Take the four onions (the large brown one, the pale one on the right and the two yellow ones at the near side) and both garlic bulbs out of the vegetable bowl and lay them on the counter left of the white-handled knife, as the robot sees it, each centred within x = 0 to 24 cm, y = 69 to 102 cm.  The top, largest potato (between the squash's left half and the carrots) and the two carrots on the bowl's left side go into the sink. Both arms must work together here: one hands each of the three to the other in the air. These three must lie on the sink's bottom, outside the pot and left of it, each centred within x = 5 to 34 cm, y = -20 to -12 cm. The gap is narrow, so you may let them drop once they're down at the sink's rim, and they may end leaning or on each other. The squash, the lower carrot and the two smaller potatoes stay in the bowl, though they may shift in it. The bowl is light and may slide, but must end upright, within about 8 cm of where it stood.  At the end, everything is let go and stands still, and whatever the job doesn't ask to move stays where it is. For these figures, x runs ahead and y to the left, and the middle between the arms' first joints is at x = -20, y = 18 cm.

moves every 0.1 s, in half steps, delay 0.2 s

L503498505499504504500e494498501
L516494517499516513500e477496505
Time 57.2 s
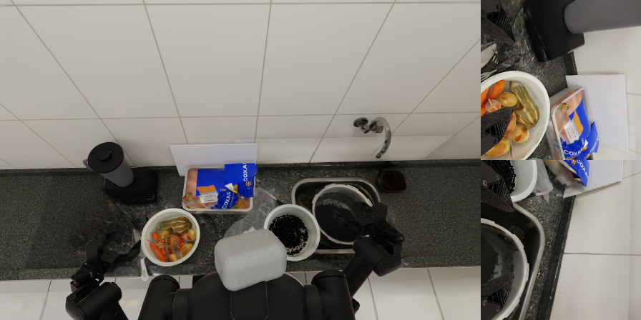C563 R613785341464560572591504541093e582775239 L395782306529558576594498466092e433763199

L534486536497534525500e453490508
L553486546495548536500e430482515
L572488548494562546500e412474521
L587498541491572553500e402464529
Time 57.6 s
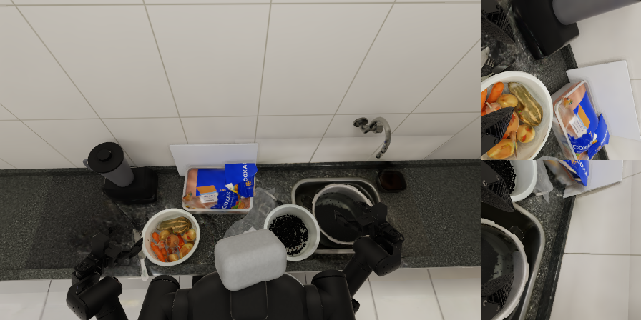C563 R613785341464560572591504541093e582775239 L399781311532563571587509452092e427761201

L596508528488580558500e396456539
L598522508485584563500e396448547
L592534488483588563500e401440552
L579542469481588561500e408434557
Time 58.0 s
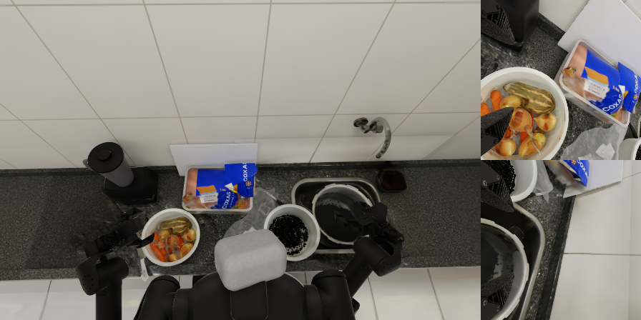C563 R613785341464560572591504541093e582775239 L415780318533581548544532416092e408754207

L558546455480582560500e420430558
L539546444481576555500e432432556
L523542444482568549500e446438553
L507534449485556542500e459446546
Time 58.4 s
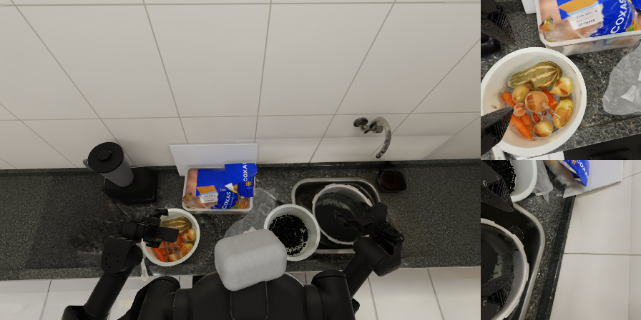C563 R613785341464560572591504541093e582775239 L428788312513597522475525406092e391741218

L501522459488542531500e471460537
L500514471492524518500e484476522
L501506487495510507500e494490510
L501502496
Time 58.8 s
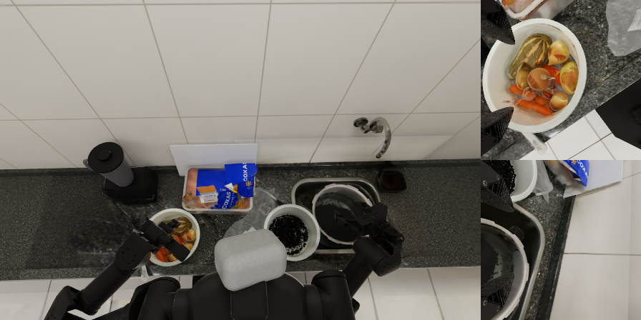C563 R613785341464560572591504541093e582775239 L429794304492599512440505420092e383732226

hold
hold
hold
L502512500500500500487
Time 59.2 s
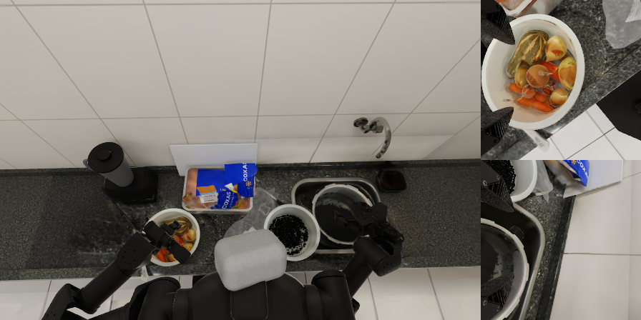C563 R613785341464560572591504541093e582775239 L429794303491599511438503422092e382731227

L502524500500500500487
L502532498498498500489e489476515
L502532500498498500495e484470522
L501532496
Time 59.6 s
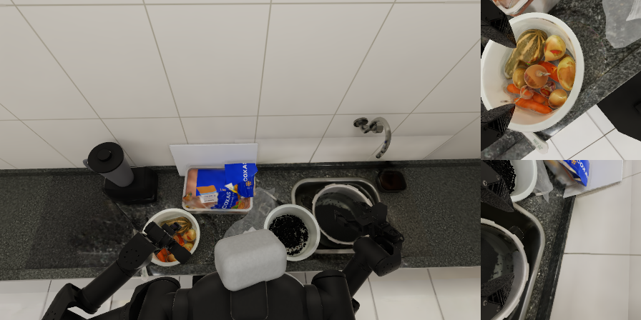C563 R613785341464560572591504541093e582775239 L429797303491599511438503422082e382730227

L499520496
L498520498
L498526502e493484514
L498530500e492484518
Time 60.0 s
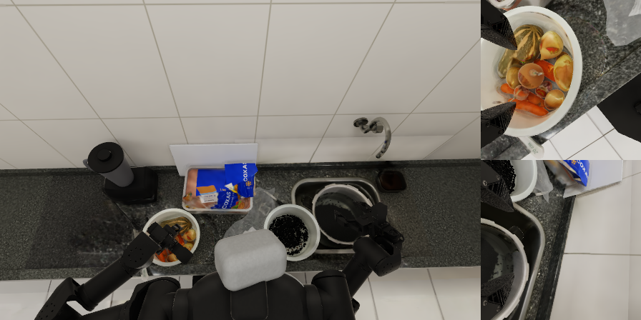C563 R613785341464560572591504541093e582775239 L430802303491599510438503422079e380727230

L496530501
L496530501
L497530503
L497528503
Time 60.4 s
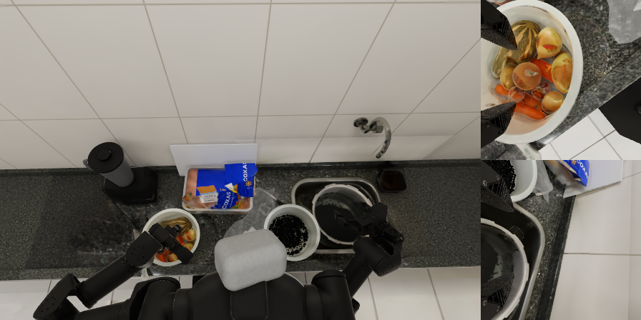C563 R613785341464560572591504541093e582775239 L429808304491599510438503422079e380726233

L498528500
L498528500
L498530500
L498530502
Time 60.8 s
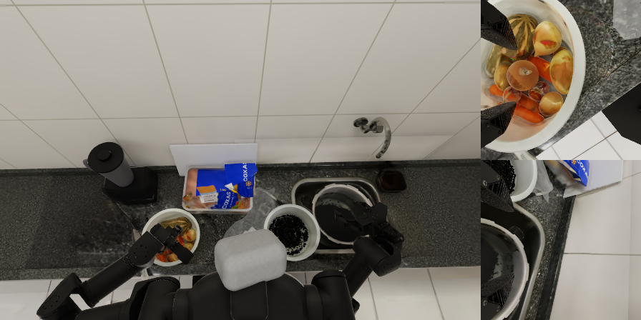C563 R613785341464560572591504541093e582775239 L428813304491599510438502422079e380728233

L500532502
L500532502
L500528502
L500520502
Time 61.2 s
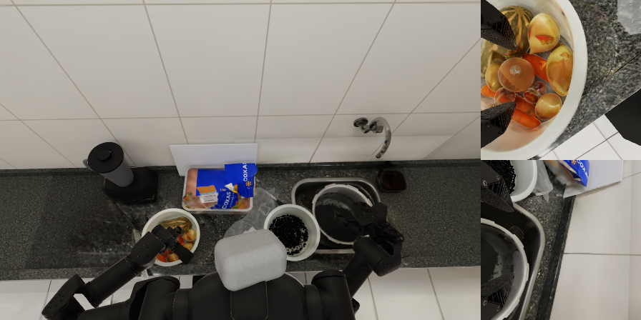C563 R613785341464560572591504541093e582775239 L428819305490599510438502422079e382731233

L500516502
L500510500502500500460
L502504500500500500460
L502502498500500500460
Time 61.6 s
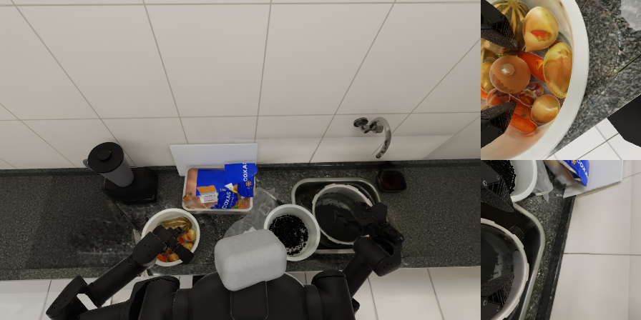C563 R613785341464560572591504541093e582775239 L428823305491599511438502422076e383734233

L502502500500500500460
L500500500500500500460
L500500500500500500460
L500500500500500500460
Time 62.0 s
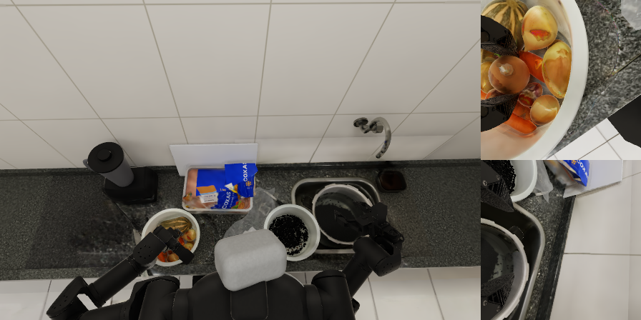C563 R613785341464560572591504541093e582775239 L428823305490599511438502422054e383734233

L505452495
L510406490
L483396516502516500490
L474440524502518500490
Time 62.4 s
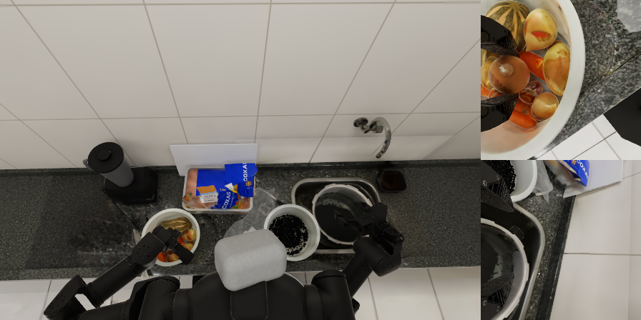C563 R613785341464560572591504541093e582775239 L428818304491599509439502421054e382731233

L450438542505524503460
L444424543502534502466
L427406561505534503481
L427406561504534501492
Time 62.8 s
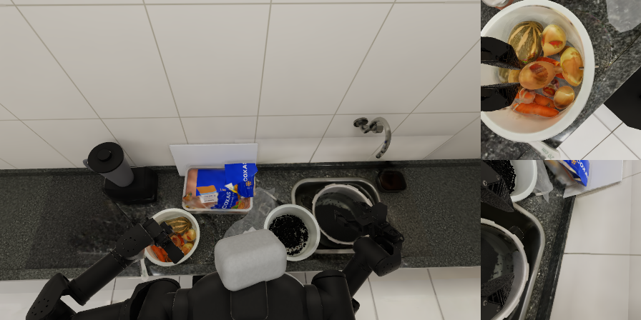C563 R613785341464560572591504541093e582775239 L424803307494599510426502433014e378720233

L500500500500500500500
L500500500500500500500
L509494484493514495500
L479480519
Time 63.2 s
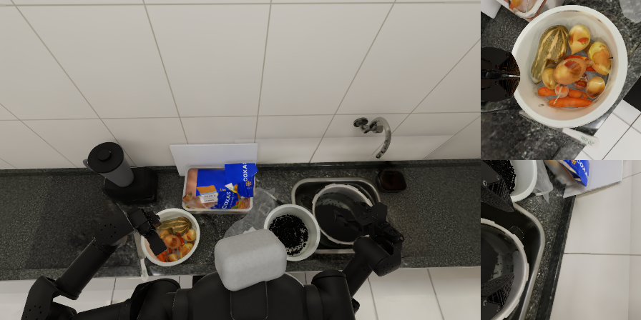C563 R613785341464560572591504541093e582775239 L416794313495599512417503444000e377718233

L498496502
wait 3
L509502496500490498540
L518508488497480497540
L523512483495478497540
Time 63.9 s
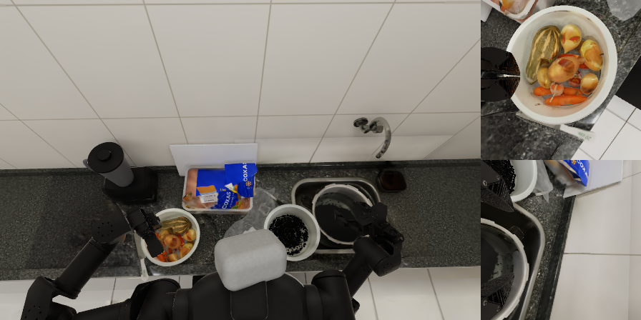C563 R613785341464560572591504541093e582775239 L416792313496599511416503445003e377718233

L522512481495480497540
L522510481495482497540
L519510484495482497532
L517508486495484497518
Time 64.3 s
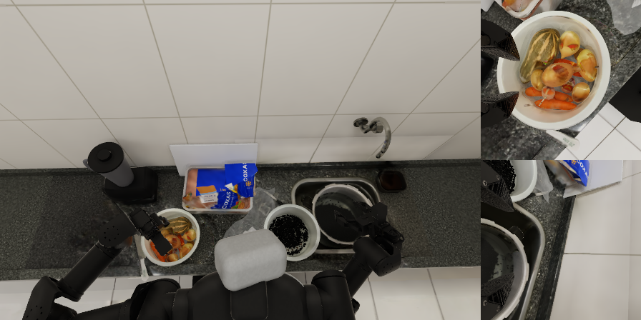C563 R613785341464560572591504541093e582775239 L419794311496600508426503433055e378719233

L516508488496486499507
L514506489498488498500
L512506489498490498500
L510506492498488498500e497490505
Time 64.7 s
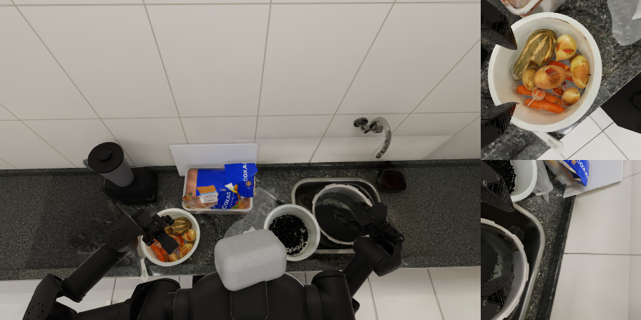C563 R613785341464560572591504541093e582775239 L423795309497600505434502425080e378719233

L510506492498490498500e496486509
L510506490498492498500
L507504492498494498500
L507504494498494498500
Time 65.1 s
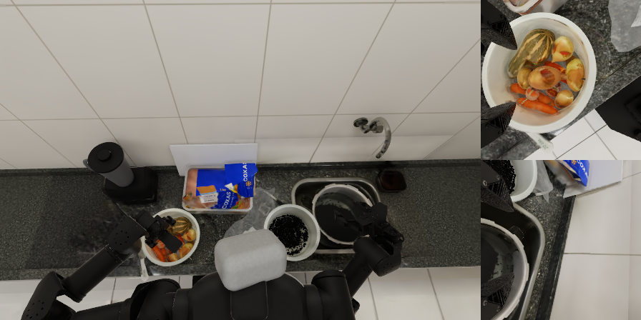C563 R613785341464560572591504541093e582775239 L424796307498600504440502420080e377717234

L507504494498494500500
L507504494498494500500
L507504494498494498500
L507504494500494498500
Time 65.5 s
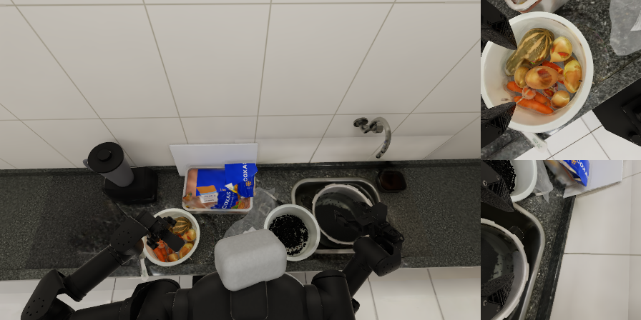C563 R613785341464560572591504541093e582775239 L426796306498600503444501417080e377717235

L507504494500494498500
L507504492498494498500
L507504492498494498500
L507504494500494500500
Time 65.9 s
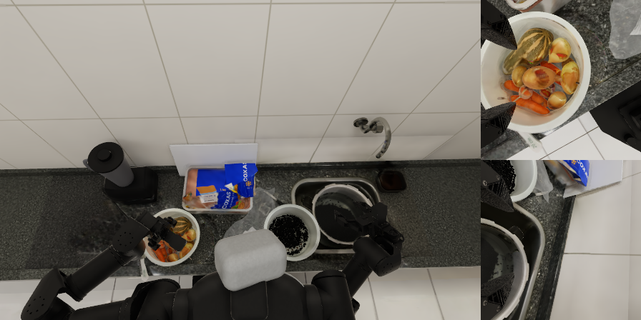C563 R613785341464560572591504541093e582775239 L427797305499600502448501415080e377716236

L507504494498494500500
L507504494498494498500
L505502497
L503502497
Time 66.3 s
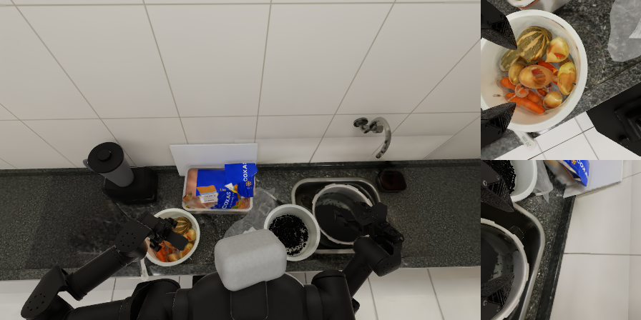C563 R613785341464560572591504541093e582775239 L428797305499600501452500413080e377716237

hold
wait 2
L502514498
L502524498
L499530494498498500500
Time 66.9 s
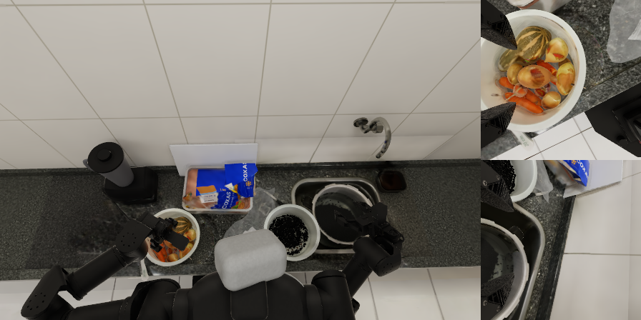C563 R613785341464560572591504541093e582775239 L429798304500600501452501412080e377715237

L497532495
L499532494
L499520494
L497520495
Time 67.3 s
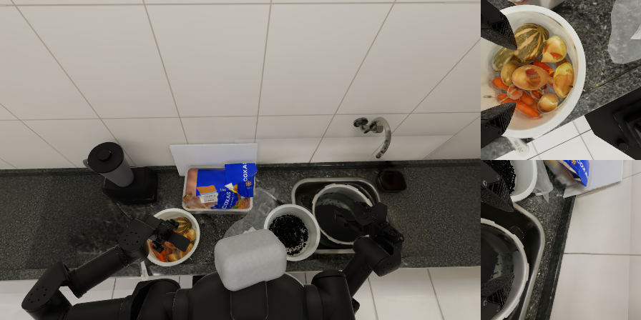C563 R613785341464560572591504541093e582775239 L429803304501600501453501412080e376713240

L498526498
L497532497
L497532495
L495530495
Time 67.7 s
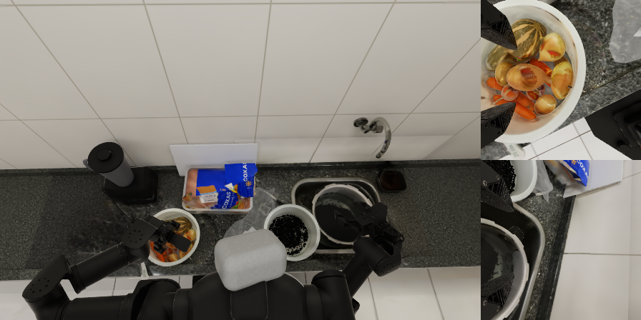C563 R613785341464560572591504541093e582775239 L429808304501600501454501411080e376710245

L495522495
L495522497
L496526501
L496528499
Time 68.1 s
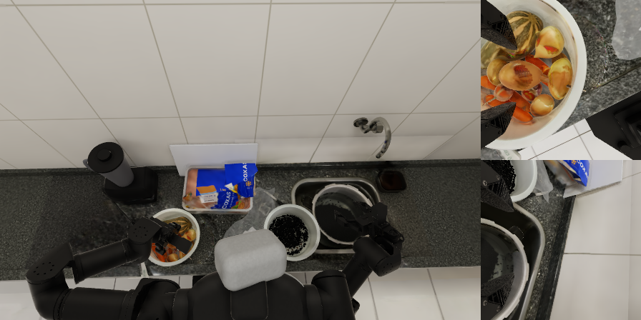C563 R613785341464560572591504541093e582775239 L429813304501600500453501412080e377704253

L496530499
L498530498
L498520498
L498514498
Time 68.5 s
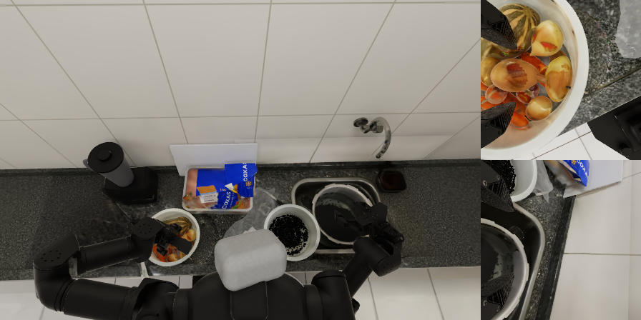C563 R613785341464560572591504541093e582775239 L429819304501600501453501411080e378701259

L498514502
L498508500500498500460
L498502500500498502460
L500500502500500500460
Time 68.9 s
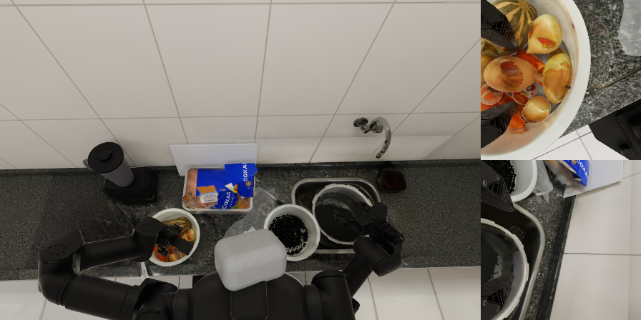C563 R613785341464560572591504541093e582775239 L429822304500600500453500411077e379701262

L502500500498500500460
L500500500500500500460
L500500500500502500460
L502502498500500500460
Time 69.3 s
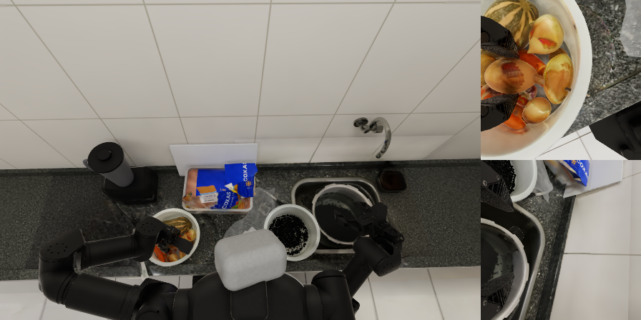C563 R613785341464560572591504541093e582775239 L429822304500600500454500411053e379701262

L500454498
L500404498
L490402512503500495490
L482442512505498495490
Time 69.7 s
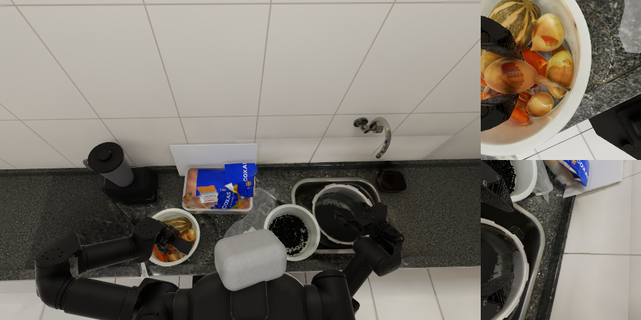C563 R613785341464560572591504541093e582775239 L427816302498600498453497412053e378704256

L453446510505492495490
L428422505
L414410508506494499490
L414410508506496501490e511498455
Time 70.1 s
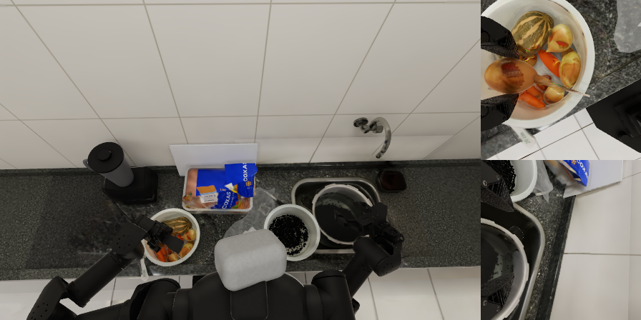C563 R613785341464560572591504541093e582775239 L421801302500600498452498412053e379722230

L414410508e500482473
L444444506
L477480507
hold
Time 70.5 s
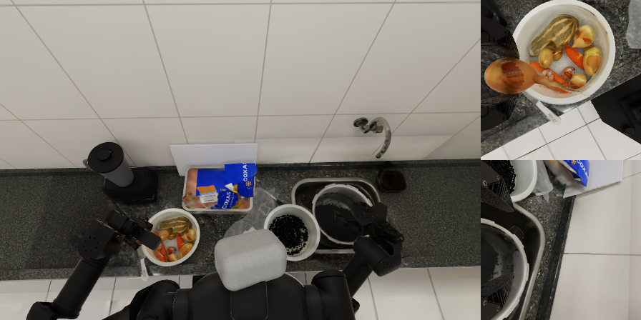C563 R613785341464560572591504541093e582775239 L406785302500600500453500412053e381723220

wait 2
L498502500498498498490e498496502
L493510504497492495490e495490505
L485520507496482489490e491482508
L476528511492472483490e490474512
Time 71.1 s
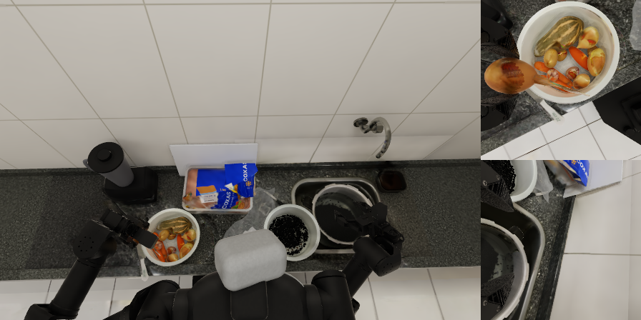C563 R613785341464560572591504541093e582775239 L405784303501600500455500411053e381722220

L465534516490464482490e486468521
L452540523490456482490e486464528
L437546530490448484490e485462534
L417550534491442486490e486464540
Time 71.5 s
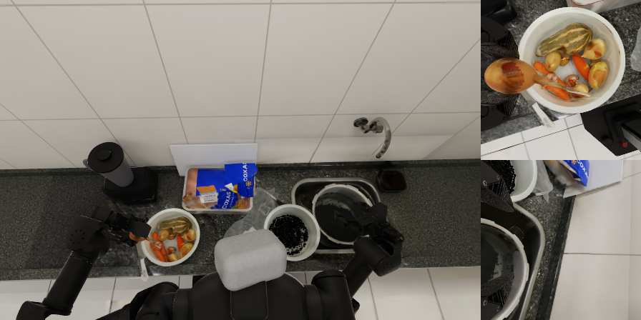C563 R613785341464560572591504541093e582775239 L400790306515599497475501403053e379717223

L400554538494436491490e487466546
L380558540495430497490e491470551
L364560535497428503490e492476557
L351562528496426509490e495482560
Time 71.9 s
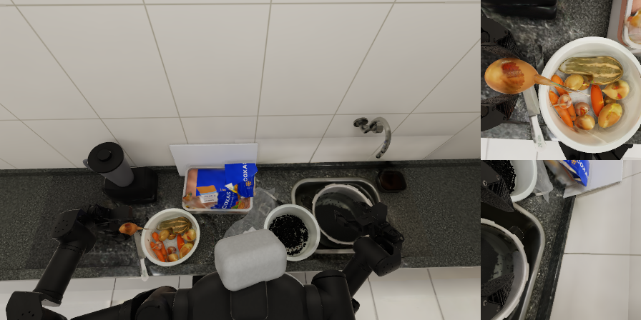C563 R613785341464560572591504541093e582775239 L383800314526597502519497402053e377710231

L344560515495428515490e499490562
L341556502496432519490e501500561
L346552486496436521490e504506556
L355546472495440524490e506512554
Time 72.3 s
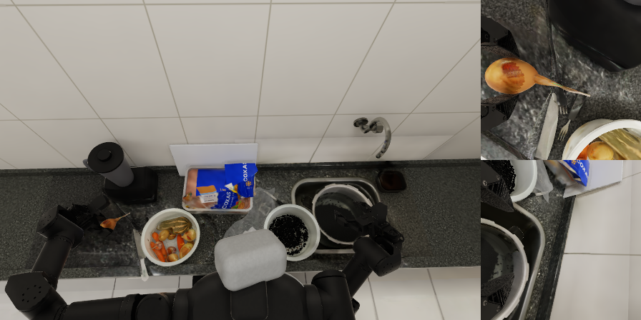C563 R613785341464560572591504541093e582775239 L353812320515598513566500425053e376707242

L371540460493446524490e508518547
L390534454493452524490e509520541
L409526456494460520490e510522535
L432520459495470515490e508520527
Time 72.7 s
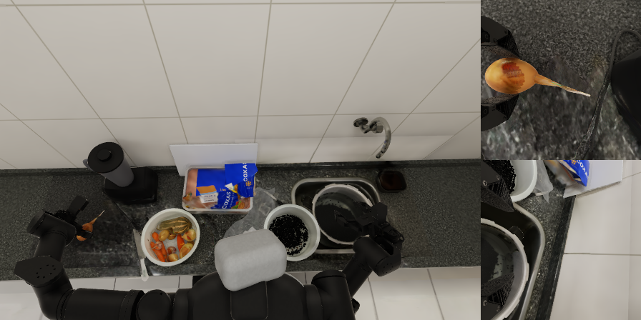C563 R613785341464560572591504541093e582775239 L325820314493599513591511459053e377709252

L450514466497478513490e506514519
L473508479496486509490e504510511
L488504490497494503490e504506507
hold
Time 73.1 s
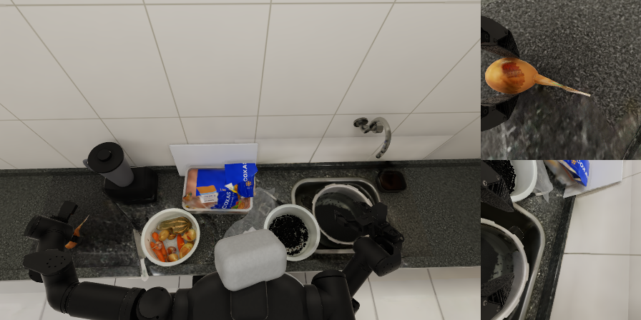C563 R613785341464560572591504541093e582775239 L312824307481598507595520478053e378712257

hold
hold
hold
hold
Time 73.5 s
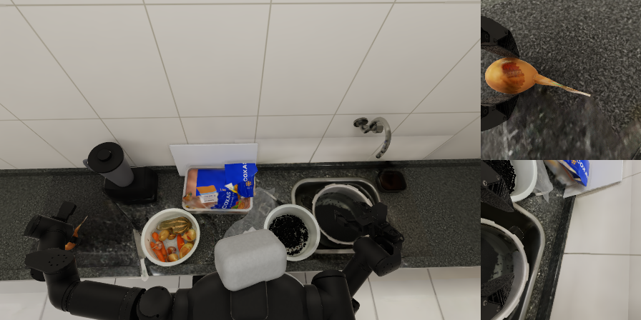C563 R613785341464560572591504541093e582775239 L311824306480598506596520479053e379713258

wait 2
L500512500
L502524502
L502530500500502502490
L499524496
L498512492498500500515
L499502496498500500515
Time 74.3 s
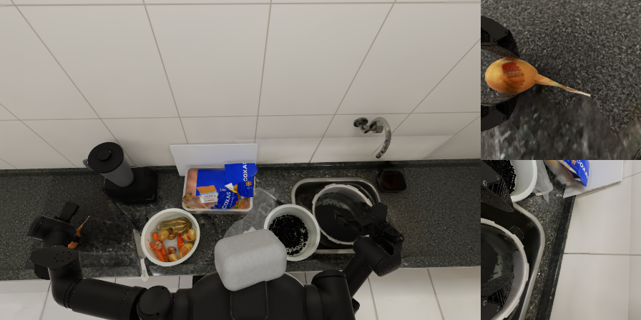C563 R613785341464560572591504541093e582775239 L312828307480598507595521479053e379715260

L499500496500500500513
L501502496500500500506
L499500496
L501500496
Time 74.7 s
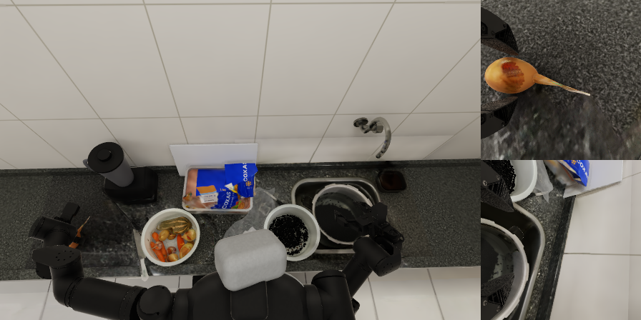C563 R613785341464560572591504541093e582775239 L312829307480598507595521478066e380716260

L499500496
hold
L500452498
L500404500
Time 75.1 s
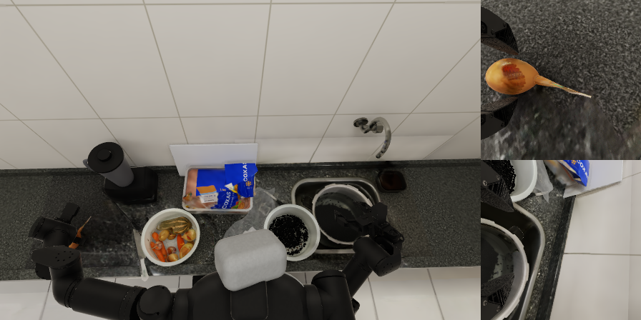C563 R613785341464560572591504541093e582775239 L312829306480598507595521478067e379715259

L522392489504482499485
L551404473506466499485
L566410463504464499488
L562408464504464499495
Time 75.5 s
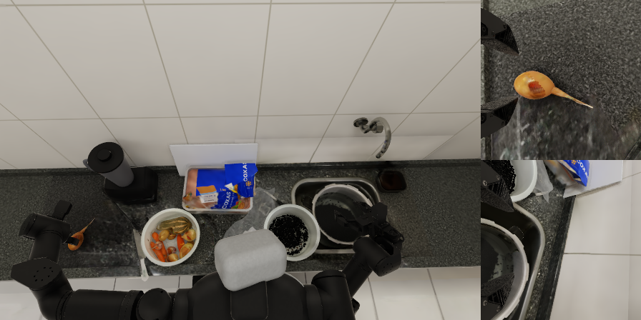C563 R613785341464560572591504541093e582775239 L314813301479598503597522487060e376708249

L560406465504464499500
L557406461504464501500
L531442483506480501500
L507478505506496499500
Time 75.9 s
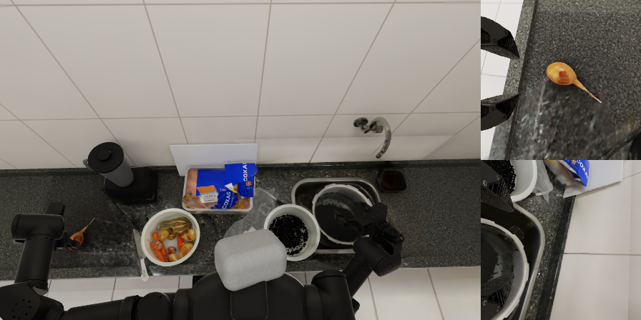C563 R613785341464560572591504541093e582775239 L327795291479598497597522515052e375704237

L499496504
hold
hold
hold
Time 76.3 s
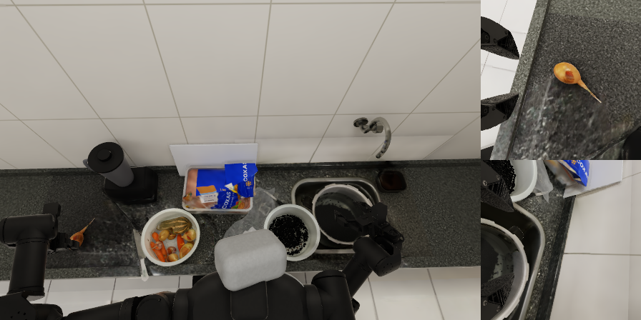C563 R613785341464560572591504541093e582775239 L329791289479598498596521520052e376704234

L508504510500502500500e499500504
L537514537502512498500e499504515
L578526569503524493500e498506529
L618534593502534489500e499506543
L649536603501540487500e500502555
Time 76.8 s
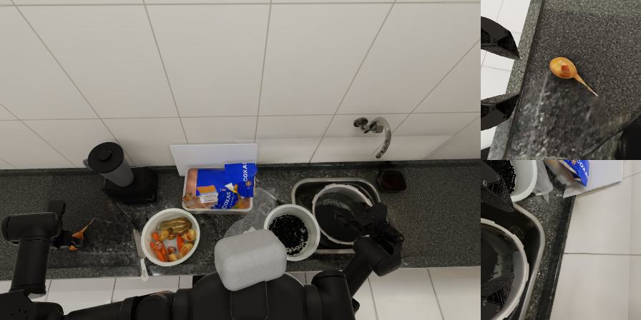C563 R613785341464560572591504541093e582775239 L334792294480598500597520515052e376704236

L675530599501546487500e503496561
L689524578499548488500e505490562
L691516549498546490500e508482564
L680510517494542493500e509472561
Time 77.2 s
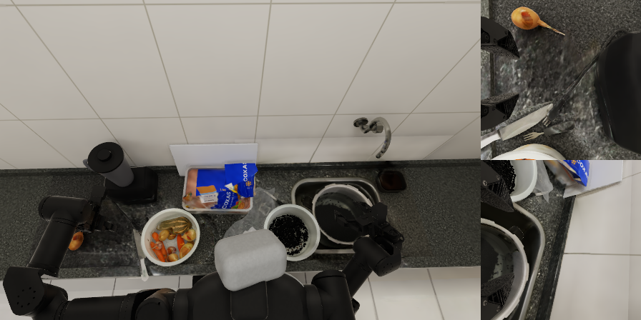C563 R613785341464560572591504541093e582775239 L366798314490599506599511487052e376703246

L657500487491536496500e513460559
L628494460485530499500e515454552
L596492442484524503500e516454544
L569490438487518505500e515456532
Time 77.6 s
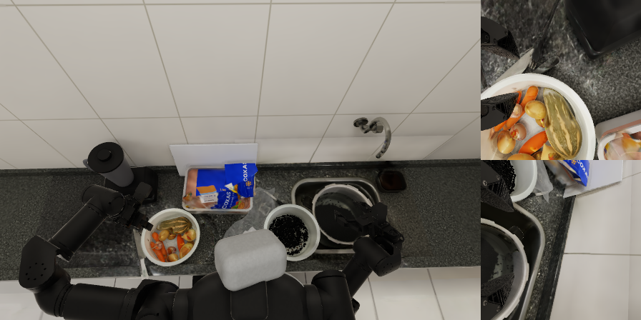C563 R613785341464560572591504541093e582775239 L402800317496600503592505461052e378698258

L544490439487512507500e513462522
L524490450489508506500e510470516
L512494469493504504500e506482507
L503498487e502492502
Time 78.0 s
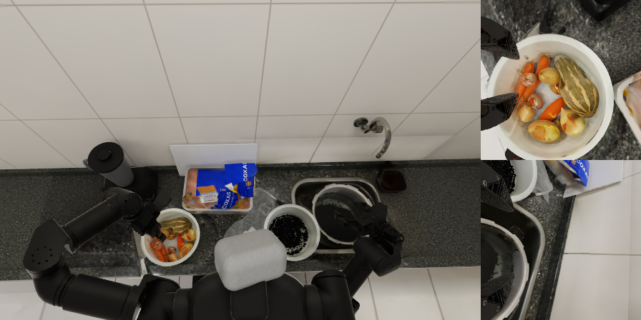C563 R613785341464560572591504541093e582775239 L415797305493600494587503451052e380690264

hold
hold
hold
hold
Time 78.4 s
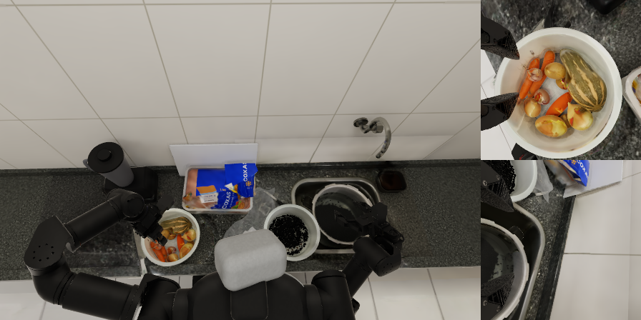C563 R613785341464560572591504541093e582775239 L416797302492599492586503450052e381688265

L498512500502502500500
L496524501502504500500
L495528497500504498500
L496528499500504500500
L496530499502504500500
L498518498
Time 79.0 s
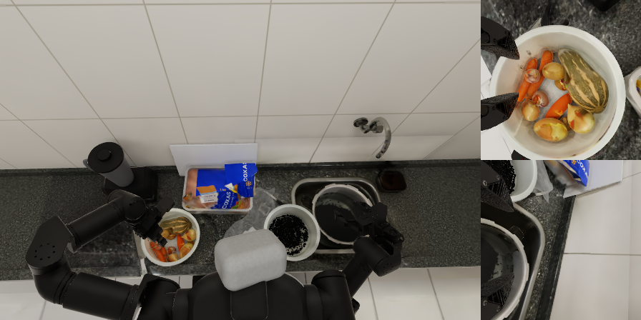C563 R613785341464560572591504541093e582775239 L415801303492599493585504447052e381690266

L499518496
L498524500
L497530497
L497530497
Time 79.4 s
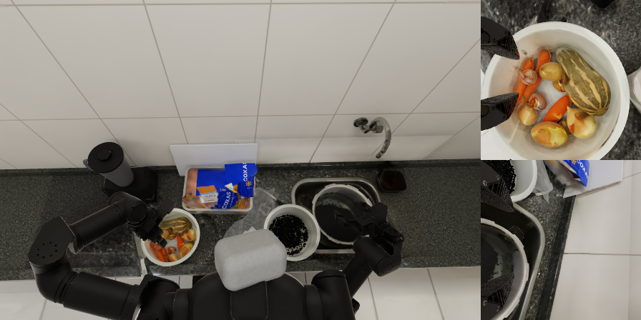C563 R613785341464560572591504541093e582775239 L414806303492600494584504446052e381692266

L497530495
L495528495
L495528495
L495530495
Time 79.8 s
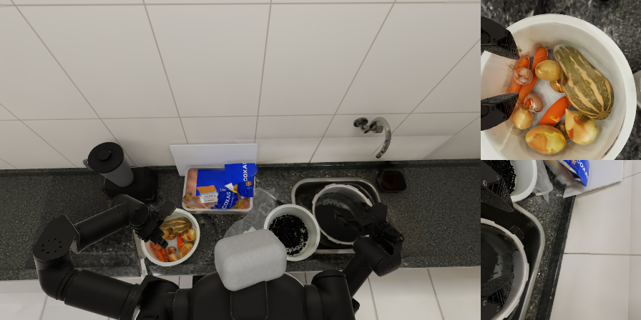C563 R613785341464560572591504541093e582775239 L414812302492600495584504446052e381693268

L497532495
L497532495
L495530495
L495528495
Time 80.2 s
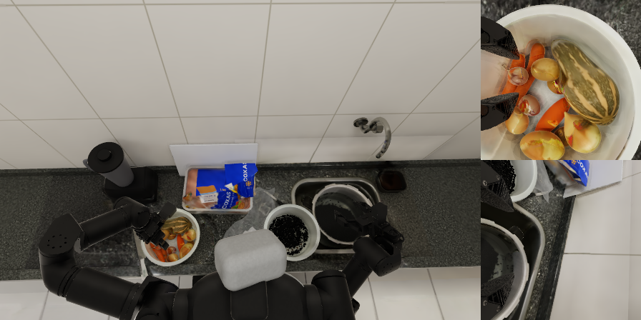C563 R613785341464560572591504541093e582775239 L414817302492600495584504446052e382695270

L495522495
L497518495
L497510497498500500460
L497504497498500500460
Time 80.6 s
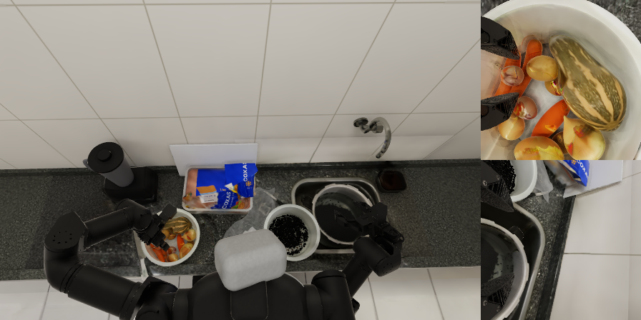C563 R613785341464560572591504541093e582775239 L413822302492600494584504446052e383696272

L496502501500500500460
L498500498500500500471
L498500498500500500471
L498500498500500500471
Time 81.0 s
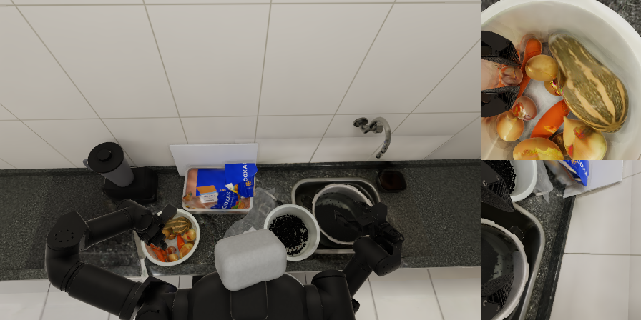C563 R613785341464560572591504541093e582775239 L413823302492600494584503446030e383696272

L502452502
L507406505
L483396536504516499490
L455406555504534499490
L442408562504538501490
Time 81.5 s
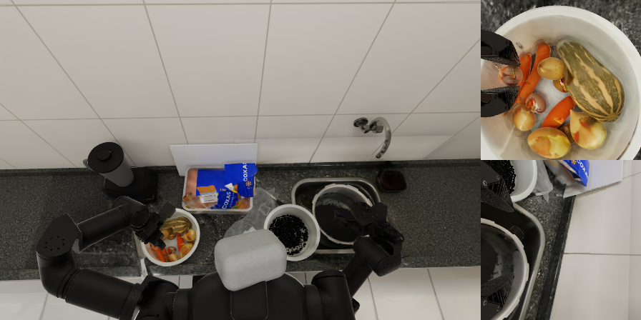C563 R613785341464560572591504541093e582775239 L412812301492599492583502444030e381693268

L445408559504536499490
L446408555504536499490
L443406549502540500490e504430450
L461436529500528500490e507436468
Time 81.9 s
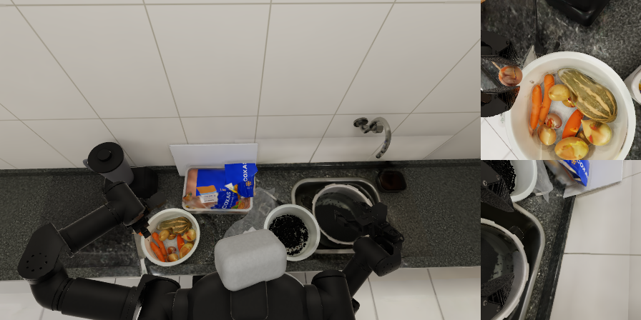C563 R613785341464560572591504541093e582775239 L401794312490599496566503425030e380689261

L471468506499510504490e504464483
L493496495
hold
hold
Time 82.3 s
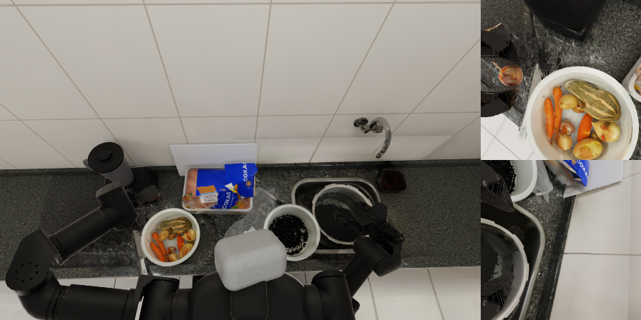C563 R613785341464560572591504541093e582775239 L395784317490599498554503416030e380682256

hold
L492510502e500502500
L472538504498498498490e499510504
L439578503495494497490e499520513
L403614486492492500490e498528517
L368632459489492504490e498534519
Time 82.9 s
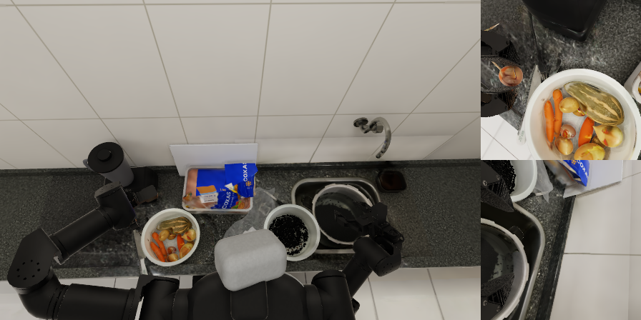C563 R613785341464560572591504541093e582775239 L391789318491600497554503416030e380683256

L348634429486496509490e498538517
L339620406482500512490e497538515
L348594394483502514490e499534513
L375564404485504514490e497528507
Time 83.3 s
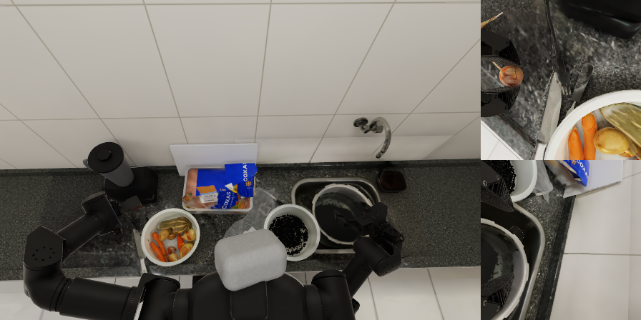C563 R613785341464560572591504541093e582775239 L366814311488599491555499417030e379689260

L420536433490502508490e499518504
L467514472e500508502
L492504491
hold
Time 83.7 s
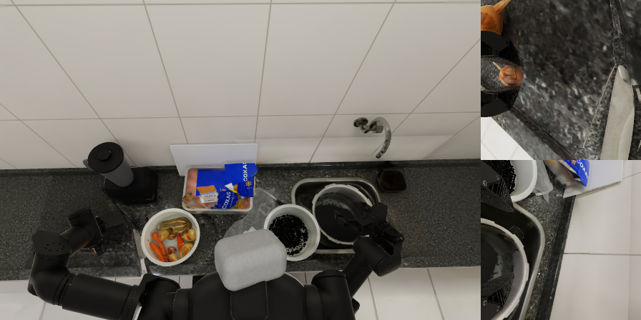C563 R613785341464560572591504541093e582775239 L345826296481597483554496416030e379694261

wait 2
L500512500
L500524500
L500530500500502498490
L500524500
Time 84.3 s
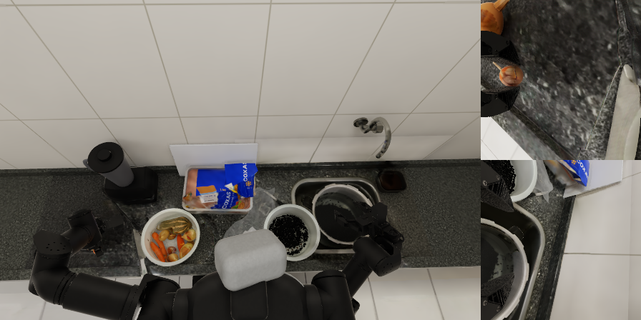C563 R613785341464560572591504541093e582775239 L344827295481597483554496416030e379695262

L500510500500500500515
L502502500500500500515
L500500502500500500513
L500500500500500500506
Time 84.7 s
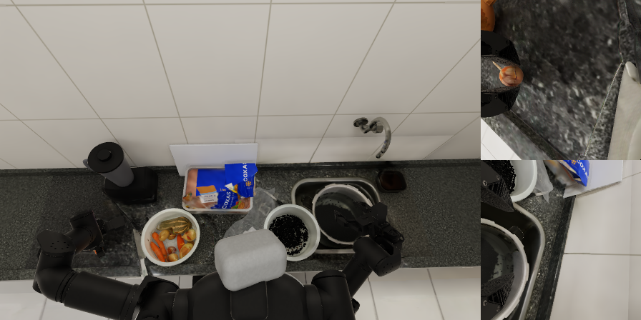C563 R613785341464560572591504541093e582775239 L344831295481597483553495416034e379698263

hold
hold
hold
hold
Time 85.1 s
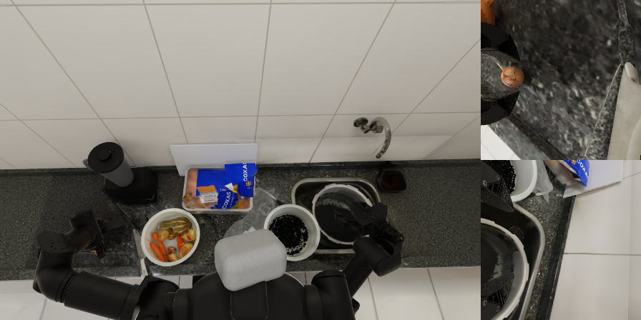C563 R613785341464560572591504541093e582775239 L344831296481597483553495416043e379696262

L500452500
L500404500
L530394508502516502540
L559402506500532502540
L578410500500538498539
L576410500500540500522
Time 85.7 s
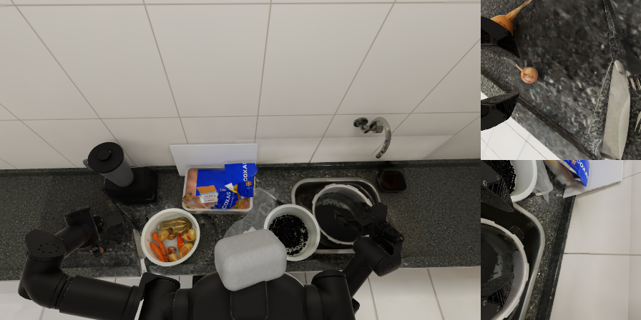C563 R613785341464560572591504541093e582775239 L349815296479597484547496412061e381683259

L576410500498540502510
L578410502500540500500
L546446502500524500500
L510480500
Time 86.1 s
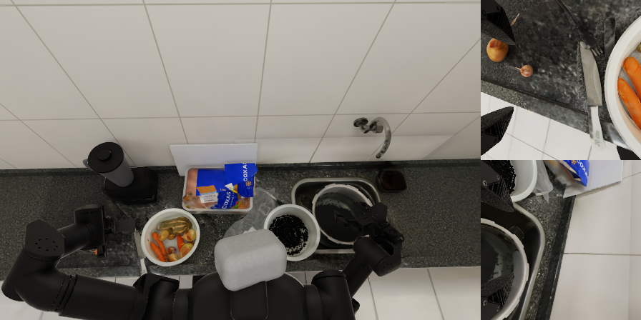C563 R613785341464560572591504541093e582775239 L365797297476597490520495402092e389662259

hold
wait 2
L510504506499502496500e498502502
L545516519499512486500e493512508
L590532536496524474500e487524515
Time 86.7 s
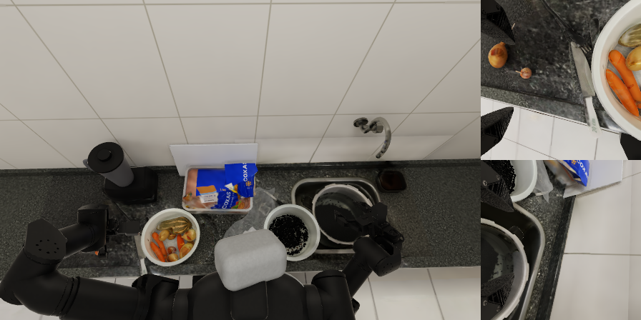C563 R613785341464560572591504541093e582775239 L369792297476597492513495401092e393657258

L630540544494532464500e480538523
L657538544495540456500e477546525
L669526533493546450500e476552523
L663512518491548451500e476558520
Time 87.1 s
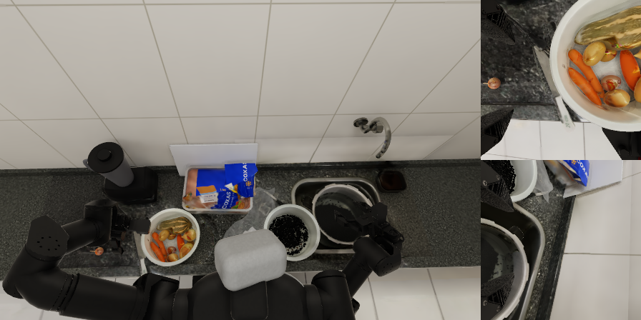C563 R613785341464560572591504541093e582775239 L389798303494599491493491401092e390662261

L651500506494550454500e475560516
L630490496497548458500e478558511
L602482488496542464500e481552506
L573480486498534472500e484544503
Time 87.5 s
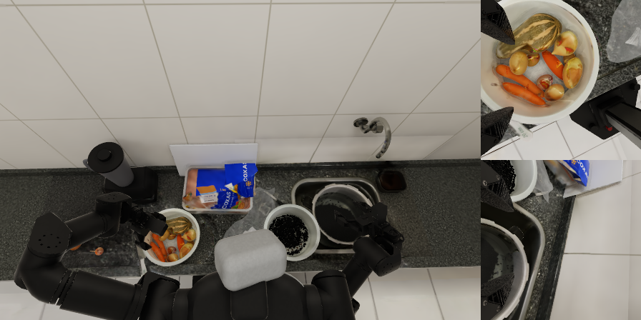C563 R613785341464560572591504541093e582775239 L421800305523596482455494411092e386673264

L549484489500526480500e488534501
L527490494501516487500e494522499
L511496502501506496500e498510498
L502500502
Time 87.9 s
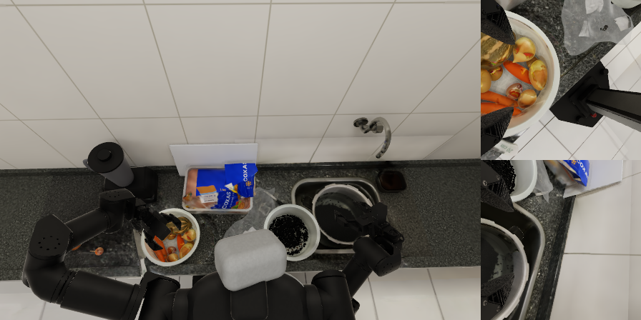C563 R613785341464560572591504541093e582775239 L434797301534590473436502424092e383680265

L502500502
hold
hold
hold
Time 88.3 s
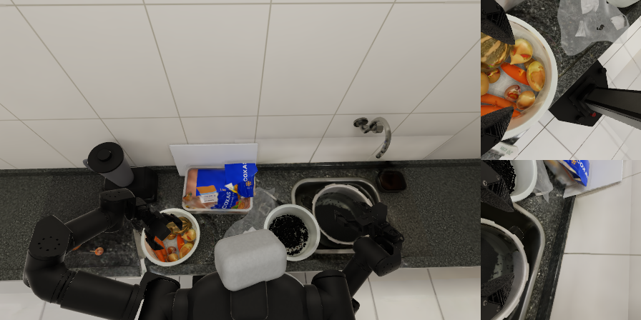C563 R613785341464560572591504541093e582775239 L435797301535590473434502425092e383682265

hold
L506510499
L511520496
L514526491
L514526491500500498500
L514526491
L511516494
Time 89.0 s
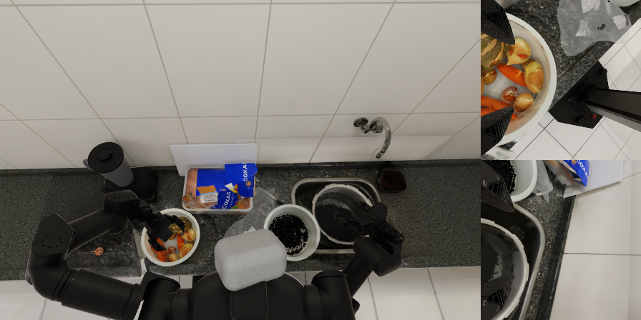C563 R613785341464560572591504541093e582775239 L437800301535590473435503424092e383683266

L509514492
L509522492
L510526490
L512526489
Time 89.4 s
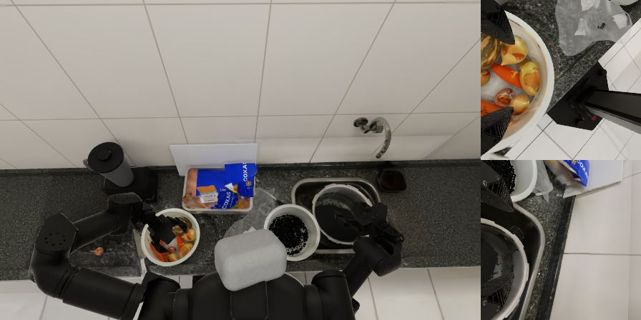C563 R613785341464560572591504541093e582775239 L439804300536590474435504424092e383685268

L512526489
L512526489
L510526490
L507518492
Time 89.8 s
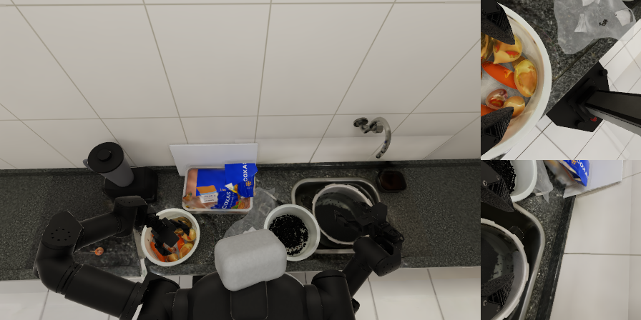C563 R613785341464560572591504541093e582775239 L441810298536590474435504424092e383688271

L507520492
L509524494
L510526490
L508526490
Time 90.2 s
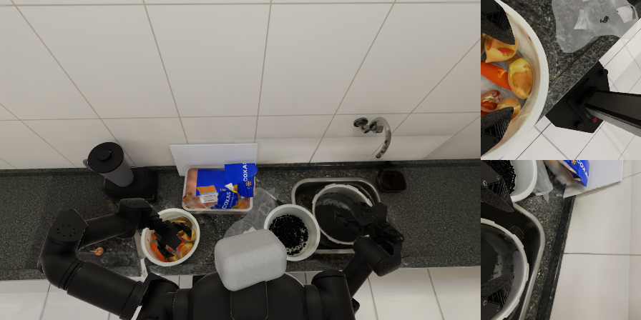C563 R613785341464560572591504541093e582775239 L443814297536590474435504424092e384690273

L508528490
L508528490
L510528490
L507518494
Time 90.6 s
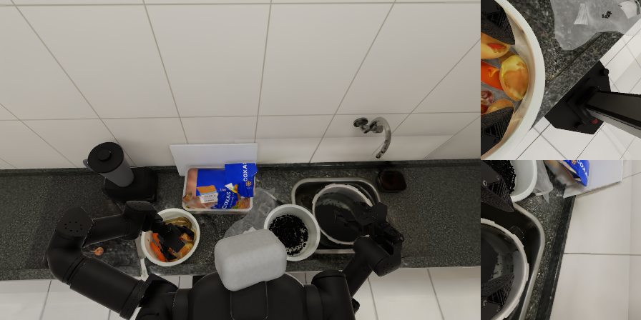C563 R613785341464560572591504541093e582775239 L445819295536590474435504424092e385692276

L505512495
L505512495
L503508495
L501504496
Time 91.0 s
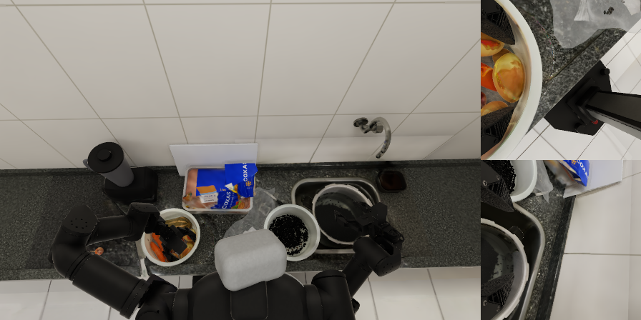C563 R613785341464560572591504541093e582775239 L447823294536590474435504424092e387694279

L501502496500502498460
L503500495500502498460
L503500495500500500460
L502500498500500500460
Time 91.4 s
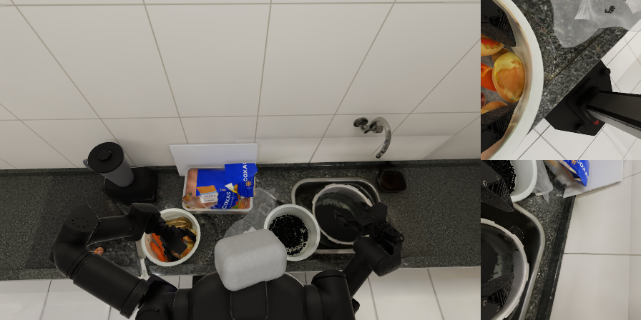C563 R613785341464560572591504541093e582775239 L447824294536590474435504424082e387695279

L502498498498500498460
L502500498498500498460
L486458509
L468414523
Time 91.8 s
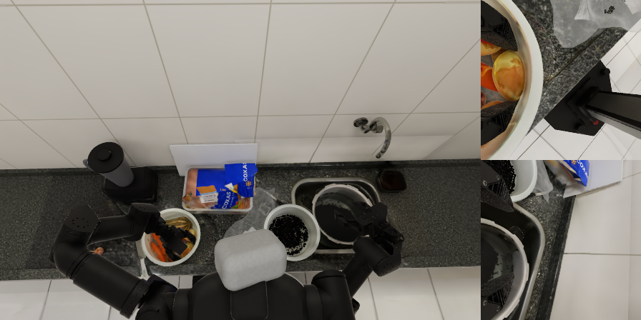C563 R613785341464560572591504541093e582775239 L447824294536589473435504424076e386694278

L444400526504514499490
L426408516504530501490
L416414510504536501490
L415414512504536501490
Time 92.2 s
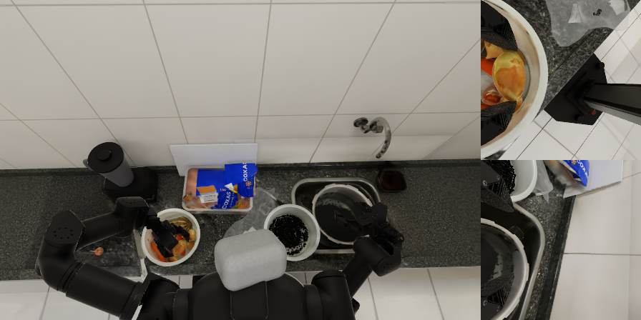C563 R613785341464560572591504541093e582775239 L439808295533589469428503431076e383688271

L414416510502534502490
L414416510502536502490
L445450512502520502490
L478486513
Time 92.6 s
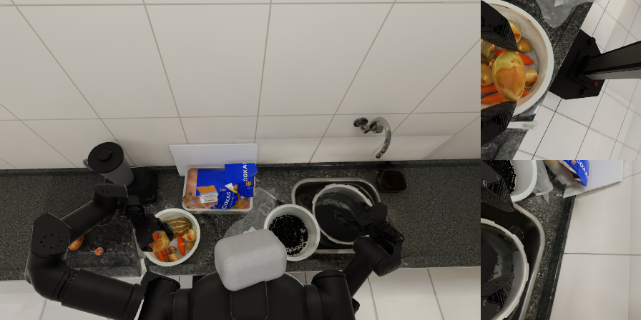C563 R613785341464560572591504541093e582775239 L423790294524589461411504454076e383681266

L497498505
L498498502
L497498503
L497500505
hold
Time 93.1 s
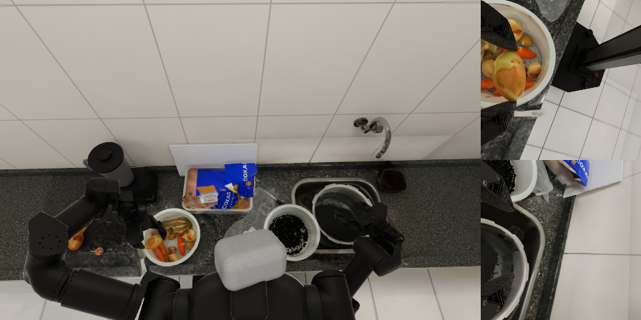C563 R613785341464560572591504541093e582775239 L419786295522589460409504459076e384679266

hold
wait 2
L489504515505494503490e496502491
L457520548516476507490e486516472
L409540589528454514490e473536451
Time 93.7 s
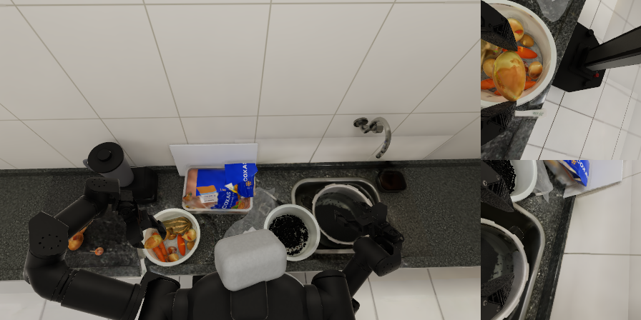C563 R613785341464560572591504541093e582775239 L418786296522590461409504458076e383680265

L359556616537434519490e466558438
L323566620541420520490e467580431
L297578603539414520490e474600434
L294590577535414519490e485614448
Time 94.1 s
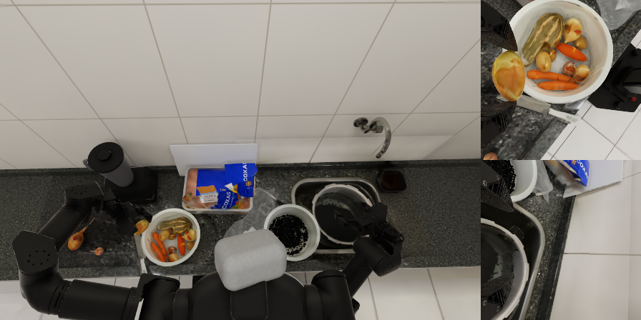C563 R613785341464560572591504541093e582775239 L396795315520597489429506429076e379688257

L310600549528418516490e496618464
L343604524521428514490e508614482
L381598507515442511490e515600495
L422578500508458509490e517576502
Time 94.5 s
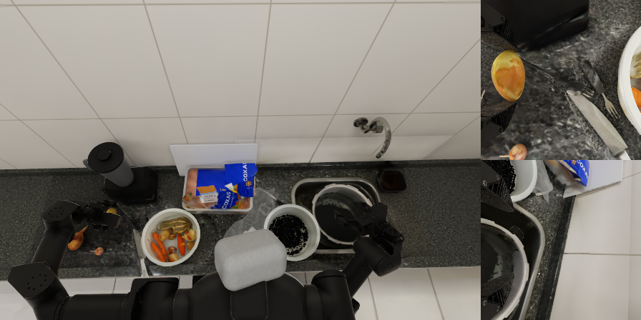C563 R613785341464560572591504541093e582775239 L355813330501598519479519404076e376708247

L459548501505476505490e512546508
L488520503502492502490e505520503
L496506501
hold
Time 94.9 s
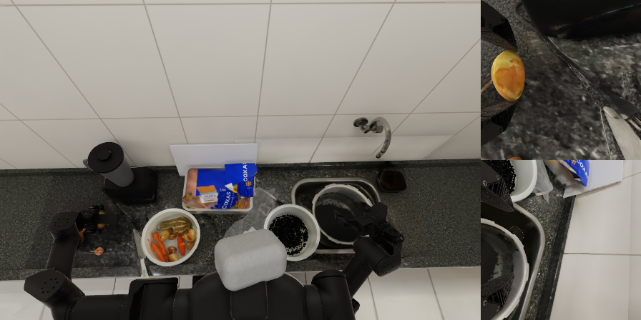C563 R613785341464560572591504541093e582775239 L340826330490597524502524403076e378722247

L502504500
L502504500
L502502500
L502514498
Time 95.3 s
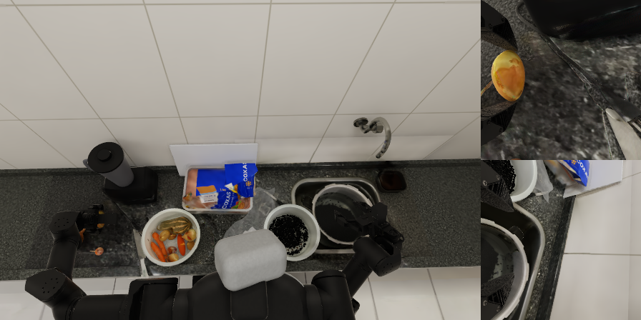C563 R613785341464560572591504541093e582775239 L340826331490597524503525403076e379723247

L503526497
L504532499
L504524501
L502510502502498498515
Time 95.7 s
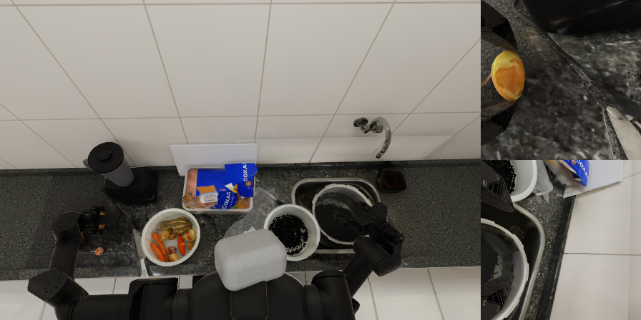C563 R613785341464560572591504541093e582775239 L340830330490597524502524403076e379725247

L500502502500500498515
L500500502500500500513
L500500502500500500507
hold
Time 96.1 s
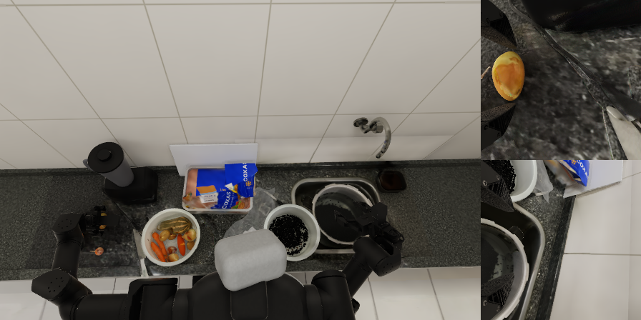C563 R613785341464560572591504541093e582775239 L340832330490597524503524403086e380727248

hold
hold
hold
L500454500
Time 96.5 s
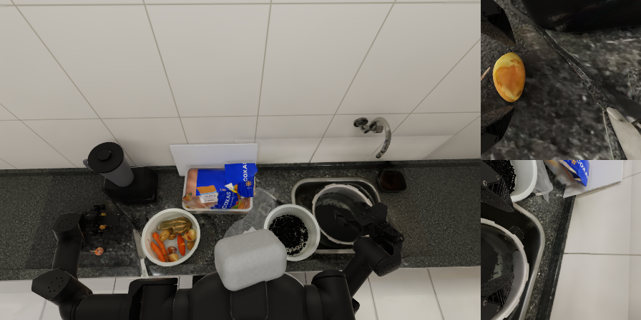C563 R613785341464560572591504541093e582775239 L340831330490597524503524403090e380725248

L500406500
L513388483501500504488
L518438478499502504488
L533456444489508506490
L550438438
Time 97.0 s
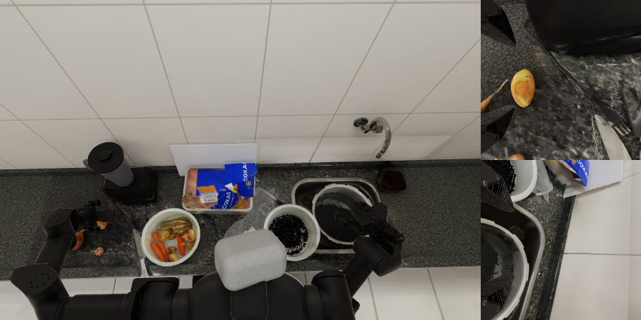C563 R613785341464560572591504541093e582775239 L342815331491596527505528404086e376705247

L544412431493502506500
L525450454
L506484480
L497500495
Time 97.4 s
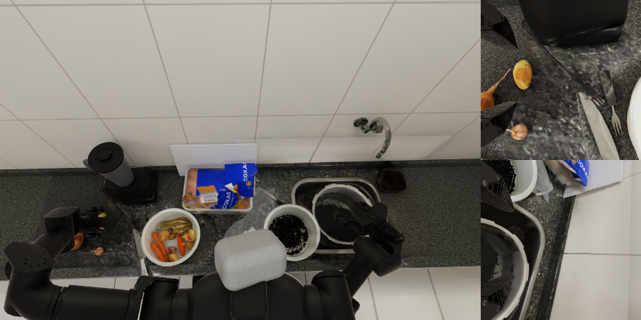C563 R613785341464560572591504541093e582775239 L352803321491597524503525403078e380678251

hold
L497496503
L497496503
L498498502
L498498500
hold
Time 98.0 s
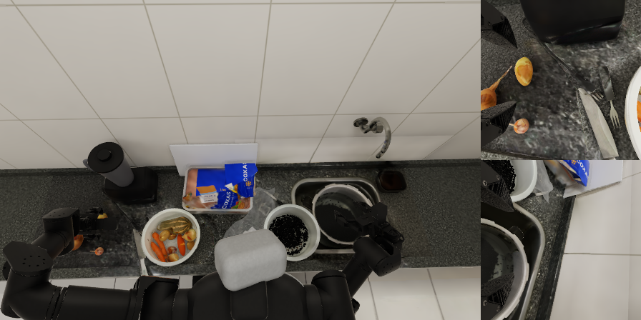C563 R613785341464560572591504541093e582775239 L352802319490597524503524403078e381675251

L539500508499506494500e501496506
L633504520495518477500e509490521
L750504522489534457500e515482540
L825492499484544446500e522480555
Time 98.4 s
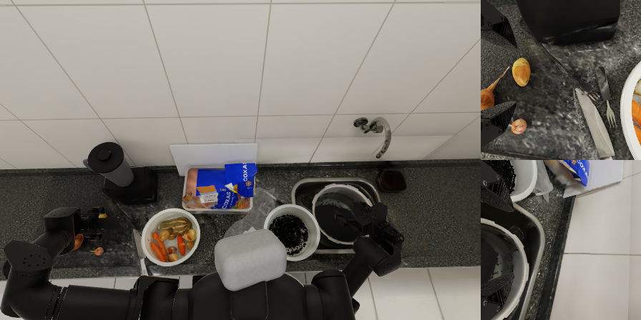C563 R613785341464560572591504541093e582775239 L358802320495597523501523403078e382674252

L709492490488530466500e514488536
L696482462485532468500e514492536
L722472438482534463500e518490543
L694470440485532468500e516492535
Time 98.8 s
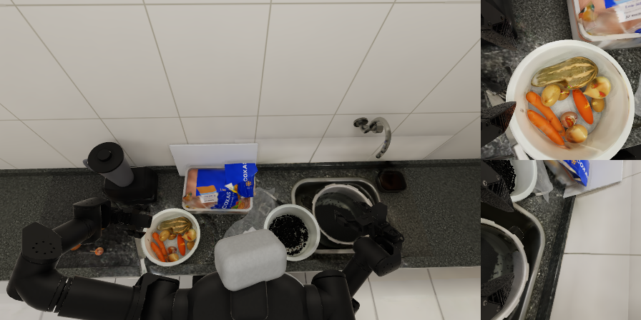C563 R613785341464560572591504541093e582775239 L408801320527595512484516403078e385671260

L577488469493514487500e508498517
L517498492
hold
hold
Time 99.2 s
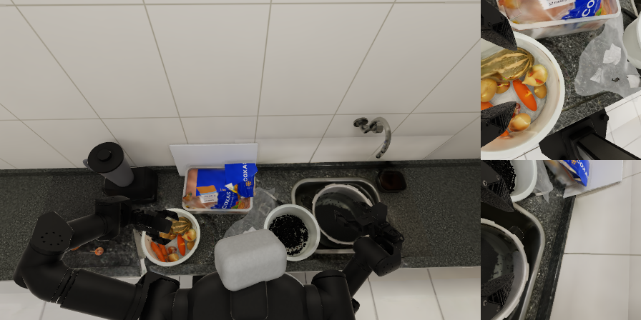C563 R613785341464560572591504541093e582775239 L436796312544590499472513405078e387670265

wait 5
L506510501
L512522499
L516526501498502500500
L516526499
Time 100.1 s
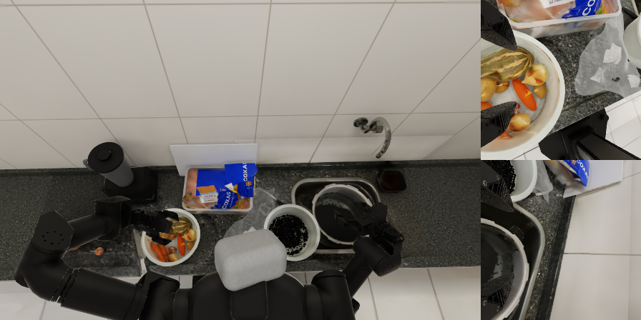C563 R613785341464560572591504541093e582775239 L436798312544590499472512405078e387671266

L515526503
L515526501
L516526501
L515526501
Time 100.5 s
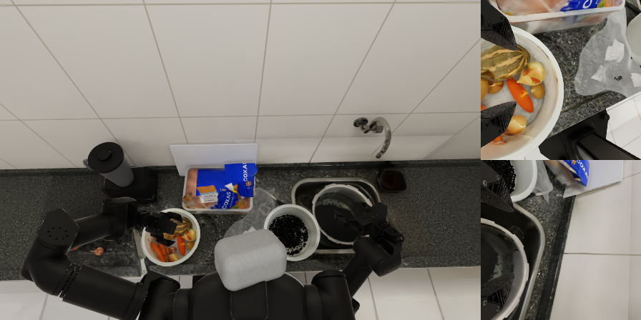C563 R613785341464560572591504541093e582775239 L439803311544590497471511405078e386675269

L515526501
L515526501
L515526501
L515526501
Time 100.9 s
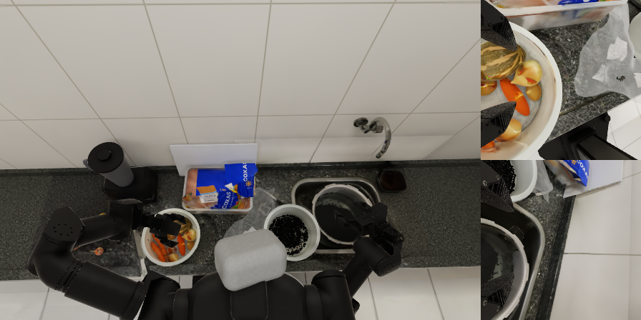C563 R613785341464560572591504541093e582775239 L442809311544590497471511405078e386679272

L511518502
L511518502
L511522504
L513526501
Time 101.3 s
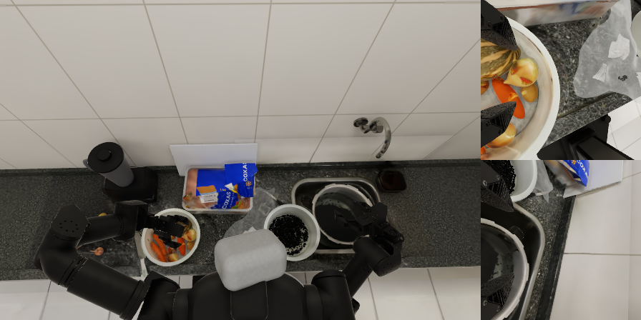C563 R613785341464560572591504541093e582775239 L444813311544590497471511405078e387683275

L513526501
L515528501
L515528501
L515526501
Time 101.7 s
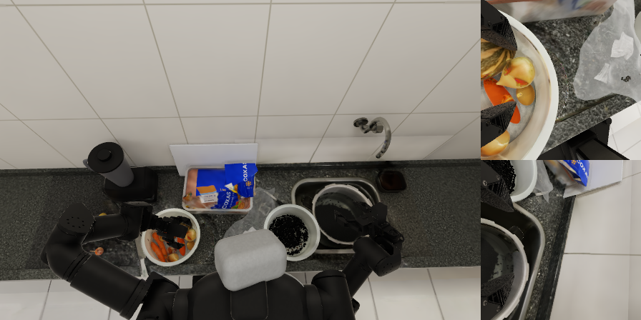C563 R613785341464560572591504541093e582775239 L446819311544590498471511405078e388687278

L508518500
L506512501
L507512503
L505506505500500502460
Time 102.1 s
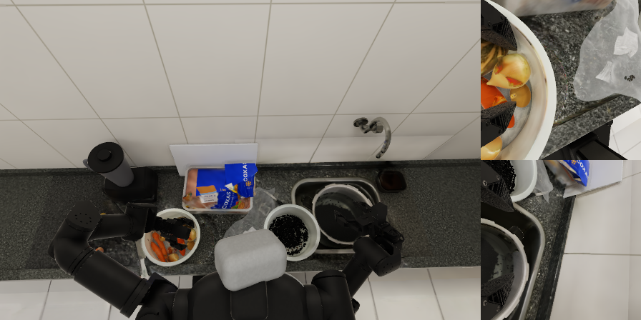C563 R613785341464560572591504541093e582775239 L449823311544590497471511405078e389690282

L503502505500500502460
L505498505502500500460
L502498500500500500460
L500500500500500500460
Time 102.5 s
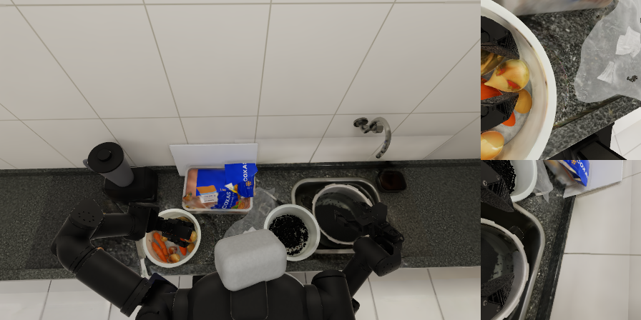C563 R613785341464560572591504541093e582775239 L449824311543590498471511405049e390691283

L500500500500500500460
L500500500500498500460
L480456500
L458412503
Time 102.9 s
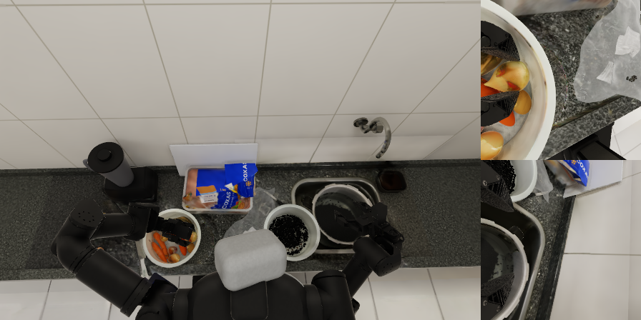C563 R613785341464560572591504541093e582775239 L449824311543590498471511405046e389690282

L447400530504484499490
L441406550504466499490
L438410552502460500490
L436410553502462500490
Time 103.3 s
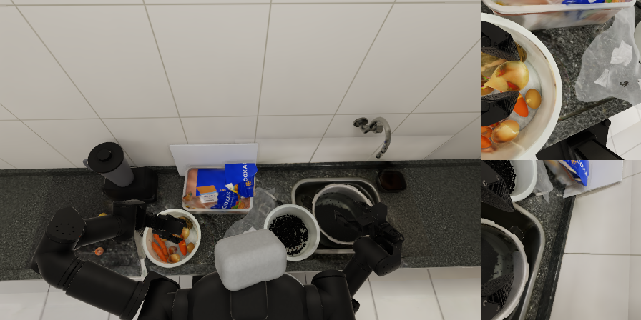C563 R613785341464560572591504541093e582775239 L441809314543590500479511403046e386680271

L433412551502462502490
L432412554502460502490
L458446532500478502490
L482482512503494503490
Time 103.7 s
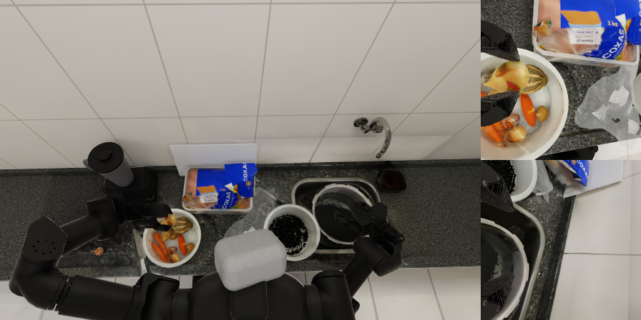C563 R613785341464560572591504541093e582775239 L429791324542590513508511401046e386669260

hold
hold
hold
hold
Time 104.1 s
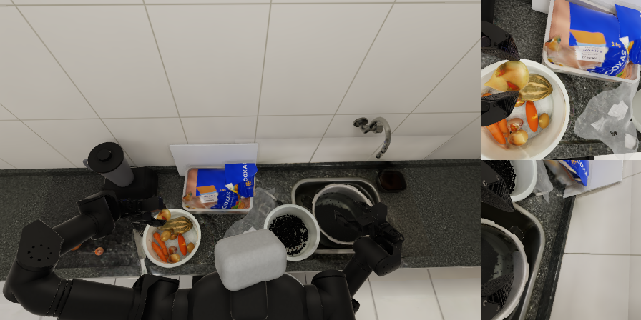C563 R613785341464560572591504541093e582775239 L425787327540590516514512402046e387665258

L490504502500502502490e501500504
L464518506503506512490e505500513
L430536509505510523490e510498527
L403548513507516531490e515498540
L380554512506524538490e520502553
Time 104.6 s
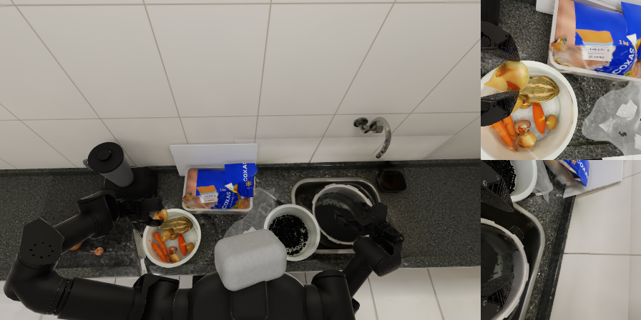C563 R613785341464560572591504541093e582775239 L420789327535592517510514402046e388665260

L367558510503532542490e522506563
L365558509501540545490e525514570
L373556507499548543490e528522574
L386554502494554540490e531530575
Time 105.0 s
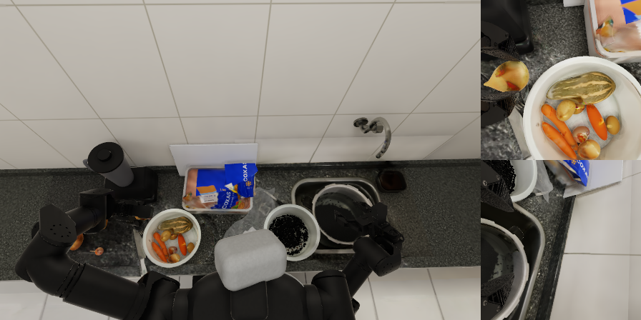C563 R613785341464560572591504541093e582775239 L395800330511598517485518403045e392666270

L402554501491558535490e533538575
L420552499486558530490e532546571
L436550495483556524490e530548563
L452546494483552518490e528548553
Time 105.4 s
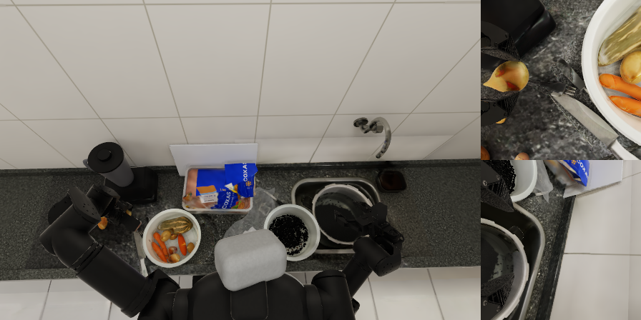C563 R613785341464560572591504541093e582775239 L372811331490599514444506417045e398672284

L465540491485542514490e523542542
L480530492486530509490e518534529
L491518496491518504490e512522518
L498508500498508500490e506510507
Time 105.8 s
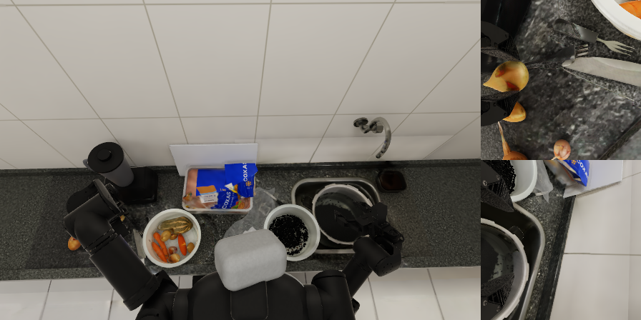C563 R613785341464560572591504541093e582775239 L362819330481598508420489441045e403680294

hold
hold
hold
hold
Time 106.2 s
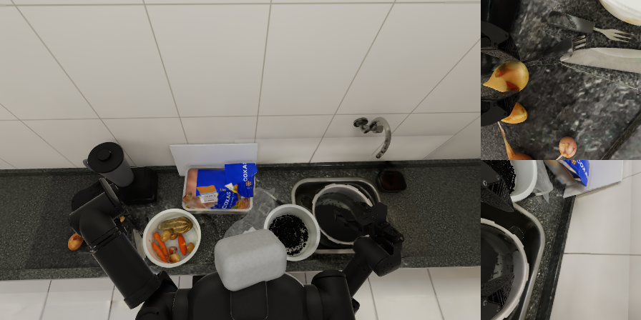C563 R613785341464560572591504541093e582775239 L362821330481598507417487446045e404683296

L498514498
L498526498498500502490
L500530500
L502524500
L502512502500500500515
L502504502500500500515
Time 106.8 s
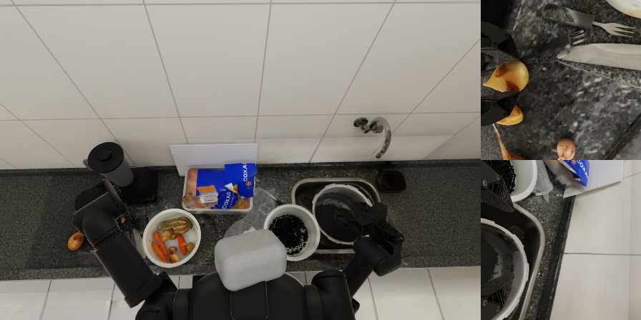C563 R613785341464560572591504541093e582775239 L361825329479598506417486446045e404686297

L501500504502500500513
L500500502502500500506
hold
hold
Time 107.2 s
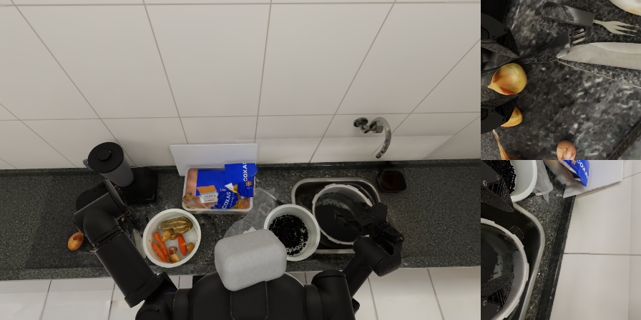C563 R613785341464560572591504541093e582775239 L361826329479598506417486447058e404687297

hold
hold
L502452500
L502404500
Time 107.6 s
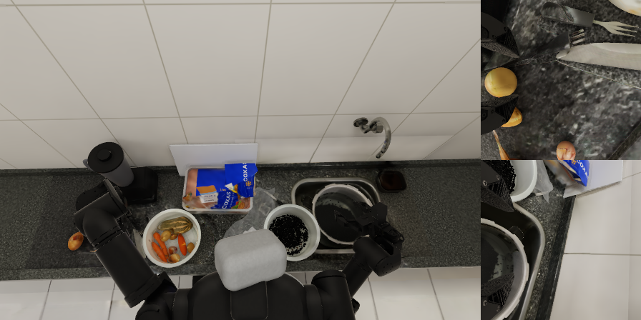C563 R613785341464560572591504541093e582775239 L361826329479598506417486447059e404685297

L521390485500516500507
L543402462500532500507
L558410445500536500505
L558410445500536500500
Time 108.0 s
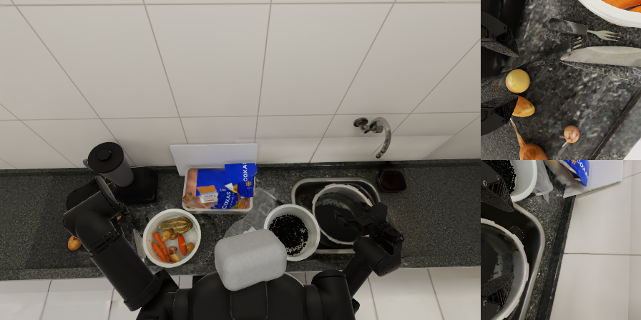C563 R613785341464560572591504541093e582775239 L365809327480598508412486454062e406671292

L534444468500520500500
L508480490
hold
hold
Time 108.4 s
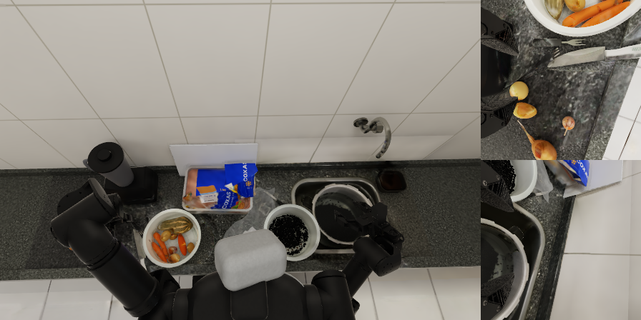C563 R613785341464560572591504541093e582775239 L374796319483598511405487471065e412655285

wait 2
L557512506494520493500e510502510
L683540504482564475500e534508534
L781558476471596461500e552514550
L740544456472580467500e546514543
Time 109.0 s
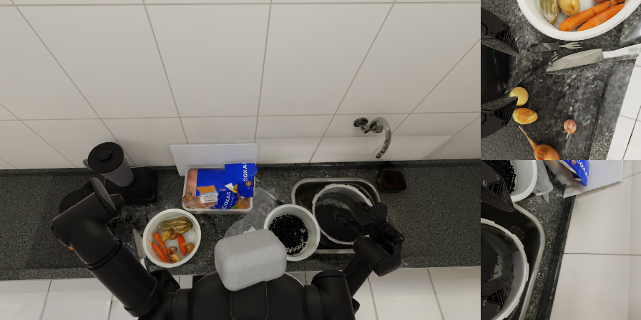C563 R613785341464560572591504541093e582775239 L382798319488599510402489484065e414655286

L616518469486536485500e523508522
L529504492497508497500
hold
hold
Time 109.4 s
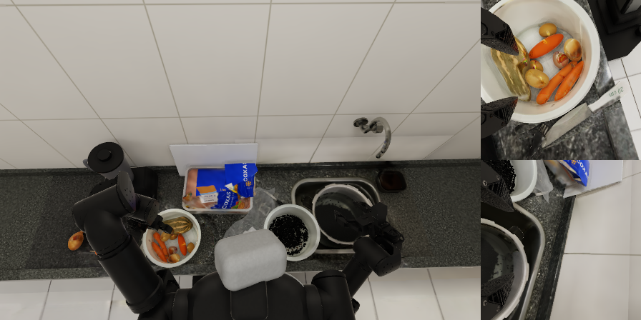C563 R613785341464560572591504541093e582775239 L418805314507600498404507527065e420657293

hold
L502512498
L501524494
L500530490
L500530490
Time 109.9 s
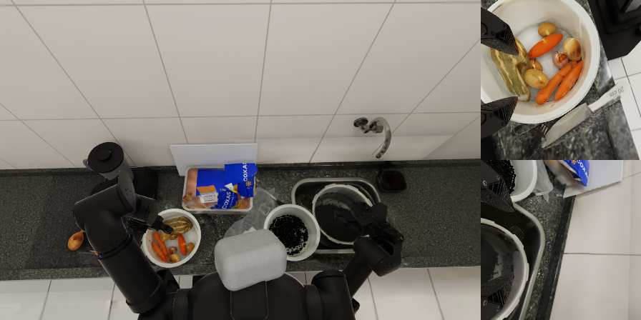C563 R613785341464560572591504541093e582775239 L418806314506600498404507527065e420658294

L502530489500502498500
L503520493
L501520496
L502526502
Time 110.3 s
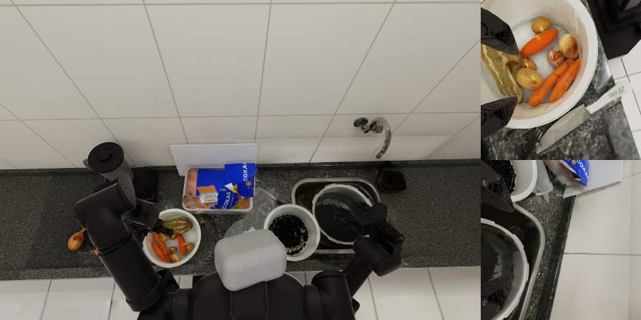C563 R613785341464560572591504541093e582775239 L418811312507600497404507528065e418663296

L503532497
L504532499
L503532497
L504530499
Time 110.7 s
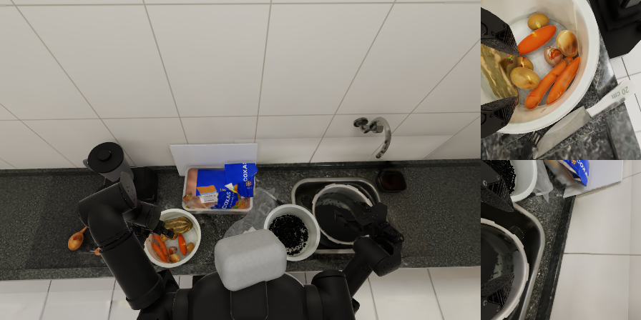C563 R613785341464560572591504541093e582775239 L418817311507600498404507528065e417667298

L505530497
L504526499
L504520499
L502516500
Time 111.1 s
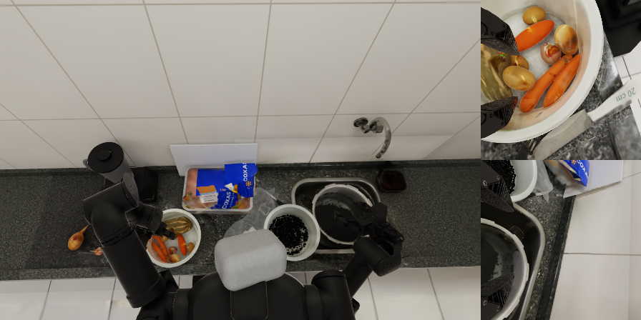C563 R613785341464560572591504541093e582775239 L419822311507600497404507528065e417672300

L502510500500498500460
L500504500500498500460
L502500502500500498460
L502500500500500498462
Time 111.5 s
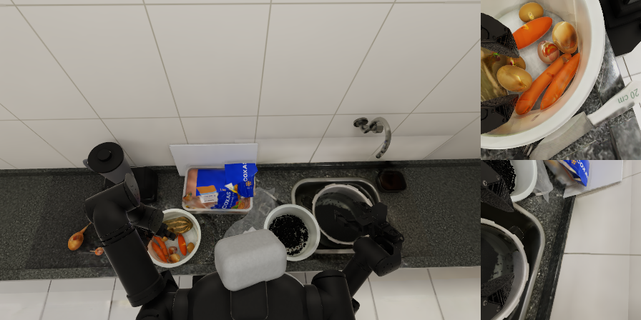C563 R613785341464560572591504541093e582775239 L419825311507600497404507528048e416674301

L500502502500498500463
L500502500500498500463
L500500502500500500463
L497452503
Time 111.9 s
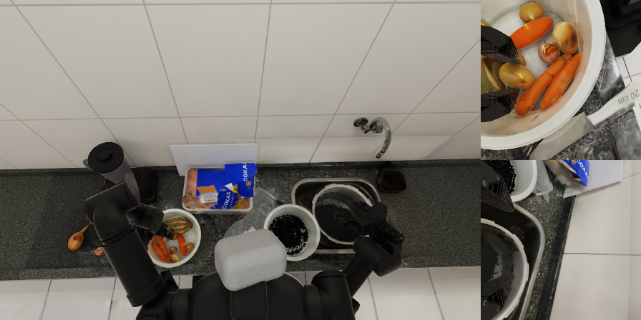C563 R613785341464560572591504541093e582775239 L419825311507600497404508527038e416673301

L495404503
L522392518500516502490
L553404527500532502490
L573410535502540500490e542432468
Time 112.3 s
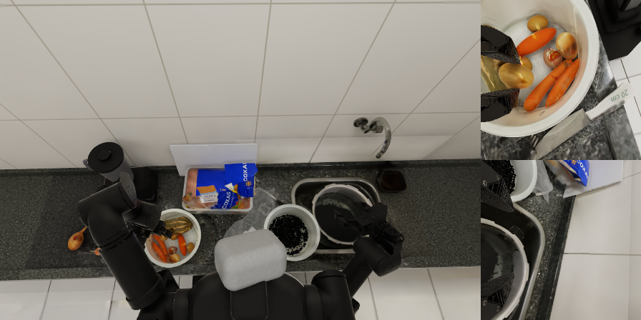C563 R613785341464560572591504541093e582775239 L420814311507600496405508529038e418665297

L573410533502540500490e528440461
L577410536502540500490
L577410536502540500490
L546446523502524500490e513474477
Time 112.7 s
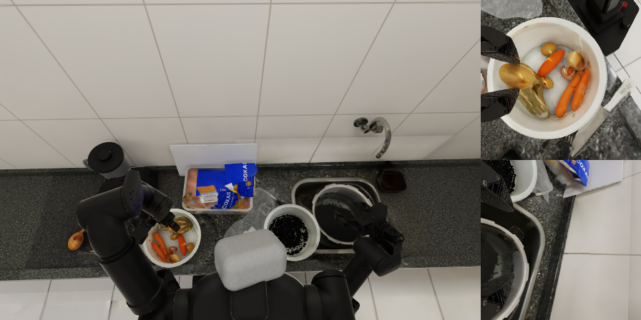C563 R613785341464560572591504541093e582775239 L433795317506600494416508553038e426652291

L513482512502508502490e487494488
hold
hold
hold
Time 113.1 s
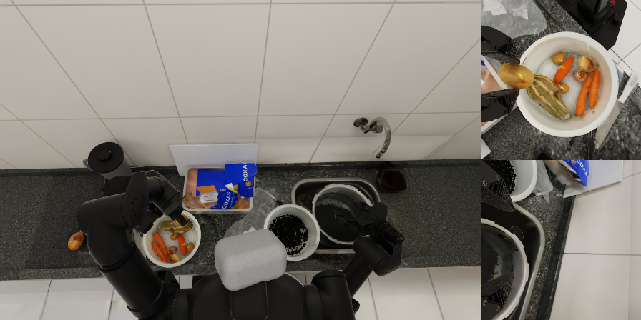C563 R613785341464560572591504541093e582775239 L440786321505600494424508565038e430646287

hold
R492492510504496499500e503500505
R468466540511482494500e511498522
R432428576522466487500e524496546
R395390602535450480500e533490569
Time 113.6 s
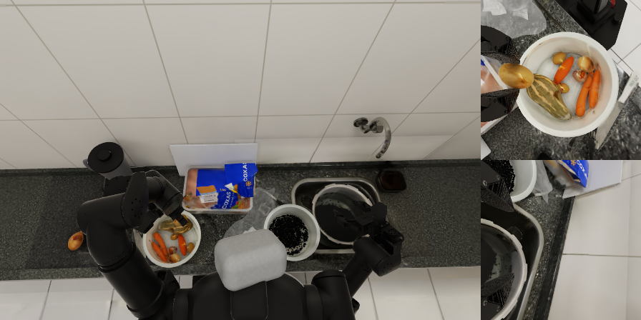C563 R612784343463558572590502544093e583774241 L440786321505600494424508565038e430646287

R364362609543438472500e540482583
R337340597550428467500e548472598
R315330573558422463500e551460606
R306332538559420459500e555446605
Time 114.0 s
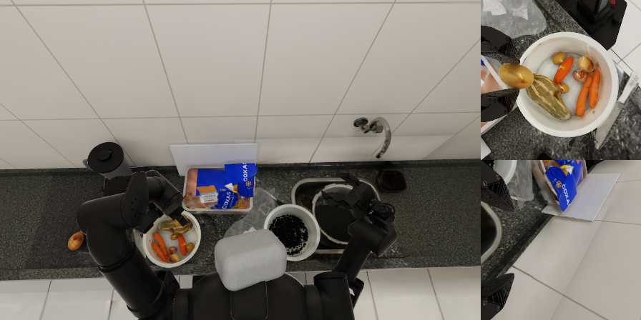C563 R589760362444548568565474571093e590771254 L440786321505600494424508565038e430646287

R307350499558418457500e557432604
R319372465558418455500e558420596
R344404440554424456500e555412584
R371434422548428459500e554408570
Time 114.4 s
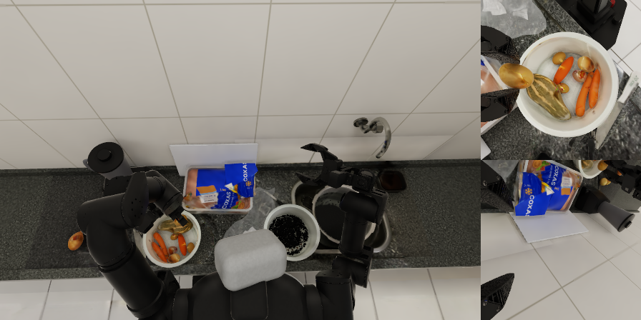C563 R549728366423543547505430572093e601760274 L440786321505600494424508565038e430646287

R402462415541434463500e551406555
R435482418532444467500e546410541
R462494426526452470500e541416528
R480500437519460475500e534426517
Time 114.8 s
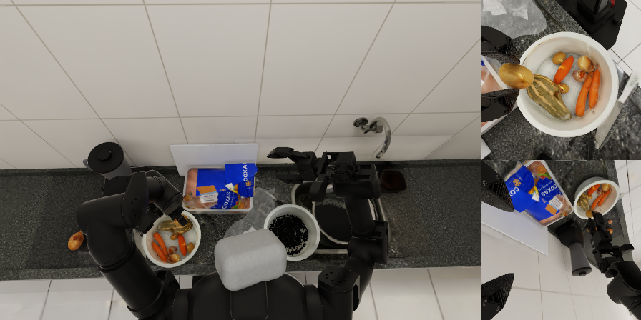C563 R525716349418554521455418534093e611742287 L440786321505600494424508565038e430646287

R493504450513470483500e528442508
R501504465510480488500e521458502
R504502481505488493500e513474501
R501500494e504490501
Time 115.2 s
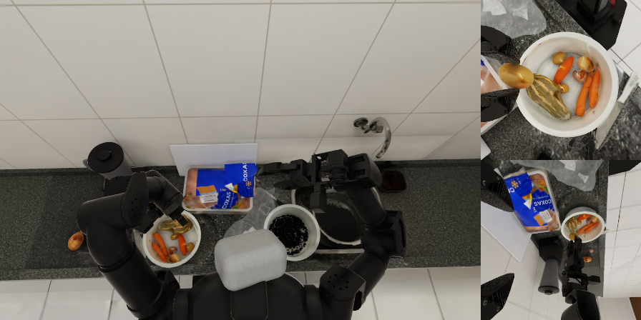C563 R521716337424564508436423509093e618729291 L440786321505600494424508565038e430646287

hold
hold
hold
hold
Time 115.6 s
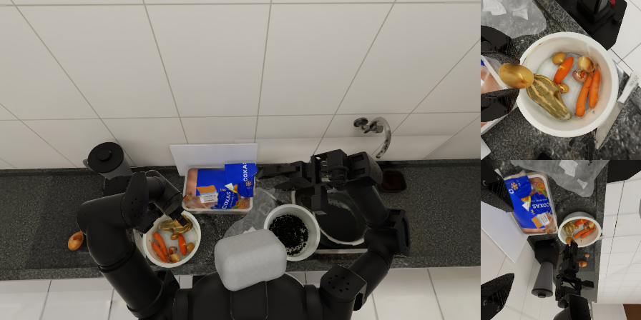C563 R521716335425566506435425505093e619726291 L440786321505600494424508565038e430646287

L536486523506508490490e496496493
L631440576523530466490e487486476
L741364622542560440490e476476456
L672392584532544458490e485482468
L688344556535552456490e481480461
L734276523545580445490e472478447
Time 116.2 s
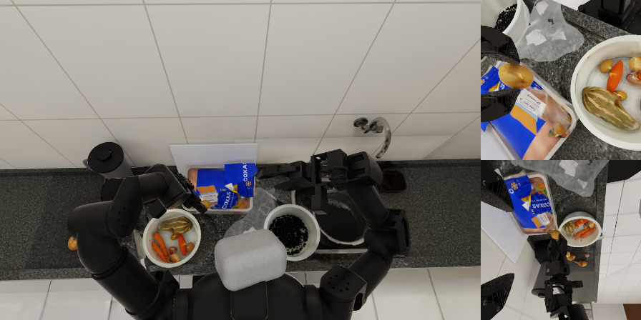C563 R521716335425566506435425505093e619726291 L469771335530595506446512583038e427644282

L667326517537556461490e481482459
L615358481529544475490e485488466
L589382468524542480490e486492472
L558418483517524486490e493492479
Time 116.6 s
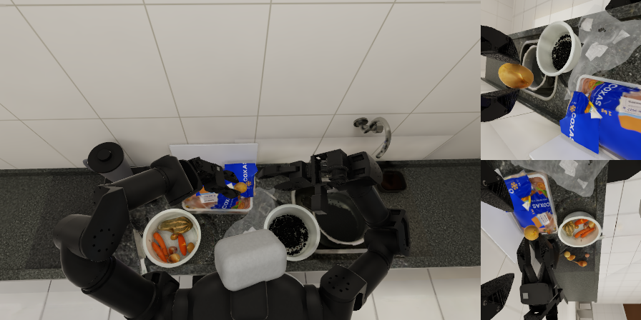C563 R521716335425566506435424505093e619726291 L504738339559580509486499599038e424640275

L509482496503504497490
hold
hold
hold
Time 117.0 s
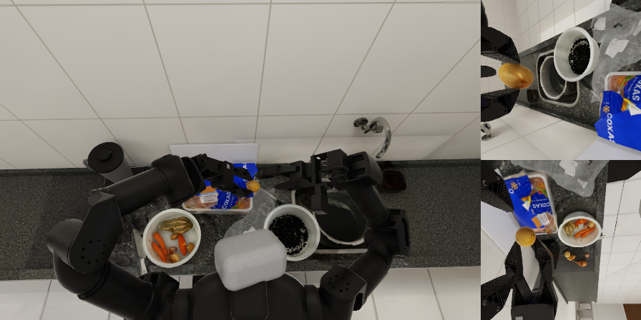C563 R521716335425566506435424505093e619726291 L513726336566575507500491600038e422639272

R497512503500500500472
R493522506500500500472
R491530506500500500476
R491530504500500500489e507500492
R494524501e509494492
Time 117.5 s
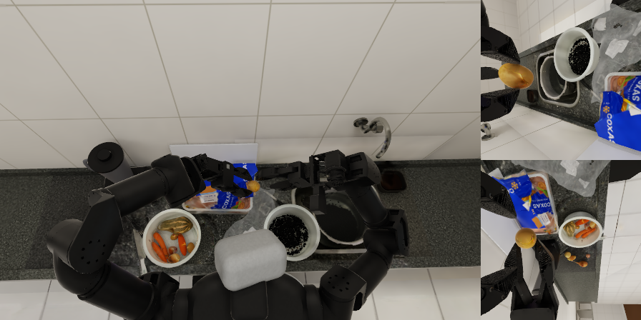C563 R520718336425565506435424505071e619727291 L513726336566575507500491600038e422639271

R493522504
R482520504
R478522501
R477522499
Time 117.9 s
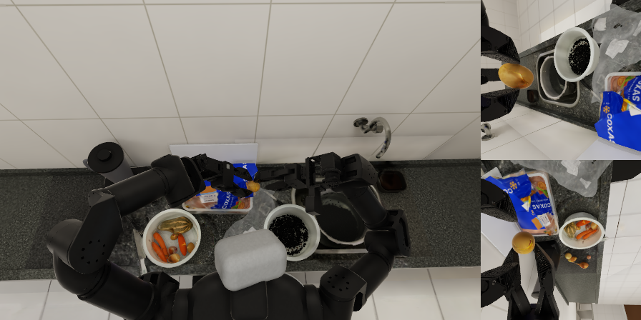C563 R518723337425565506435424505065e619728290 L513726336566575507500491600038e422639271

R477522499
R479520498
R489512496498500500460
R495506497498500500460
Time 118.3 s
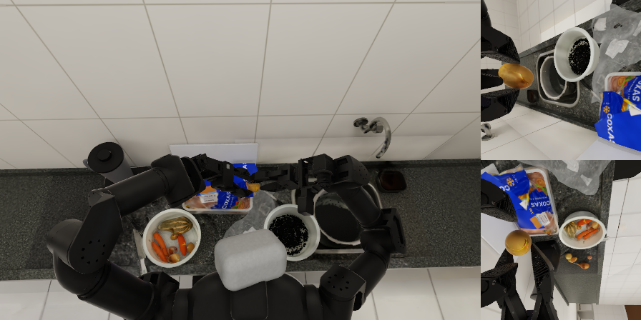C563 R513726337425565506435424505065e617730291 L513726336566575507500491600038e422639271

R500502498500500500460
R500502498500500500461
R500502498500500500461
R500502498500500498461
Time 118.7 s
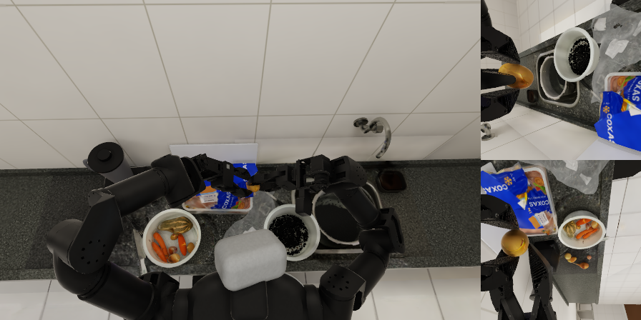C563 R512727337424565506435424505040e617730292 L513726336566575507500491600038e422639271

L502500500500500500516
L502500502500500500516
L502500502500500500514
L500500500500500500506
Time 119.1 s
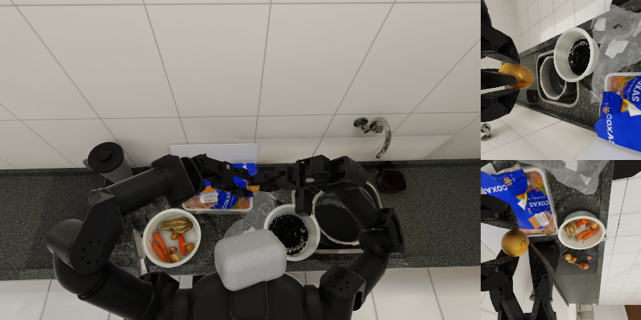C563 R512728337425566506435424505040e617730292 L513726336566575507500491600042e422639271

hold
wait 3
L492492500
L484482499
L478476501
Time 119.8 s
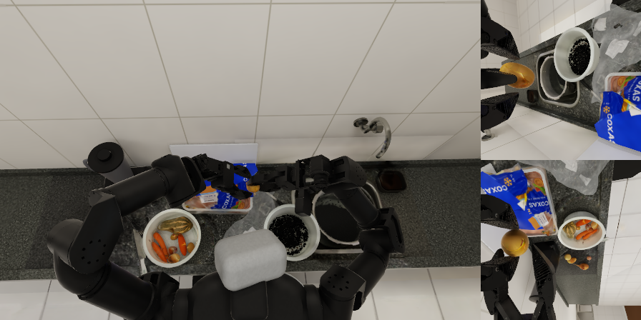C563 R512728337425566506434425505040e616730292 L513725336566575506500491600052e422639271

L476476503
L476478503
L476478503
L478476501
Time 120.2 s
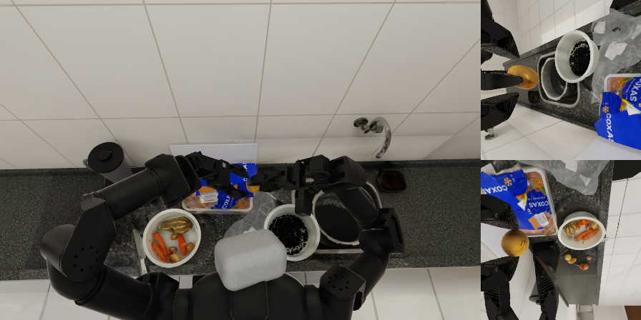C563 R512728337425566506434425505040e616730292 L510721335566575506501492600052e420639268

L478476501
L484484503
R533464499 L462460502502498502483
R565428496 L436432497500500502483
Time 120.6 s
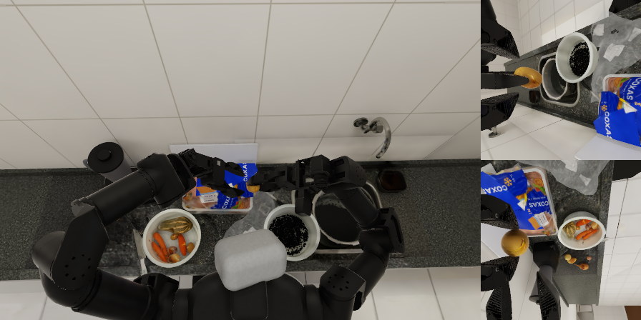C563 R512728337425566506434425505040e617730292 L506717335566575506501491600052e417638264

R550442506 L456446503504498499487
R516480507 L483482508504496499495
L494500501
L496500501
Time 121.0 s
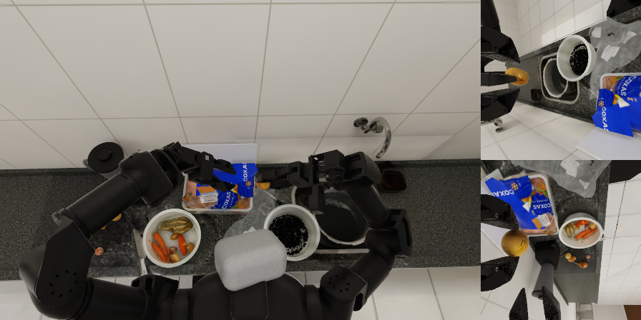C563 R520719336425566506434425505040e620726291 L499708335566575507500490600036e414638258

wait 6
R508522517495506497490e502502498
R532586561478524484490e503506493
R573672601458546468490e504510489
R621750607444560451490e505514485
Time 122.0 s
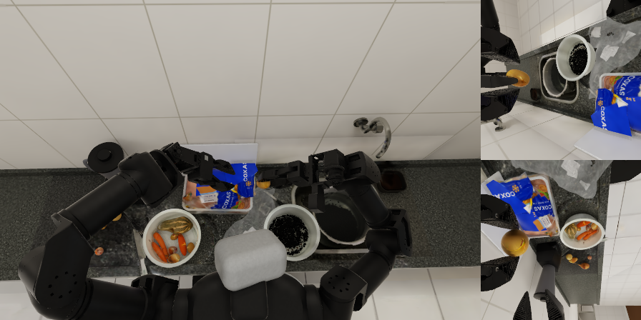C563 R522722340427568507433427510040e620726290 L498708335566575507500490600036e414638258

R672794577439568437490e506516482
R613682531463540461490e504510489
R630674496465536461490e503510487
R685704483460548445490e505512487
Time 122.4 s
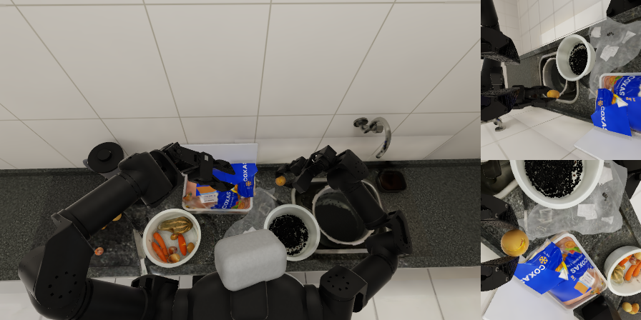C563 R547769358457590503428463559040e621728288 L498708335566575507500490600036e414638258

R702704452457546442490e506512482
R629616454474526463490e504508489
R553544478489510486490e501502496
R509508496
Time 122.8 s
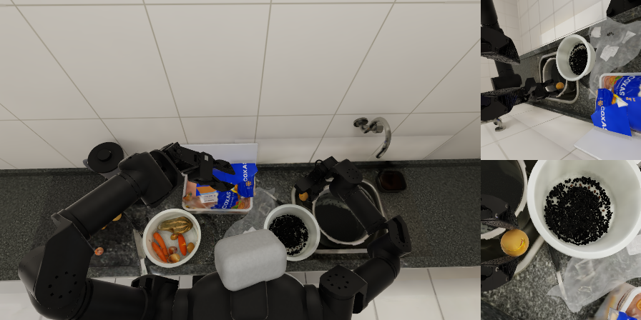C563 R580805354488599487444504582040e622730285 L498708335566575507500490600036e414638258

hold
hold
hold
hold
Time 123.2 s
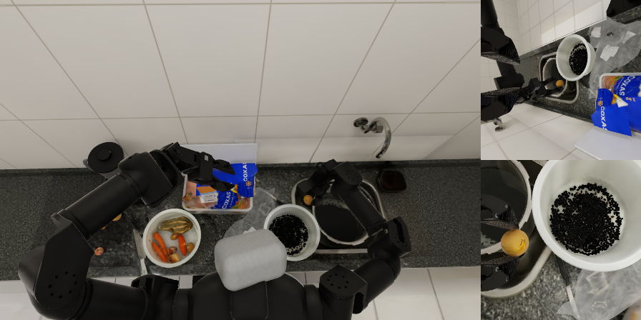C563 R584808352492598485446509584040e622731285 L498708335566575507500490600036e414638258

L494512501498500502500e501502506
L478546501496500511500e503502514
L454594498493498524500e507504523
L429638493490496537500e512506534
L404666482487498546500e516508544
L380682466487502552500e517512552
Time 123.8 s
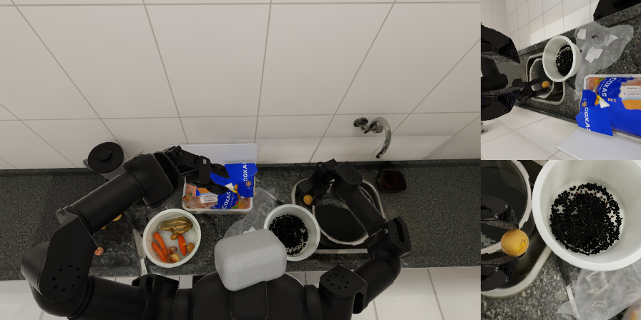C563 R584808352492598485446508584040e622731285 L491721335556583506500493600036e415639261

L361686452486508558500e519516559
L346680441487514562500e522520565
L338662433491522563500e525526566
L337640429490530559500e525530566
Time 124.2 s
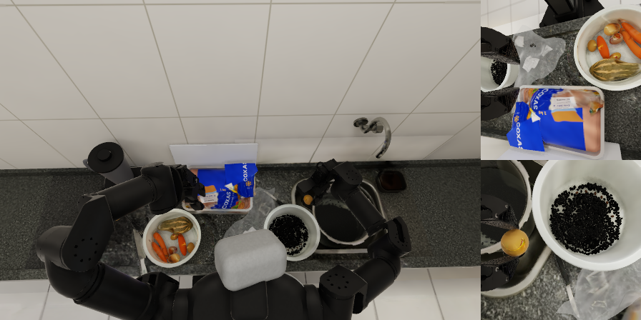C563 R584808352491598485446508584040e622731285 L464757329519598499504500600036e418642271

L348618431491538555500e525536568
L366598439494544548500e526540566
L392580444494550540500e526544564
L418568452495552532500e525546560
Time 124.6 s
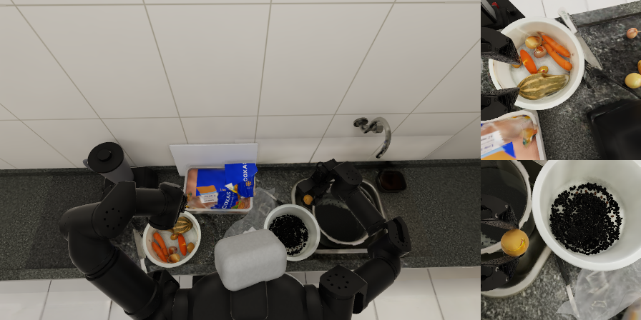C563 R584808352491598485446508584040e622731285 L432783319476597498526508596036e422648284

L446560456492552522500e524548554
L471552459493548514500e523546548
L490546463493544508500e521544540
L505540466492540502500e518540535
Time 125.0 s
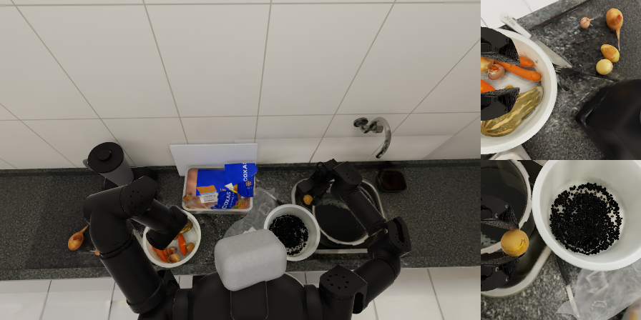C563 R584808352491598485446508584040e622731285 L417796312459590510558517580036e427656295

L512532469494532499500e516532527
L511522475496522499500e512526520
L510514481496514499500e507516513
L502506491498506498500e503506505
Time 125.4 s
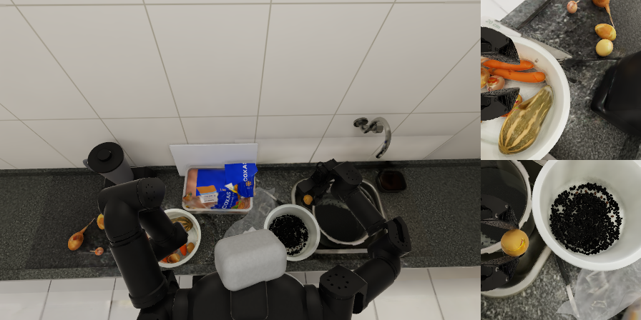C563 R584808352491598485446508584040e622731285 L418803307461590518576520562036e430663302

hold
hold
hold
hold
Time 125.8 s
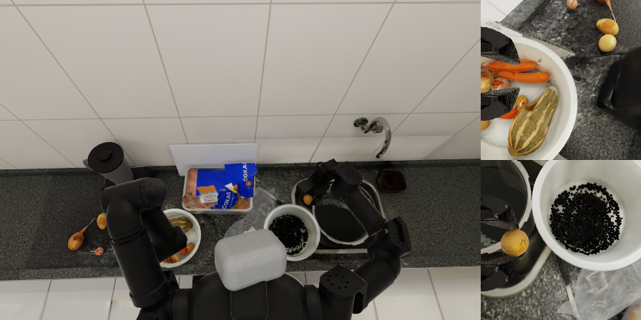C563 R584808352491598485446508584040e622731285 L418805305463591519579520558036e431665303

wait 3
R500512498 L497510505
R501522496 L491522508
R503530493 L487528507
R502532491 L487528505e482534510
R500532492 L487526505500500502500e479532509
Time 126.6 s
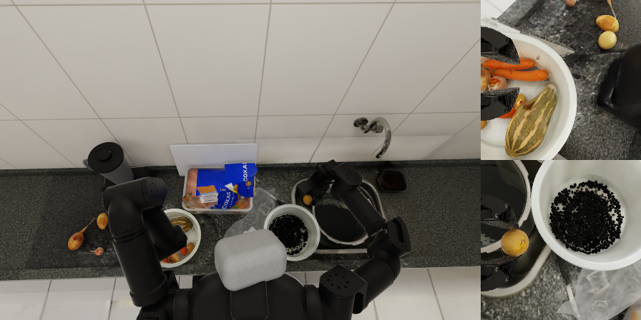C563 R583810353491599485446508584040e622731285 L418807307463591519579520558036e430667304

R501520494e501494504 L488516501
R501520494e501492506 L492518500
R505522497 L489524504
R505528495 L487528505
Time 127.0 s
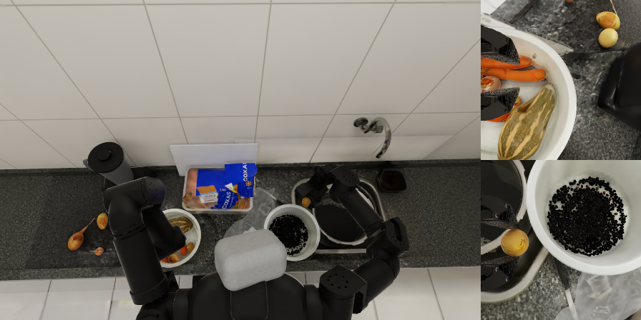C563 R583815352491598485446508584040e621732285 L416811308463591520579520557036e428672306

R501530494 L486528503
R500532492 L486528503
R502532491 L486528503
R503524493 L490522500
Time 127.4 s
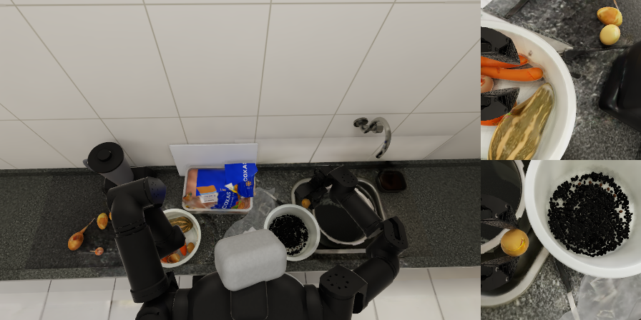C563 R583819351491599485446508584040e621732285 L414817309462591520579520558036e428677307

R502524491 L490522500
R501528494 L488524501
R502532491 L486528501
R500530492 L486528501
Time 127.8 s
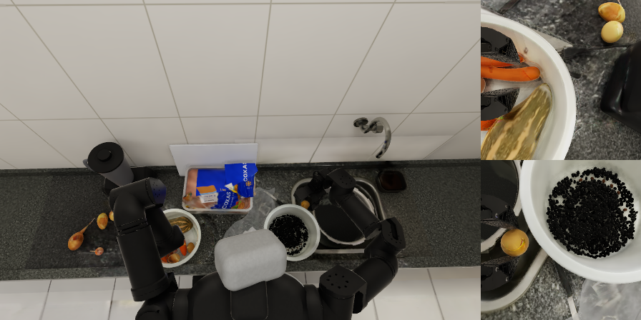C563 R584824351491599485446508584040e620734285 L412821310462590520579520558036e427681309

R502530491 L486528503
R500532492 L486528503
R502524491 L490522500
R500518492 L491516498e510514506
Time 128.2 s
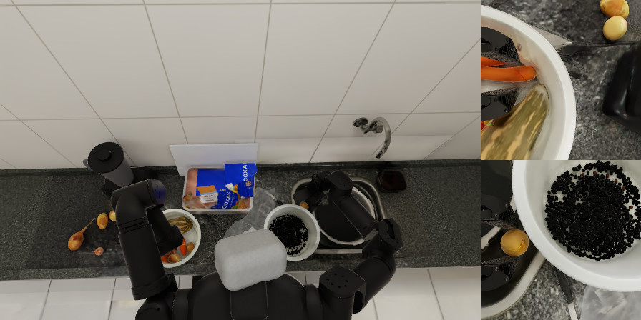C563 R584829350491599485446508584040e619735285 L410826311462591520579520558036e427686310

R501516496 L494514499e510512506
R501512496500500498514 L494510499500500500465
R501508496500500498513 L496504499500500500465
R501504496498500498511 L498502498500500500473
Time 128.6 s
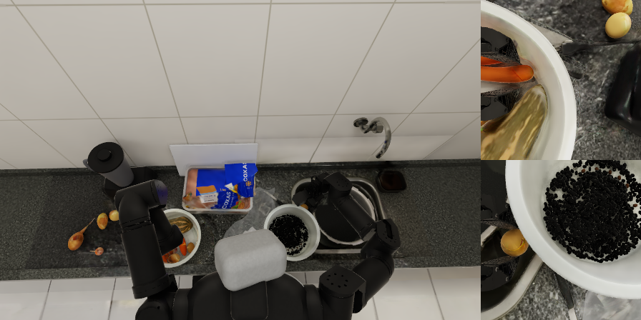C563 R584832349491599485446508584040e618737285 L408830312463591520579520558032e427689311

R501504496498500498505 L498502498500500500474
R501504496 L498502498500500500474
hold
hold
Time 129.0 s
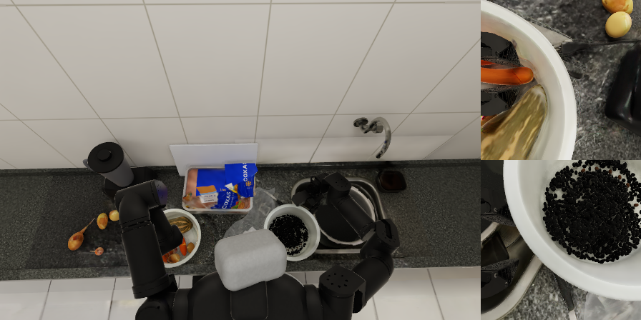C563 R584833349492598485446509584052e618737285 L408830312463591520579520558027e427689311

hold
R500456508 L516458488
R499408516 L534414478
R497380533 L528386490
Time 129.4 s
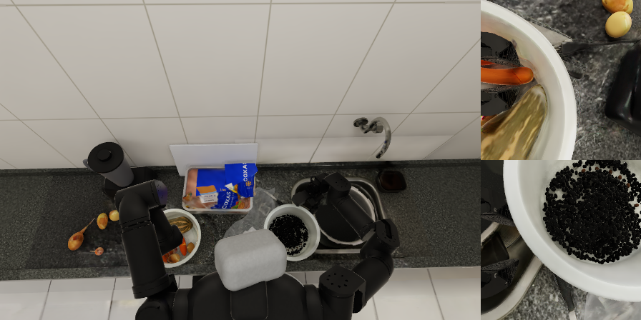C563 R584832348493598484446510584052e618736285 L409829311463591520579520558027e428687310

R497380533 L513380501
R465392520513488505500 L516400519498488492490
R436402508524478509500e532456485 L535422529494476481490
R421408496525474511500e529458483 L545428546497472476490e443418408
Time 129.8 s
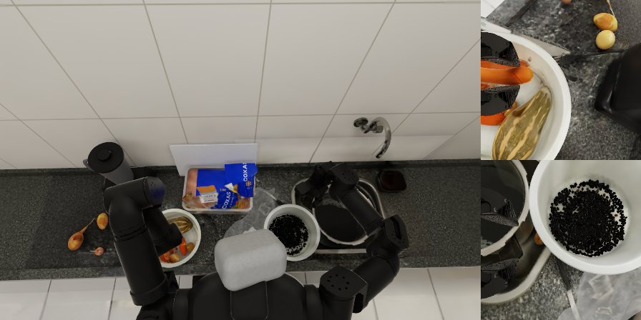C563 R583811352493599485445509583052e622730286 L414808308464592517579520558027e429667302

R425410494524474509500 L544426550499472476490e440440413
R423410494526474509500 L549430547498472474490
R423406496526474509500 L549430547497472476490
R423406496526474509500 L550430544497472476490
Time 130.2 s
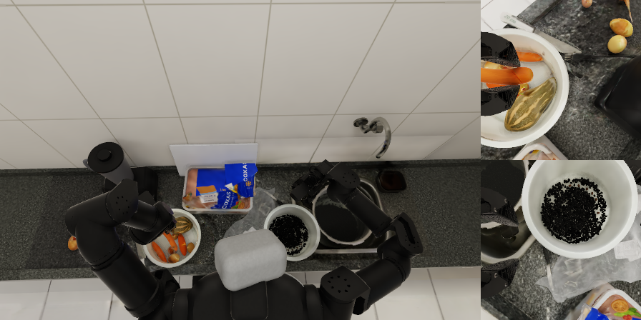C563 R568792352487599500432491572052e626723283 L422794313477597506569512572027e420650286

R424406498527474511500 L550430544496474474490
R423406496525474511500 L550430542495474475490
R423406496524474509500 L548430543495472475490
R421406496526474509500 L550432542496474474490
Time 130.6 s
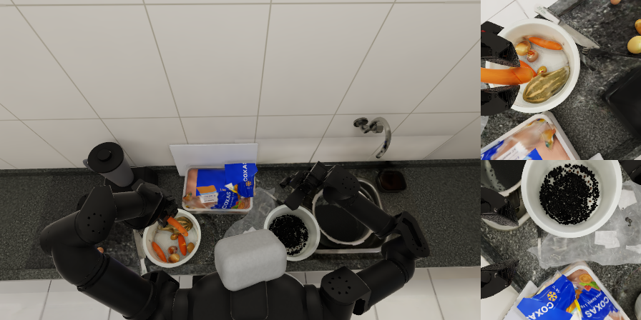C563 R552774350479597514421475556052e628719283 L432780320493600497554506584027e414647276

R421406495527474511500 L550432540497474476490
R421404496527474511500 L549432538495474477490
R421404495524474509500 L549430538495474475490
R421404495524474509500 L549430538495472475490
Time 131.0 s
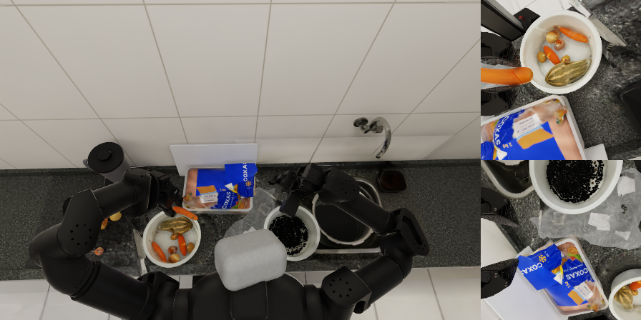C563 R537756349470592526414462535052e626717287 L442767327512599492537503593027e409647271

R423406494527474511500e477476536 L549432538495474475490
R423406494527474511500e475474536 L547432539495474477490
R423406492524474509500 L547432537493472477490
R421406493524474509500 L548432535493474477490
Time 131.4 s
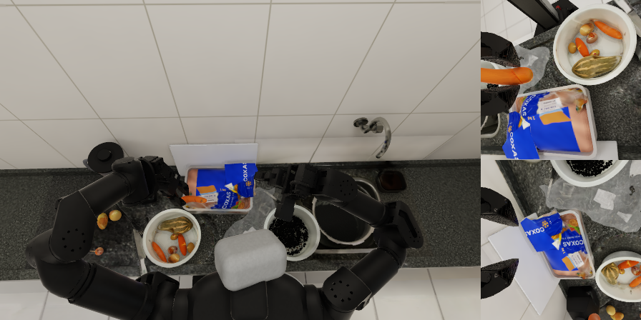C563 R521738348458584535413452511052e621714294 L453753334531595491519503598027e408647270

R423404494525474511500 L546432535495474477490
R423404494525474511500 L548432535495474475490
R423404496525476511500 L548430535493474475490
R423404494526476509500 L546430535493474477490
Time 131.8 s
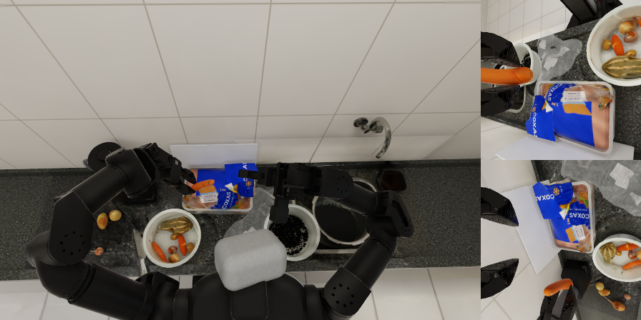C563 R505720346446574539417447485052e613710302 L462740340549587494500507600027e408647270

R425404494526476509500 L546432535493474477490
R454440496516486507500 L529460520497486486490
R488476501505496503500 L508488507
R500494502
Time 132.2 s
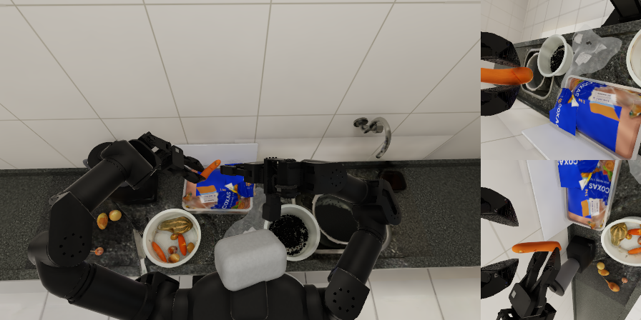C563 R490702344435564541424446463052e604705309 L472726347563578500483513598027e409646270

R500496500
R500496498
R500496498
hold
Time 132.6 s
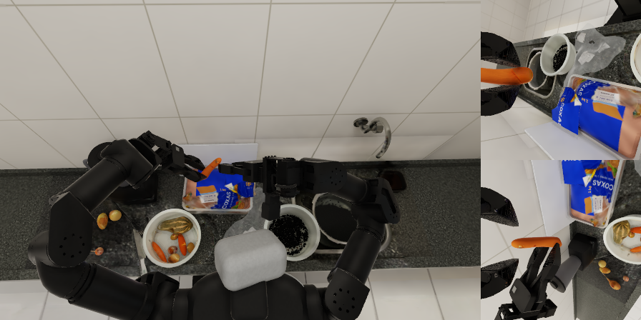C563 R490701345434563541425446462052e603704310 L472726347563577500483513598027e409646270

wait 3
R491506506
R483512514
R479518517
R484516512
R484518510
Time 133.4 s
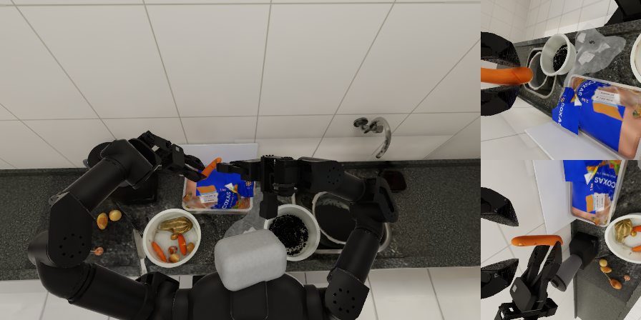C563 R487701346434562541425446461052e602704311 L472726347563577500483513598027e409646270

R482522512
R481526514
R481524514
R480524512
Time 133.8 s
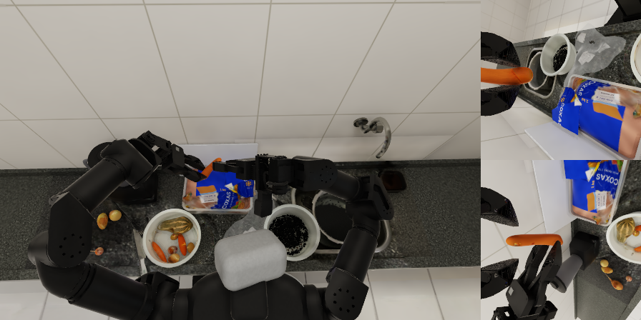C563 R484704348434562541425446461052e599705312 L472726347563577500483513598027e409646270

R482524512
R489516506498500500460
R497508503498500500460
R498504502500500500460
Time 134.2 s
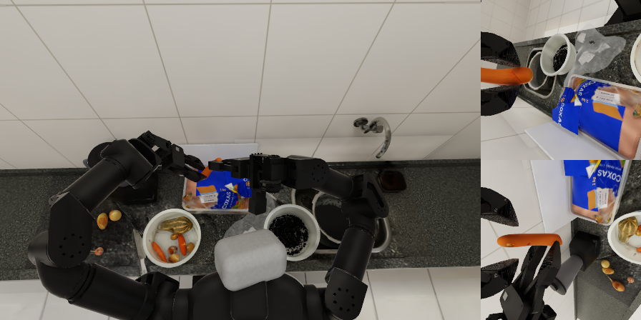C563 R480708351434562541425446461048e597707313 L472726347563577500483513598027e409646270

R498504502500500498475
R498504500500500500479
R498504500498502500479
R498502500498500500479
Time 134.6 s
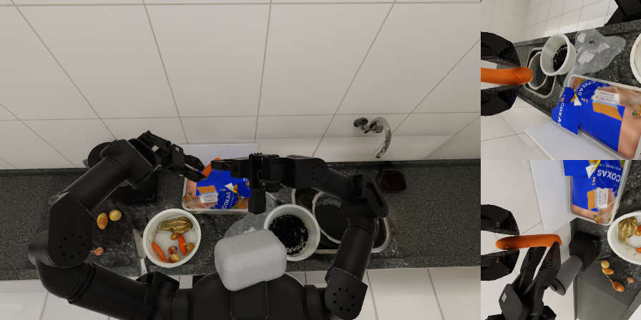C563 R480708351434563541425446461022e596707313 L472726347563577500483513598027e409646270

L502498500500500500516
L502498500500500500516
L502498500500500500514
R502500500500502500480 L498502500500500500506
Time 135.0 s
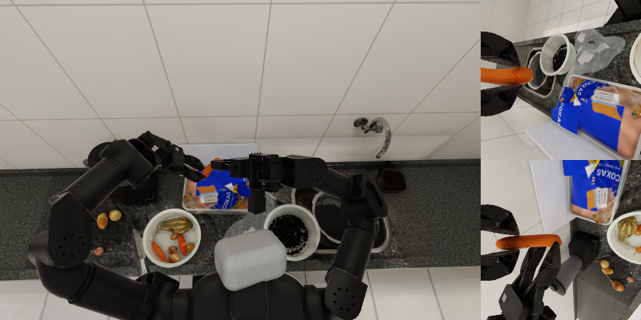C563 R480709351434563541425446462022e596707313 L472726347563577500483514598032e409646270

R502500500500500500480
R502500500502500500480
hold
hold
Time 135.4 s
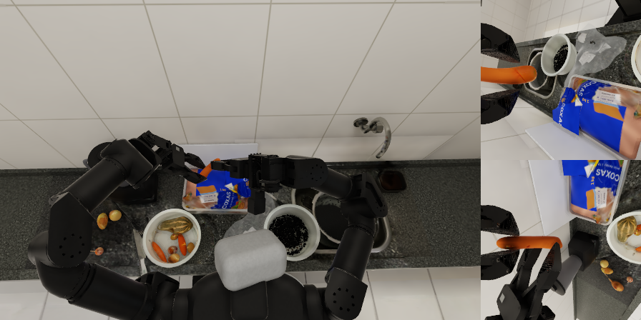C563 R480709351434563541425446462021e596707313 L472725347564577500483513598042e409646270

L492492500
L484482499
L478476503
L478476505
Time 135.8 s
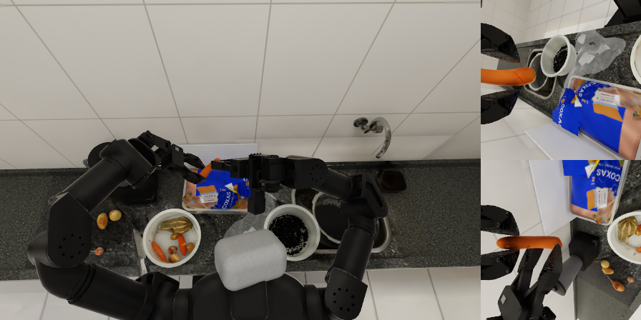C563 R480709351434563541425446462021e596707313 L471725347564577500484514598042e409646269

L480476504
L480474502
L478474503
L480476502
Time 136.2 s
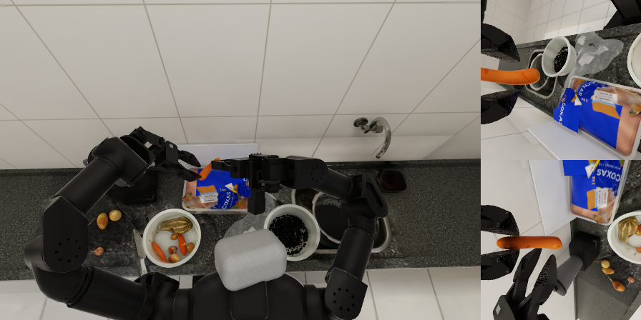C563 R480709351434563541425446462021e596707313 L468720347564577500484514598042e408646267

L486486503
R527466484 L465460501500498500494
R554430466 L441428500500498500494
R538438477 L457444507502498502495
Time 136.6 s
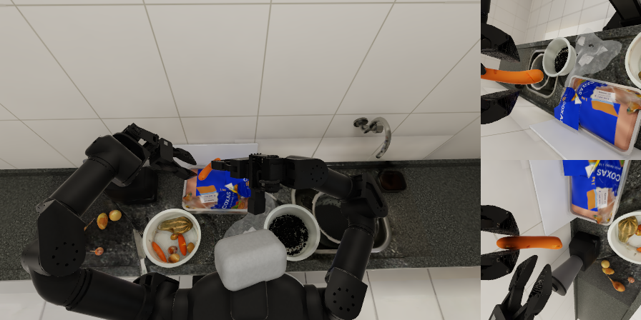C563 R481708350434563541425446462021e597707313 L464716347564577499484514598041e408645266

R509476494 L485482507
hold
hold
R506514511497500497490e500502500
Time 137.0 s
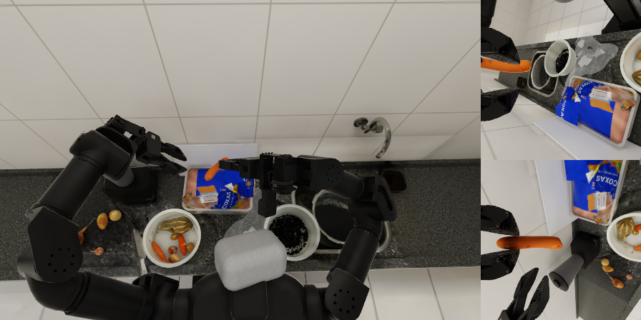C563 R487700347434562542425446462021e601704311 L458708347563577500483514598036e407645263

R528554545496506489490e505512497
R564610588491516479490e514528491
R607672616487522466490e521542483
R650722619480524455490e526548478
R691760598475524448490e529552473
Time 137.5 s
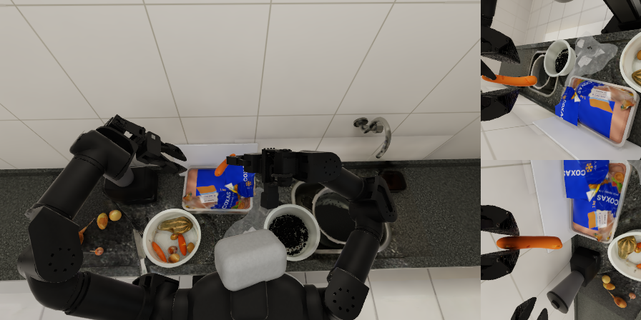C563 R496715359444570544417454468021e603707310 L458708347563577500483514598036e407645264

R625666549483514467490e519534482
R641672519478512464490e518532480
R700716500473510451490e523538473
R660668492476512462490e520532477
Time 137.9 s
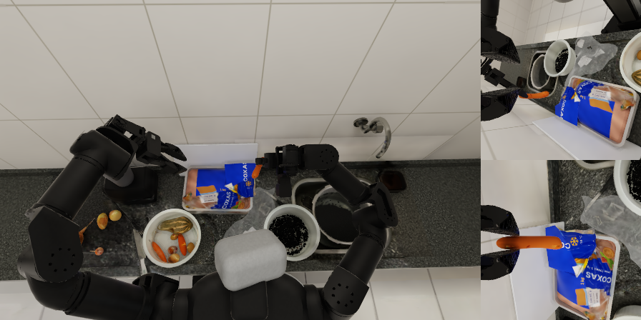C563 R527755375473588539404478484021e607715306 L458708347563578500483514598036e407645264

R646640464476508466490e516526478
R673646446473504461490e517526476
R690650430469508460490e521528473
R614584449480504476490e511516483
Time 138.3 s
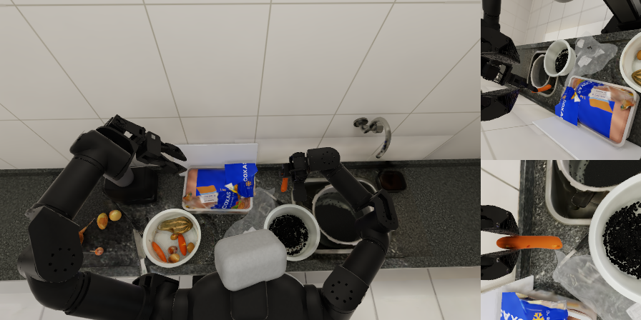C563 R561789372502597524401505490021e611721302 L458708347563578500483514598036e407645264

R542532479492502491490e503506493
R509508494
hold
hold
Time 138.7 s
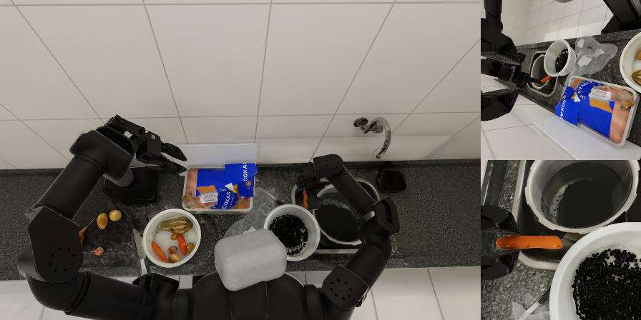C563 R581804364518598513402519491021e613724298 L458708347563578500483514598036e407645264

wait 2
L498514498498500502500e500500502
L490556494495502515500e507500513
L477610480488508531500e517500529
L466654464483516545500e528502545
L450684447481524555500e535506558
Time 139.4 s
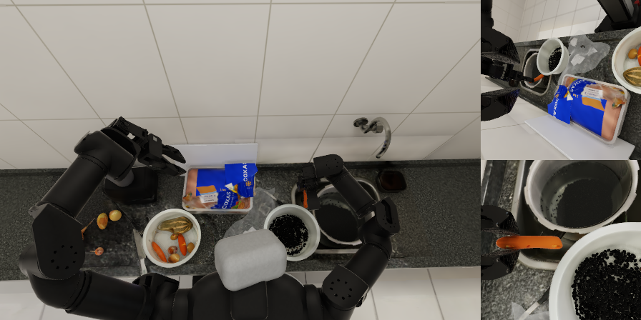C563 R581805364518598513402519491021e613724298 L455715347556583498483514597036e409645266

L435696428479532562500e543512566
L426692414479542562500e549518575
L424678404478554558500e552526579
L425660400478562552500e554536578
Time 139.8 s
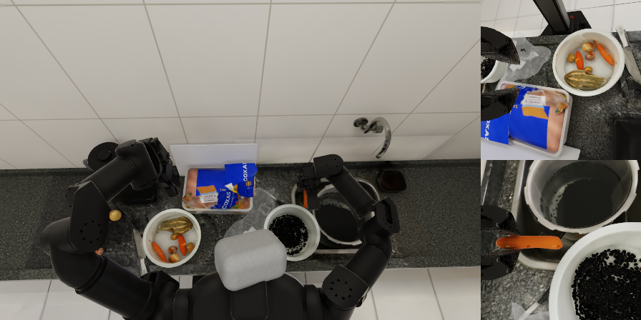C563 R581805364518598513402519491021e613724298 L442752337516597481494520598036e416646277

L438640401478568542500e555542576
L453622406478570529500e554546570
L468604411478568519500e552550562
L484586416478562511500e546548553
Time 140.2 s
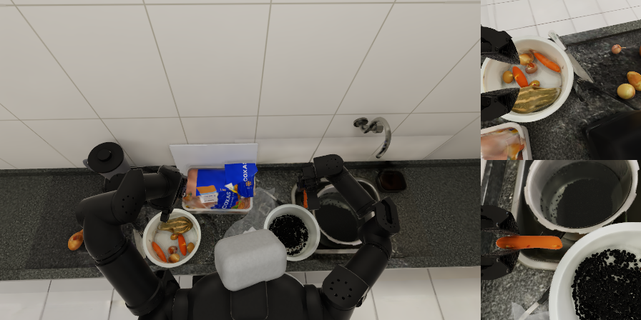C563 R581805364518598513402519491021e613724298 L427783320470592474529534589036e427653292

L496568425481552506500e537544541
L503550440484538501500e529534531
L508530459489522498500e518520517
L504512483496508499500e508508507
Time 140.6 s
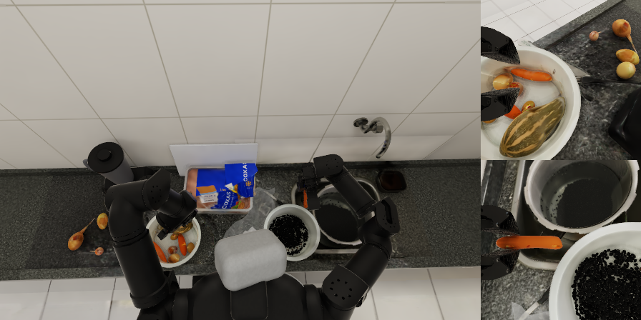C563 R581805364518598513402519491021e613724298 L424800306453586479559548565036e435661302

L501502494
hold
hold
hold
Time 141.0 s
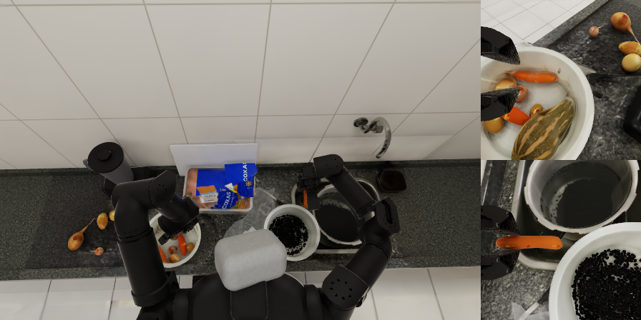C563 R581805364518598513402519491021e613724298 L425802303452586480563549560036e437664304

R499510496498498498490 L495510495
R498518492494498499490 L489520494
R498524490492500500490 L486524491e459532507
R500524490492500500490 L486526491e446536506
R500524490492500500490 L493528485
R500526490493500497490 L491526488
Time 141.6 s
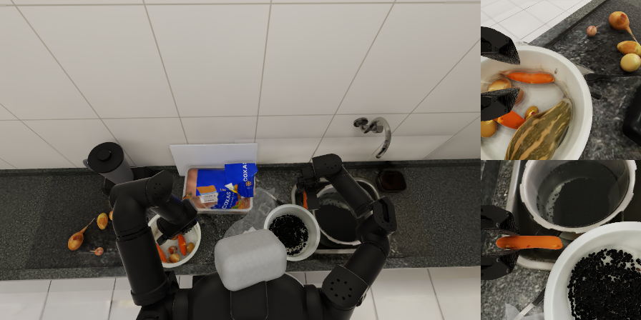C563 R581808362518598509402518490021e611725299 L422806302451585481563549560036e434668305

R500526490493500497490 L486526493
R498524490492498500490 L484526491e468532503
R500524492492500500490 L484526491e463534500
R501522494493500497490 L490528490
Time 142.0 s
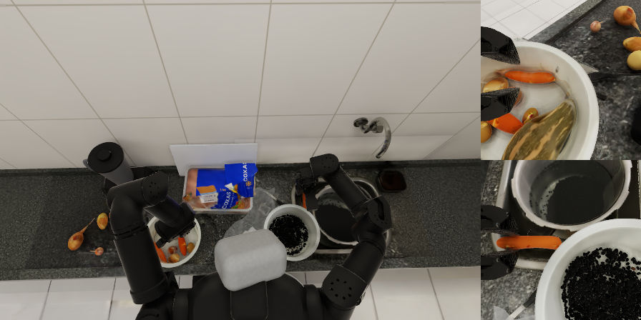C563 R581813360518598503402518489021e609727301 L419811300452586480564549559036e429673306

R500522492493500497490 L490526492
R500522492494500499490 L486526493
R501520494494498499490 L486524493
R500522492494498499490 L486524493
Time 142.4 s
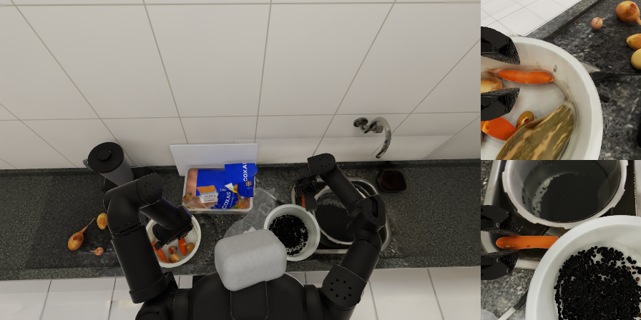C563 R581817358518598498402518488021e605728303 L417816299452586480564549560036e425679307

R500522492494500499490 L486524493
R502522491493500497490 L484526491
R500524492493500497490 L484526491
R498524492494500499490e477494515 L484526491
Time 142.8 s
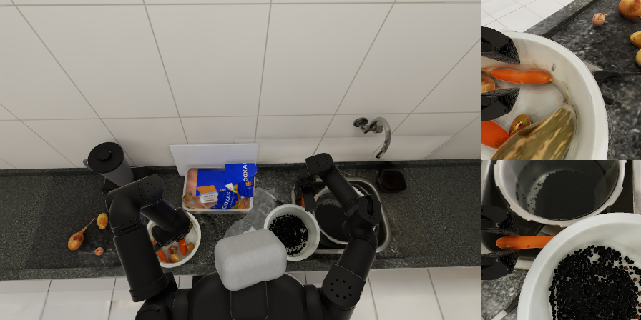C563 R582822357518598494402517487021e602729304 L414821298452586480564549560036e425683308

R500522492492500500490e477492517 L484526491
R507520494493498495490 L484526491
R503518495495498497490 L486524493
R501514496496500499490 L489518494
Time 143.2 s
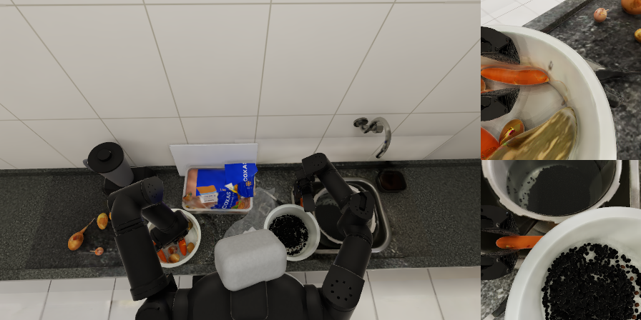C563 R581827354518598488402517486021e598729307 L412826297452586480564549560036e424687309

R502512498 L489514496
R502506500498500498514 L490508494498500500464
R500500500500498498513e495492507 L494504493498500500464
R501498504500498498511 L499502496498500500474
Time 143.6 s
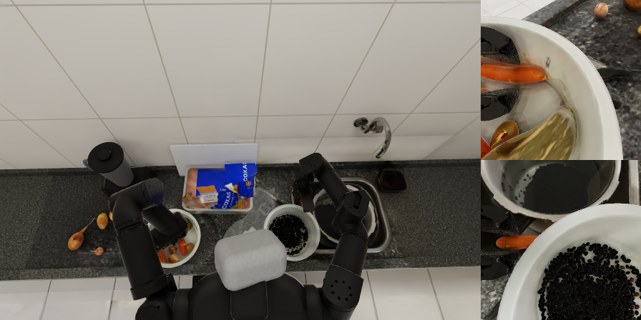C563 R582830353519597485402517486021e594729308 L410830296452586480564549560031e423690309

R502498502500498500505 L499500496498498500474
R503498503 L499500496498498500474
L501502496
L501500496
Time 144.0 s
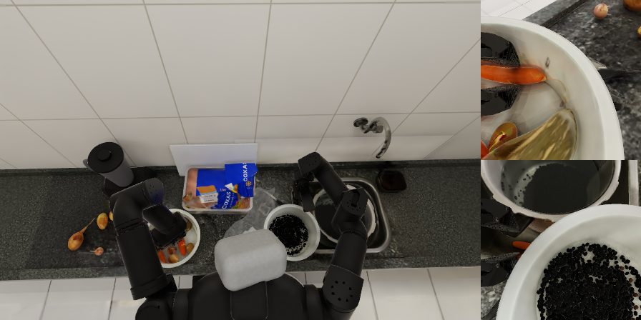C563 R582830353519597485402517485033e593728309 L409830296452585480564550559027e423690309

R498454511 L522460506
R500408518 L545418517
R500386529 L562398530
R502388528 L563398536
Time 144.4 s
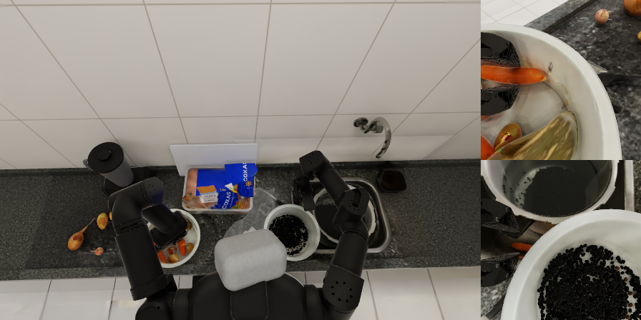C563 R581824354519597484403517485033e594726309 L411825296452585478562551559027e424687308

R473396518508500509515 L559406545506490489490
R445404510514502519515 L557412555509478477490
R434410500515500523512 L550416563511470475490
R431408501516500525505e552454475 L551416565511470475490
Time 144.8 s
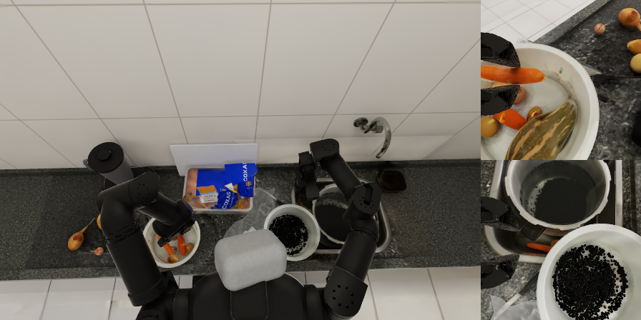C563 R577802358514598488402513487040e601717309 L423806302457587476562547563027e423670302

R429406501516500525500e544456476 L551416565511470475490
R433406502517500523500 L552414562511470475490
R429406501518500525500 L552414562511470477490
R429404501516500525500 L552414562511470477490
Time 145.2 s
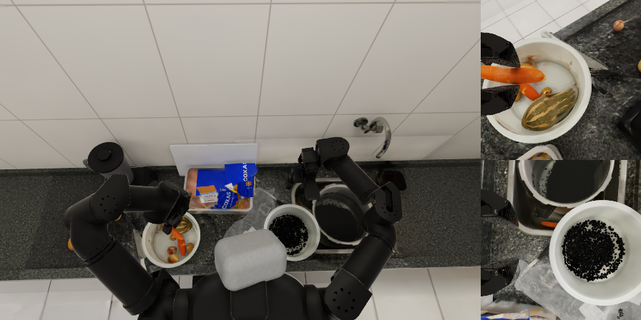C563 R563784358497600498401497489048e611709304 L433789312478594474553534578027e412660290

R429406501516500525500 L550414563511470475490
R429406503516500525500 L550412563511470475490
R429404501516500525500 L550412563511472475490
R429404501518502525500 L550412561511472477490
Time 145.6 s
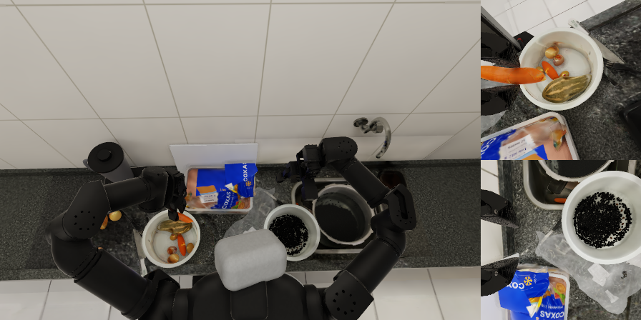C563 R549765359480597509403481489048e616705300 L443773323500597477538521590027e406657281

R429406501518500525500 L548412559511470477490
R430406499516500525500 L550410559511470475490
R430404499516500525500 L550410559509470476490
R430404499516500525500 L550410559509470477490
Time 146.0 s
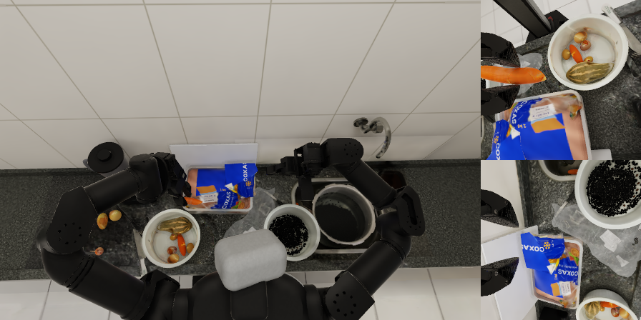C563 R534747359463591520407465487048e618701298 L453756334521597485520511597027e404655276

R428404499516502525500 L548410559511472477490
R428406499516502525500 L548410559511472477490
R428406497517500523500 L549410557509470477490
R430406499517500523500 L549410557509472477490
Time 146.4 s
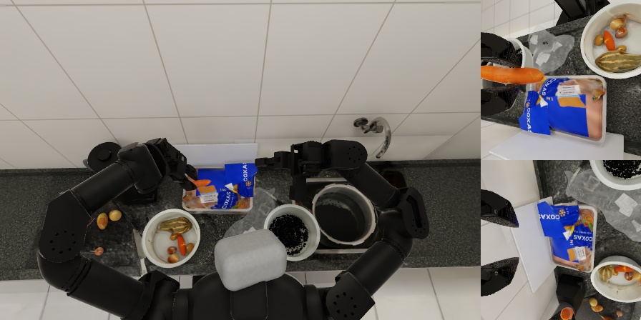C563 R520727360448580530415450484048e619699298 L463739345539592497499504600027e404654274

R428404497518498525500 L549410555511472477490
R430404497518500525500 L549410555509470477490
R430406497516500525500 L549408555509472477490
R427406495515500523500 L549408555511472477490
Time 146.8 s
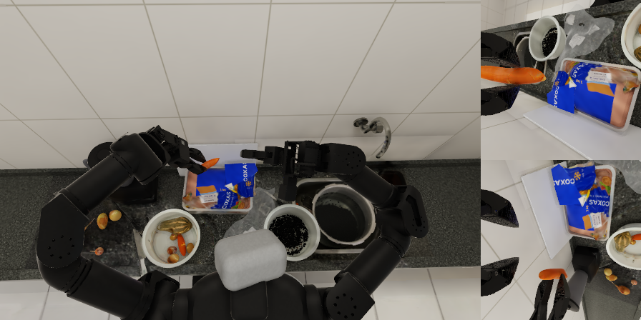C563 R505709360435566539424438479048e616696300 L473722356553584512477501597027e405652273

R458444497509500514500 L529442531507484486490
R484480493505498505500 L510476508
L502494502
L502494502
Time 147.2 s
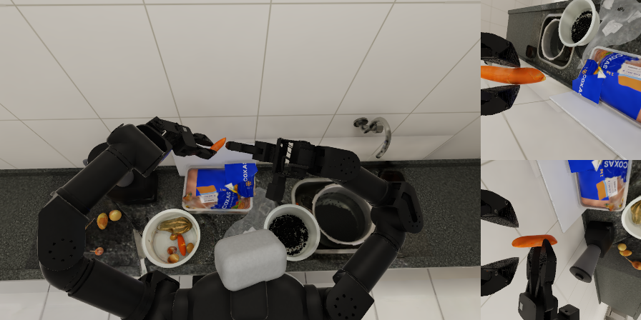C563 R494694359428553544433431474048e613695303 L480709364560576525462499593027e408650273

L502494500
L504496499
L504496499
hold
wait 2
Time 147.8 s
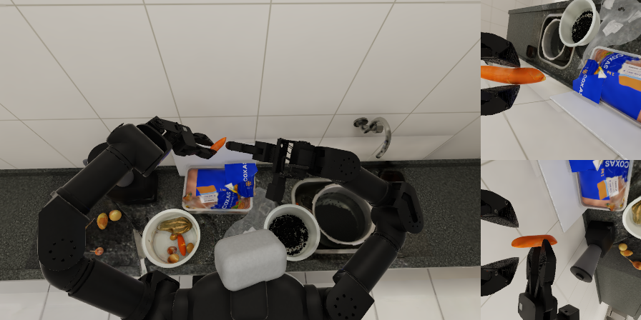C563 R494694359428553545433431474048e613695303 L480709364560576525463499593027e408649273

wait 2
R491506506
R485512514
R479518515
R483516514
R482516512
R480518512
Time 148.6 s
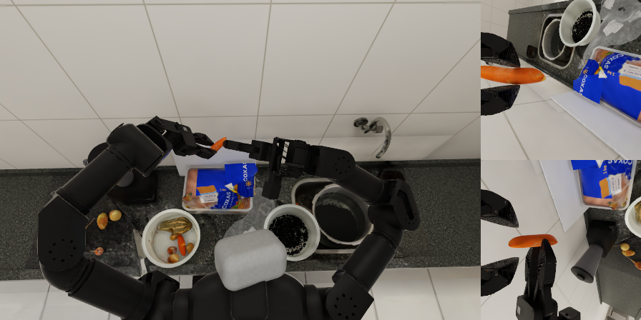C563 R492696362428553545433431473048e611696305 L481709364560576525463499593027e408649273

R478520513
R478520513
R479518515
R478518513
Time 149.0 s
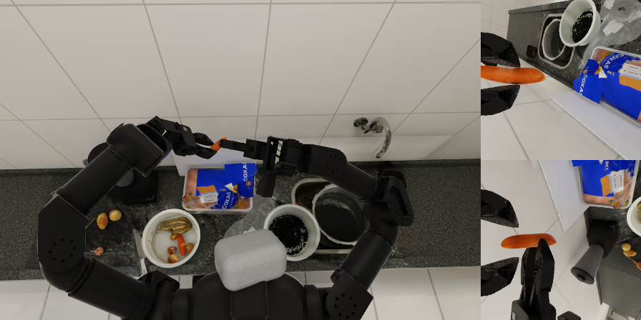C563 R488699364428553545433431473048e608697307 L481709364560576525463499593027e408649273

R487512507498500498460
R496506501498500498460
R500502502500500498461
R498500498500498500477
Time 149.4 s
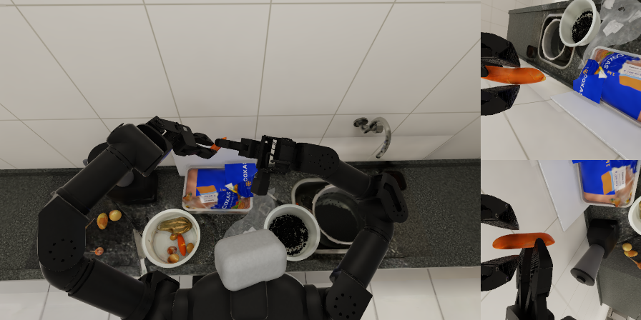C563 R485702366428553545433431474032e605697309 L481709364560576525462499593027e408649273

R498500498500500500477
R498498498500500500477
L500500500500500500516
L500500500500500500516
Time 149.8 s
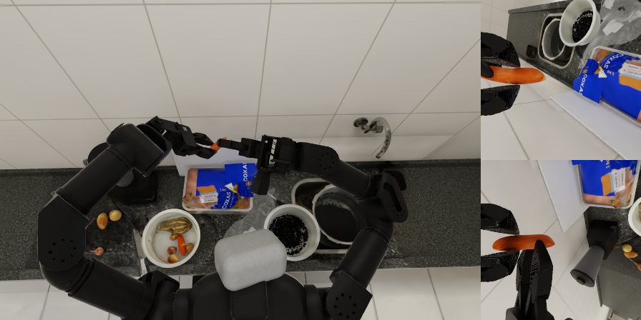C563 R485702366428554545432431474024e605697309 L480709364560576525462499593027e408649273

L500500500500500500514
L500500500500500500506
hold
hold
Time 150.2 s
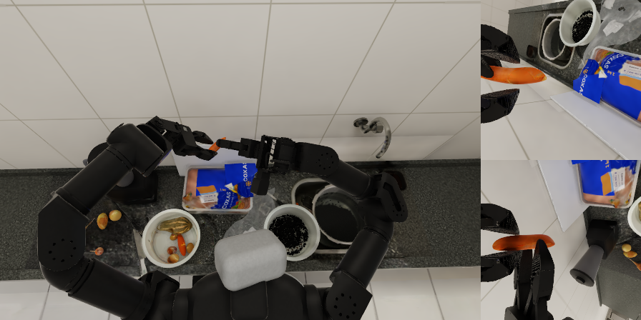C563 R484702366428554544432431474024e605697309 L481708364560576525462499593040e408649273

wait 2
L491492498
L485482495
L478478494
L477478497
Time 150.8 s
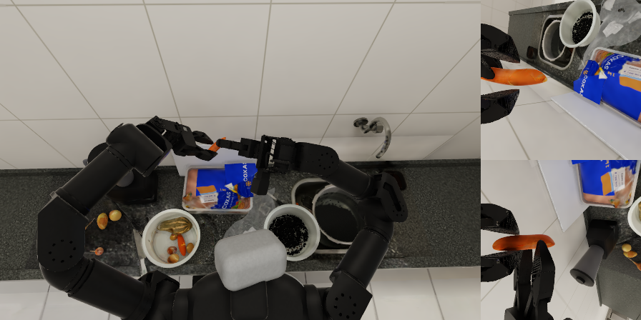C563 R484702366428553544432431474024e605697309 L480707363560576524463499593041e408649273

L475478497
L475478497
L474478495
L476478495
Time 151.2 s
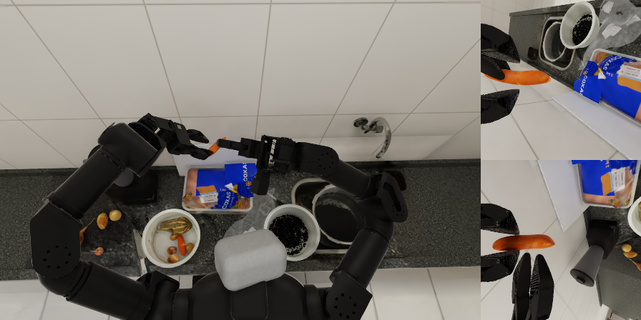C563 R484702366428554544432431474024e605697309 L477703362560576524463499593041e407648270

L484486499
R527466484 L463462492500498500530
R554430466 L439434481498498500530
R540438477 L455446491502498500522
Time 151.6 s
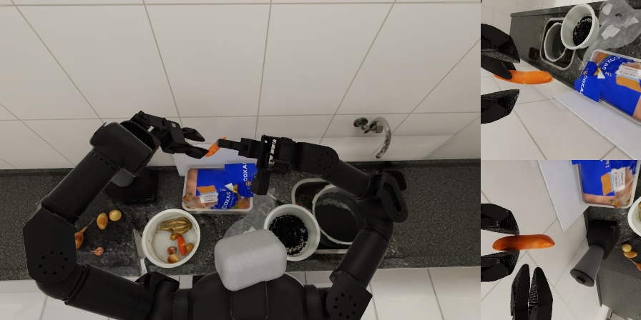C563 R485701365428554544432431474024e606697308 L473698360560576524463500593044e406648268

R511476494 L482482502502498500508
R497502497 L494504501
R498502498 L495502503
R498502498 L495502503
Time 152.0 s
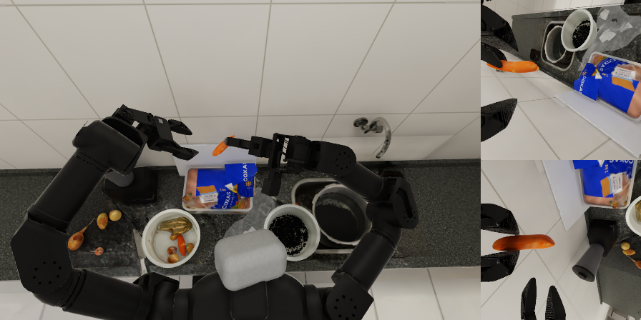C563 R492692362428553545432431474024e610694305 L467691358560576524463499593070e405647264

R498502498 L495502503
L496502501
hold
hold
hold
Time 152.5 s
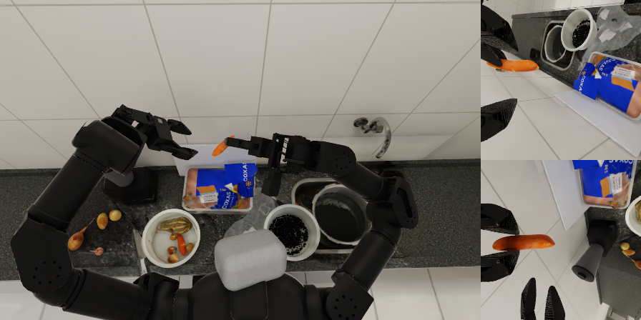C563 R491693362428553545432431474024e609694305 L467691358560576524463500593070e405647265

hold
R511526512499502496490e502506500
R543596546494506481490e504518499
R593694582485512460490e507532496
R651780592479518439490e511544494
R607688553483512461490e507530496
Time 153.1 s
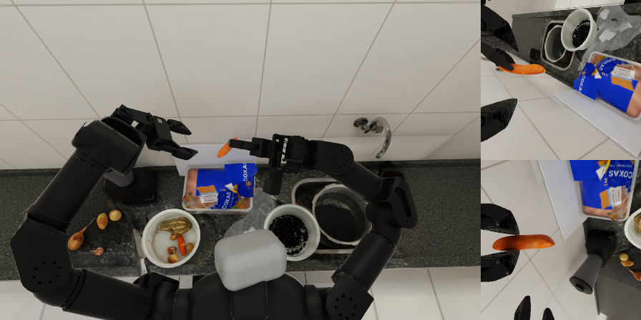C563 R497706368435561545425438476024e610696305 L467691359560576524463500593070e405647265

R639710527478510454490e509534494
R716778507471506431490e512544489
R669716496475508448490e510536490
R672684465475506452490e512532487
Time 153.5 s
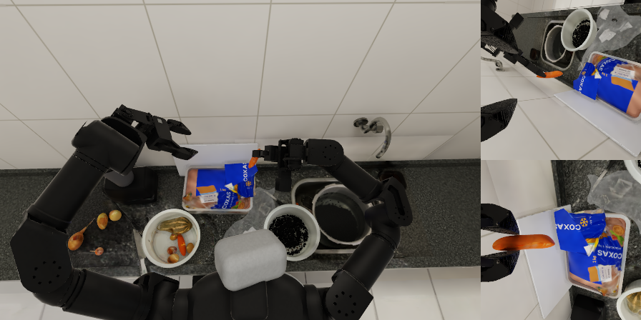C563 R526753378467586538406469488024e612703304 L467691358560576524463500593070e405647265

R720694436470498439490e511534485
R668648445474502456490e510528488
R622592449479502470490e506520490
R597562459486498474490e503514493
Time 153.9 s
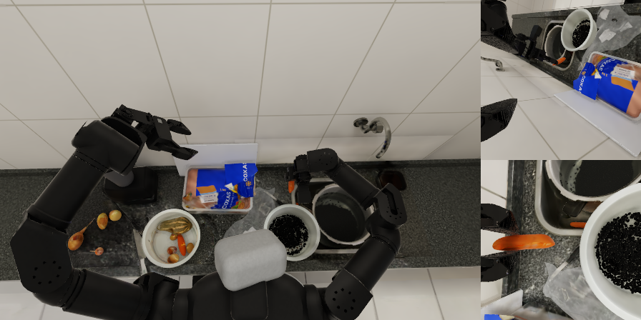C563 R566794370504598521400506492024e614710302 L467691358560576524463500593070e405647265

R567544469490500484490e505510493
R513508493
hold
hold
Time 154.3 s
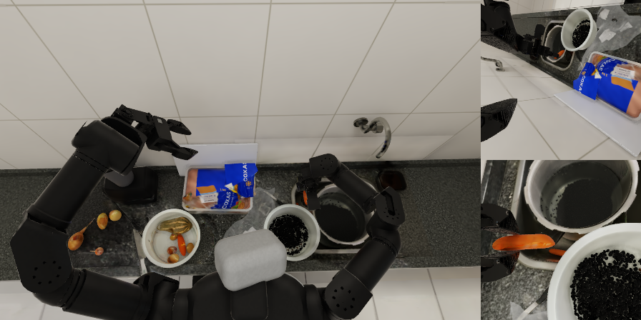C563 R581805363518598512402519490024e615713301 L467691358560576524463500593070e405647265

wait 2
L500512502498498500500e500500502
L502548508491492498500e503504512
L501598512479484498500e506508527
L494650511469476500500e511512543
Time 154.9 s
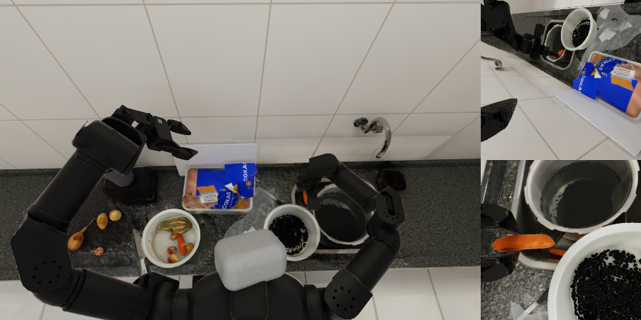C563 R581805363518598512402519490024e615713301 L467693359560576525461501592070e405647265

L486690501460468503500e515516550
L471722482452460506500e517522558
L453744455447454511500e517528560
L436752420443450519500e517534560
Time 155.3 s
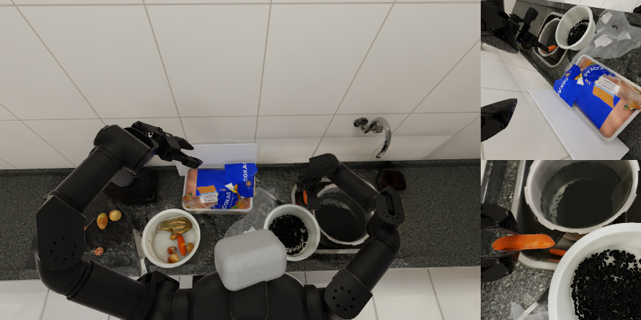C563 R581805364518598512402519491024e615713301 L465723361556581519444520580070e407650273

L420746386440448527500e517538560
L409724354440450533500e517542558
L401694327441454537500e517542552
L401656317443460539500e516540546
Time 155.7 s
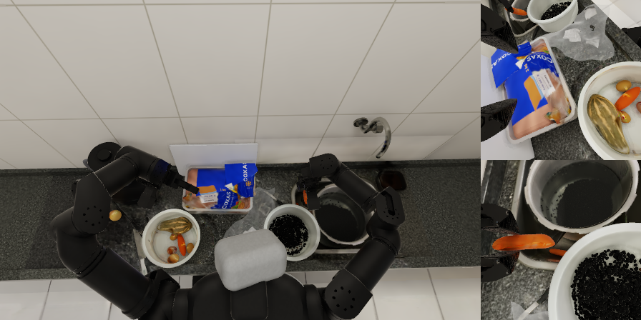C563 R581805364518598513402519491024e615713301 L452772344539592503416535542070e410657285

L409616323449466538500e515540540
L422578345456472534500e513534532
L441548380467480526500e511526524
L464524428481490514500e507516515
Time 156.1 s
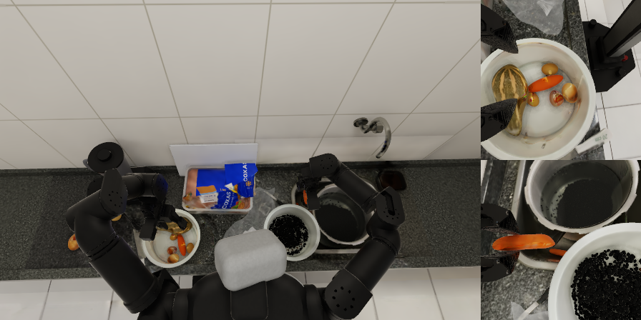C563 R581805364518598513402519491024e615713301 L433801310517595475402519505070e413665294

L485510470493496506500e503506505
L497502495
hold
hold
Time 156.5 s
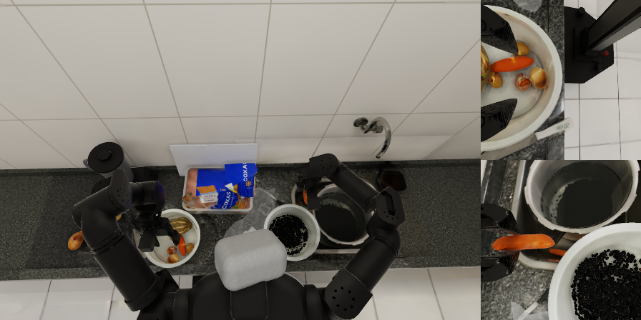C563 R581805364518598513402519491024e615713301 L427805297511593465401510496070e414668296

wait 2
R501512496496500499490 L502512498
R502522491494500499490 L502522491500502502500
R501530487492500500490 L505528485
R503534485489500498490 L507528484
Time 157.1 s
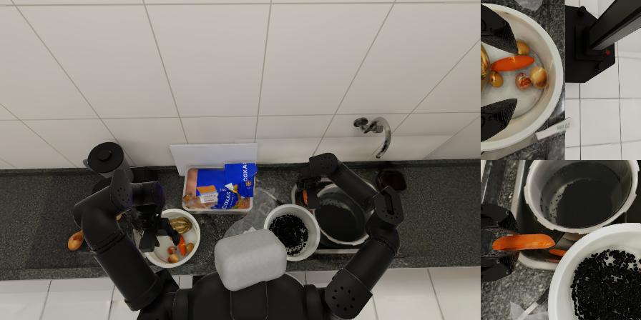C563 R581805364518598511402519490024e614713301 L427807297510593465400509496070e414668297

R503532485489500498490 L505528485
R502520489 L504516489
R502522489494502499490 L504516491
R501528487492500500490 L505524493
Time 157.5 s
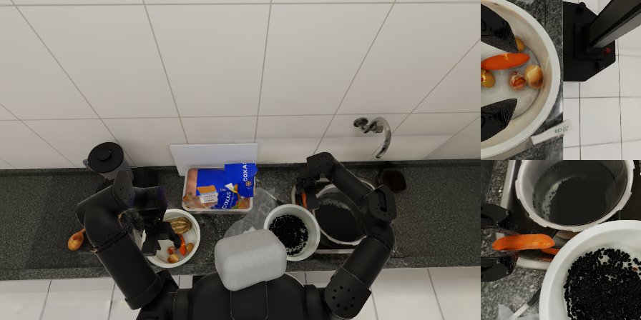C563 R581811362518598506402518489024e611715303 L427812294509593465400509497070e413672298

R502532483491500498490 L505528487
R505532487491500498490 L505528487
R503532485491500498490 L507528486
R503532485491500498490 L507528486
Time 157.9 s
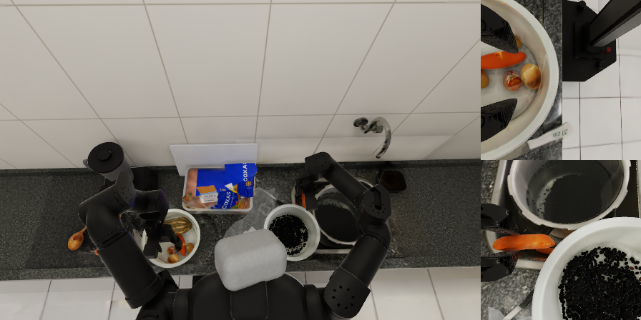C563 R581815360518598501402518489024e608716305 L428816292509593465400509497070e413675299

R502522489494500499490 L504518491
R504522491494500499490 L505518493
R506526489491500498490 L505524493
R505532485489500498490 L504530489
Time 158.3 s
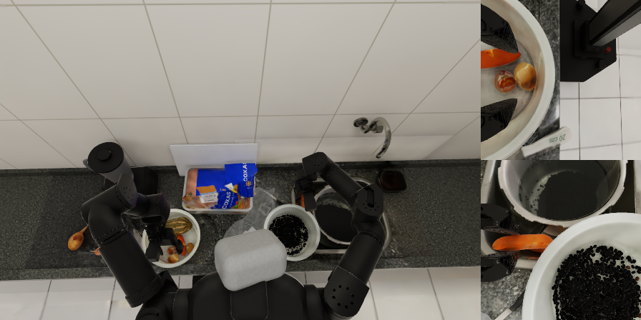C563 R581820358518598496402518488024e604719307 L429821290509593465400509497070e412679301

R503532485491500498490 L504530489
R505532485491500498490 L506528489
R502532483489500498490 L506528489
R504520491493500497490 L505518493
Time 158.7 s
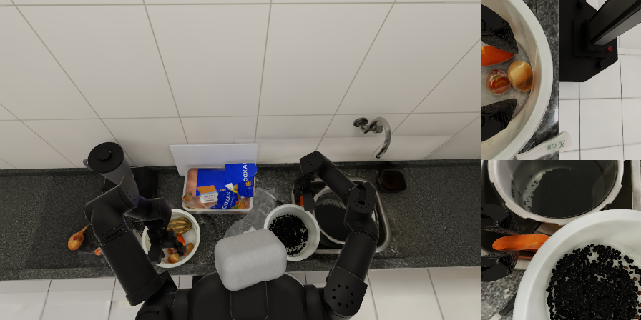C563 R581825356518598490402517487024e599721309 L429826288509593465400509497070e412683302

R505514493 L503512495
R505516493496500499490 L502514500
R504514491496500499514 L502510498500500500460
R503506495500500498513 L502504500500500500460
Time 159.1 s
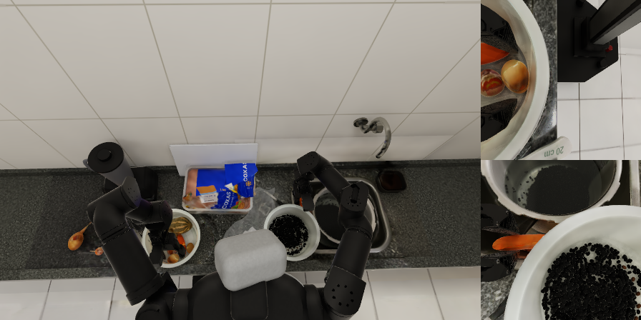C563 R581828354519597486402517486024e595723311 L430830287509593465400509497070e412686303

R505504497500500500511 L502500502500500500460
R503504495498500500505 L504500501500500500460
R502502498 L504500501500500500460
R499502496 L502500500500500500460
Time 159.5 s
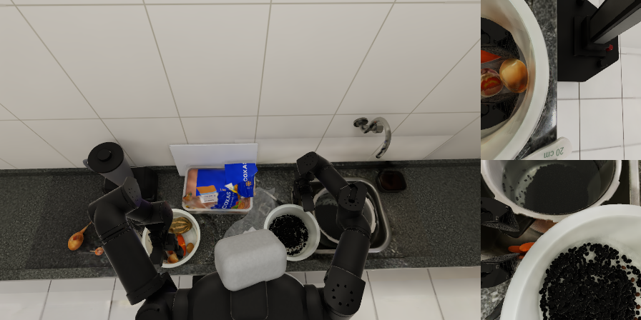C563 R582829354519597485402517486035e594723311 L429830287509593465400508497050e412687303

R503502495
R503502497
R502456508 L496456517
R500408518 L491412535
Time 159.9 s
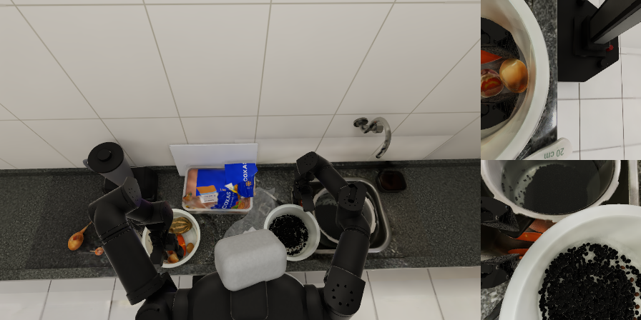C563 R582829354519597485402517486036e594723311 L430830287509593465400508497050e412685302

R499384533 L458400532502484500490
R499384531 L431408511502466500490
R478392521502500500512 L413412496500458502490
R456400516504500499512 L416412500500460502490
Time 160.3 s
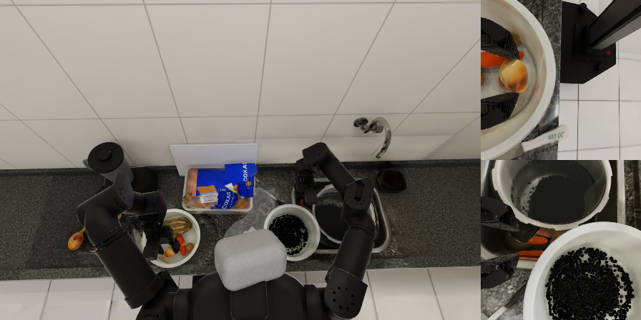C563 R581812356519597484402517486036e596716312 L425815291512593465401509490050e410674297

R445404512502498500509 L415412502502460502490
R447404509e486434511 L415412502502458502490
R469442509e487454507 L445448502500474502490
R495478505 L476484501501492504490
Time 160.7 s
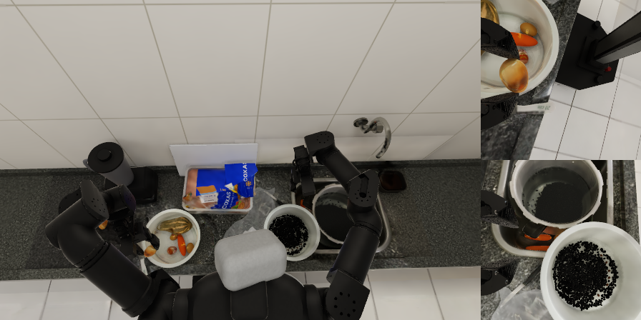C563 R572792359518597484402516487047e597706313 L410797290522593470408509462050e404663284

R506498501
hold
hold
hold
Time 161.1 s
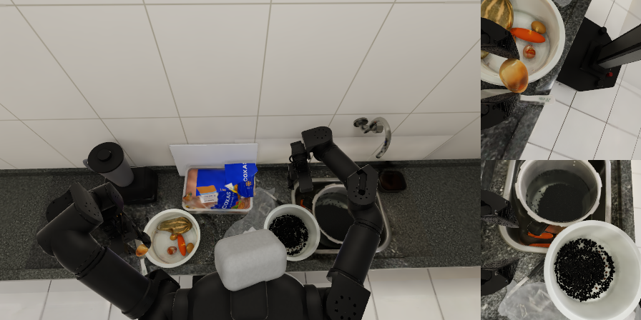C563 R570788359519597485402517486047e595701314 L405793290523593472411508456050e403660281

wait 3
L485510507500504502490e497508507
L444538524504512511490e497530523
L399570546507522521490e495556544
L368594563508532527490e493582555
L356606574510538528490e494600557
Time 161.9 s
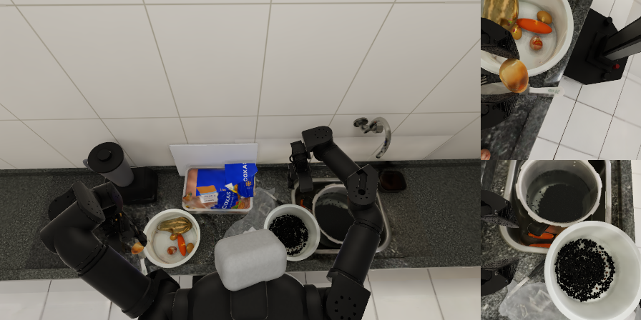C563 R570787360519597485402517486047e595701314 L396797294515595472408503461050e403664284

L364606572510538527490e494606546
L384596562507536521490e493602534
L414578545505530515490e494586522
L450550525504518509490e498554511
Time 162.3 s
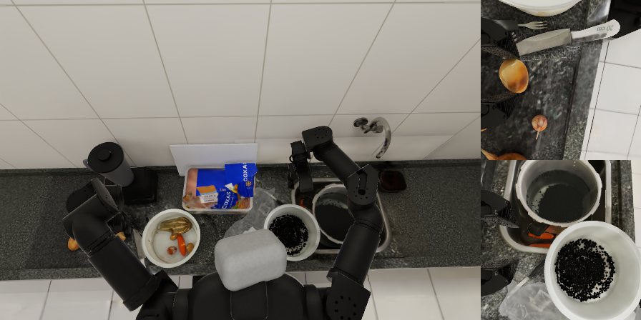C563 R570787360519597485402517486047e595701314 L367817308489597479402486487050e402681293

L481522508501506504490e499524504
L496506501
hold
hold
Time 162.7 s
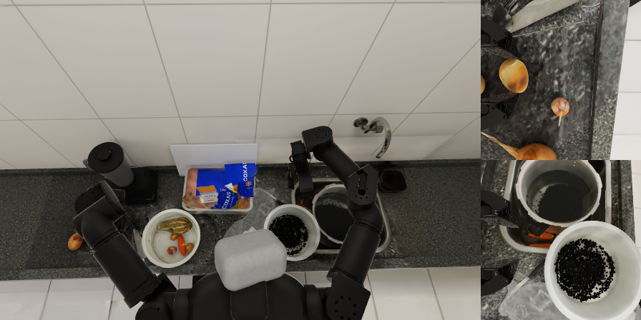C563 R570787360519597485402517486047e595701314 L358825314480597483402480498050e402691296

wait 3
L502512498
L502524498
L502532500500498498490
L502524502
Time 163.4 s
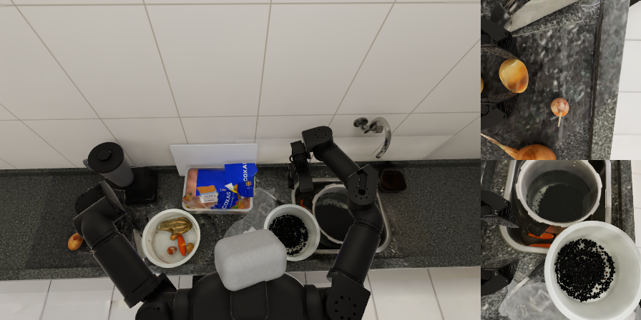C563 R570787360519597485402517486047e595701314 L358827313480596482402480498050e401692296

L500512500500500500515
L500504502500500500515
L501500504502500500513
L503500503502500500506
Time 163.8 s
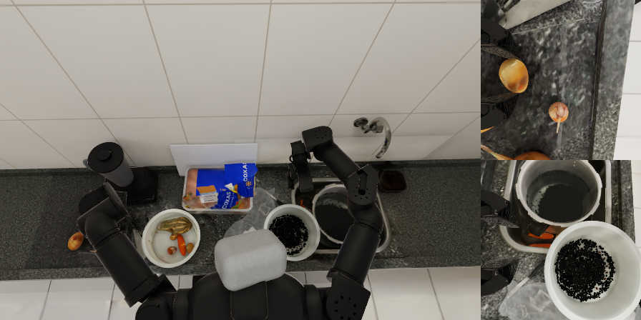C563 R570787360519597485402517486047e595701314 L358830313481597482402480497055e402696297

hold
hold
hold
hold
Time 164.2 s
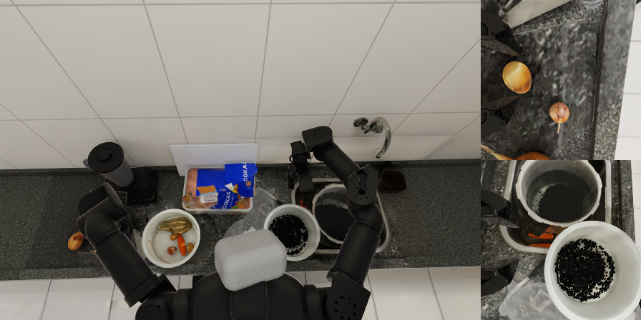C563 R570787360519597485402517486047e595701314 L358831313481597483402480497064e401694296

L500452500
L500404500
L519392482500516500490
L544404458500534500490
L564410445500538498492
L564408447500538498500
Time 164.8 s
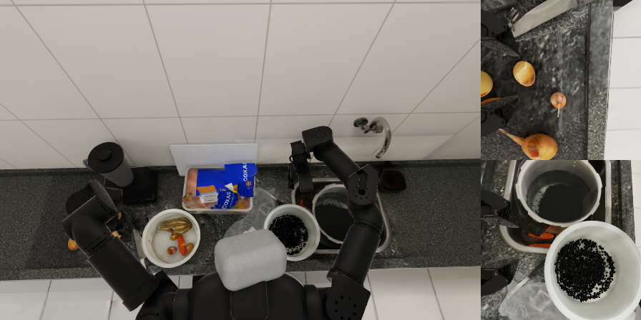C563 R570787360519597485402517486047e595701314 L361814310479597484402480506060e401679291

L560408448500538500500
L558410447502538500500
L536446468502522500500
L512482487
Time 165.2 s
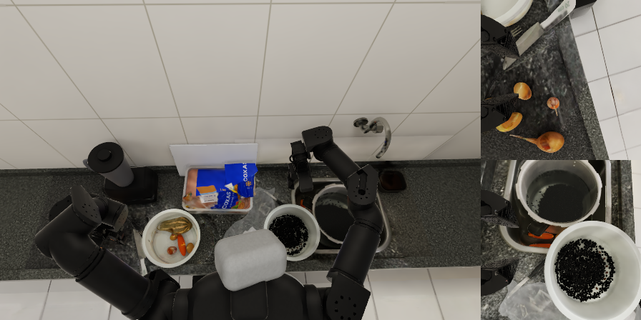C563 R570787360519597485402517486047e595701314 L373796300476597490408481533055e403658279

hold
hold
hold
hold
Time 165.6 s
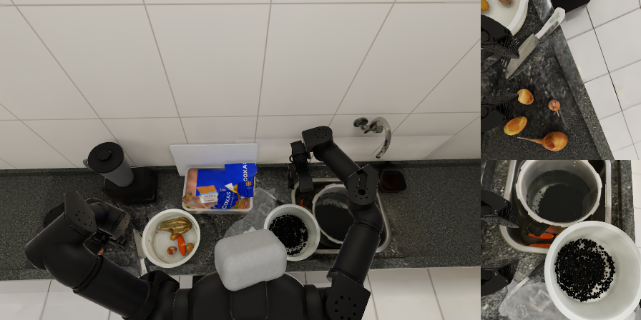C563 R570787360519597485402517486047e595701314 L376792297476597492410481538055e406651274

L521504512500512500500e511498514
L583524535499544494500e536500545
L672552541495578485500e566508580
L743572507490592473500e582520597
L752570456485584468500e581528589
L681546438484556475500e558526559
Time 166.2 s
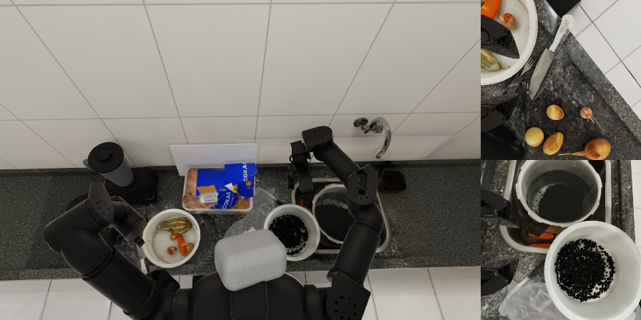C563 R570787360519597485402517486047e595701314 L399799304481598500430486570055e414652282

L580518462491524488500e526512525
L518504490497506497500
hold
hold
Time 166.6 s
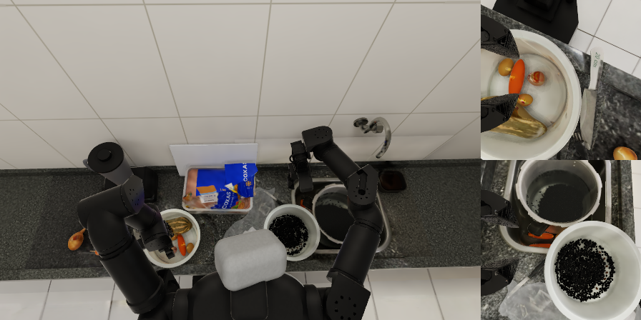C563 R570787360519597485402517486047e595701314 L428806297494600498455500589055e424656293

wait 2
L498512500
L496524501
L496530499
L496530499e474532512
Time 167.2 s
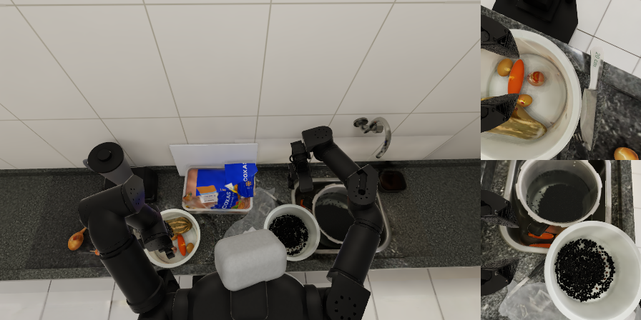C563 R570787360519597485402517486047e595701314 L428808296494600497455500590055e423657294

L496530499502500500500e473534510
L500518500
L502518498
L502526502
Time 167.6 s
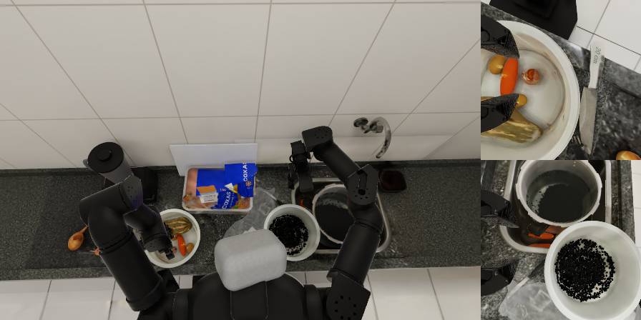C563 R570787360519597485402517486047e595701314 L427813296494600498456499590055e420663297

L502532498
L502530498
L500530498
L500522500
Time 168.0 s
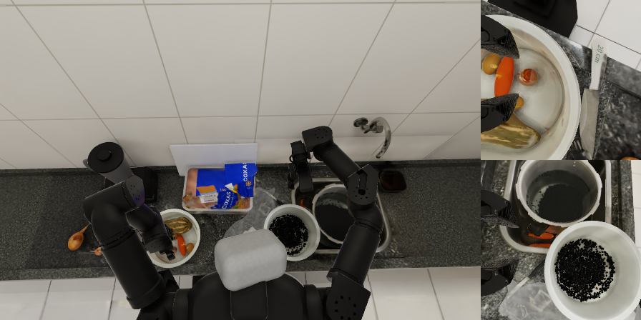C563 R570787360519597485402517486047e595701314 L426818296494600498456499590055e419667300

L502522500
L502526502
L500530500
L500530498
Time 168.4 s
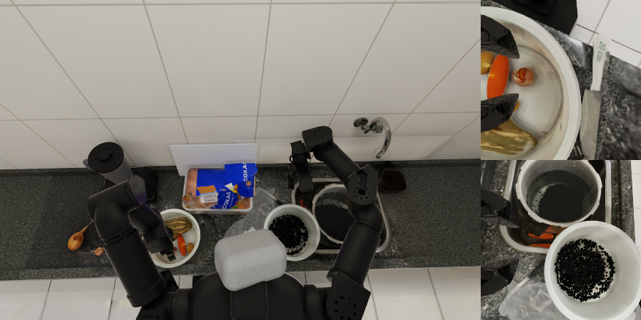C563 R570787360519597485402517486047e595701314 L426823296494600498456499590055e419673302

L500530498
L502522500
L502516500
L502514502
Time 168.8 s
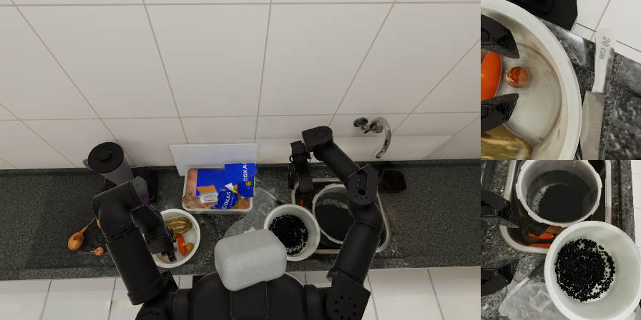C563 R570787360519597485402517486047e595701314 L426829296494600498456499590055e418678304

L502510500500500500460
L502504502500500500460
L502500502500500500460
L500500502500500500469
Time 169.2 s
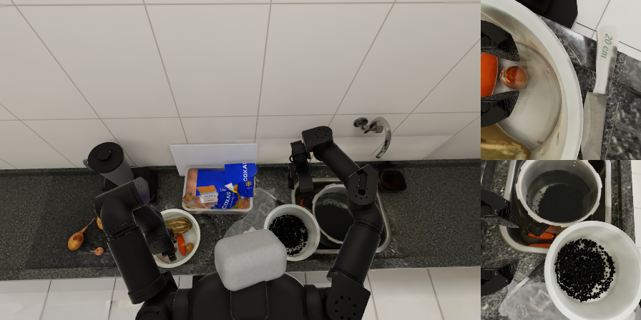C563 R570787360519597485402517486047e595701314 L426831296494600498456499590039e418681305

L500500500500500500469
L500500500500500500469
L502452502
L505404503
L468392505502482502490
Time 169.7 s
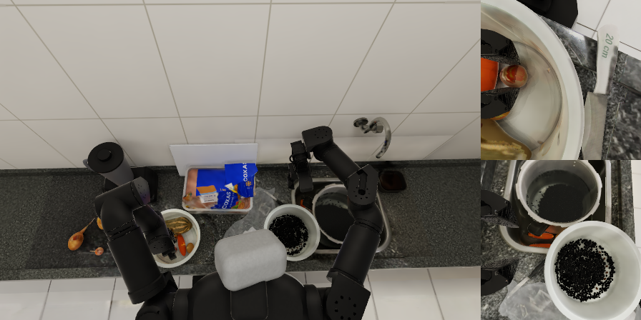C563 R570787360519597485402517486047e595701314 L426829296494600498456500590032e418678303

L433404502502466502490
L416410498500460502490
L416410500502460502490
L416410500502458502490e483428403
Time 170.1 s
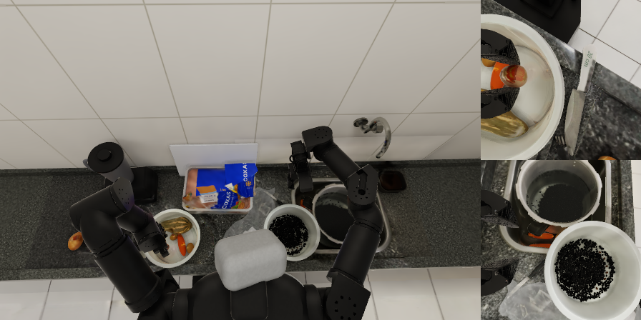C563 R570787360519597485402517486047e595701314 L419810296495600496443500582032e416660291

L416412498502458502490
L447448503502476502490
L478482505502492502490
hold
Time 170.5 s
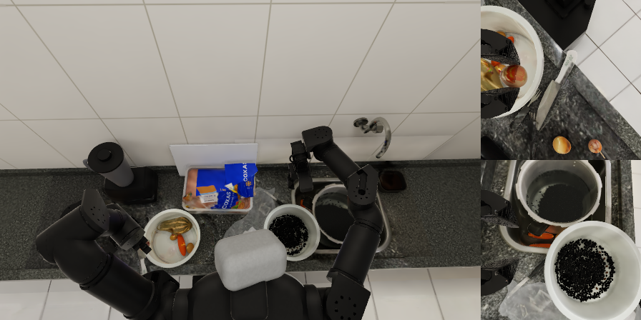C563 R570787360519597485402517486047e595701314 L404793295496600495424500564032e413647275

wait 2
L485512507502502500490e484512503
L449548527507506503490e449546511
L402594540510508508490e412592517
L366630523511506514490e391626509
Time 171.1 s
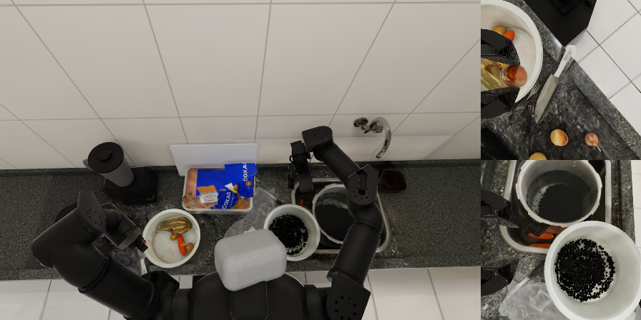C563 R570787360519597485402517486047e595701314 L400794297495600497424498565032e410649274

L348640490510502516490e396638490
L360624459506500517490e417624475
L402584454501498512490e450582476
L459538470e479536488
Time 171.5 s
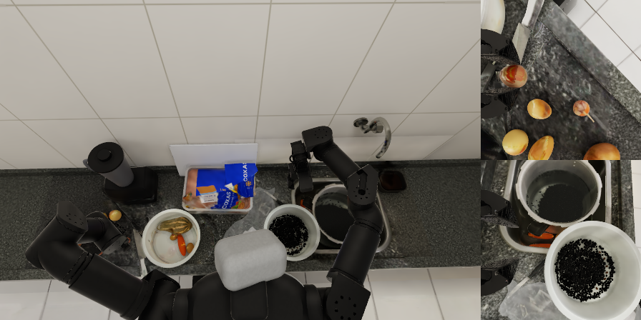C563 R570787360519597485402517486047e595701314 L373818301484598507429484568032e392670274

L490508494
hold
hold
hold
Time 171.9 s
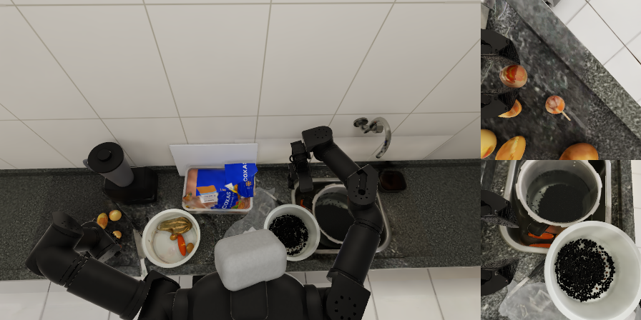C563 R570787360519597485402517486047e595701314 L364825296480598506428482567032e386679272

L502514502
L502526502502500500490
L502530498
L502524498
L502512500500500502515
L500504500500500502515
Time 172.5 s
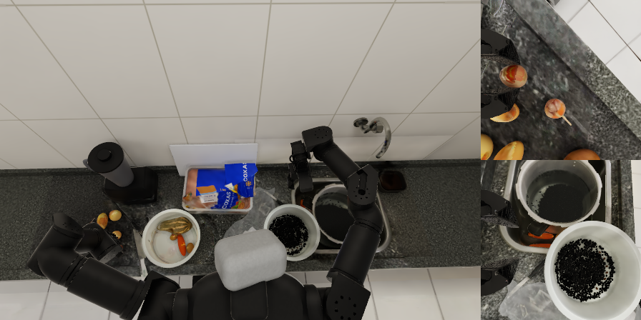C563 R570787360519597485402517486047e595701314 L364830296481598507428481567032e385682272

L502502500500500500513
L502500500500500500506
hold
hold
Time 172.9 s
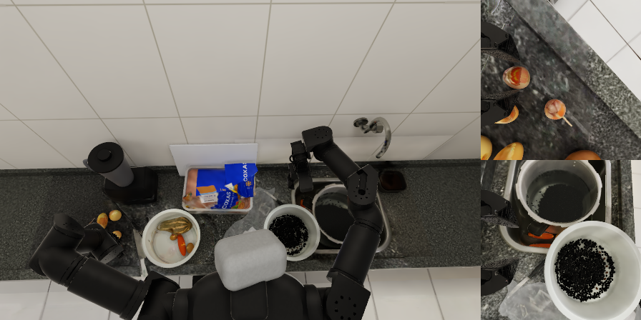C563 R570787360519597485402517486047e595701314 L364831297480598507429480567045e385683272

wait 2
L500452500
L500404500
L528392506500500500524
L558404504500500500524
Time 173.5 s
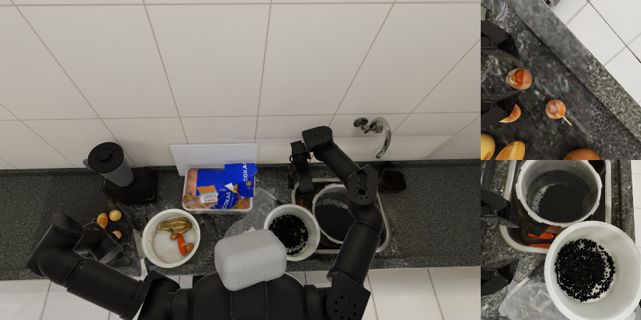C563 R570787360519597485402517486047e595701314 L365825296480598507428481567046e387678272

L576410502500502500518
L576410502500500502507
L544446503
L514482507
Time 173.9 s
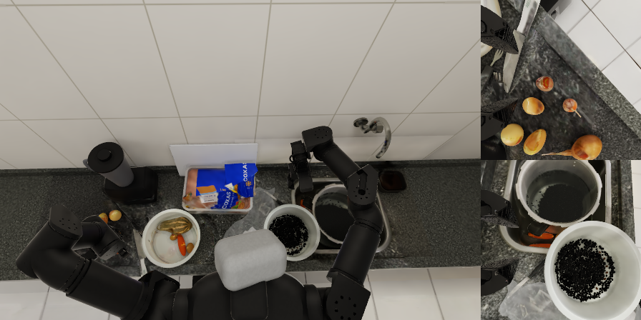C563 R570787360519597485402517486047e595701314 L377805297480598506428481567069e395661270

hold
hold
hold
hold
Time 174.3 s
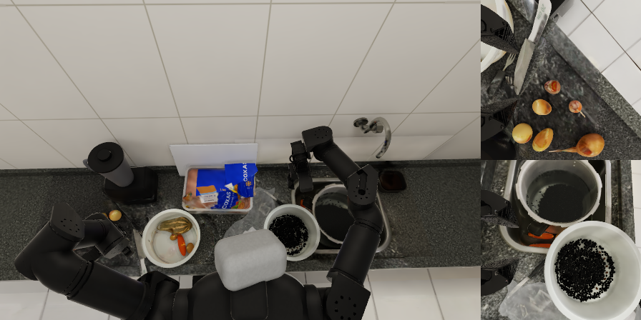C563 R570787360519597485402517486047e595701314 L381801297480598507428481567070e398655269

hold
hold
hold
hold
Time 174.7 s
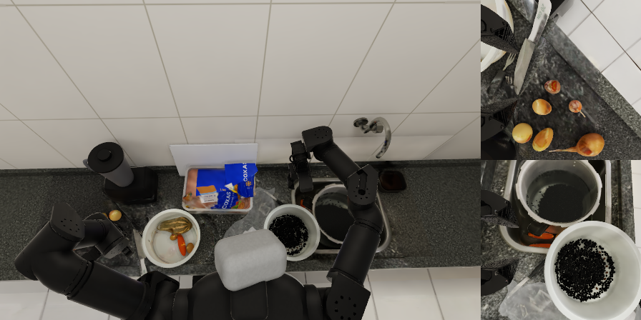C563 R570787360519597485402517486047e595701314 L380801297480598507428481567070e399655269

hold
hold
hold
hold
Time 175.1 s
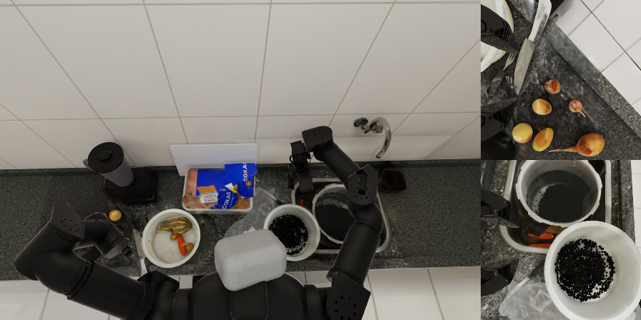C563 R570787360519597485402517486047e595701314 L380801297480598507428481567070e399655269

hold
hold
hold
hold
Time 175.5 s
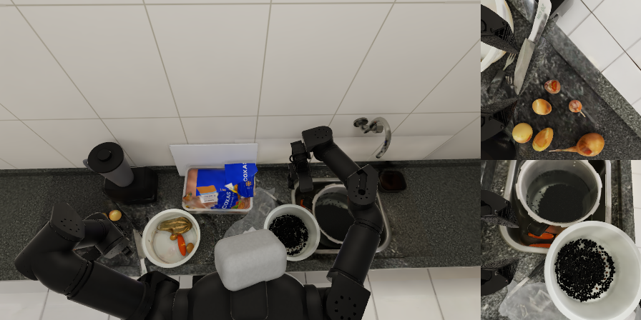C563 R570787360519597485402517486047e595701314 L380801297480598507428481567070e399655269

done
